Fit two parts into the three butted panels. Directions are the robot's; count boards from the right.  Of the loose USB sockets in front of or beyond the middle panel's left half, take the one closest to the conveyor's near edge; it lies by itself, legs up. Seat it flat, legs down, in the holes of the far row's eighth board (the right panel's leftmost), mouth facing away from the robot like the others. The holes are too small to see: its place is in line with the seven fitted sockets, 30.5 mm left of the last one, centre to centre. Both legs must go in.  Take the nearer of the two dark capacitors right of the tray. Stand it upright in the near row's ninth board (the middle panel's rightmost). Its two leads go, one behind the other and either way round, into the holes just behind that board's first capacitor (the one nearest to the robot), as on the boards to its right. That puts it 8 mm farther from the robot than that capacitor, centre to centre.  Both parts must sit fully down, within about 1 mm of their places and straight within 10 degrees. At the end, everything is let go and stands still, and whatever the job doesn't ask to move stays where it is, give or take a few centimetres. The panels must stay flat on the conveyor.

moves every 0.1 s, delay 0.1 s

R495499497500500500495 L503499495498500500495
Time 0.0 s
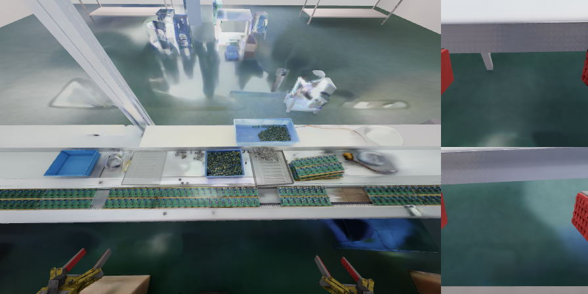C560 R601648223503566575600501496084e601592080 L390648228501567574600500499084e382592087 E500547

R488496498500500500495 L504499489496500500495
R486496497500500500494e509499500 L506499488496500500494
R486496497500500500494e517498501 L506499488496500501494
R487496497500499499494 L506499488496500501494
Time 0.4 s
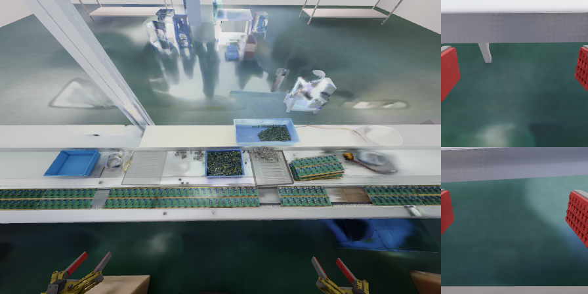C560 R597647221503567574600500495076e602592080 L393647224501571570600500500076e383592087 E500547

R487495498500499500494 L505499488496500500494
R487496497500500501494e504500500 L505499488496501500494
R487496497501500501494e506499500 L505499489497501500494
R487496497500499500494 L505499489497500500494
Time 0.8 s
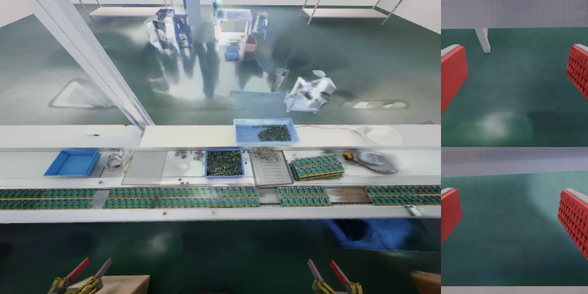C560 R591647218502568574600501496065e603592079 L396647219501575567600500499065e385592086 E500547

R487496497500500500494 L506499488496500501494
R487495498501500500494 L506499488496500501494
R485496497500500500494 L506499488496500500494
R486496497e497501501 L505499488496501500500
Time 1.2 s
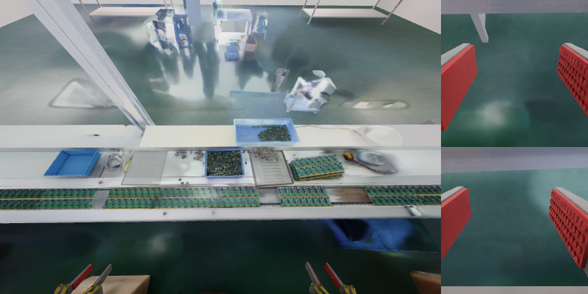C560 R587647216503568573600500496057e602592077 L399646214500579562600500499056e387592086 E500547

R486496497e499500500 L505499488496501500500
R487496497 L506499488496500500500
R487496498500499500500 L505499489496500501500e496500503
R487496497 L505499489496500501500e494500504
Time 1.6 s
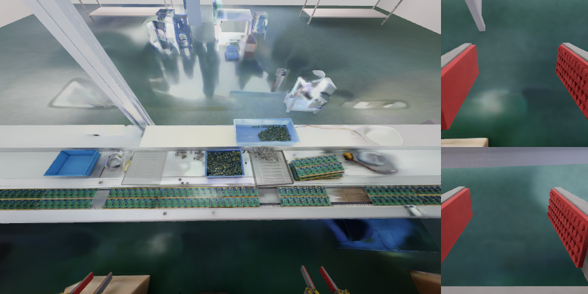C560 R581646214503569572600500496056e600592076 L403647208501583556600499499056e388593086 E500547

R487495497 L505499488496501500500
R486495497500500501500 L506499488496500500500
R486496497 L506499489496500501500
R487496498 L506499489496501500500
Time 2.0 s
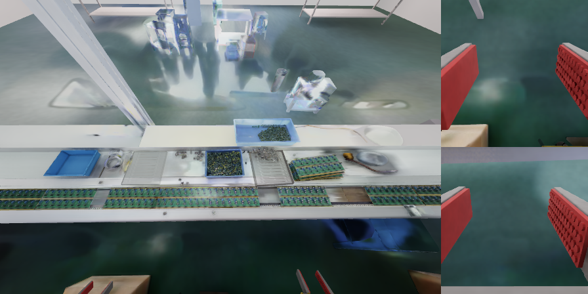C560 R576646211502569572600500497056e596593075 L406646203500586551600500499056e389593087 E500547

R487496497500500500500 L505499488496500500500
R487495497 L506499488496500500500
R487495498 L506499489496500500500e493500504
R487496498500500500500e500500504 L505499489496500500500e491500505
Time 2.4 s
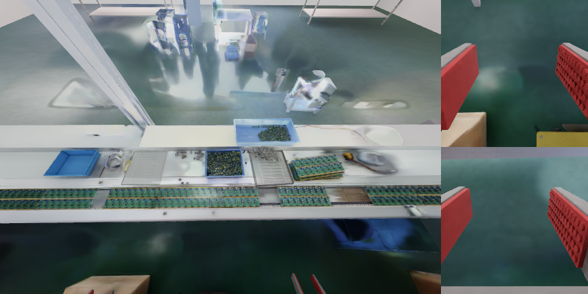C560 R571645209502570572600500497056e593593074 L409646198501589546600499499056e391593089 E500547

R487496497e501500505 L504499489496501501500
R486495498 L505499488496501501500
R486496497500500501500 L506499488496500500500
R486495497 L506499488496500500500
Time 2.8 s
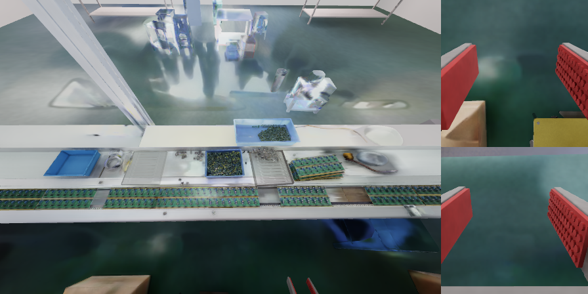C560 R566645207502570571600500497056e592593074 L412645193500591540600500498056e390593091 E500547

R487495497e500500504 L505499488496500500500e496500504
R487496497500500500500e503501506 L506499488496500500500e494500504
R488496498 L504499490497501501500
R487495498 L505500489497501500500
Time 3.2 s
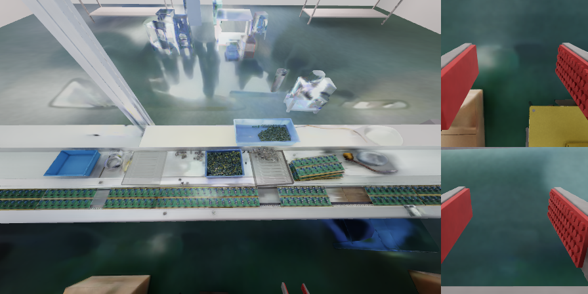C560 R561645204503571570600500497056e591593074 L415645189500593536600500498056e392593092 E500547

R486495497500500500500 L506500487496500500500
R487496497e501500507 L505499488496500500500
R487495498e504501508 L506499488496500500500e496499507
R487495498500499500500 L506499488496500500500e495499507
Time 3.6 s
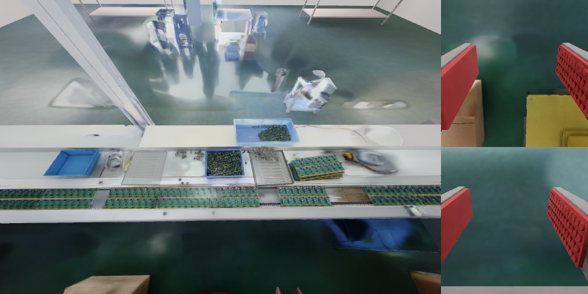C560 R556645201503572569600500496056e590593074 L419644183501595530600499499056e393592093 E500547

R486495497 L505499488496501501500
R487495497 L505500488496501501500
R488496498e501500507 L505500490496500500500
R487496498e503501510 L505499489496500500500
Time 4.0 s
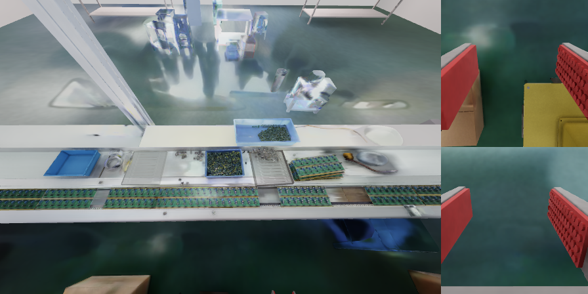C560 R551644199502573569600500497056e588593075 L421644179500597525600500498056e394592096 E500547

R487496497500500500500 L506499488496500500500e495499506
R487495497 L506499487496500500500e494499507
R486495497 L505499488496501500500
R486496497500500500500e499500508 L505500488495501500500
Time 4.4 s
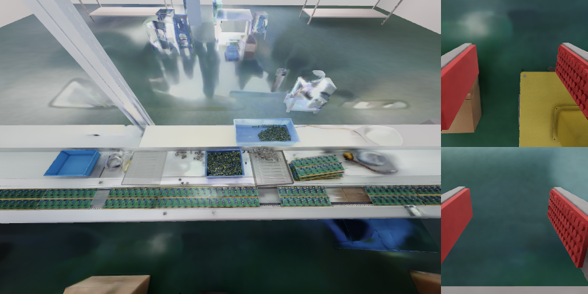C560 R546643197502572569600500497056e588593076 L424643174500598519600500498056e395592098 E500547

R487496497e500500510 L506500488496500500500
R487495498 L506499488496500500500
R488496498500499500500 L505499488496501500500e496499507
R488495498 L504500490497500501500e492499507
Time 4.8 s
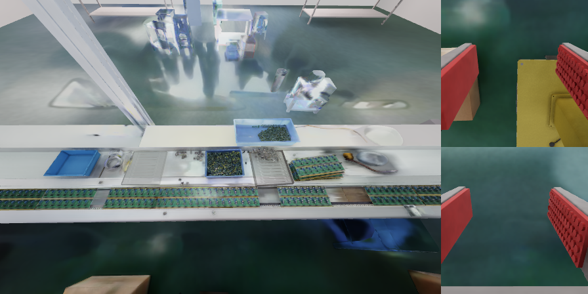C560 R541643194503574568600500497056e586593077 L428642169501599513600499498056e397592099 E500547

R489495499 L503500491497500501500
R490496499 L503500491497501500500
R491496499 L502500492497501500500
R492496499500500501500e499500507 L502500493
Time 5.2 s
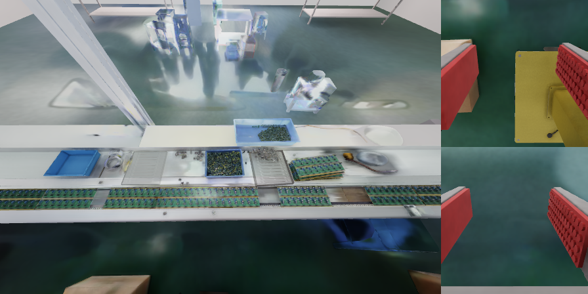C560 R538642193502573568600499497056e584593077 L430642165500600509600500497056e396591101 E500547

R493496500e500500508 L502500493498500500500e494499505
R494496501 L501500493e492499507
R494496501 L500500495498501501500
R494496501 L500500495
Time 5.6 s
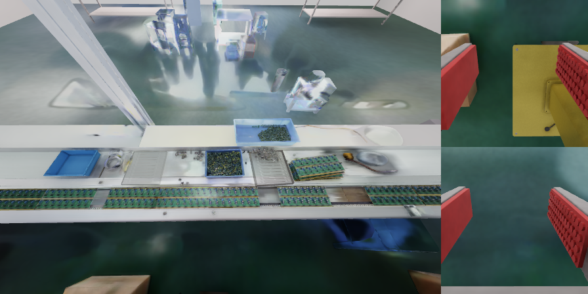C560 R535643191502574567600500498056e584593078 L431642163500600506600500497056e396591102 E500547

R494496501 L500500495498500500500
R495496501 L500500495
R496496501 L500500496e493499505
R496496502 L499501496498500500500e491499506
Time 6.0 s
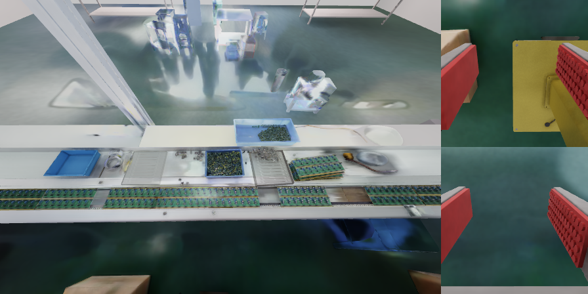C560 R534642191502574567600500498056e583593078 L433642161501600504600499498056e397591103 E500547

R496496502500500500500 L498501497
R496496502 L499500497
R496496502 L499500496
R496497502 L499501497
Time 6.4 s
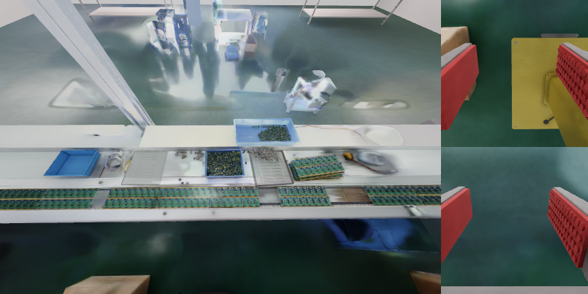C560 R533642190502575566600500497056e582593078 L433642161501600503600500497056e395591104 E500547

R496497502 L499501497499500501500e494499505
R497496502 L499500496e494499506
R497496502 L498500497499501500500
R497496502 L498501497
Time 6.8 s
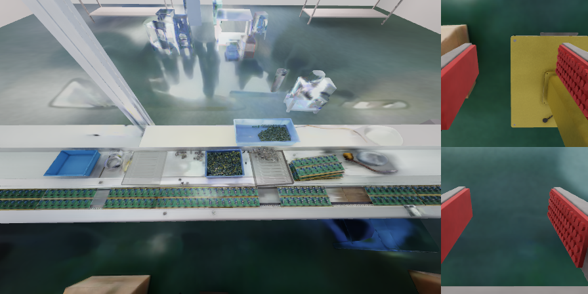C560 R532642190502575567600500498056e581593078 L434642159501600502600499497056e395591105 E500547

R496496502 L498501497498500500500
R496496502 L498500497
R496496502 L499500498
R497497502 L499501497
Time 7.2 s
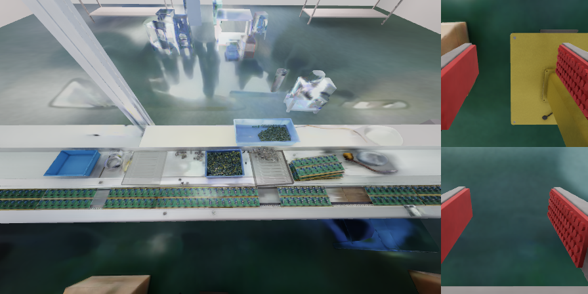C560 R531642190502575567600499498056e580593078 L434641159501600501600499497056e395590106 E500547

R498497503 L498501498e494499503
R499496503 L497501498e494499504
R499496503 L496500499
R498496503 L498500499
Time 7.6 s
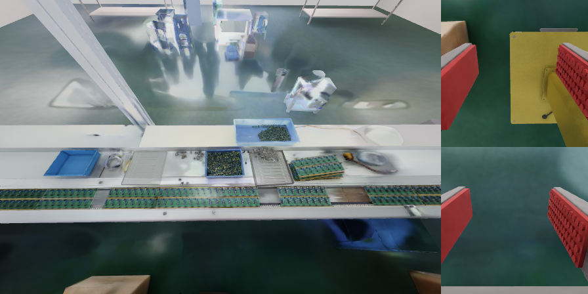C560 R531642190502575567600499498056e580593078 L434642158501600500600499497056e394590106 E500547

R499497502 L498501499
L498501499
hold
hold
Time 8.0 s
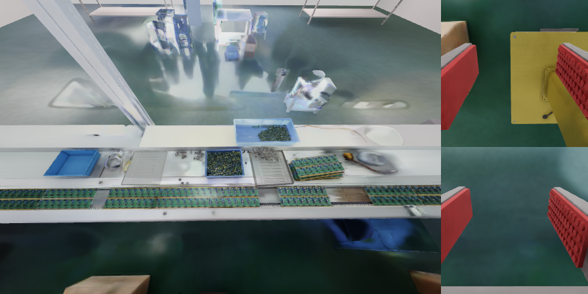C560 R530642190502574567600500498056e580593078 L434642158501600500600499497056e394590106 E500547

hold
B505500499
B510500499
B515500499
B518499500
B519499500
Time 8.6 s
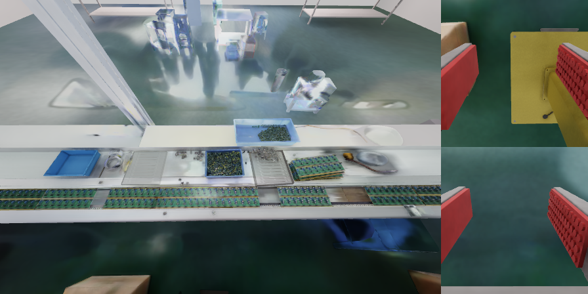C560 R531642193502574567600500498056e580593081 L434642161501600500600499497056e394590109 E500547

B519499500
B519499500
B519499500
B519499500
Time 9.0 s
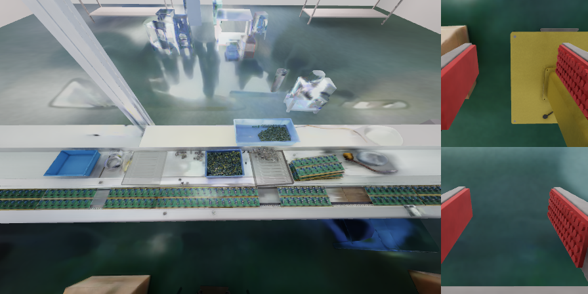C560 R531642198502574567600500498056e580593086 L434642166501600500600499497056e394590114 E500547

B519499500
B519499500
B519498500
B519498500
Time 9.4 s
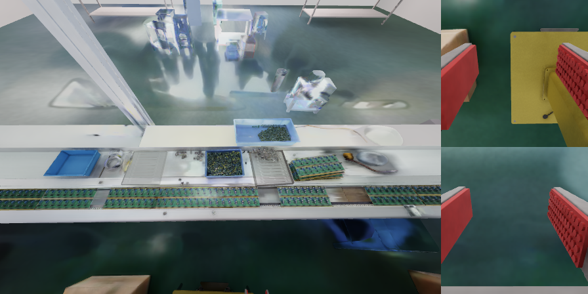C560 R531642203502574567600500498056e581593091 L434642171501600500600499497056e394590119 E500547

B519498500
B519499500
B519499500
B519499500
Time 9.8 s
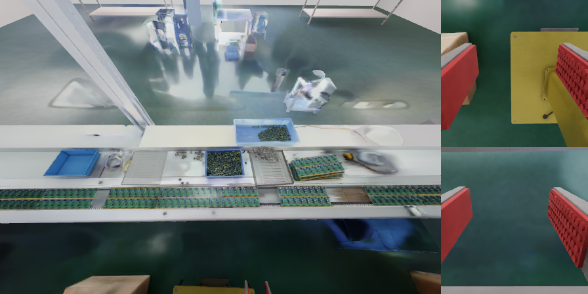C560 R531642208502574567600500498056e581593096 L435642176501600500600499497056e395590124 E500547

B520499500
B520498500
B520498500
B519498500
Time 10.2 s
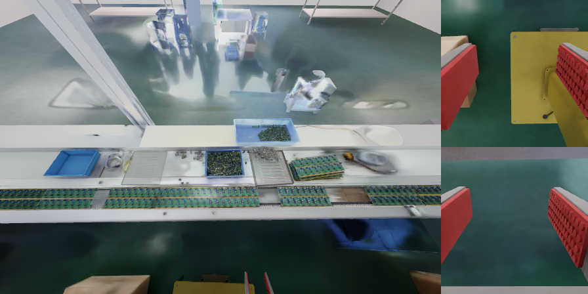C560 R532642213502574567600500498056e581593101 L435642181501600500600499497056e395590129 E500547

B519499500
B519499500
B519499500
B519499500
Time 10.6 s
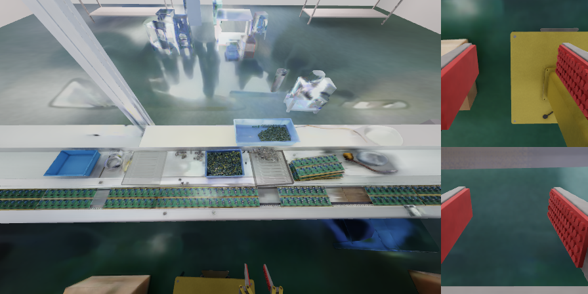C560 R532642218502574567600500498056e582593106 L435642186501600500600499497056e395590134 E500547

B519498500
B519498500
B519498500
B519499500
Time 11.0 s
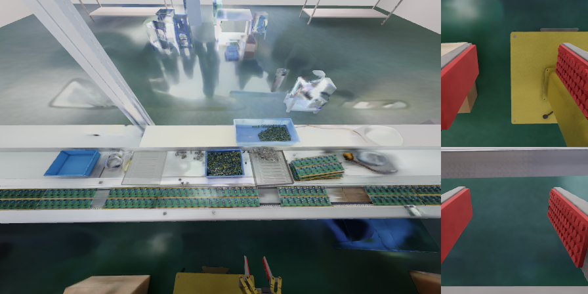C560 R532642223502574567600500498056e582593111 L436642191501600500600499497056e395590139 E500547

B519499500
B519499500
B519499500
B519499500
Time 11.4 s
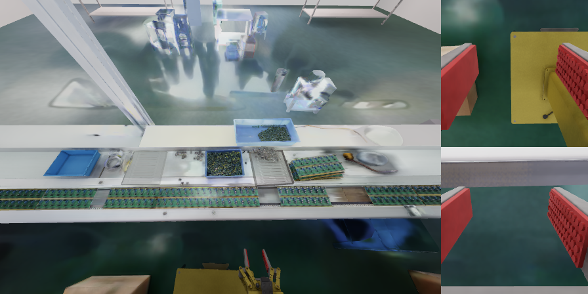C560 R533642228502574567600500498056e582593116 L436642196501600500600499497056e396590144 E500547

B519499500
B520498500
B520498500
B520498500
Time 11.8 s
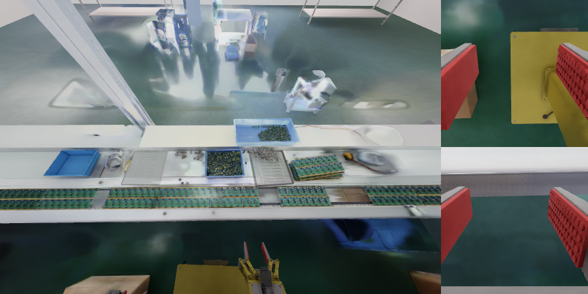C560 R533642233502574567600500498056e583593121 L436642201501600500600499497056e396590149 E500547

B519498500
B519499500
B519499500
B519499500
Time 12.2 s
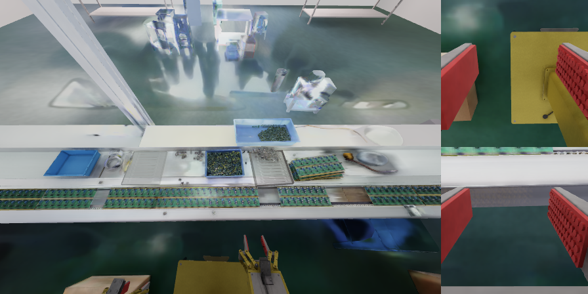C560 R533642238502574567600500498056e583593126 L437642206501600500600499497056e396590154 E500547

B519499500
B519499500
B519498500
B519498500
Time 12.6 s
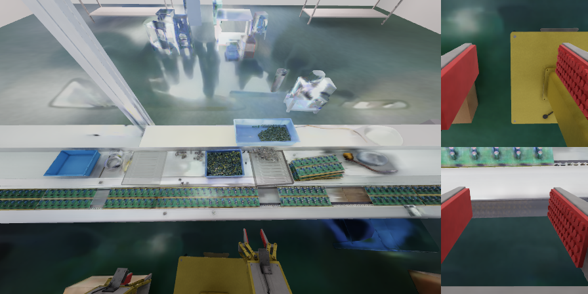C560 R534642243502574567600500498056e583593131 L437642211501600500600499497056e397590159 E500547

B519498500
B519499500
B519499500
B519499500
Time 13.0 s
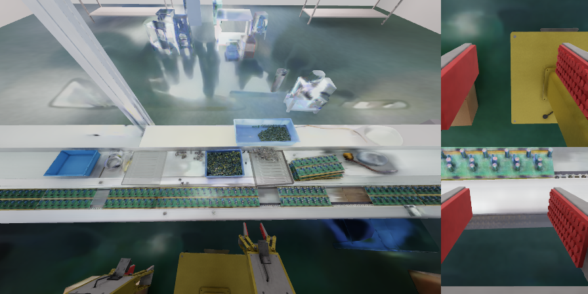C560 R534642247502574567600500498056e584593136 L437642216501600500600499497056e397590164 E500547

B519499500
B519499500
B519498500
B520498500
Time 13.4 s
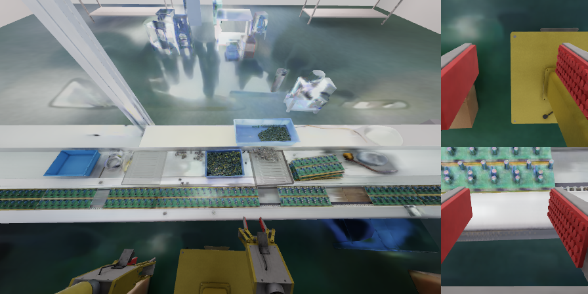C560 R534642252502574567600500498056e584593141 L438642221501600500600499497056e397590168 E500547

B520498500
B520499500
B519499500
B519499500
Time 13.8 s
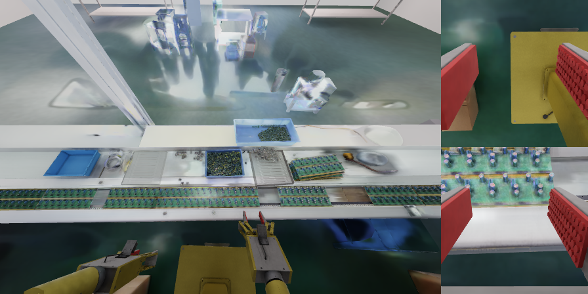C560 R535642258502574567600500498056e584593146 L438642226501600500600499497056e398590174 E500547

B519499500
B519498500
B519498500
B519498500
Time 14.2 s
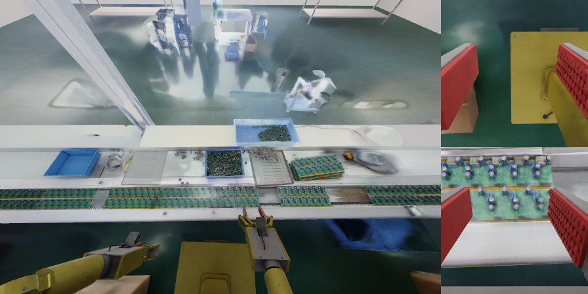C560 R535642262502574567600500498056e585593151 L438642231501600500600499497056e398590179 E500547

B519499500
B519499500
B519499500
B519499500
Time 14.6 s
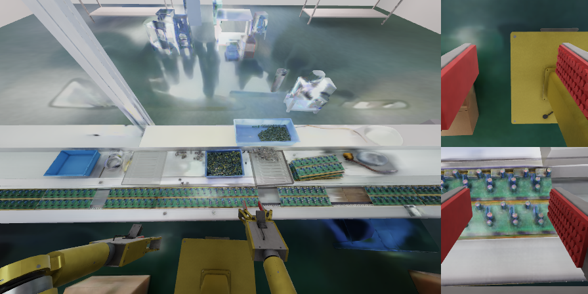C560 R535642267502574567600500498056e585593155 L439642236501600500600499497056e398590183 E500547

B519499500
B519498500
B519498500
B519498500
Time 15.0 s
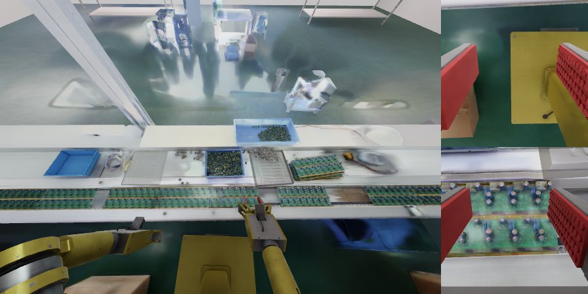C560 R536642272502574567600500498056e585593160 L439642241501600500600499497056e399590188 E500547

B519499500
B519499500
B520499500
B520499500
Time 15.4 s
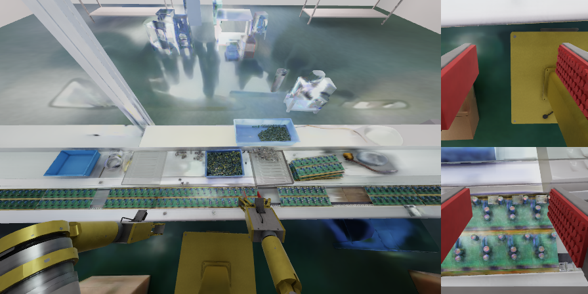C560 R536642277502574567600500498056e586593165 L439642245501600500600499497056e399590193 E500547

B520498500
B519498500
B519498500
B519499500
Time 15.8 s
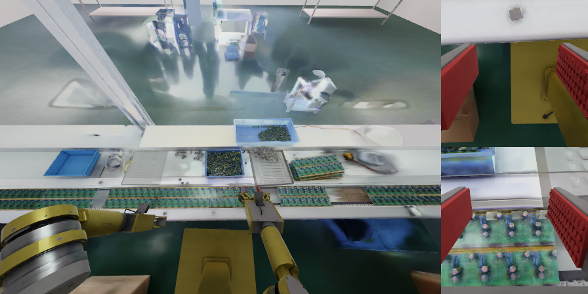C560 R536642282502574567600500498056e586593171 L440642251501600500600499497056e399590199 E500547

B519499500
B519499500
B519499500
B519499500
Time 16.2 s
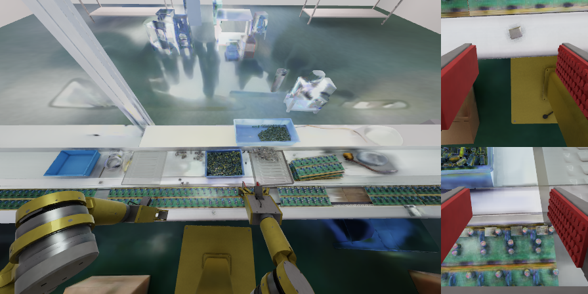C560 R537642287502574567600500498056e586593175 L440642256501600500600499497056e400590203 E500547

B519498500
B519498500
B519498500
B519499500
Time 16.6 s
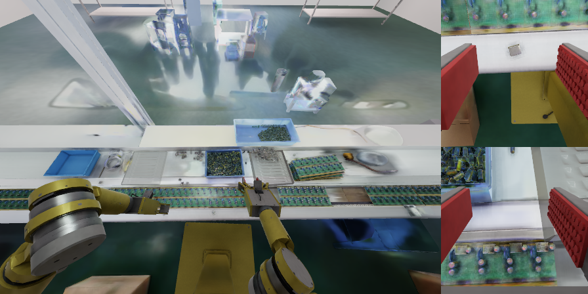C560 R537642292502574567600500498056e587593180 L440642260501600500600499497056e400590208 E500547

B519499500
B519499500
B519499500
B520498500
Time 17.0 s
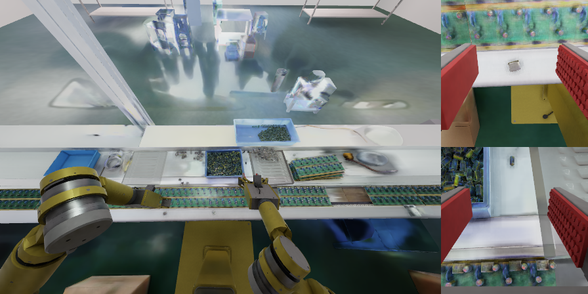C560 R537642297502574567600500498056e587593185 L441642265501600500600499497056e400590213 E500547

B520498500
B520498500
B514499500
B509499500
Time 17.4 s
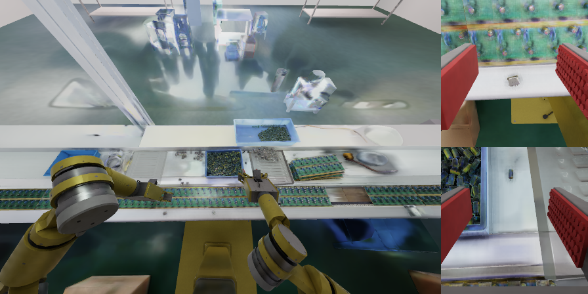C560 R538642302502574567600500498056e587593190 L441642270501600500600499497056e401590218 E500547

hold
hold
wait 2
R496497497 L500499497500502500495
R492494493499500501500 L500499495500505500495
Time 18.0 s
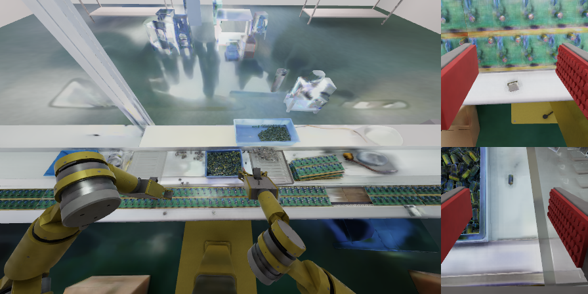C560 R537641303502574567600499498056e587593191 L441641271501600501600499496054e400590219 E500547

R490493492 L499500494500506500494
R490493492499501502500 L499500494500506501494
R490493492 L500499494500506501495
R491493492 L500499494500506500494
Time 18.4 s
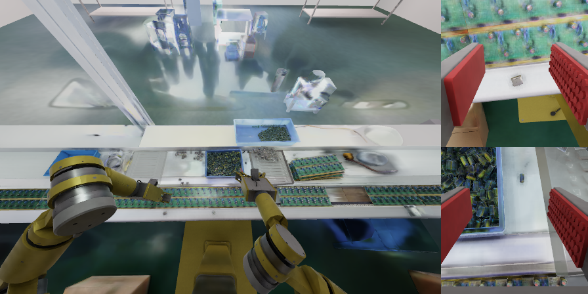C560 R533638300501575566600502497056e584592190 L441641269500600501599500487043e398591219 E500547

R490494492498500504500 L500500492500507500494
R490495491497500508500 L499501491500508500495
R490495490496501508500 L499501490500509500494
R491496491496501507500 L499500491500508500494
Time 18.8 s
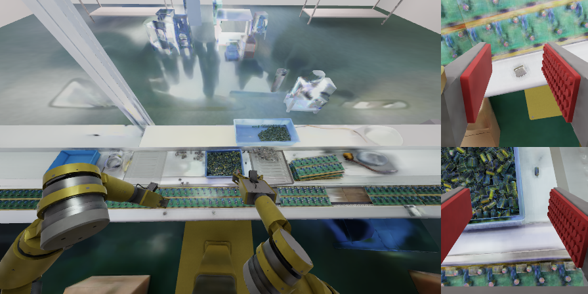C560 R529635296495577563599510495056e582592188 L440641265500600501597500475036e396591217 E500547

R491496492497501507500e502500500 L500501491499508500495e503502490
R491497491496501507500e503501501 L500503491499509500494e504503488
R491497491496501507500 L501503491500509499500
R491497491497501507500 L500502492500508500500
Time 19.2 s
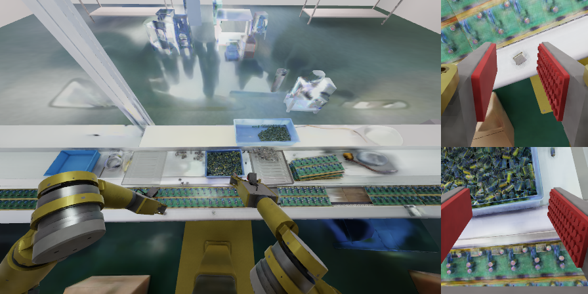C560 R525634293487580559598521493056e582592187 L440642261501600500593499462026e396592215 E500547

R490498490496501507500 L499502495500516500500
R490498490495501507500 L500501499500524500500e504501494
R490497491496501507500e503501503 L500500499500525500500e505501495
R491498491496501506500e506501504 L501500499500523500500
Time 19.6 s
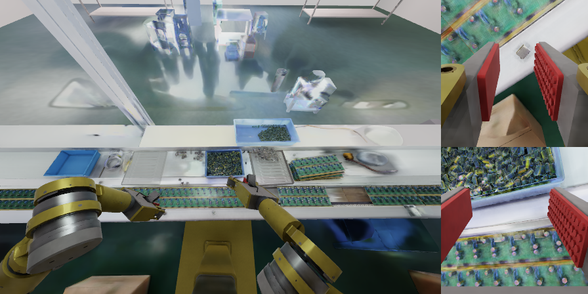C560 R520633288479581554594532490056e581591186 L440642260500600500576500435025e395592214 E500547

R492498491496501506500 L500500500500523500500
R490497490495502507500 L499499501500525500500e504501497
R490499490495502507500 L499499501501525500500e510502492
R491499491496501506500e505501503 L501500499500523500500
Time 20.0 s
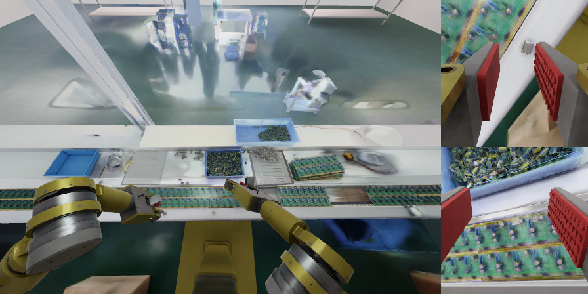C560 R516632284472582550591540486056e581592186 L440642260500600501545500411025e394592214 E500547

R492499490495501506500e507502506 L500501499500523500500
R491499490495501506500 L500500501500525500500
R491498491495501506500 L500500500500525500500
R491499491495501506500 L499500501500524500500e509502492
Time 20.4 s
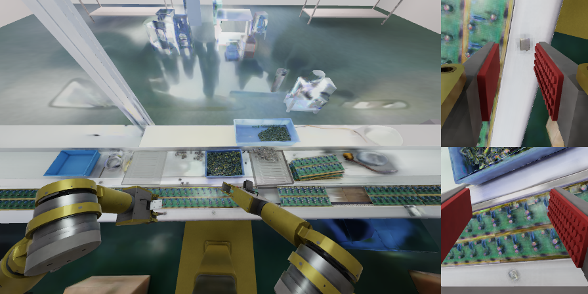C560 R511631280464582544586547481056e581591185 L440643260500600500510500400025e394592214 E500547

R495499495490517512500e492498493 L500500500500534500500e508502493
R499500499484533517500e481494485 L501500499500545499500
R500500500482536518500 L500500500500548500500
R500500499482536518500 L499499501501549500500
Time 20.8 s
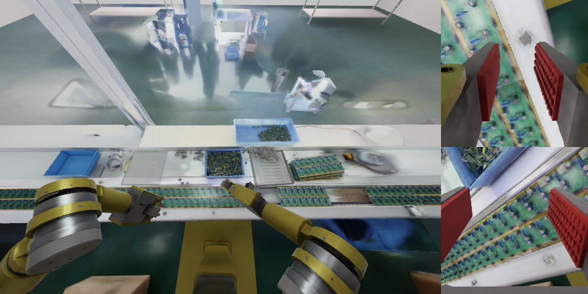C560 R510631279462582542558557441056e576589181 L440643259500600499448499415025e394591214 E500547

R499500499482537519500e487494490 L498499501501549500500e506501495
R499499499483537518500e502504502 L497498500500548501500e522508486
R496501495488520512500 L503502497499529499500e520509487
R492500491494503507500 L501502497500507500500
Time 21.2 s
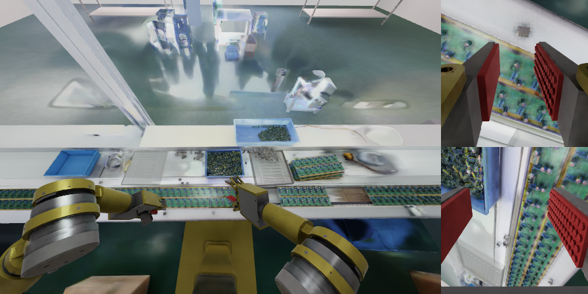C560 R509632277461583540507547412056e571587177 L440642261500600501407501463025e394591213 E500547

R491500490495501506500e511509509 L501503496500502500500
R491499490494502505500e516512514 L500503498500503500500e511506491
R493500491495501504500 L500502498500503500500e513506490
R491499491495501506500 L502503496499502499500
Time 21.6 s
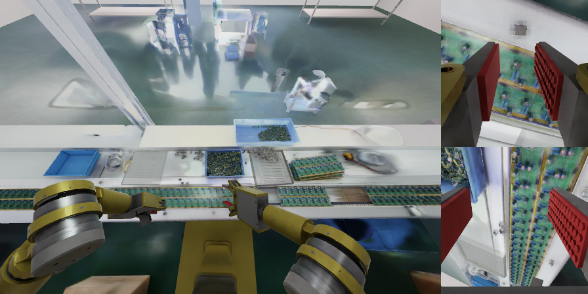C560 R505631273455582535502540408056e575588179 L441643259501600501406501467025e396592210 E500547

R490500490494501506500e511508510 L500503497500503500500
R491500491494501505500e517510515 L499502498
R492501491495500505500 L500503498500503500500e506504496
R492501491494501505500 L500503499500503500500e507504495
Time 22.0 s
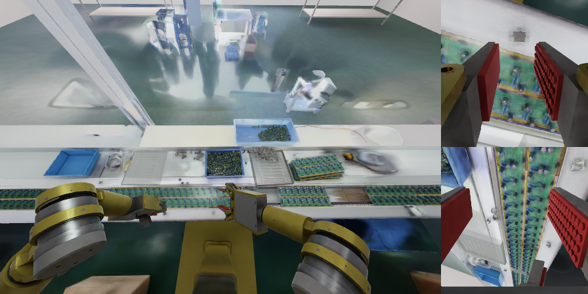C560 R501631269447580528497532405056e579590182 L440644258500600501404500471025e397592208 E500547

R491500490493501505500e511507511 L501503498500502500500
R491499491494501505500e518509515 L500503498500503500500
R493501491495501504500 L500503499499503500500
R492501490494501504500 L500504499500503500500e504504497
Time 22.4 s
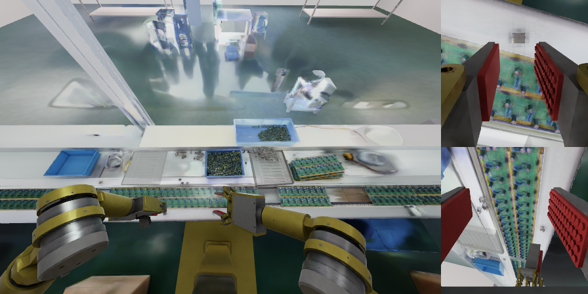C560 R497631265442578522493522403056e583591185 L441645257500600500403500475025e398592206 E500547

R491501489493501505500e510506510 L500503500500503500500e504504495
R491500491494501505500e515507513 L500503498500502500500
R493502491494500503500 L500505499
R492501491493500504500 L500507499
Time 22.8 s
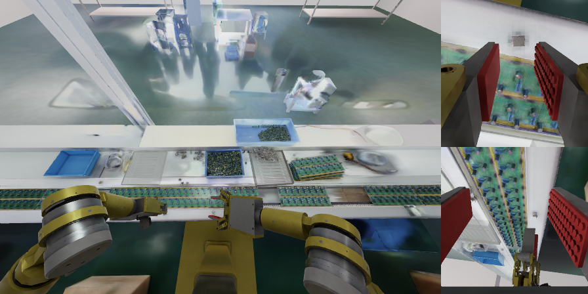C560 R493630260436576515490512401056e586591187 L441646257501600501403501478025e398592205 E500547

R492500492494501504500e508505508 L500507499
R493501493495501503500e511506509 L499507499e504504495
R496502494497500502500 L499506499e505504495
R496501494 L501504498
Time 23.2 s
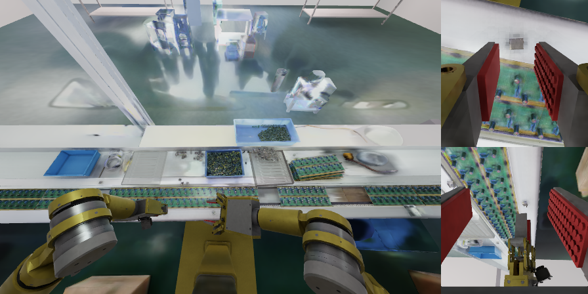C560 R489630257432573510489504401056e588592189 L440649257500600501402500478025e397592203 E500547

R495501494499500501500e505505504 L500503500
R494501494e507505507 L500504500
R496502495 L500503500
R496501495499500500500 L500503500e504504499
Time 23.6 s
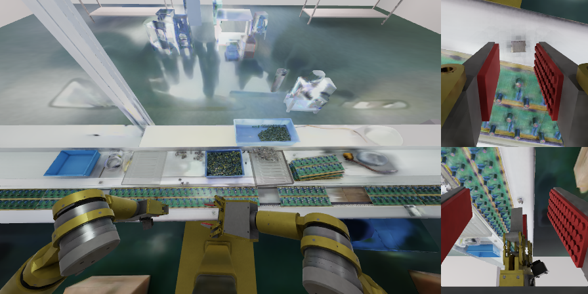C560 R487630255432572510489502401056e590592189 L440650257500600501402501478025e398592202 E500547

R496500496 L500503500e505504498
R497500497e502504503 L501502499
R497501496e503504503 L500502499
R498501497 L500502500
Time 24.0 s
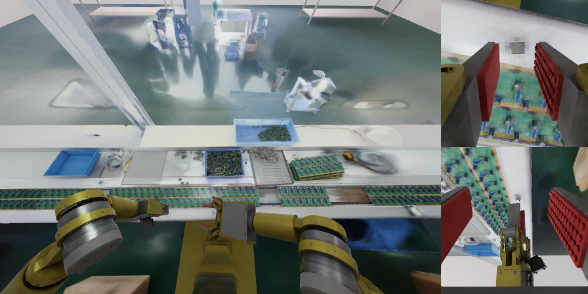C560 R486630253432572509488501401056e590592189 L440651257500600501402501478025e398592201 E500547

R498501497 L500502500
R498501497
R498501498499500501500 L500502500
R498500498
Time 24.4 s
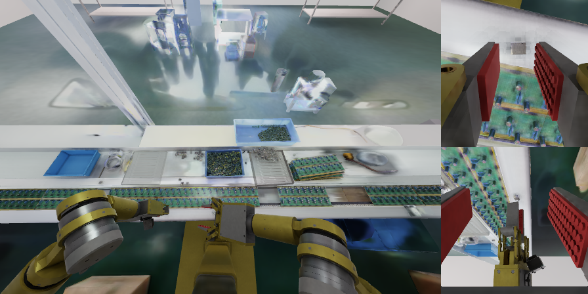C560 R485630253431572509489501401056e590592189 L441652257500600501402501478025e398592201 E500547

R499501498
R498501498 L500501500
R498501498 L500502500
R498500498e500504503
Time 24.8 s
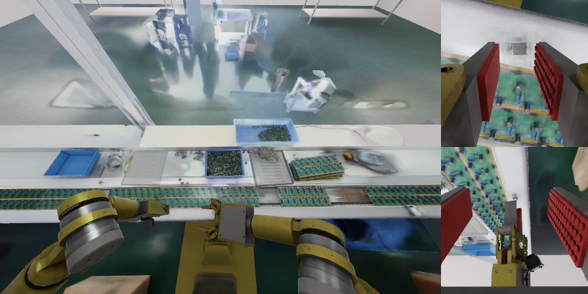C560 R484630252431572509488501401056e590592189 L441652257501600501402501478025e398592201 E500547

R499500498e500504503
R499501499 L500502500
R498501498 L500502500
R498501498
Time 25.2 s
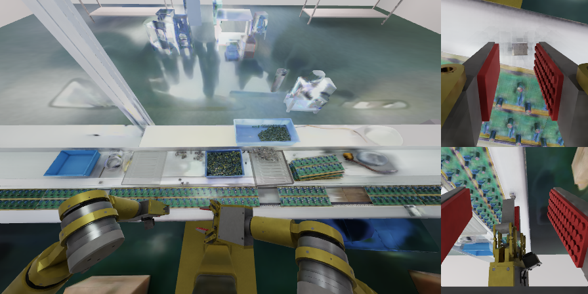C560 R484630252431572509488501401056e590592189 L441652257501600501402501478025e398592201 E500547

R498501498 L500502500
hold
Le504504500
Le504504500
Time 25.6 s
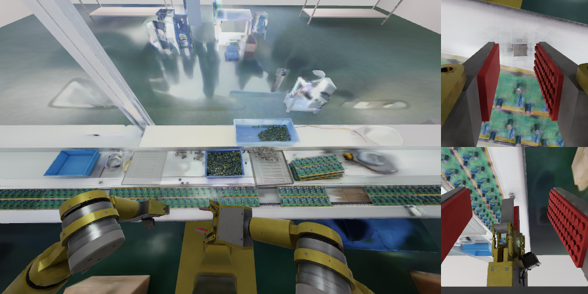C560 R483630251431572509488501401056e590592189 L440653257500600501402500478025e398592201 E500547

hold
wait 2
L500502500
L500504500
L500504500
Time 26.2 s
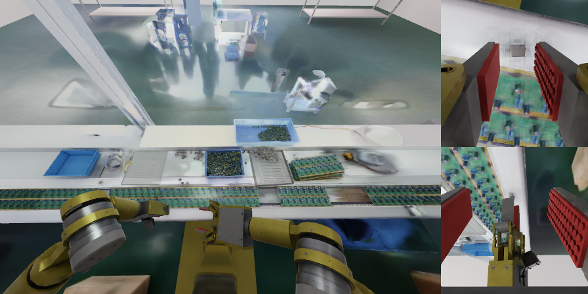C560 R483630251431572509488501401056e590592189 L440653257500600501402500478025e398592200 E500547

L500504499
L500504499
L499503500
L499503500
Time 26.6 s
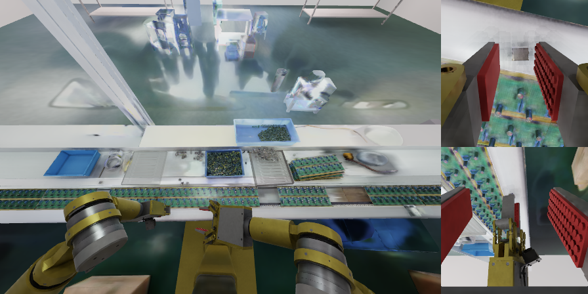C560 R483630251431572509488501401056e590592189 L441655257501600501402501478025e398592199 E500547

L500503500
L500503500
L500503500
L500503499
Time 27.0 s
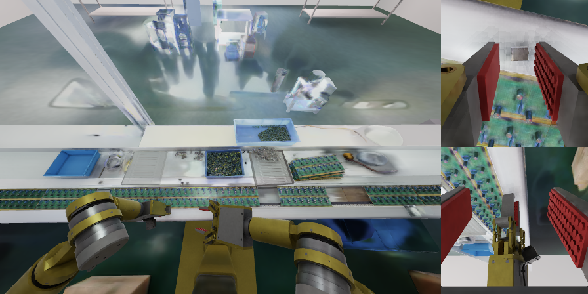C560 R483630251431572509488501401056e590592189 L441655257501600501402501478025e398592199 E500547

L499503499
L499503500
L500503500
L500503500
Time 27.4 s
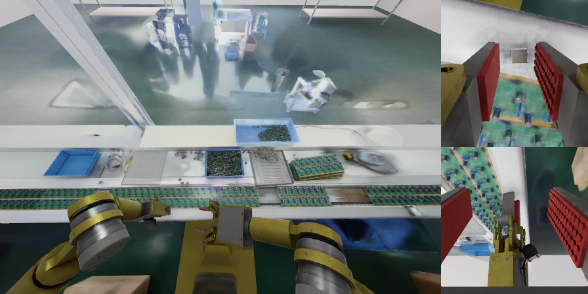C560 R483630251431572509488501401056e590592189 L440656257501600501402501478025e397592199 E500547

L500503500
hold
hold
hold
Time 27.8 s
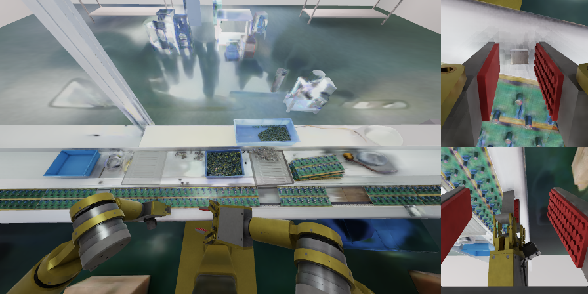C560 R483630251431572509488501401056e590592189 L441657257500600501402501478025e397592199 E500547

hold
L500501500500501500495
L500500500500501500495
L499500500500500500494
L500501500500500500494
L500501500500500500495
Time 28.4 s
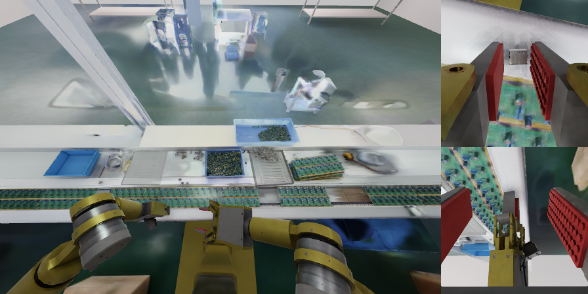C560 R483630251431572509488501401056e590592189 L440657257500600501402501478017e397592199 E500547

L500500500500500500494
L500500500500500500495
L500500500500500500495
L500501500500500500495
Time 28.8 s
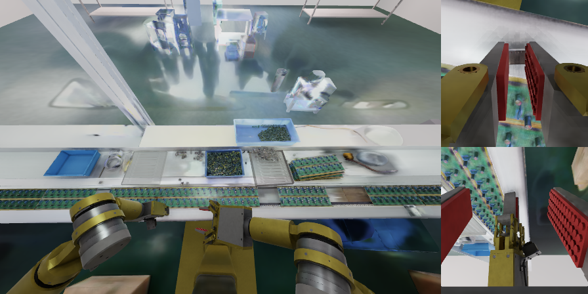C560 R483630251431572509488501401056e590592189 L440657257500600501402501478011e397592199 E500547

L500501500500500500495
L500500500499500500495
L500500500500500500507
hold
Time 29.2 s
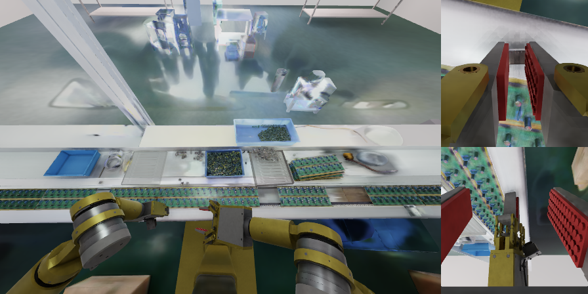C560 R483630251431572509488501401056e590592189 L440657257500600500402500478011e397592199 E500547

hold
hold
hold
R501501502499500501495 L501495501500500499500
R502501504499500501495 L503489502500499498500
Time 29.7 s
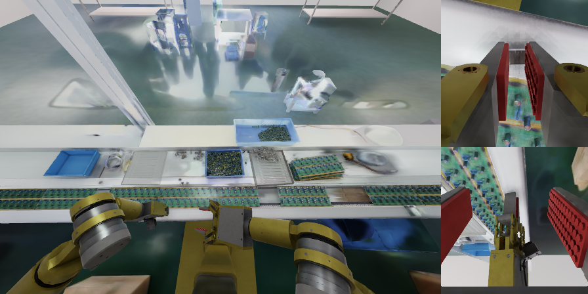C560 R483630251430571508488500401055e590592189 L440657256501600500402501478011e398592199 E500547

R503502506500499501494 L504487503
R503502506500499501494 L504487504500498499500
R503502506500500500495 L504487504500498498500
R503502505500499501494 L504488503
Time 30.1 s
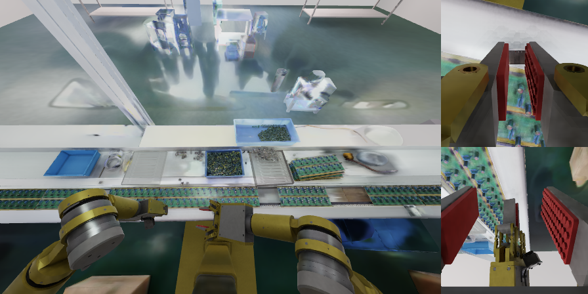C560 R484631253430571507489499401044e592592191 L441651257503600500403503476011e400592200 E500547

R503503506500499501494 L505490504500496496500
R504504509500499501495 L507490506500493493500
R504503509501499502494 L507490506500493492500e552495477
R504502506501500501494 L505493503500495494500e567490472
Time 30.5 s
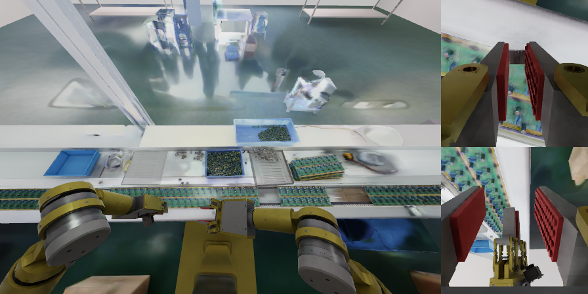C560 R485632256428569506490499400037e594592193 L444646261511599501405511471011e407591199 E500547

R504503506500499501495 L511493500498493493500
R504503508500499502494e512491510 L508492504499493493500e523484496
R505503510500499501494 L510491506499492492500
R505501506500499500494 L505492504499495495500
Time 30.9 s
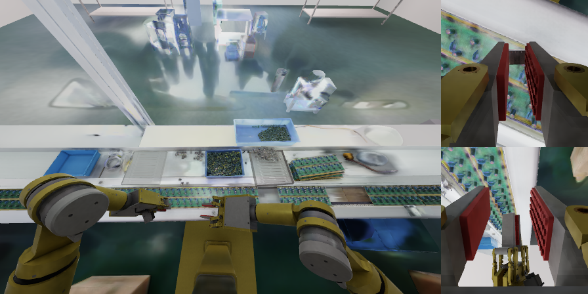C560 R487633259426567505492499400026e598590195 L448643261521598499410519460011e425585192 E500547

R503502507500499501500e508489505 L505493506500495495500e497490500
R504502508500499502500 L508491505499493493500
R505502509 L508490507498493492500
R504501506 L506493505499496495500e500496505
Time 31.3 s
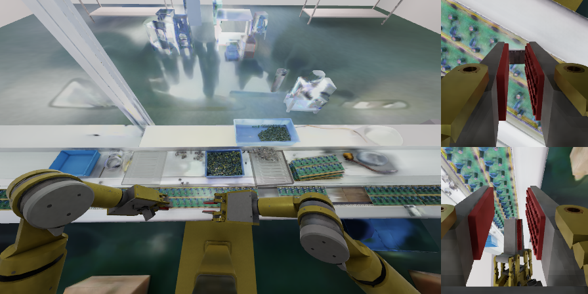C560 R488634262425566505493499400024e601587198 L451640263531595500417527452011e424582193 E500547

R503501506500499501500 L506495506499496495500
R504502508500498502500 L509493506498493492500
R505502510500499502500 L509492507498493492500
R504501507 L506494505499496495500
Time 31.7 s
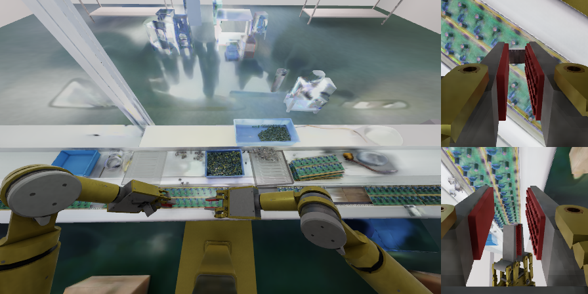C560 R490635265423564503495499400024e603585201 L454638266540592500424533444011e424581194 E500547

R504502508500499501500 L502498503492481498500
R505503511500498502500 L500499500484464499500
R505502510 L500499500487472500500
R505502510500499502500 L500500500487473500500
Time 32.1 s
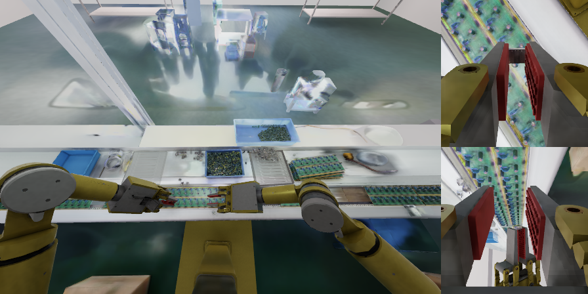C560 R492636268422562502496498400024e605584205 L455637266542591500451523416011e424581195 E500547

R505503511501499503500 L500499500484464499500
R505503509 L499499500488472499500
R505502509500499501500 L500500500487472500500
R505502512500498503500 L500499500483464500500
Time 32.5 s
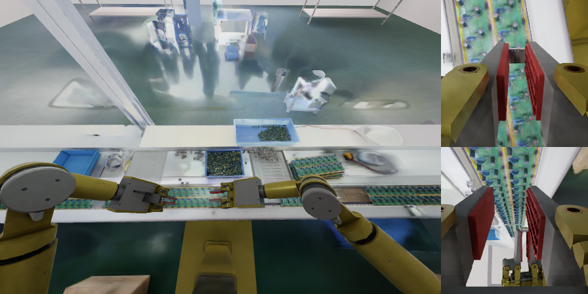C560 R494637272420560501498499400024e607583208 L455637267542591500499501400011e424581195 E500547

R505502511 L500499500488473499500
R505502510500499501500 L500500500488472499500
R505503511500499502500 L500500500483463499500
R505502510 L500499500488473500500
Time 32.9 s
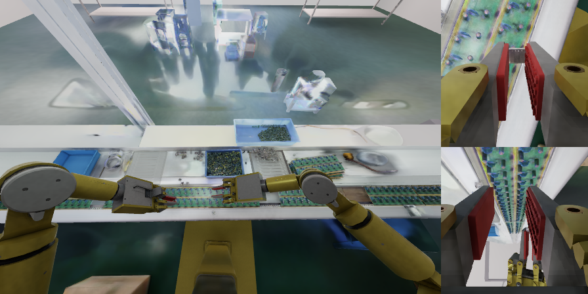C560 R496639277418557500500499400024e609582213 L455637267542591500548478415011e424581195 E500547

R505502510500499502500 L500499500488472500500
R505503511500498503500 L500500500483464499500
R505502510 L499500500487473499500
R502500505 L504497503494487496500
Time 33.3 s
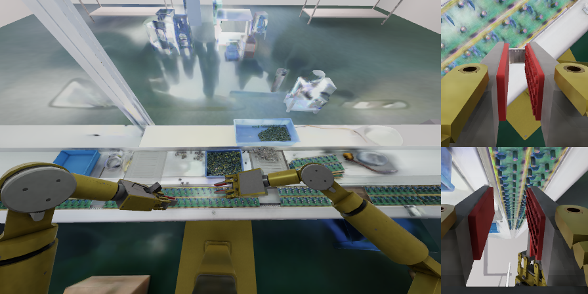C560 R498640281416554499501499400024e609581216 L455637267542591500578464449011e423581196 E500547

L510494507497492493500
L510493508497493493500e487505506
L506495505498496495500e481507504
L505497505498497495500
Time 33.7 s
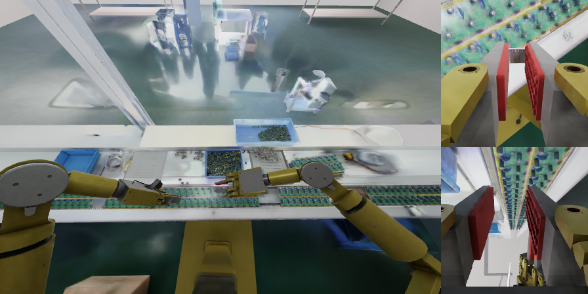C560 R498640281416554499501499400024e609581217 L459635269551586500579454459011e421582197 E500547

L509496507497494493500
L511495508497493492500e487505504
L508496505498496494500e477507503
L504498504497497496500
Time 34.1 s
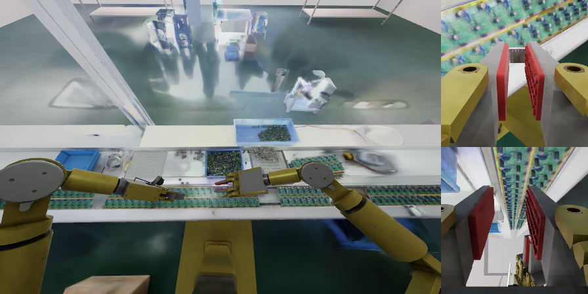C560 R498640281416554499501499400024e609581217 L463633271559581501576444467011e417583199 E500547

L509497507496495494500
L511495508496494492500e485504504
L508496505497496494500e475506502
L505499504497497495500
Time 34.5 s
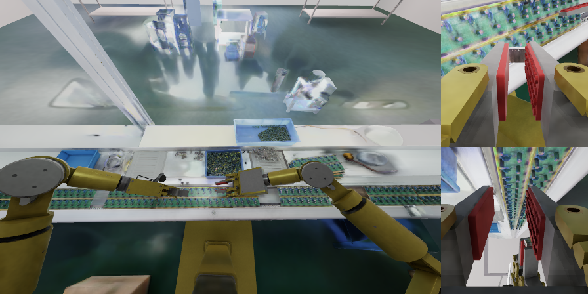C560 R498640281416554499501499400024e609581217 L467632274566575501573436476011e412584200 E500547

L509498506496495493500
L511497507495495492500e485503503
L508498505496497495500e476504503
L506501504497497496500
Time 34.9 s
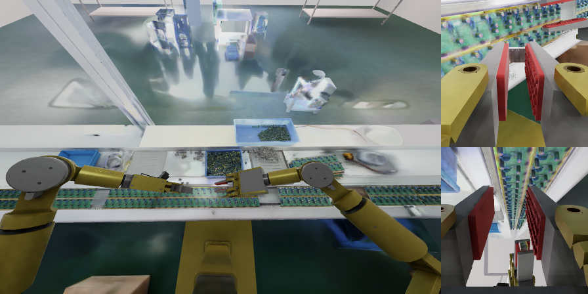C560 R498640281416554499501499400024e609581217 L472631276573568501567428485011e407584201 E500547

L511499505496496493500
L512499506494495492500e488502503
L508499505496496494500e481503503
L506502503498498497500
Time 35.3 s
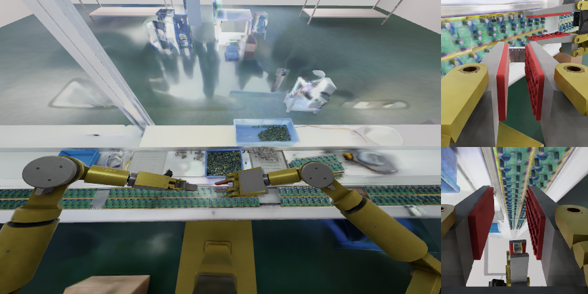C560 R498640281416554499501499400024e609581217 L477630279580560501560420494011e403584203 E500547

L511502504497498497500
L512501504497498496500e493502506
L512500505497498496500e488502505
L509501503498499497500
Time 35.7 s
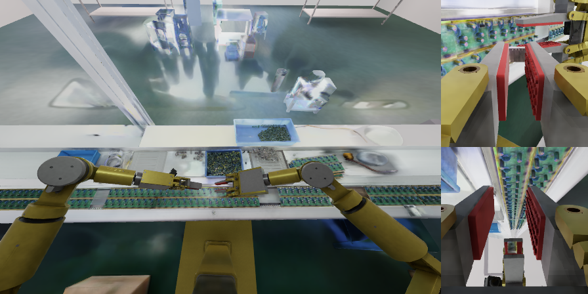C560 R498640281416554499501499400024e609581217 L482631280583556501556417500011e401584204 E500547

L508502502
L508504501
L508503501e490502504
L507503501e487502504
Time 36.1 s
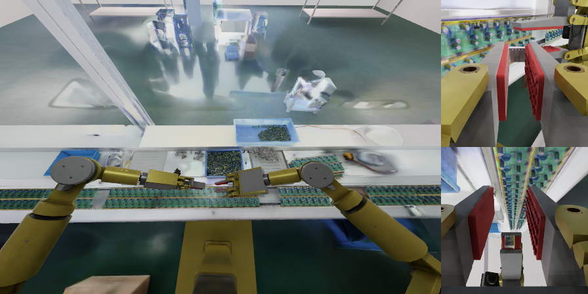C560 R498640281416554499501499400024e609581217 L486632281584554502554416501011e400584205 E500547

L505504501
L505502501
L505501501
L505502500e492501504
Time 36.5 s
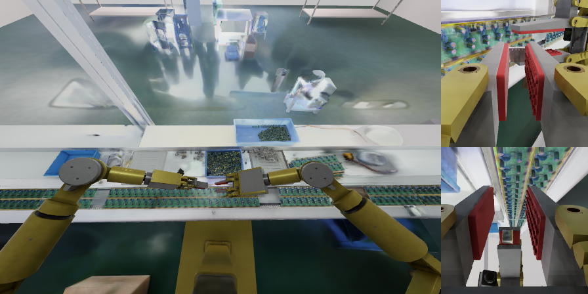C560 R498640281416554499501499400024e609581217 L488633281584554501554416501011e398584206 E500547

L504502500e490501504
L502502500
L503501501
L503501501
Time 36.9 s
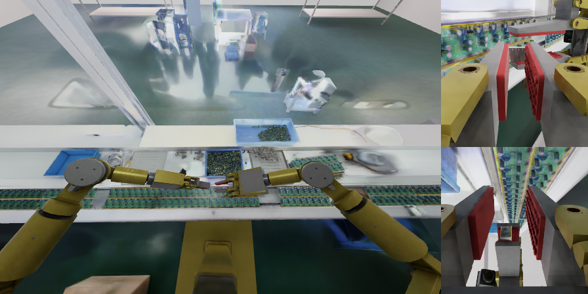C560 R498640281416554499501499400024e609581217 L489634282584554501554416501011e396584207 E500547

L503501500
L503501500e493501503
L502500500e492501504
L501501500
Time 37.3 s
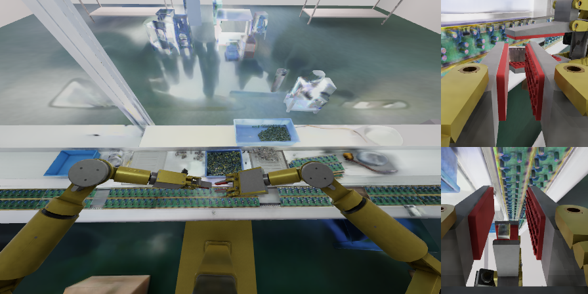C560 R498640281416554499501499400024e609581217 L491634282584554501554416500011e396584208 E500547

L502501501
L502501500
L502500500
L502500500
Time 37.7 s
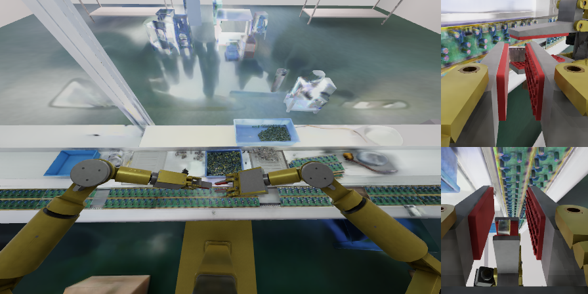C560 R498640281416554499501499400024e609581217 L491635282584554501554416501011e395584208 E500547

L502501500e495501503
L502501500e494501503
L502501500
L502500501
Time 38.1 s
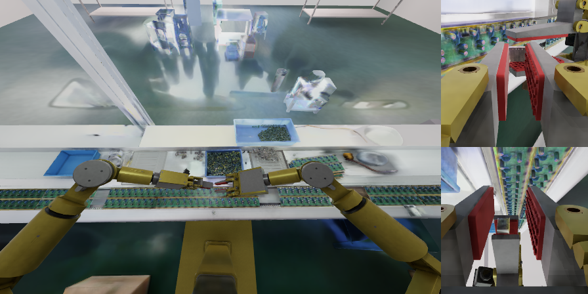C560 R498640281416554499501499400024e609581217 L493635282584554501554416500011e394584209 E500547

hold
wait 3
L501500499
L502501498
L503501498
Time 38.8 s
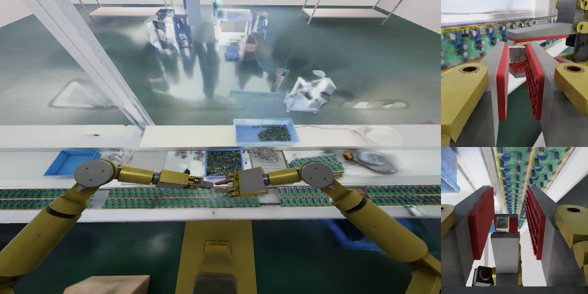C560 R498640281416554499501499400024e609581217 L493636282584554501554416500011e394584209 E500547

L503501499
L502500499
L502500499
L502501499
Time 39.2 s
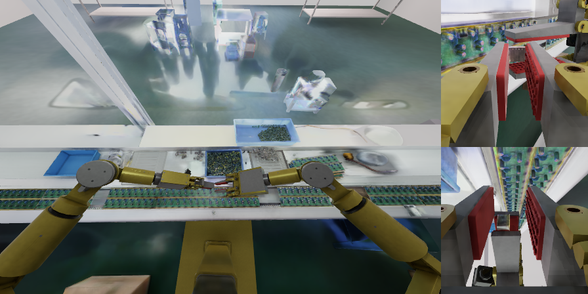C560 R498640281416554499501499400024e609581217 L494636282584554501554416500011e395584209 E500547

L502501499e494499502
L502501499e494499502
L501501498
L502500498
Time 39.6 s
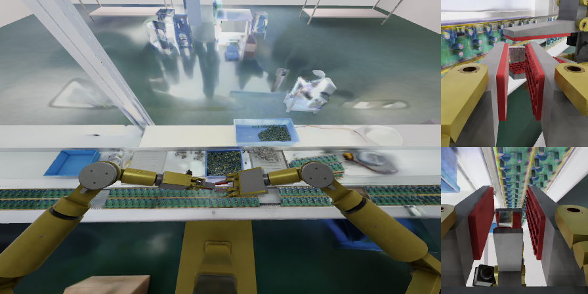C560 R498640281416554499501499400024e609581217 L495636281584554501554416500011e394584209 E500547

L502501499
L502501499
hold
hold
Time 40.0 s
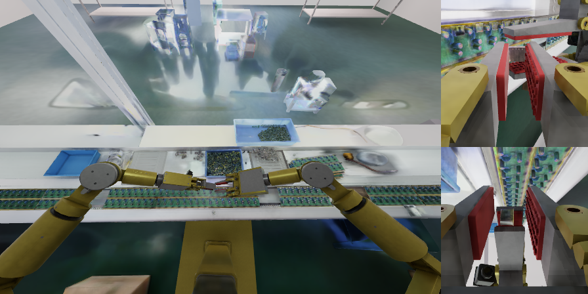C560 R498640281416554499501499400024e609581217 L495637281584554501554416501011e394584209 E500547

hold
hold
hold
L500500499
L499501498
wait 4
R500500500500500500495
R500500500500500500495
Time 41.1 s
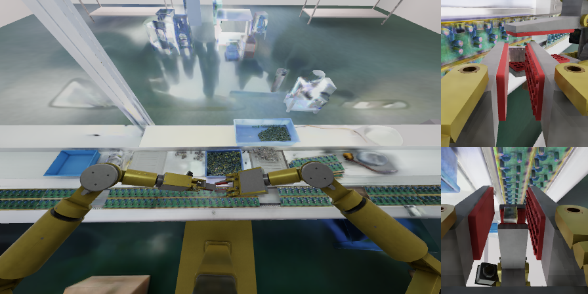C560 R498640281416554499501499400023e609581217 L495637280584554501554416501011e394584209 E500547

R500499500500500500494
R500499500500500500494
R500500500500500500495
R500500500500500500495
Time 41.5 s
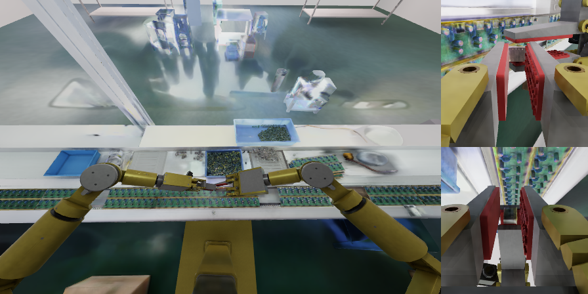C560 R498640281416554499501499400011e609581217 L495637280584554501554416501011e394584209 E500547

R500499500500500500495
R500499500500500500495
R500500500500500500495
R500500500500500500495
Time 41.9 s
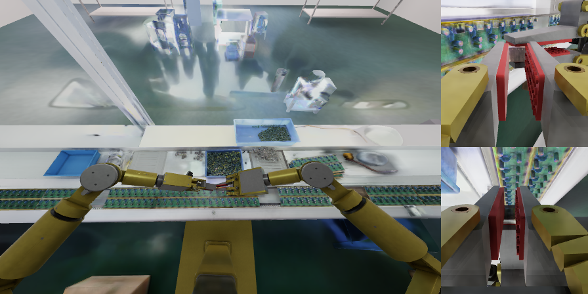C560 R498640281416554498501499400008e609581217 L495637280584554501554416501011e394584209 E500547

R500499501500500500495
R500499500500500500507
hold
hold
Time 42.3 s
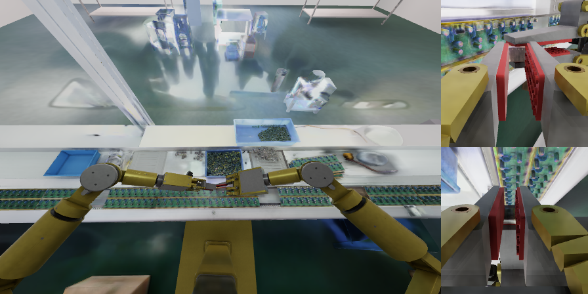C560 R498640281416555498501499400008e609581217 L495637281584554501554416501011e394584209 E500547

hold
L500499500499500500514
L500499500500500500512
L501499501500500500509
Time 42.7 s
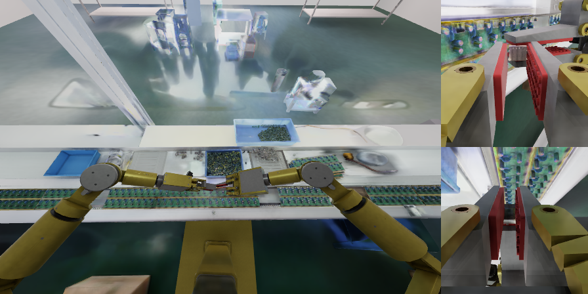C560 R498640281416555498501499400008e609581217 L495637280584554501554416501021e394584209 E500547

hold
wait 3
R502499500 L495496499
R503498500 L490493499
R503498501 L488493500
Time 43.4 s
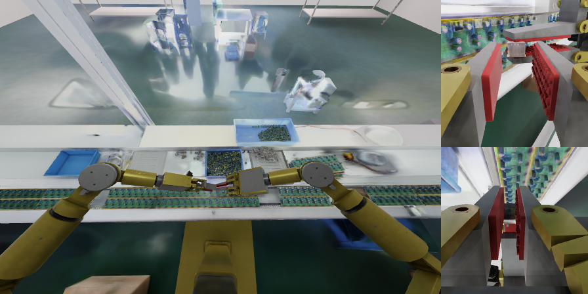C560 R499639281416555499501499400008e610581217 L494636280584554501554416501022e393584209 E500547

R502498501 L488493500
R503498500 L488493499
R503498500 L488492499
R503497500 L488492500
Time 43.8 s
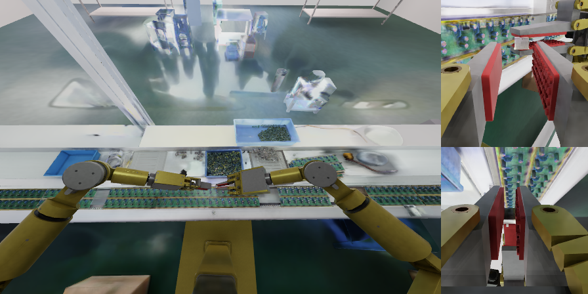C560 R500639281416555499501500400008e610581217 L489632280584554501554416501022e389584208 E500547

R502498500487508500500 L488497501505503500528
R500499500474517499500 L486501501509506500528
R499499501475517499500 L487502501508505500520
R499499500475517499500 L488505502509505500500
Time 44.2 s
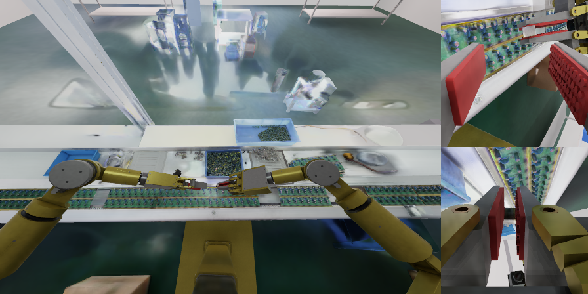C560 R501638282416554499482471406008e609581216 L483632280584553501553416489049e385583208 E500547

R500500500472518499500 L489508502510506501500
R500499500474516499500 L490507503509506501500
R500499500469520498500 L495503501520513501500
R499499500462525498500e482503490 L499501500531520501500
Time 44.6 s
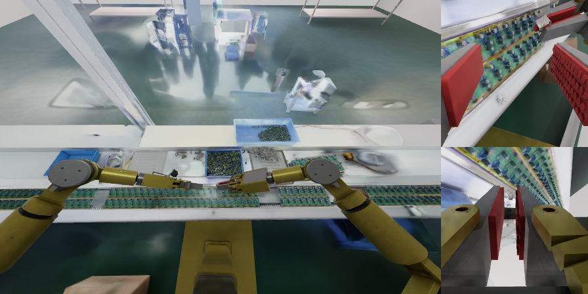C560 R501639282416555498458434438008e604582213 L480635281584554501550422463049e380582209 E500547

R499499500461526499500 L499500499534522502500
R498498501461526499500 L499500500534522502500
R499499501461526498500 L500500500533522502500
R499499500460526498500 L499500500534522502500
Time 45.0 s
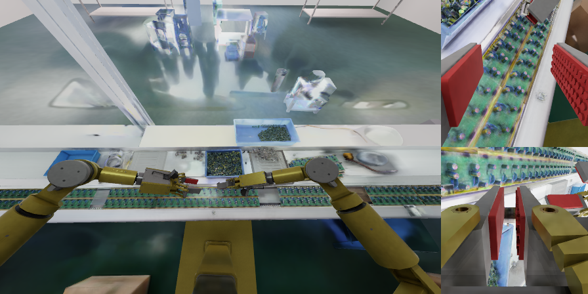C560 R501639282416555499445417508008e597583211 L480635281584554501529456415049e376581211 E500547

R499498500460526499500e493499498 L498503501522514501500
R498498501461526499500e497499499 L497508502509506500500
R500500500461525498500 L498509503507504500500
R500500500460526498500 L499508503507504500500
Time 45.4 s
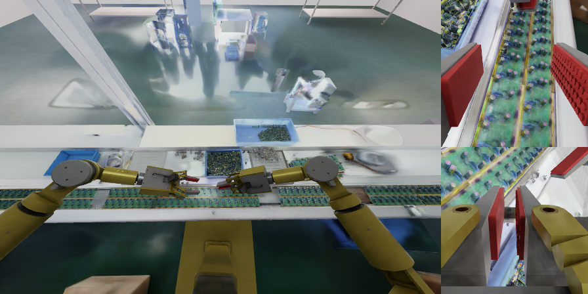C560 R501638282416554499463444574008e592583209 L479637282585553501514479403049e374580213 E500547

R494500502473518501500 L501508503506504500500
R489501502486509504500e509499506 L502508503506504500500
R489502502488507504500e516500509 L504507502507504500500
R492506502488507503500 L505508502507504500500
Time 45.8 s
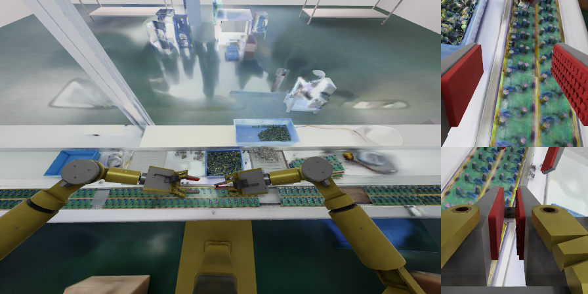C560 R498640282414550499482471594008e590582210 L479641283585553501508489401049e374580215 E500547

R491505502487507503500 L506507502507505500500
R491504502487507503500e505498509 L506506501506505500500
R493504502490506503500e511498509 L507506501504503500500
R497506500492503502500 L508506501
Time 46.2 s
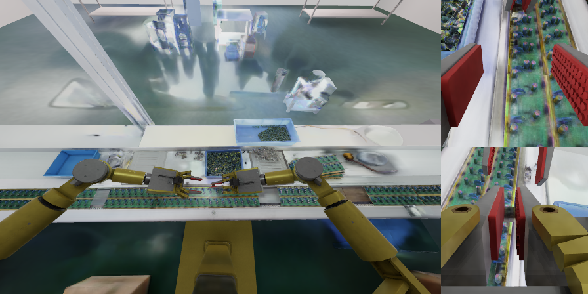C560 R494641283411545500494488599008e591582213 L482644284585553500502498400049e376580216 E500547

R497505501493503502500 L507505501502501500500
R497503502494503502500 L506505501
R498501500497502501500e511499506 L504503501
R499502500e515499506 L503501500
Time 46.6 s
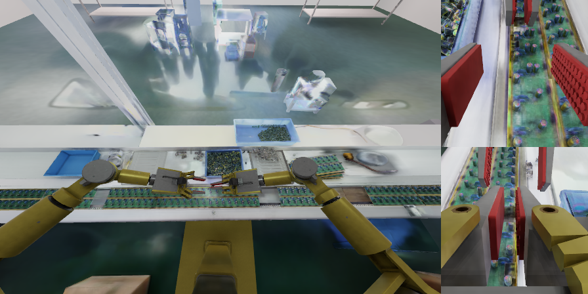C560 R492643284409542500498496600008e593581215 L484646284585553501501499400049e378581217 E500547

R501507499 L503501500
R500507500499500500500 L504502500
R500505501 L504502500
R500504501 L503501500
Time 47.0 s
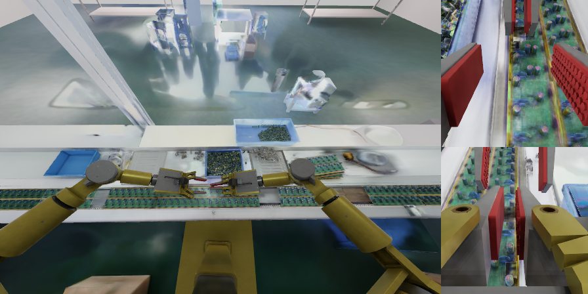C560 R493646283410543500498497600008e596581217 L486647284585553501501499400049e379581217 E500547

R499503500e509498507 L502500501
R499503500499500500500e510498508 L503500501
R501505499 L502501500
R500503501 L502501500
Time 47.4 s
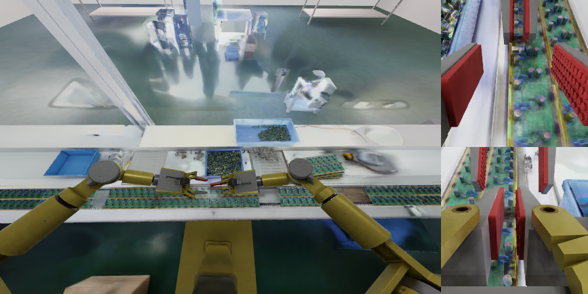C560 R492647284409542499498498600008e597580219 L487648284585553501501499400049e380581217 E500547

R500502500 L502501500
R500502500 L502500500
R500502500e507498505 L502500500
R500502500e508498506
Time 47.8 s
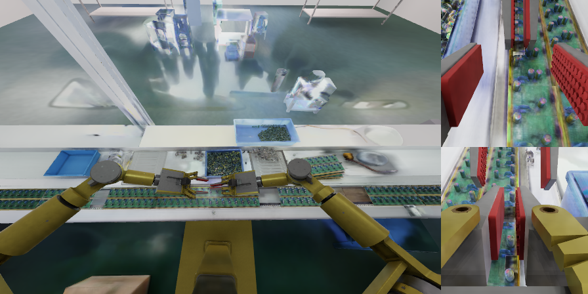C560 R492648284409542500499498600008e598580220 L488648284585553501501499400049e381581218 E500547

R501502500499500500500 L501500500
R500502500 L501501500
R500502500 L502501500
R500502500
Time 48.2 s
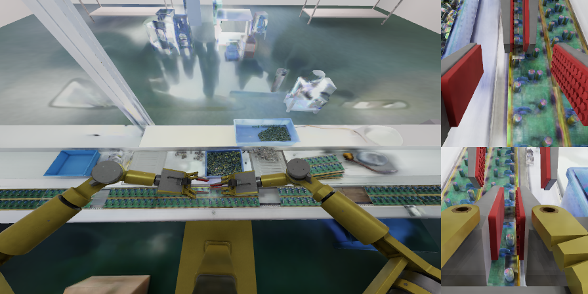C560 R492650283409542499498499600008e599579221 L488649284585553501501499400049e381581218 E500547

R500502501 L501500500
R499501501 L502500500
R499501500e506498504 L502501500
R500502500e507498504
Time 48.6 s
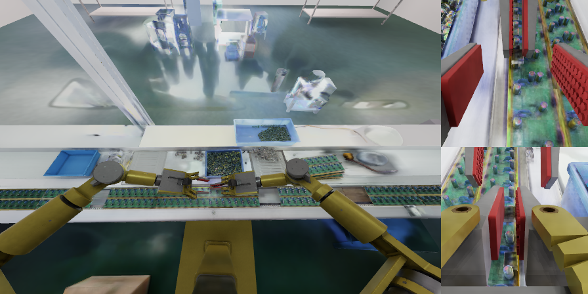C560 R491650284409541500499499600008e599579222 L489649284585553501501499400049e382581218 E500547

R502502500
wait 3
R499500499
R498501499
R498501500
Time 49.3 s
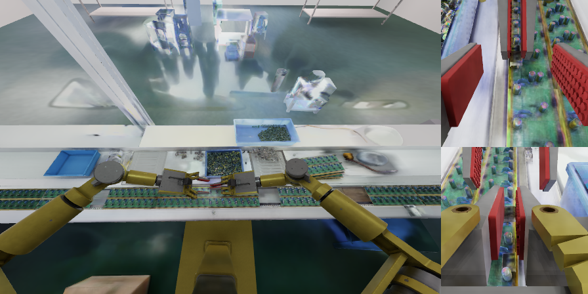C560 R492651284409542499499499600008e600579223 L489649284585553501501499400049e382581218 E500547

R499501500
R499501500
R498501500
R498501500
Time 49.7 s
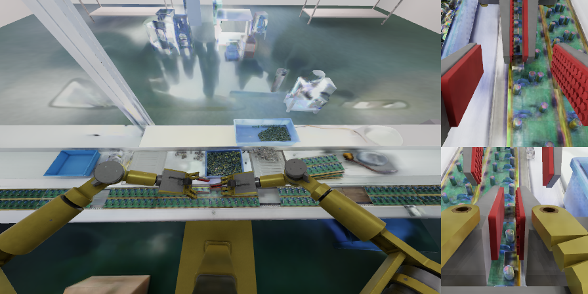C560 R491652284409542499498499600008e600579224 L489649284585553501501499400049e382581218 E500547

Re505498503
Re505499503
hold
hold
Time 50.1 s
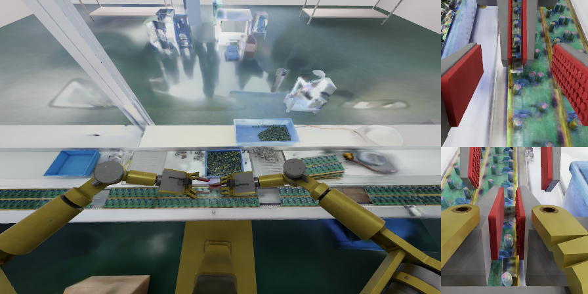C560 R491651284409542499499499600008e600578225 L489649284585553501501499400049e382581218 E500547

hold
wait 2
R501499500
R502499500
R503499500
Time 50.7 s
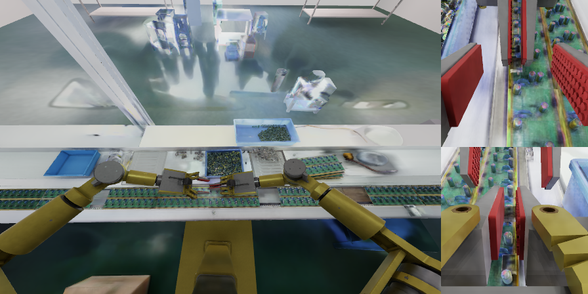C560 R491652284409542499499498600008e600578225 L489649284585553501501499400049e382581218 E500547

R502498500
R501500500
R501501500
R501501500
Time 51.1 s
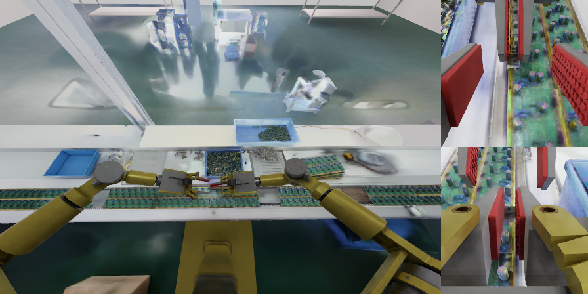C560 R492652284409542499499498600008e601578225 L489649284585553501501499400049e382581218 E500547

hold
hold
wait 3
R499500500
R498501500
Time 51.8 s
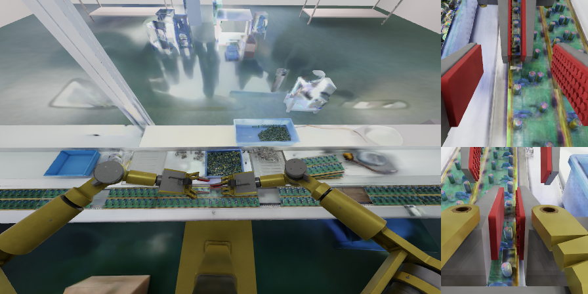C560 R492652284409542499499498600008e601578225 L489649284585553501501499400049e382581218 E500547

hold
R499501500
hold
R499501500
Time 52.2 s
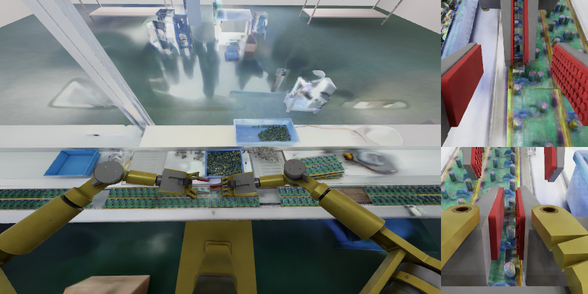C560 R492653283409542499498499600008e600578225 L489649284585553501501499400049e382581218 E500547

R500502501
R500502501
R499502500
R499502500e504498505
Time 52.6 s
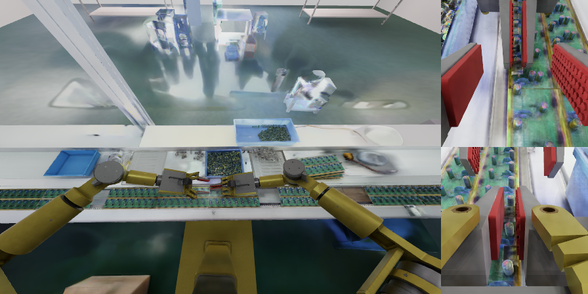C560 R492654284409542499498499600008e600578226 L489649284585553501501499400049e382581218 E500547

Re505497505
hold
hold
hold
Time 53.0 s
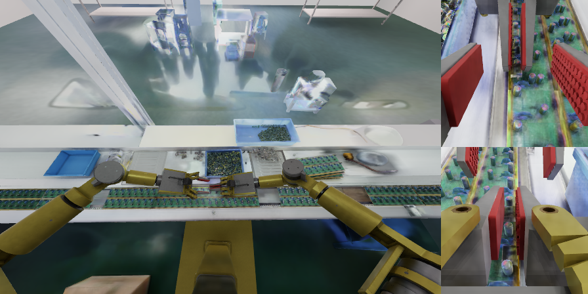C560 R491654284409542499499499600008e601577227 L489649284585553501501499400049e382581218 E500547

hold
R500501500
R501502500
R500501500
R500502500
R501502500
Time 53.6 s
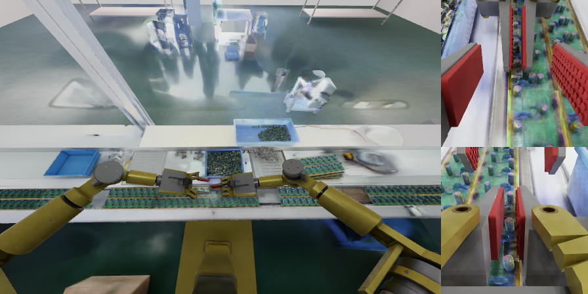C560 R492655284409542499498499600008e600577227 L489649284585553501501499400049e382581218 E500547

R501502500
hold
hold
hold
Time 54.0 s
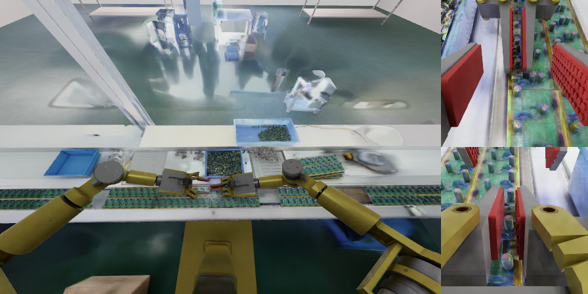C560 R492656284409542499498499600008e600577227 L489649284585553501501499400049e382581218 E500547

hold
R500499500500501500514
R500499500500501500508
R501497500500500500506
R501494500500500500505
R502490500
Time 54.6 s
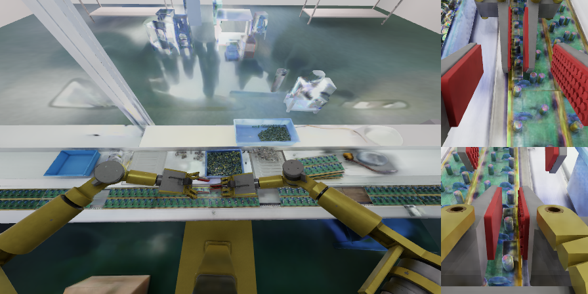C560 R492654285409542500499498600014e602577226 L489649284585553500501499400049e382581218 E500547

R504487499
R505487499
R505488499
R507490500501499498526
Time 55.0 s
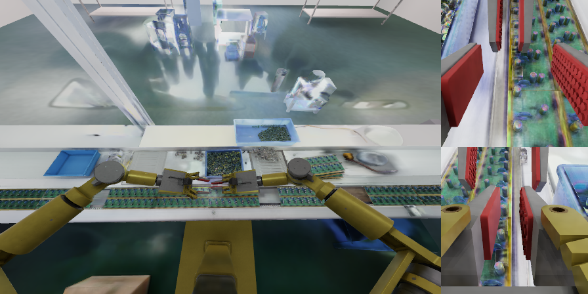C560 R494648285409542501500498600014e606578224 L489649284585553501501499400049e382581218 E500547

R508490502503498496526
R508489502504498495518
R508489502504498495500
R510491503506497494500
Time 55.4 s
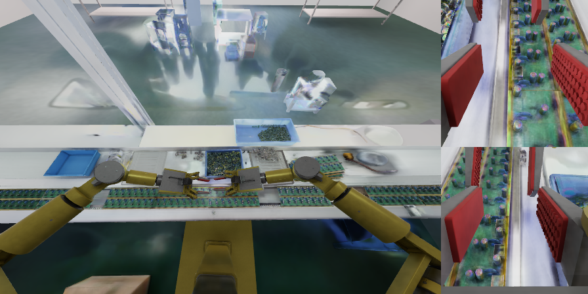C560 R497644286412548500496493600040e611578224 L489649284585553501501499400049e382581218 E500547

R510492505507496492500
R509493505506496492500
R509493505506496492500
R511493506507495491500
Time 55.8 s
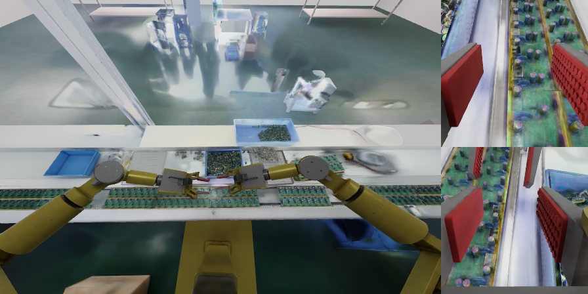C560 R502642287419559499489486598040e615576227 L489649284585553500501499400049e382581218 E500547

R510494505507495492500
R509494506506496492500
R510495507506495492500
R509494506506495493500
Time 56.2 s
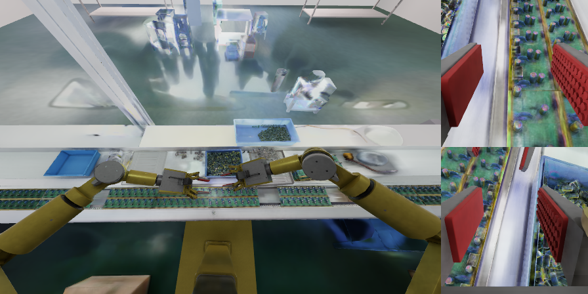C560 R506640290428570499478479595040e617573231 L489649284585553500501499400049e382581218 E500547

R509495506505495492500
R510496507505494491500
R509495508505495492500
R509495507505495492500
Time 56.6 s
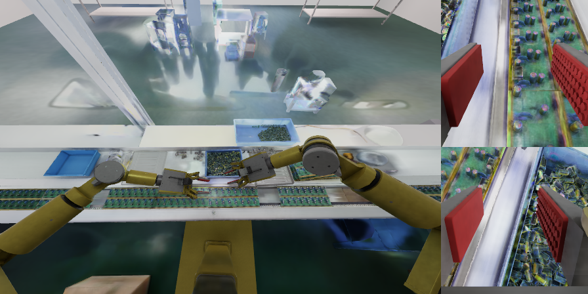C560 R512639293438579499468476591040e617570237 L489649284585553500501499400049e382581218 E500547

R510496507505494492500e491495509
R509496507505494493500e488498506
R508497506504494492500
R509497508504493491500
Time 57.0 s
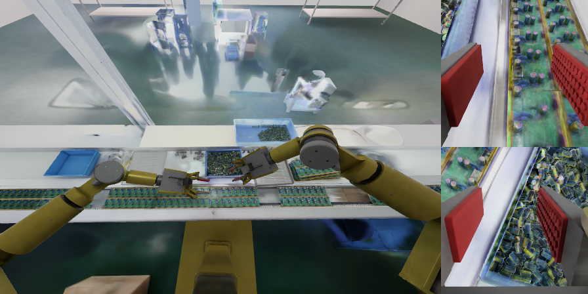C560 R517638296449586499456475586040e614567242 L489649284585553500501499400049e382581218 E500547

R508497508504494492500
R508497508504494492500e485497506
R509498507503493492500e482498504
R507498507503494493500
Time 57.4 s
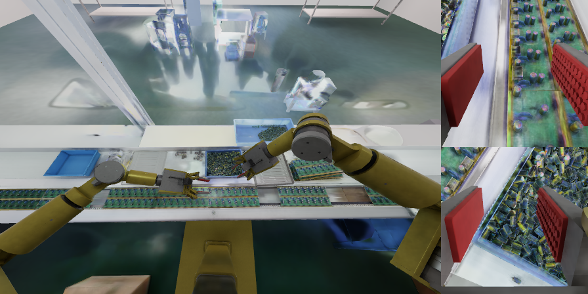C560 R521638299462592499443478579040e610563247 L489649284585553500501499400049e382581218 E500547

R503498504511475497500
R499498500517455500500
R501499500517453500500e498501499
R501499500518453501500e495506494
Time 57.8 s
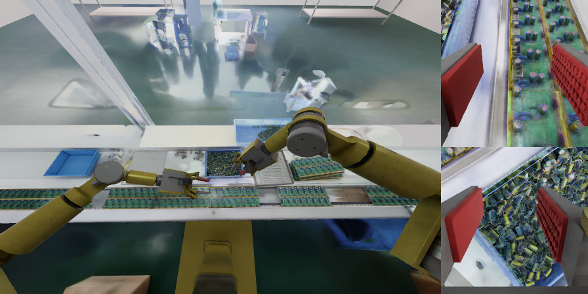C560 R523637302466594500410467529040e610560251 L489649284585553501501499400049e382581218 E500547

R497499499517453502500
R500500499518452501500
R500500499518453500500e499502498
R501499500518453500500e494507494
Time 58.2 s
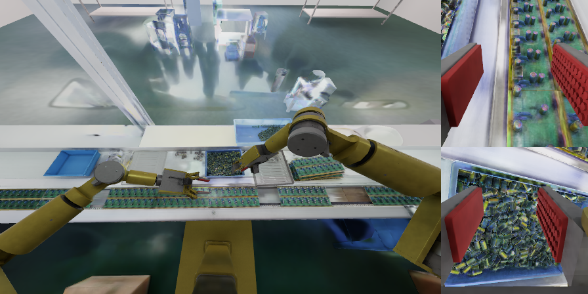C560 R524637302466594500418471451040e611559252 L489649284585553501501499400049e382581218 E500547

R496499498517452502500
R498499499517453501500
R501500499518453500500e499502498
R501500499518452501500e495508493
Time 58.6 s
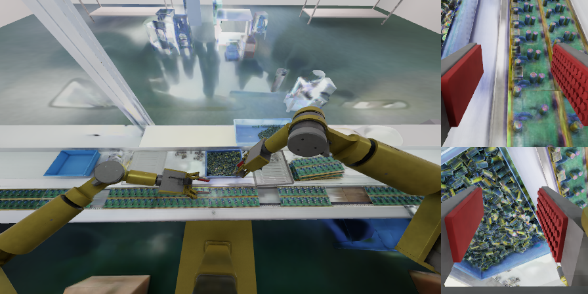C560 R524637302466594501478493403040e611558253 L489649284585553501501499400049e382581218 E500547

R497499497517453502500
R498499499517453501500
R500500499518452500500e498501499
R501499501518453500500e496506494
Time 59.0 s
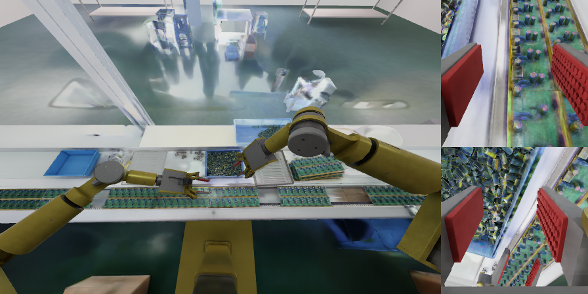C560 R524637302466594501551519416040e612557253 L489649284585553501501499400049e382581218 E500547

R497499498517453502500
R499499499518452501500
R506501503510471496500e490501500
R510500507503490492500e478506497
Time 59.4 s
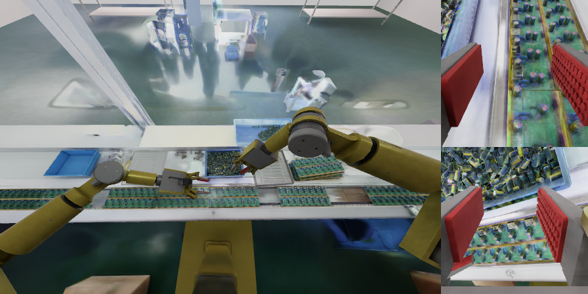C560 R525637302469595500590530469040e611556254 L489649284585553501501499400049e382581218 E500547

R506498507503493492500
R507499508503493492500
R509500508502493492500e478498502
R509500508502492492500e475502498
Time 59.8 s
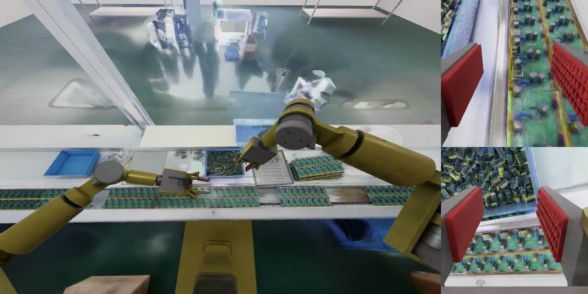C560 R529637306482598500596518480040e603555256 L489649284585553501501499400049e382581218 E500547

R504499508501493493500
R505501507501494493500
R506501507501495493500
R506501505501495494500e481499498
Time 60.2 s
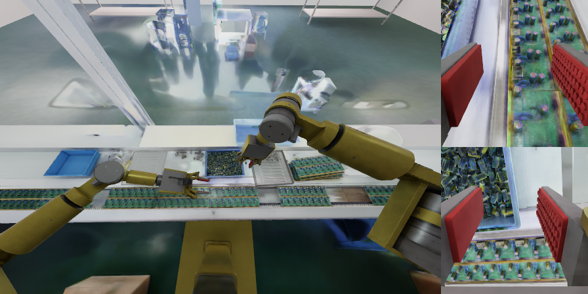C560 R533639308493600499599507490040e595554257 L489649284585553501501499400049e382581218 E500547

R503502505501497497500e486505494
R500503504
R502503503500499499500
R503503504
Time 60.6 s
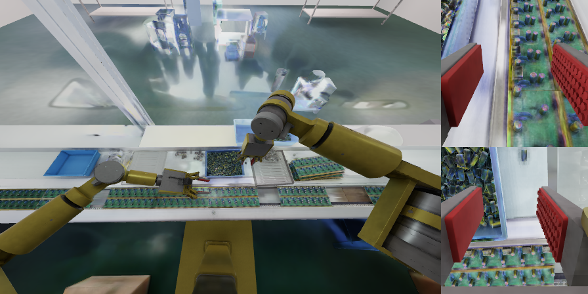C560 R535640310497600499600503494040e591553258 L489649284585553501501499400049e382581218 E500547

R502502504
R502502503e495502497
R501502502e494503496
R500502501500500500500
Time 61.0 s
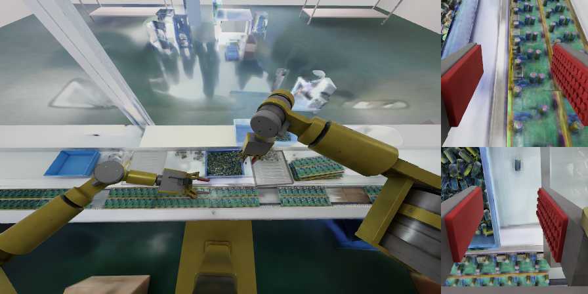C560 R536640312497600500600503494040e590553258 L489649284585553501501499400049e382581218 E500547

R501502502
R501501502500499499500
R501501501
R500501502
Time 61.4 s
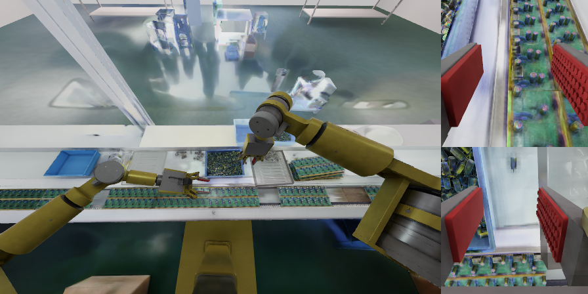C560 R537642312499600499600501495040e589553257 L489649284585553501501499400049e382581218 E500547

hold
R500501501
R501501501
R501501501
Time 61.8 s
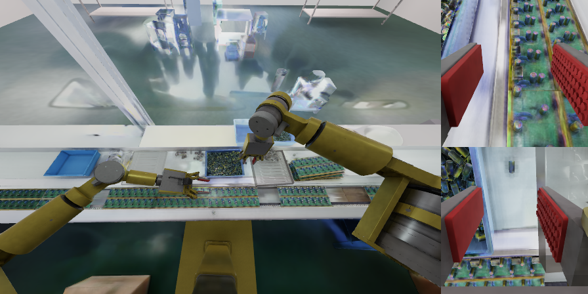C560 R538643313499600499600501496040e589553258 L489649284585553501501499400049e382581218 E500547

R500501502
hold
R500500501500500499500
R501501501
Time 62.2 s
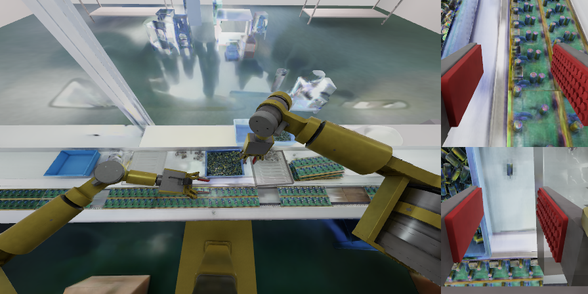C560 R538643313500600499600500495040e589553258 L489649284585553501501499400049e382581218 E500547

R500501502
hold
hold
hold
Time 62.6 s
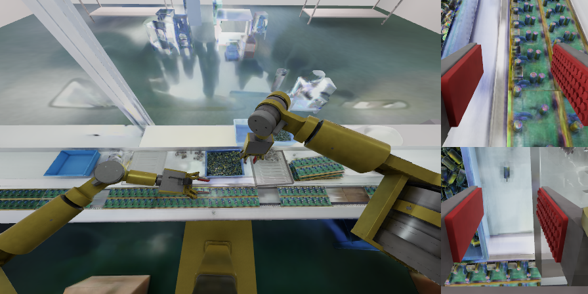C560 R539643314500600499600500496040e588552259 L489649284585553501501499400049e382581218 E500547

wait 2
R499502502500499500495
R497503505500499500495
R498501503500500500494
R499499501500500500494
R500500500500500500495
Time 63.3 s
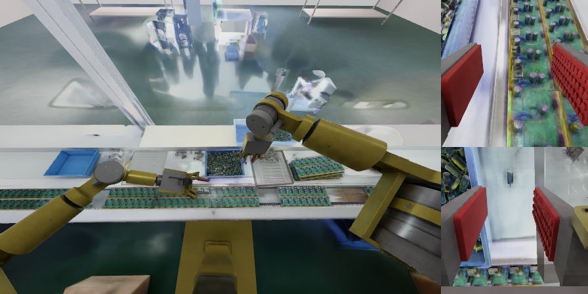C560 R538644315500600499600500496032e587551259 L489649284585553501501499400049e382581218 E500547

R500500500500500500494
R500500500500500500494
R500499500500500500495
R500499500500500500494
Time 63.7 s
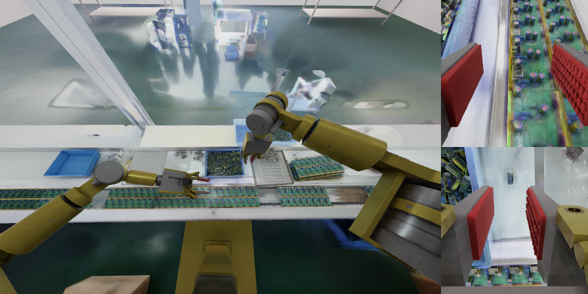C560 R538644315500600499600500496021e587551259 L489649284585553501501499400049e382581218 E500547

R500500500500500500494
R500500500500500500495
hold
hold
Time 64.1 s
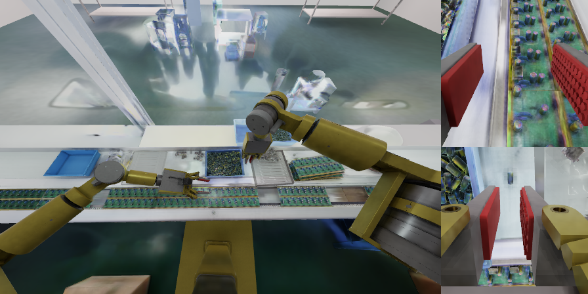C560 R538644315500600499600500496015e587551259 L489649284585553501501499400049e382581218 E500547

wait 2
R500504500
R500507500
R500508500
R500507500
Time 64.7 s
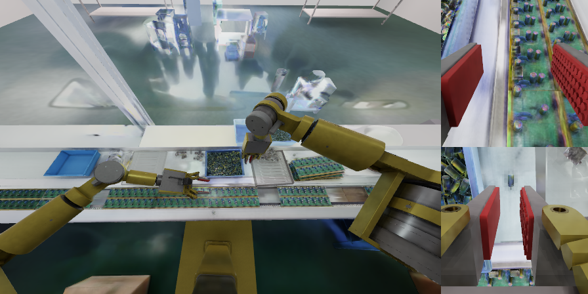C560 R538646316500600499600500496015e587551259 L489649284585553501501499400049e382581218 E500547

R500506500
R500505500
R500504500
R500505499
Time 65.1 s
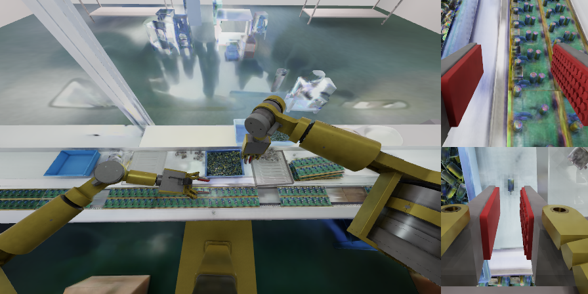C560 R538648316500600500600500496015e586551259 L489649284585553501501499400049e382581218 E500547

R500504499
R500504500
R500503500
R500503500
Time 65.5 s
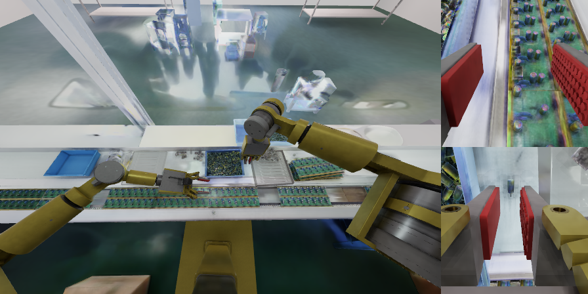C560 R538650316500600500600500496015e585551259 L489649284585553501501499400049e382581218 E500547

R499503500
R500502500
R500502500
R500502500
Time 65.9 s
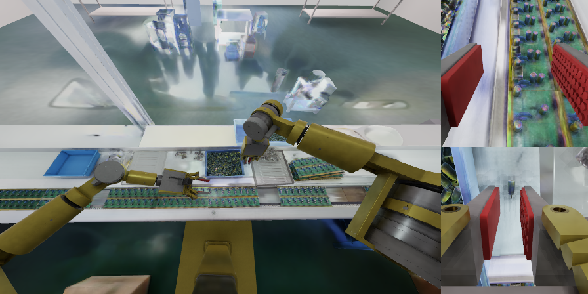C560 R538651316500600500600500496015e585551259 L489649284585553501501499400049e382581218 E500547

R500502499
R500502500
R500502500
R499502500
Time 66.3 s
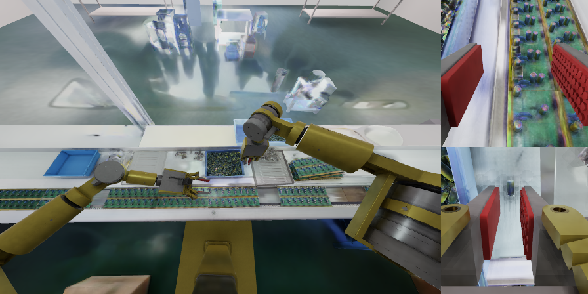C560 R538652316500600499600500496015e584551258 L489649284585553501501499400049e382581218 E500547

R500502500
R500502500
R500502500
R500501499
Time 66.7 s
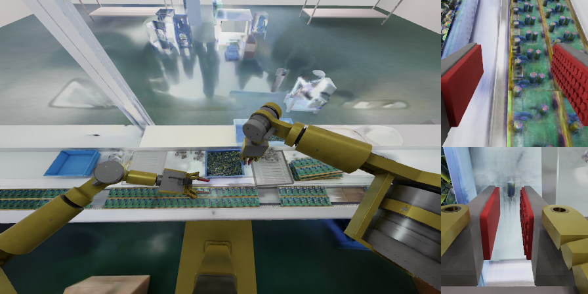C560 R538653316500600499600500496015e584551258 L489649284585553501501499400049e382581218 E500547

hold
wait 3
R500500499
R500500498
R501501498
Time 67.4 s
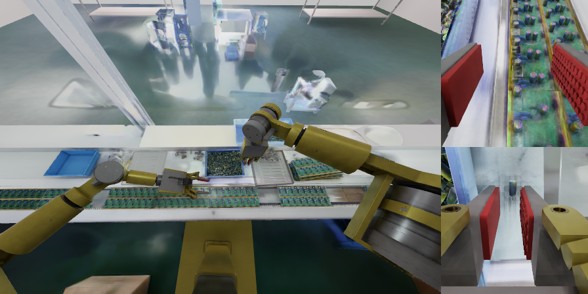C560 R537653316500600500600500497015e584551258 L489649284585553501501499400049e382581218 E500547

R500502499
R500502500
R500502500
R500502500
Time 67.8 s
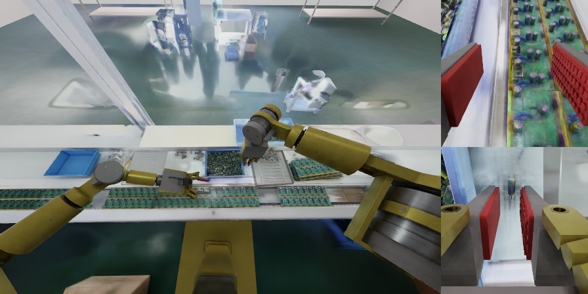C560 R538655315500600499600500496015e584551258 L489649284585553501501499400049e382581218 E500547

R500502500
R500502500
hold
R500501500
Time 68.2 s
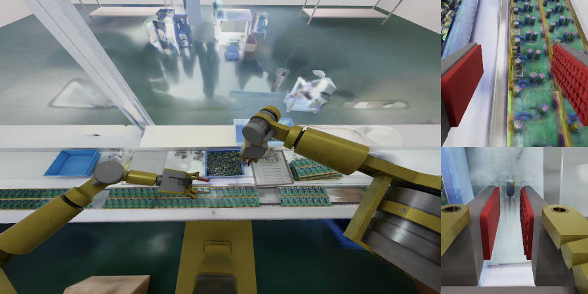C560 R538655315500600499600500496015e584551258 L489649284585553501501499400049e382581218 E500547

R500502500
R500502499
R500502499
hold
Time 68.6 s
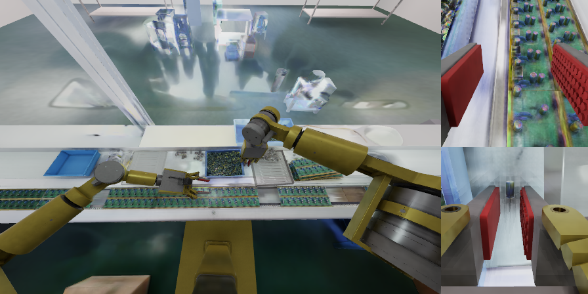C560 R538656315500600500600500496015e584551258 L489649284585553501501499400049e382581218 E500547

hold
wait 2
R500498499
R500497499
hold
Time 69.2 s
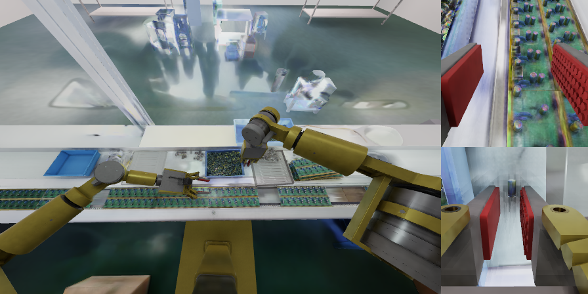C560 R537656315500600500600500497015e584552258 L489649284585553501501499400049e382581218 E500547

R500501500
hold
R500501500
R500502500
R500503500
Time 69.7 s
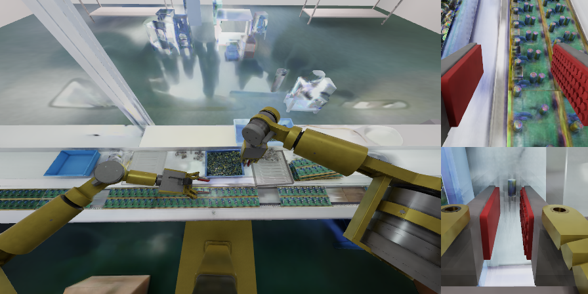C560 R538656315500600499600500496015e584552258 L489649284585553501501499400049e382581218 E500547

R500502500
hold
hold
hold
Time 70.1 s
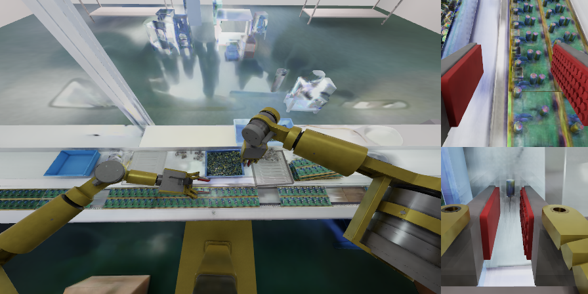C560 R538656315500600500600500496015e583552257 L489649284585553500501499400049e382581219 E500547

hold
hold
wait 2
R499500500
R500498500
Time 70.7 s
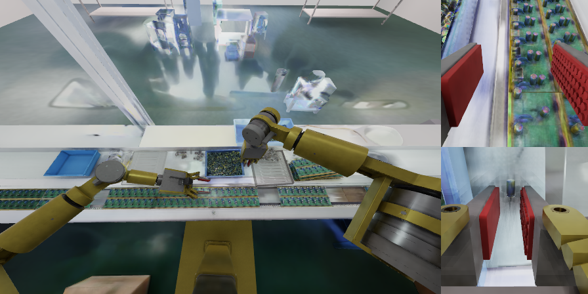C560 R538656315500600500600500496015e584552257 L490649284585553500501499400049e382581219 E500547

R501499500500500500495
R500500499500500500495
R500500500500500500495
R500500500500500500495
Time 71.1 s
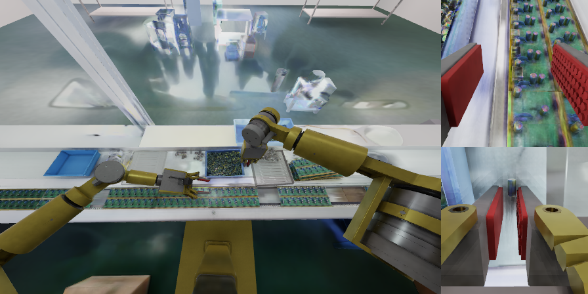C560 R537656315500600500600500496010e584552257 L489649284585553500501499400049e382581218 E500547

R500500500500500500495
R499500500500500500495
hold
hold
hold
R500500500500500500507
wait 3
R500494500 L500499500500500500495
R500488500 L499498500500500500495
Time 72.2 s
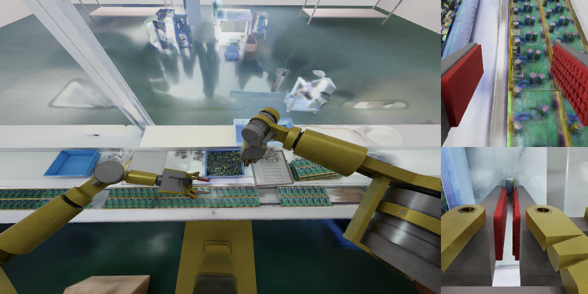C560 R537656315500600499600500497004e584552258 L489649284585553500501499400049e382581218 E500547

R500486501 L499498500500500500494
R500486500 L499498500500500500494
R500486500 L499498500500500500495
R500486501 L499498500500500500494
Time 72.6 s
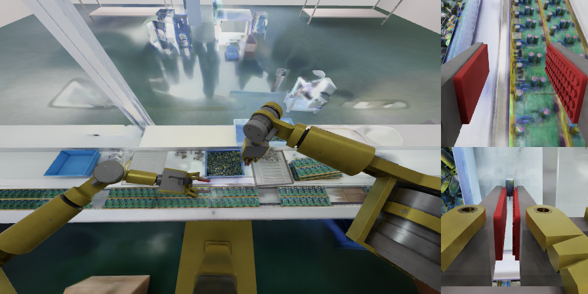C560 R537650314500600499600500497004e586552258 L489648284585552501501500400037e382581218 E500547

R500486501 L499498500500500500494
R498490495501501501500 L498498500500500500495
R498494489500502502500 L498497500500500500494
R497495487500502503500 L498497500500500500494
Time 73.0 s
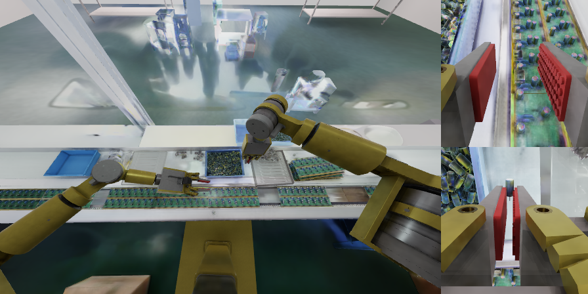C560 R537645313499600500600501495004e589553257 L489647285585552501501500400030e381581218 E500547

R498496487500502502500 L498497500500500500495
R498497491 L499498500500500500494
R497498492500504505500e507512489 L499497500500500499494
R494497489499507508500e514518484 L497495500500500499494
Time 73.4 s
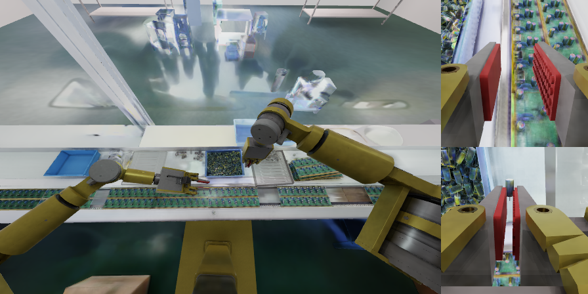C560 R535643309494600500599506492004e592558254 L488646285585552501501500400019e380581218 E500547

R496498491499505506500 L497497500
R495499492499505506500 L498497500
R493498489498507508500 L498495500
R496499491499506506500 L498496501
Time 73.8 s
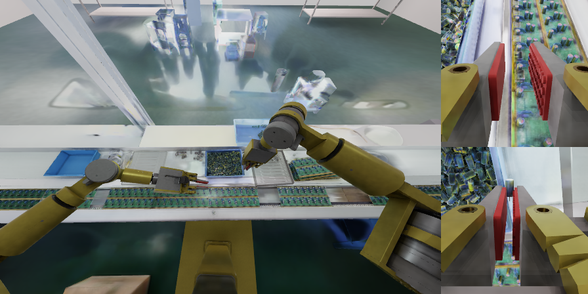C560 R533643304483599499597516482004e595563248 L487644285586552501501500400017e379581217 E500547

R499500496496523502500 L498496500
R500500499492542500500 L497494500
R497499499491546500500 L497494500
R498500499491546500500e489504492 L497494500
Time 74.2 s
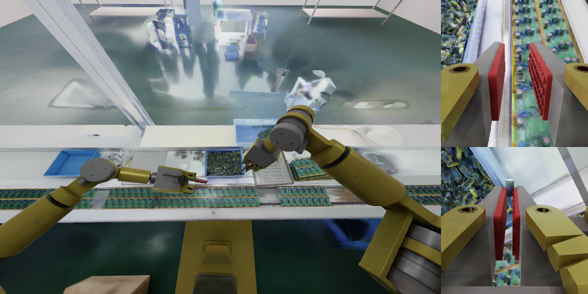C560 R533643304482598500574514434004e594567243 L486642285586552501501500400017e378580217 E500547

R498499500491546500500e492503493 L497494500
R500499500492545500500 L497493501
R498499499492546500500 L498493501500500499500
R498500499491546500500 L498494500
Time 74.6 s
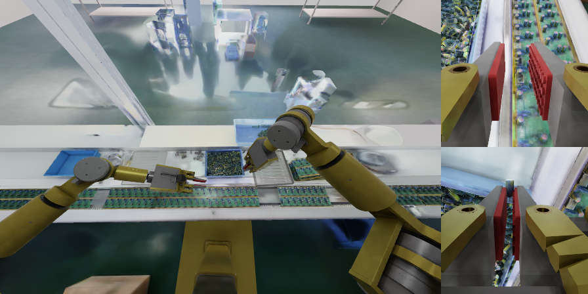C560 R533643304482598500510502400004e588569240 L485639285586551501501500400017e377580217 E500547

R498500499491545500500e492500496 L498494500
R498500499491545501500e496500498 L498494500
R501499501491545500500 L499493501
R498499500491546500500 L499493501
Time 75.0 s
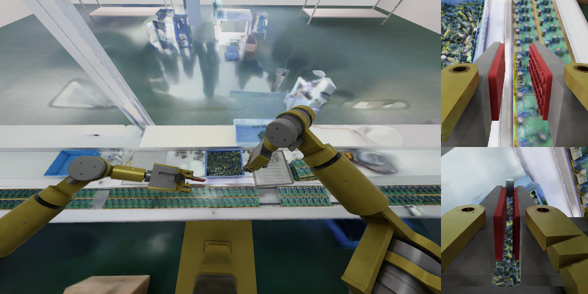C560 R533643304481598500441489420004e582570237 L484637285586551501501500400017e376580217 E500547

R498499500491546500500 L500493501500500499500
R498500498491546500500e490499495 L501493501
R498500499491546500500e498500499 L503495501
R500500500491545499500 L505496500
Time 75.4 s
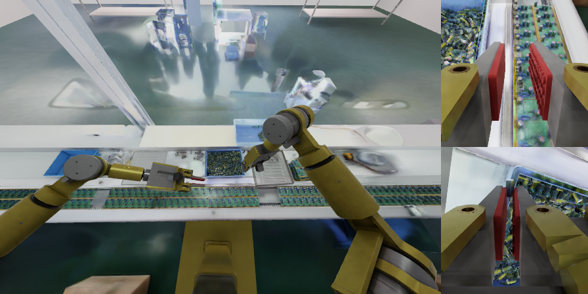C560 R532643303481598500403481482004e575570234 L484635285586550501501500400017e376580217 E500547

R500499500491545499500 L506499500
R499499500492546500500e503501500 L506501500
R500500500492546500500e505501501 L504500500
R501500500491545500500
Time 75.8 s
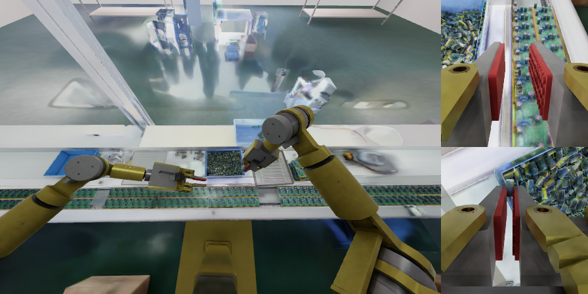C560 R532643303481598500417484554004e575570233 L486634285586550500501500400017e376580217 E500547

R496499495494527504500
R491498491497510508500e513508493
R491499489497508508500e519510493
R496500494499504504500
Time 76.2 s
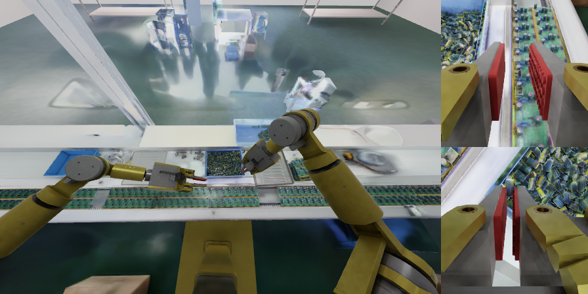C560 R530643300472596499438483577004e577572231 L486634285586550500501500400017e377580217 E500547

R495501494499504505500
R491500491497507508500e515507493
R490500490496507508500e520508494
R496500494498504505500
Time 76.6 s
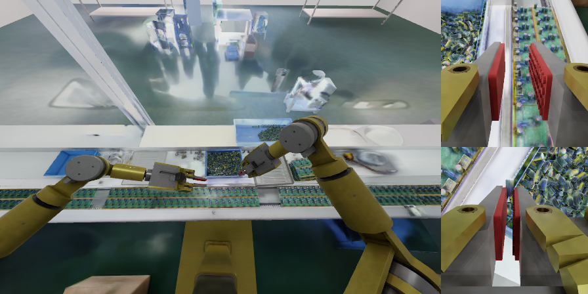C560 R526643297462593499447479582004e582575228 L486634285586550500501500400017e377580217 E500547

R495501495498504505500
R490500493497506507500e515505494
R489500492496507508500e520507493
R495502494498504505500
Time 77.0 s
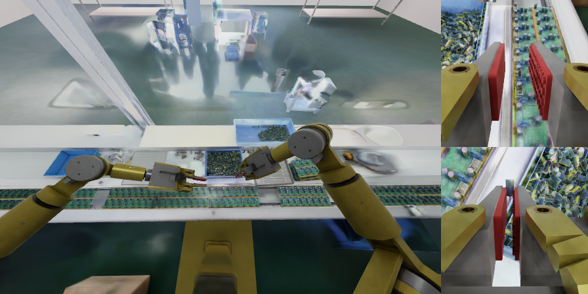C560 R522643295453588499456478587004e587577225 L486634285586550500501500400017e377580217 E500547

R494501495498504505500
R489500493496506508500e516504496
R488501492495507509500e520504496
R497503495497504504500
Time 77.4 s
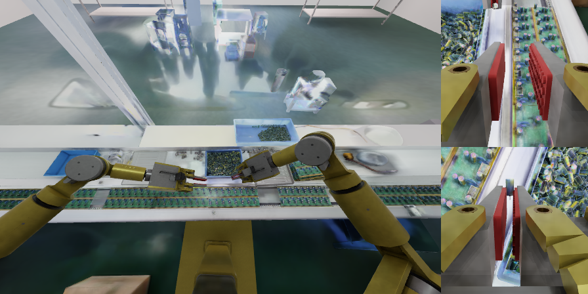C560 R518643292444583499466477591004e591579222 L486634285586550500501500400017e377580217 E500547

R495501496497504504500
R489500494495505508500
R487502493495506509500e513502495
R493501496497504505500e517501500
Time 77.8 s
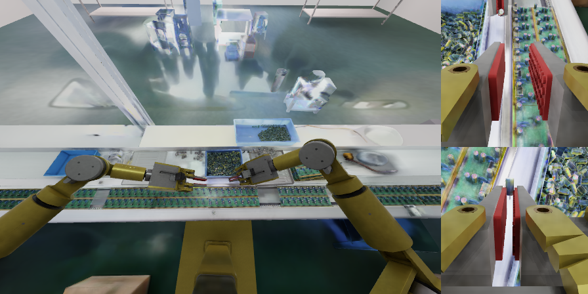C560 R512643291435576500476479595004e594580219 L486634285586550500501500400017e377580217 E500547

R495502496496503504500
R489502496495505507500
R487501495494506508500
R493501496496503505500e509500499
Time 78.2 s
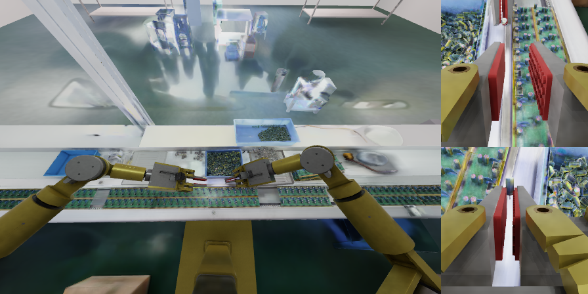C560 R509644289428570499484484597004e597581218 L486634285586550500501500400017e377580217 E500547

R492501496496503505500e511500501
R490502495495504507500
R488501495494505508500
R493501498496503505500
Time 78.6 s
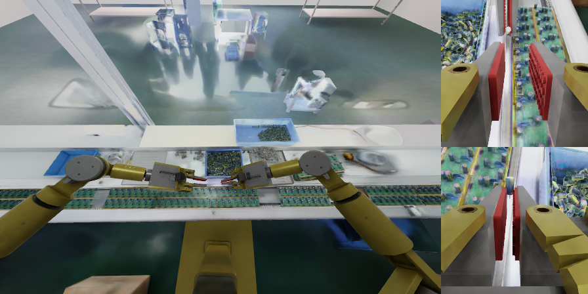C560 R504644287421562499491490599004e598581217 L486634285586550500501500400017e377580217 E500547

R492501498496503505500
R489500497494504507500e506499502
R489500497494504507500e507499504
R493501497496502505500
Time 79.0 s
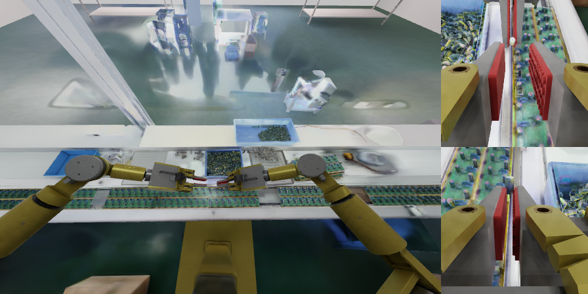C560 R500645285416554499497497600004e598581216 L486634285586550501501500400017e377580217 E500547

R492500498498501503500
R492498500
R492497499
R493498499e506499504
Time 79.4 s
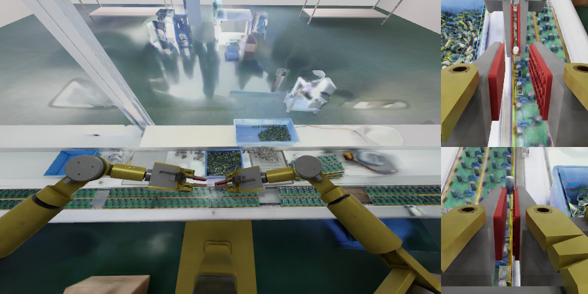C560 R497645285414552499498498600004e598581217 L486634285586550501501500400017e377580217 E500547

R493498499e508498506
R495499498499500500500
R496499499
R496499500
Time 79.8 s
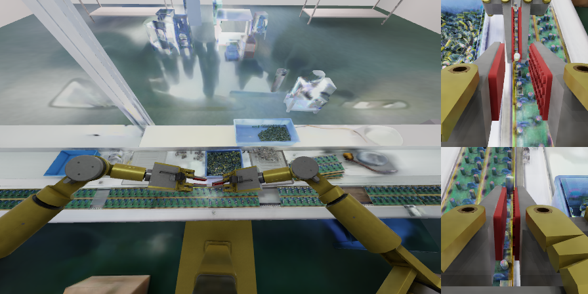C560 R495644285414551499498499600004e599581218 L486634285586550501501500400017e377580217 E500547

R496498500
R496498500e506499504
R496499499500500501500e507498505
R497500498
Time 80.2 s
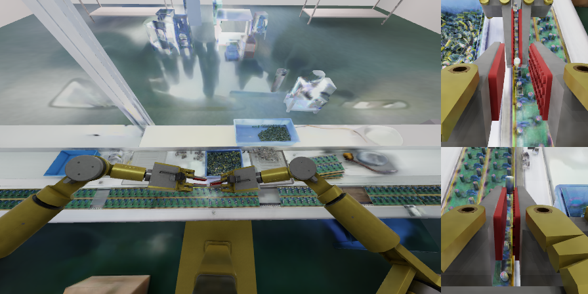C560 R492644285414550499499500600004e599581218 L486634285586550501501500400017e377580217 E500547

R498499499
R498499500
R498499500
R497499500
R497499500e505498505
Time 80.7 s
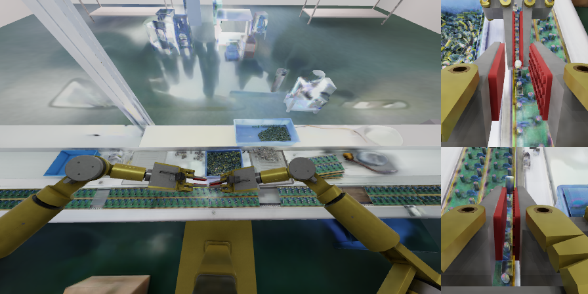C560 R492644284414551499498499600004e600580219 L486634285586550501501500400017e377580217 E500547

R498499499499500501500e507498505
R499500499
R498499500
R497499500
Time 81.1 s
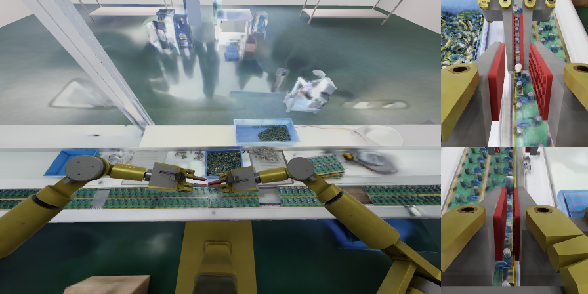C560 R491643284413550498499501600004e601580220 L486634285586550501501500400017e377580217 E500547

R497499500
R498499500
hold
Re505499501
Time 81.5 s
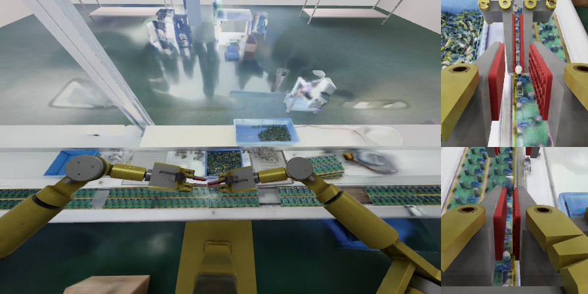C560 R490643284413550498498500600004e601580221 L486634285586550501501500400017e377580217 E500547

Re505499502
hold
hold
hold
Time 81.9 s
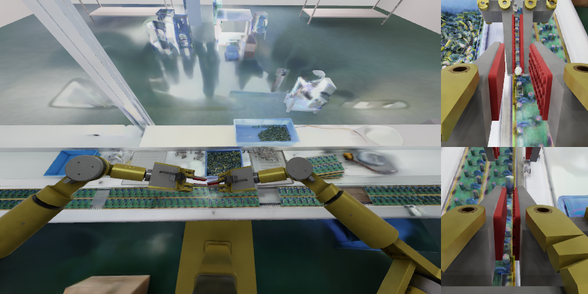C560 R489643284413550499498500600004e601580221 L486634285586550501501500400017e377580217 E500547

R496494500
R493489501
R494490501
R497495500
hold
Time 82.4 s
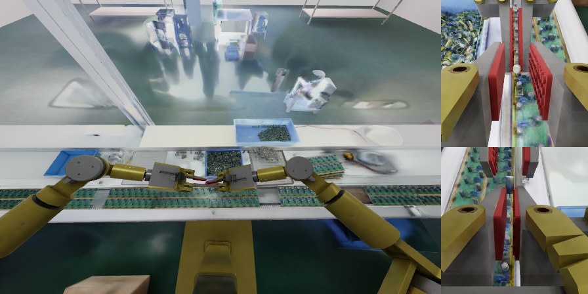C560 R488640285413550499499500600004e601580221 L486634285586550501501500400017e377580217 E500547

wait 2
R499499500
R498498500
R499498500
hold
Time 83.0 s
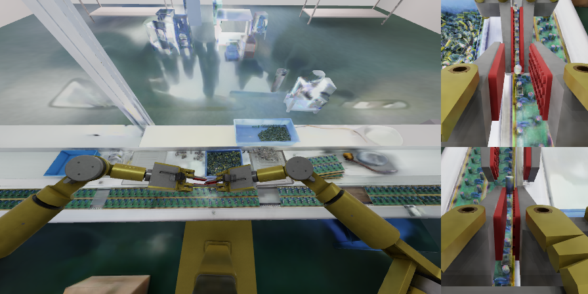C560 R487640285413550499498500600004e601580221 L486634285586550501501500400017e377580217 E500547

hold
hold
L500500500500500499495
L500500500500500499495
L500500500500500500494
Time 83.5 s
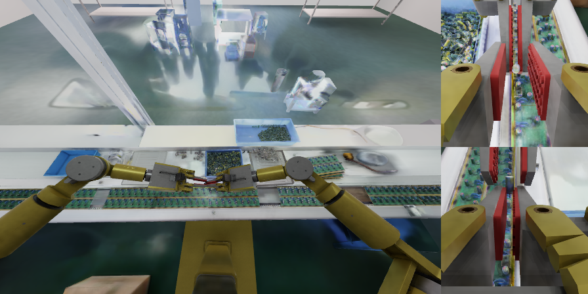C560 R487640285413550498498500600004e601580221 L486635285587550500501500400012e377580217 E500547

L499500500500500500495
L500500500500500500495
L500500500500500500495
hold
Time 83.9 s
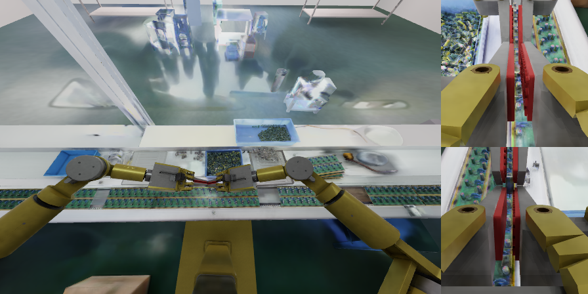C560 R487640285413550498498500600004e601580221 L486635285587550500501499400004e377580217 E500547

hold
hold
L500499500500500500507
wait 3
R500500500500501500518
R500499500500501500518
R500500500500500500514
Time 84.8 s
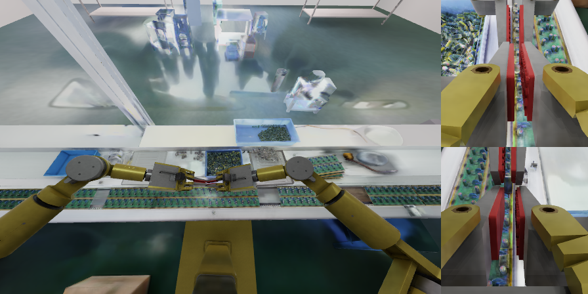C560 R488639286414550499499500600019e601580221 L486634285587550501501500400004e377580217 E500547

hold
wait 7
B496499500
B491498500
B486497500
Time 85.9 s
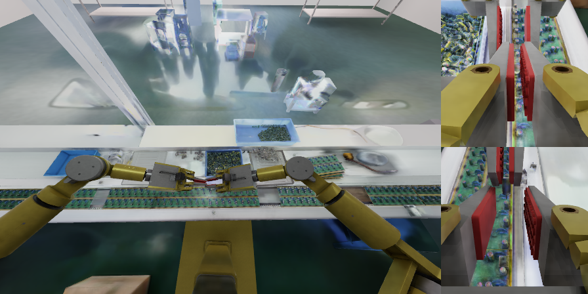C560 R487639285413550499499500600021e601580220 L486634284587550500501500400004e377580216 E500547

B483496500
B482496500
B482496500
B482496500
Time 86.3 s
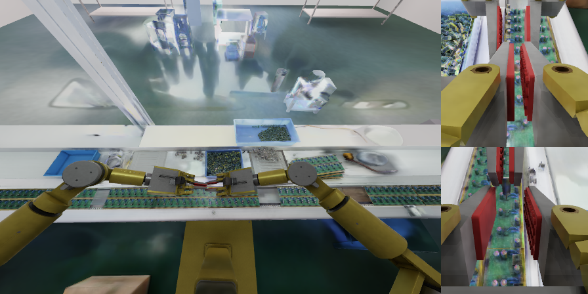C560 R488639281413550499499500600021e602580217 L487634280587550500501500400004e377580212 E500547

B482495500
B482495500
B482495500
B482496500
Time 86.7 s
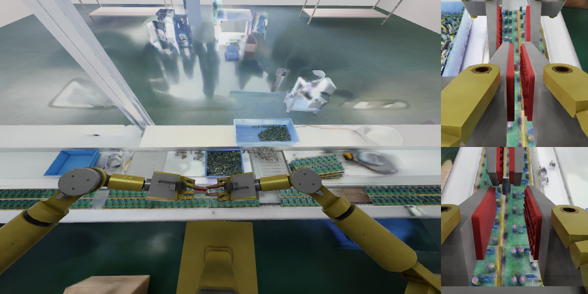C560 R489639276413550499499500600021e602580212 L488634275587550500501500400004e378580207 E500547

B482496500
B482496500
B482495500
B482495500
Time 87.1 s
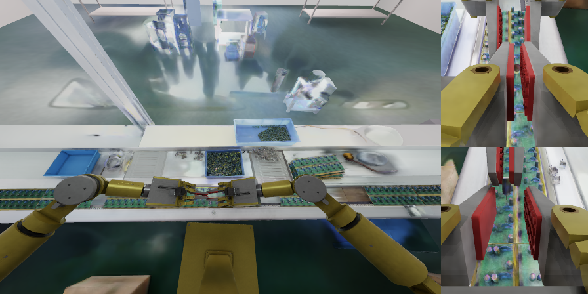C560 R490639271413550499499500600021e603580207 L489634271587550500501500400004e379580203 E500547

B482495500
B482496500
B482496500
B482496500
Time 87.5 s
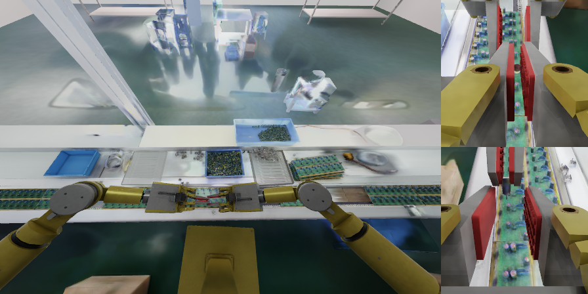C560 R491639266413550499499500600021e604580203 L490634266587550500501500400004e380580198 E500547

B487496500
B491497500
hold
hold
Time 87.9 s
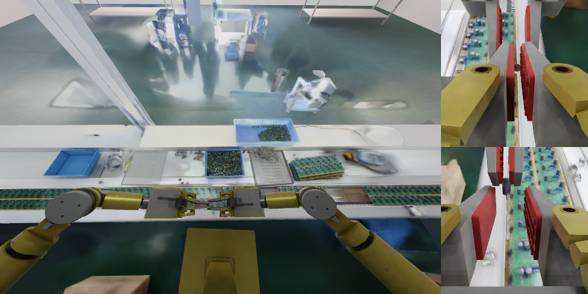C560 R491639263413550499499500600021e605580200 L490634263587550500501500400004e381580195 E500547

hold
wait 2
R506499500
R512498501
R514499501
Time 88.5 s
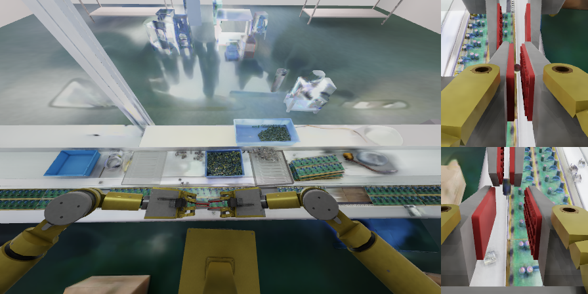C560 R493639263413550499499500600021e606580199 L490634263587550501501500400004e381580195 E500547

R514500501
R514499501
R514499500
R514499500
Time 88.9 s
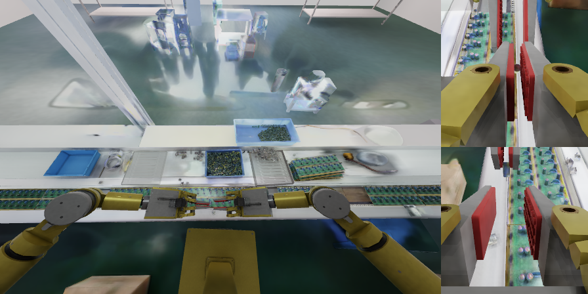C560 R499638263413550499499500600021e610580198 L490634263587550501501500400004e381580195 E500547

R510500501
R505500501519489501519 L499500501494495502500
R501500500538478502519 L498501501489489503500
R500500499540477501513 L498499500489488503500
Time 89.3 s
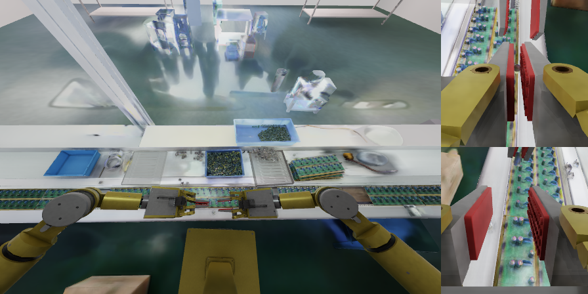C560 R502638263413549499483471594038e613579198 L489635264585553503510491401004e381581193 E500547

R501500500540477501500 L498500499488489503500
R501500500541476502500 L498500500488489503500
R501500500541476502500e500500500 L498500500488488504500
R501501500541477501500e499500499 L498501501489487504500
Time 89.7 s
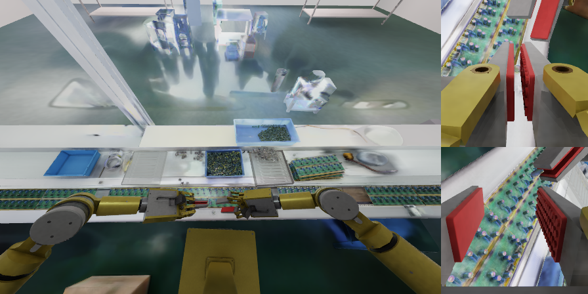C560 R503639263413550499455423545039e616579199 L488635264580559508529474408004e384582188 E500547

R499500500540477502500 L498500501490487503500
R500500499540476502500 L498500500490487503500
R501501499541476501500 L498501501491486504500
R500500500541477501500 L499501501491486503500
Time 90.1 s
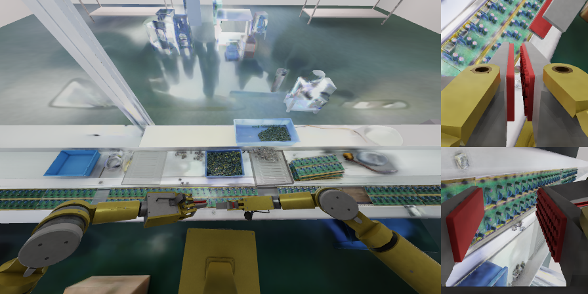C560 R502639262413550499452417472039e617578200 L487636265574566515549463421004e390584183 E500547

R500500500541477502500 L499501502491486503500
R501500500541476502500e499500500 L499501502492485504500
R501500500540476502500e498500500 L499501503493485504500
R498503502526485501500 L500502502494485504500
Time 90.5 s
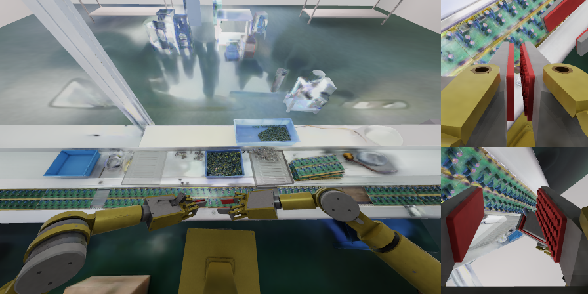C560 R502639262413550499476456414039e618578201 L486637266565573523568458440004e400585177 E500547

R497506503512493500500 L500502502494484505500
R497506503509495500500 L499503503495484505500e515499492
R497506504509495501500 L500502503497485505500e508499495
R497506503509495501500 L498504502498486507500
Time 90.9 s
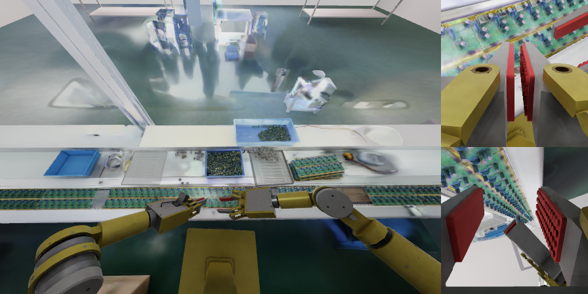C560 R501642263413550499485471405039e616577202 L485638268552579532584461461004e411585172 E500547

R497506503508495500500 L500504503499485508500
R497506503509495500500 L501504503500485509500e517498496
R496506504509495500500 L500505502501486510500e509499502
R496506503509495501500 L501506501503489511500
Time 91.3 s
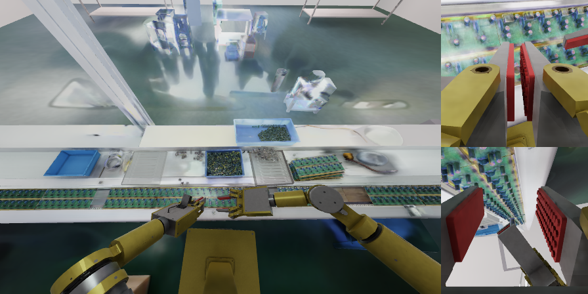C560 R500645265414550499492485401039e614577204 L484640269531585542595474483004e419584169 E500547

R497506503509495501500 L501506502504489512500
R497507503508495500500 L500506502504490513500e513498511
R496506503508495500500 L501506501504491513500e507499519
R497503502505497500500 L499502503503496509500
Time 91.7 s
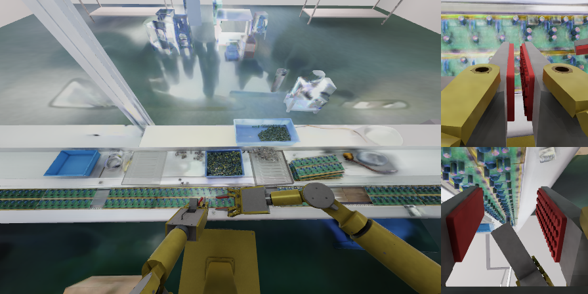C560 R499648266414550499501498400039e611576206 L483644270507586551600493498004e425583171 E500547

R497503501 L502503500
R496504501 L501505501501499501500e492502511
R497503501 L500506501e490503513
R497503501 L499505502
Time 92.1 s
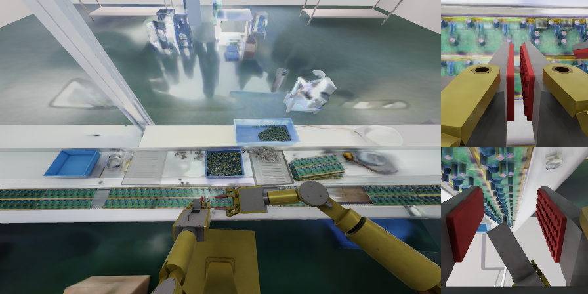C560 R497649267414550499501500400039e609576207 L484645270504585552600496499004e425583174 E500547

R497503501 L500504501500500501500
R498502501 L500504500
R498502501 L500503500
R498502501 L500503500500499501500e495501508
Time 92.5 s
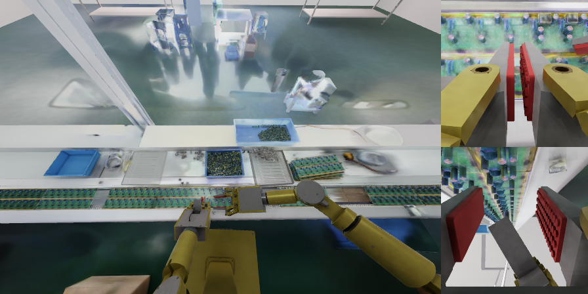C560 R496650267414550499501500400039e608575208 L484647270503585552600497499004e424583176 E500547

R498502501 L500503500e495501509
R499502501 L500502502
R499502501 L500502501
R498501500 L500502500
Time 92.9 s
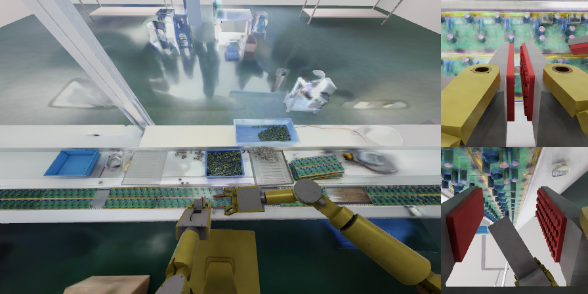C560 R496652268414550499501500400039e607575209 L484648270502585552600498500004e423583178 E500547

R498501500 L500502500501499501500
R499502500 L499502500
R499501501 L500502500
R499501501 L500502500
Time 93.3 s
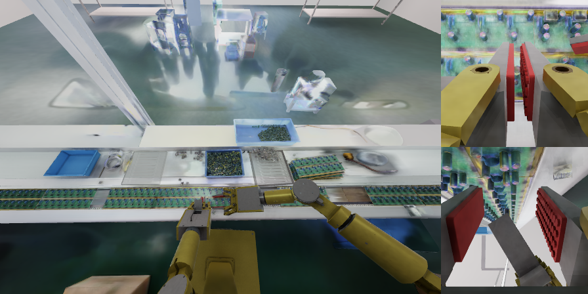C560 R495652268414550499501500400039e606575209 L484650270501585553600499501004e423583178 E500547

R499501500 L500502500
R499501500 L500502501
R499501501 L500502501
R499501501 L500502500
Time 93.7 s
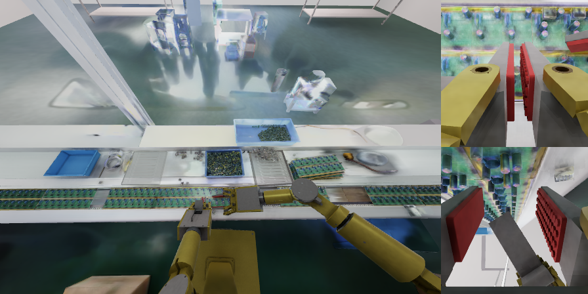C560 R495653268414550499501500400039e605575210 L484650270501585553600499500004e423583178 E500547

R499501500 L500501500
hold
Re503498504
Re504498504
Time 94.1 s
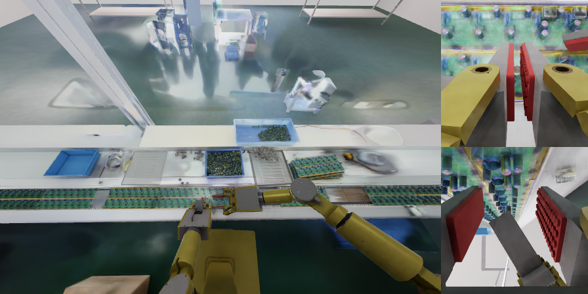C560 R494652268413550499501500400039e605575210 L484651270501585553600499500004e423583178 E500547

hold
hold
hold
hold
L499500500
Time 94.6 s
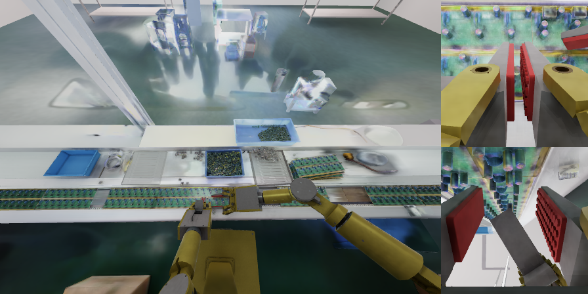C560 R494653268413550499501500400039e605574211 L484651270501585553600499500004e423583178 E500547

L498501500
L497501500
L497500501
L498500501
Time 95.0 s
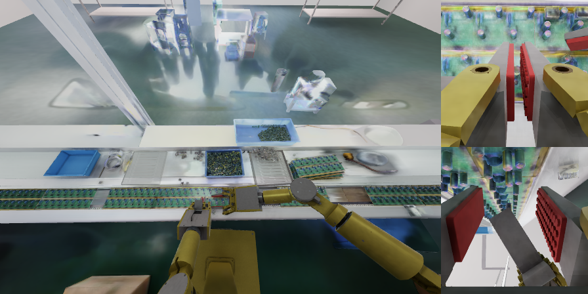C560 R494653268413550499501500400039e605574211 L483651270501585553600499501004e422583178 E500547

L499501500
L500502500
L500502500
L500502500
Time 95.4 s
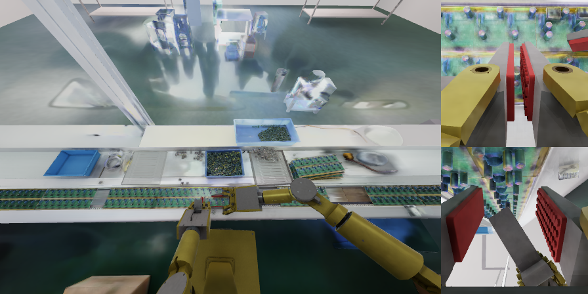C560 R494653268413550499501500400039e605574211 L483651271501585553600499501004e422584178 E500547

L500502500
L499502499
L499502500
L500501500
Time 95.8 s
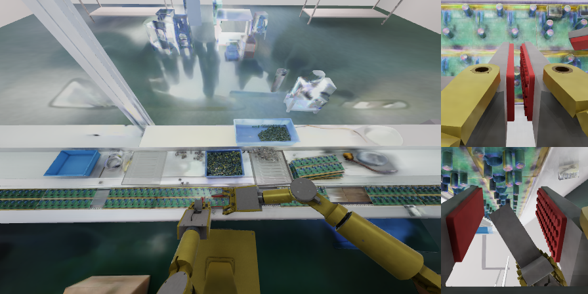C560 R494653268413550499501500400039e605574211 L483652271501585553600499501004e422584178 E500547

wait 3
L500500500
L500502500
L500502500
L500502499
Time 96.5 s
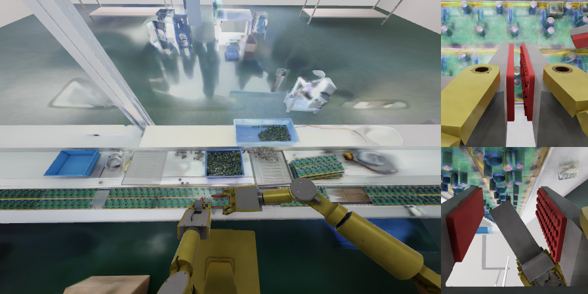C560 R494653268413550499501500400039e605574211 L483653270501585553600499501004e422584178 E500547

L499502500
L499502500
L500502500
L500502499
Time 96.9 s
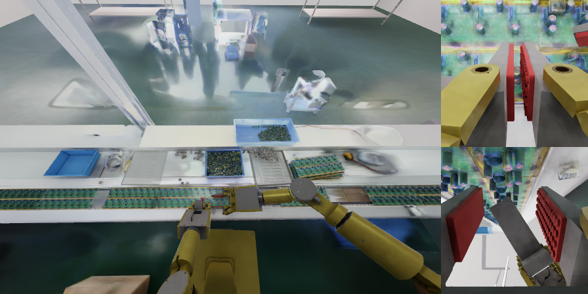C560 R494653268413550499501500400039e605574211 L483654270501585553600499501004e422584178 E500547

L500502500
L500501500
hold
hold
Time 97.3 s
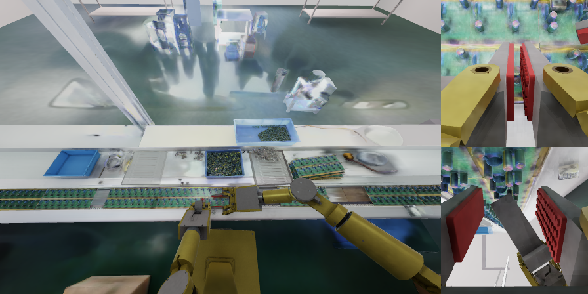C560 R494653268413550499501500400039e605574211 L483655270501585553600499501004e421584178 E500547

hold
L500500500
L500501500
L499502500
L499502500
L500502501
hold
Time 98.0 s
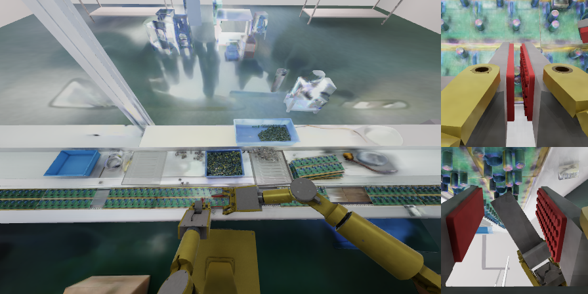C560 R494653268413550499501500400039e605574211 L483656270501585553600499501004e421584178 E500547

hold
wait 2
L500500500500500501514
L500499500500500501508
L500499500500500500505
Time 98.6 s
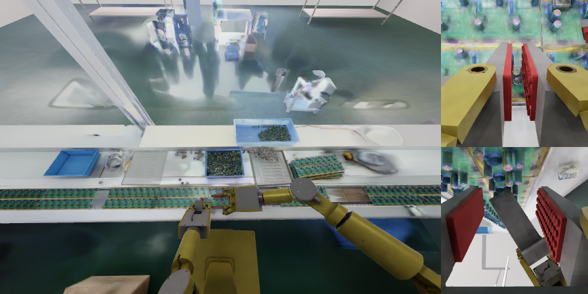C560 R494653268413550499501500400039e605574211 L483656271500585553600499500013e421584179 E500547

hold
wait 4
R502497500 L500494500
R504493500 L500488500
R503495500 L500491500
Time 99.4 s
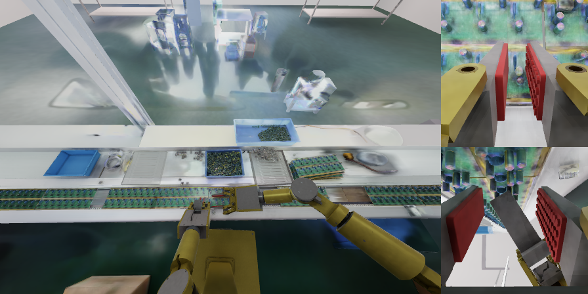C560 R495651269413550499501500400039e607574211 L482654271500585553600500501012e421584179 E500547

R503496500 L500491498500500500518
R504493500 L498488496500500500518
R505492500 L498487496500500500513
R505493500 L498487496
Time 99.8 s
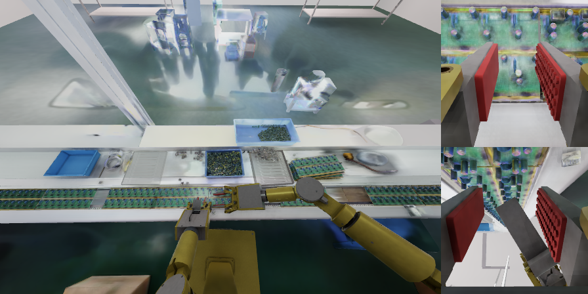C560 R496648269413550500501501400039e609574210 L482649270500585553600500501029e422584178 E500547

R504493500 L499487496
R503494500 L499489496
R502497500 L500495498
hold
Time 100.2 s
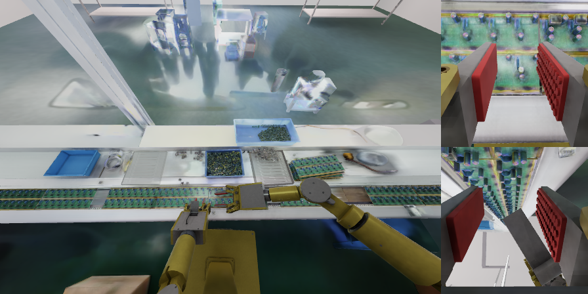C560 R498646269413550500501501400039e611574210 L481645269500585553600499501029e422584177 E500547

hold
hold
hold
hold
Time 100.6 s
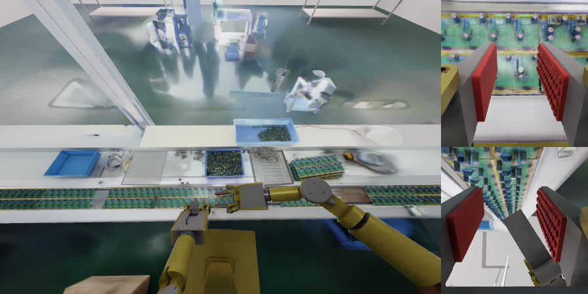C560 R498646269413550499501501400039e612575210 L481645269500585553600499501029e422584177 E500547

hold
hold
hold
hold
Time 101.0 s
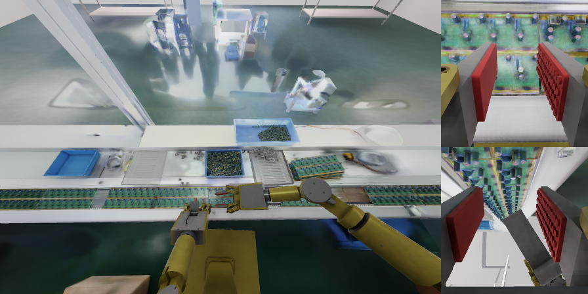C560 R498646269413550499501501400039e612575210 L481645269500585553600499501029e422584177 E500547

hold
hold
hold
hold
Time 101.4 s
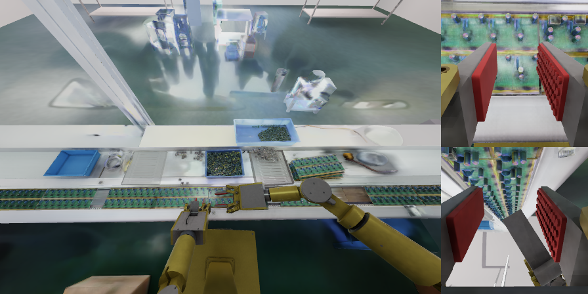C560 R498646269413550499501501400039e612575210 L481645269500585553600499501029e422584177 E500547

done
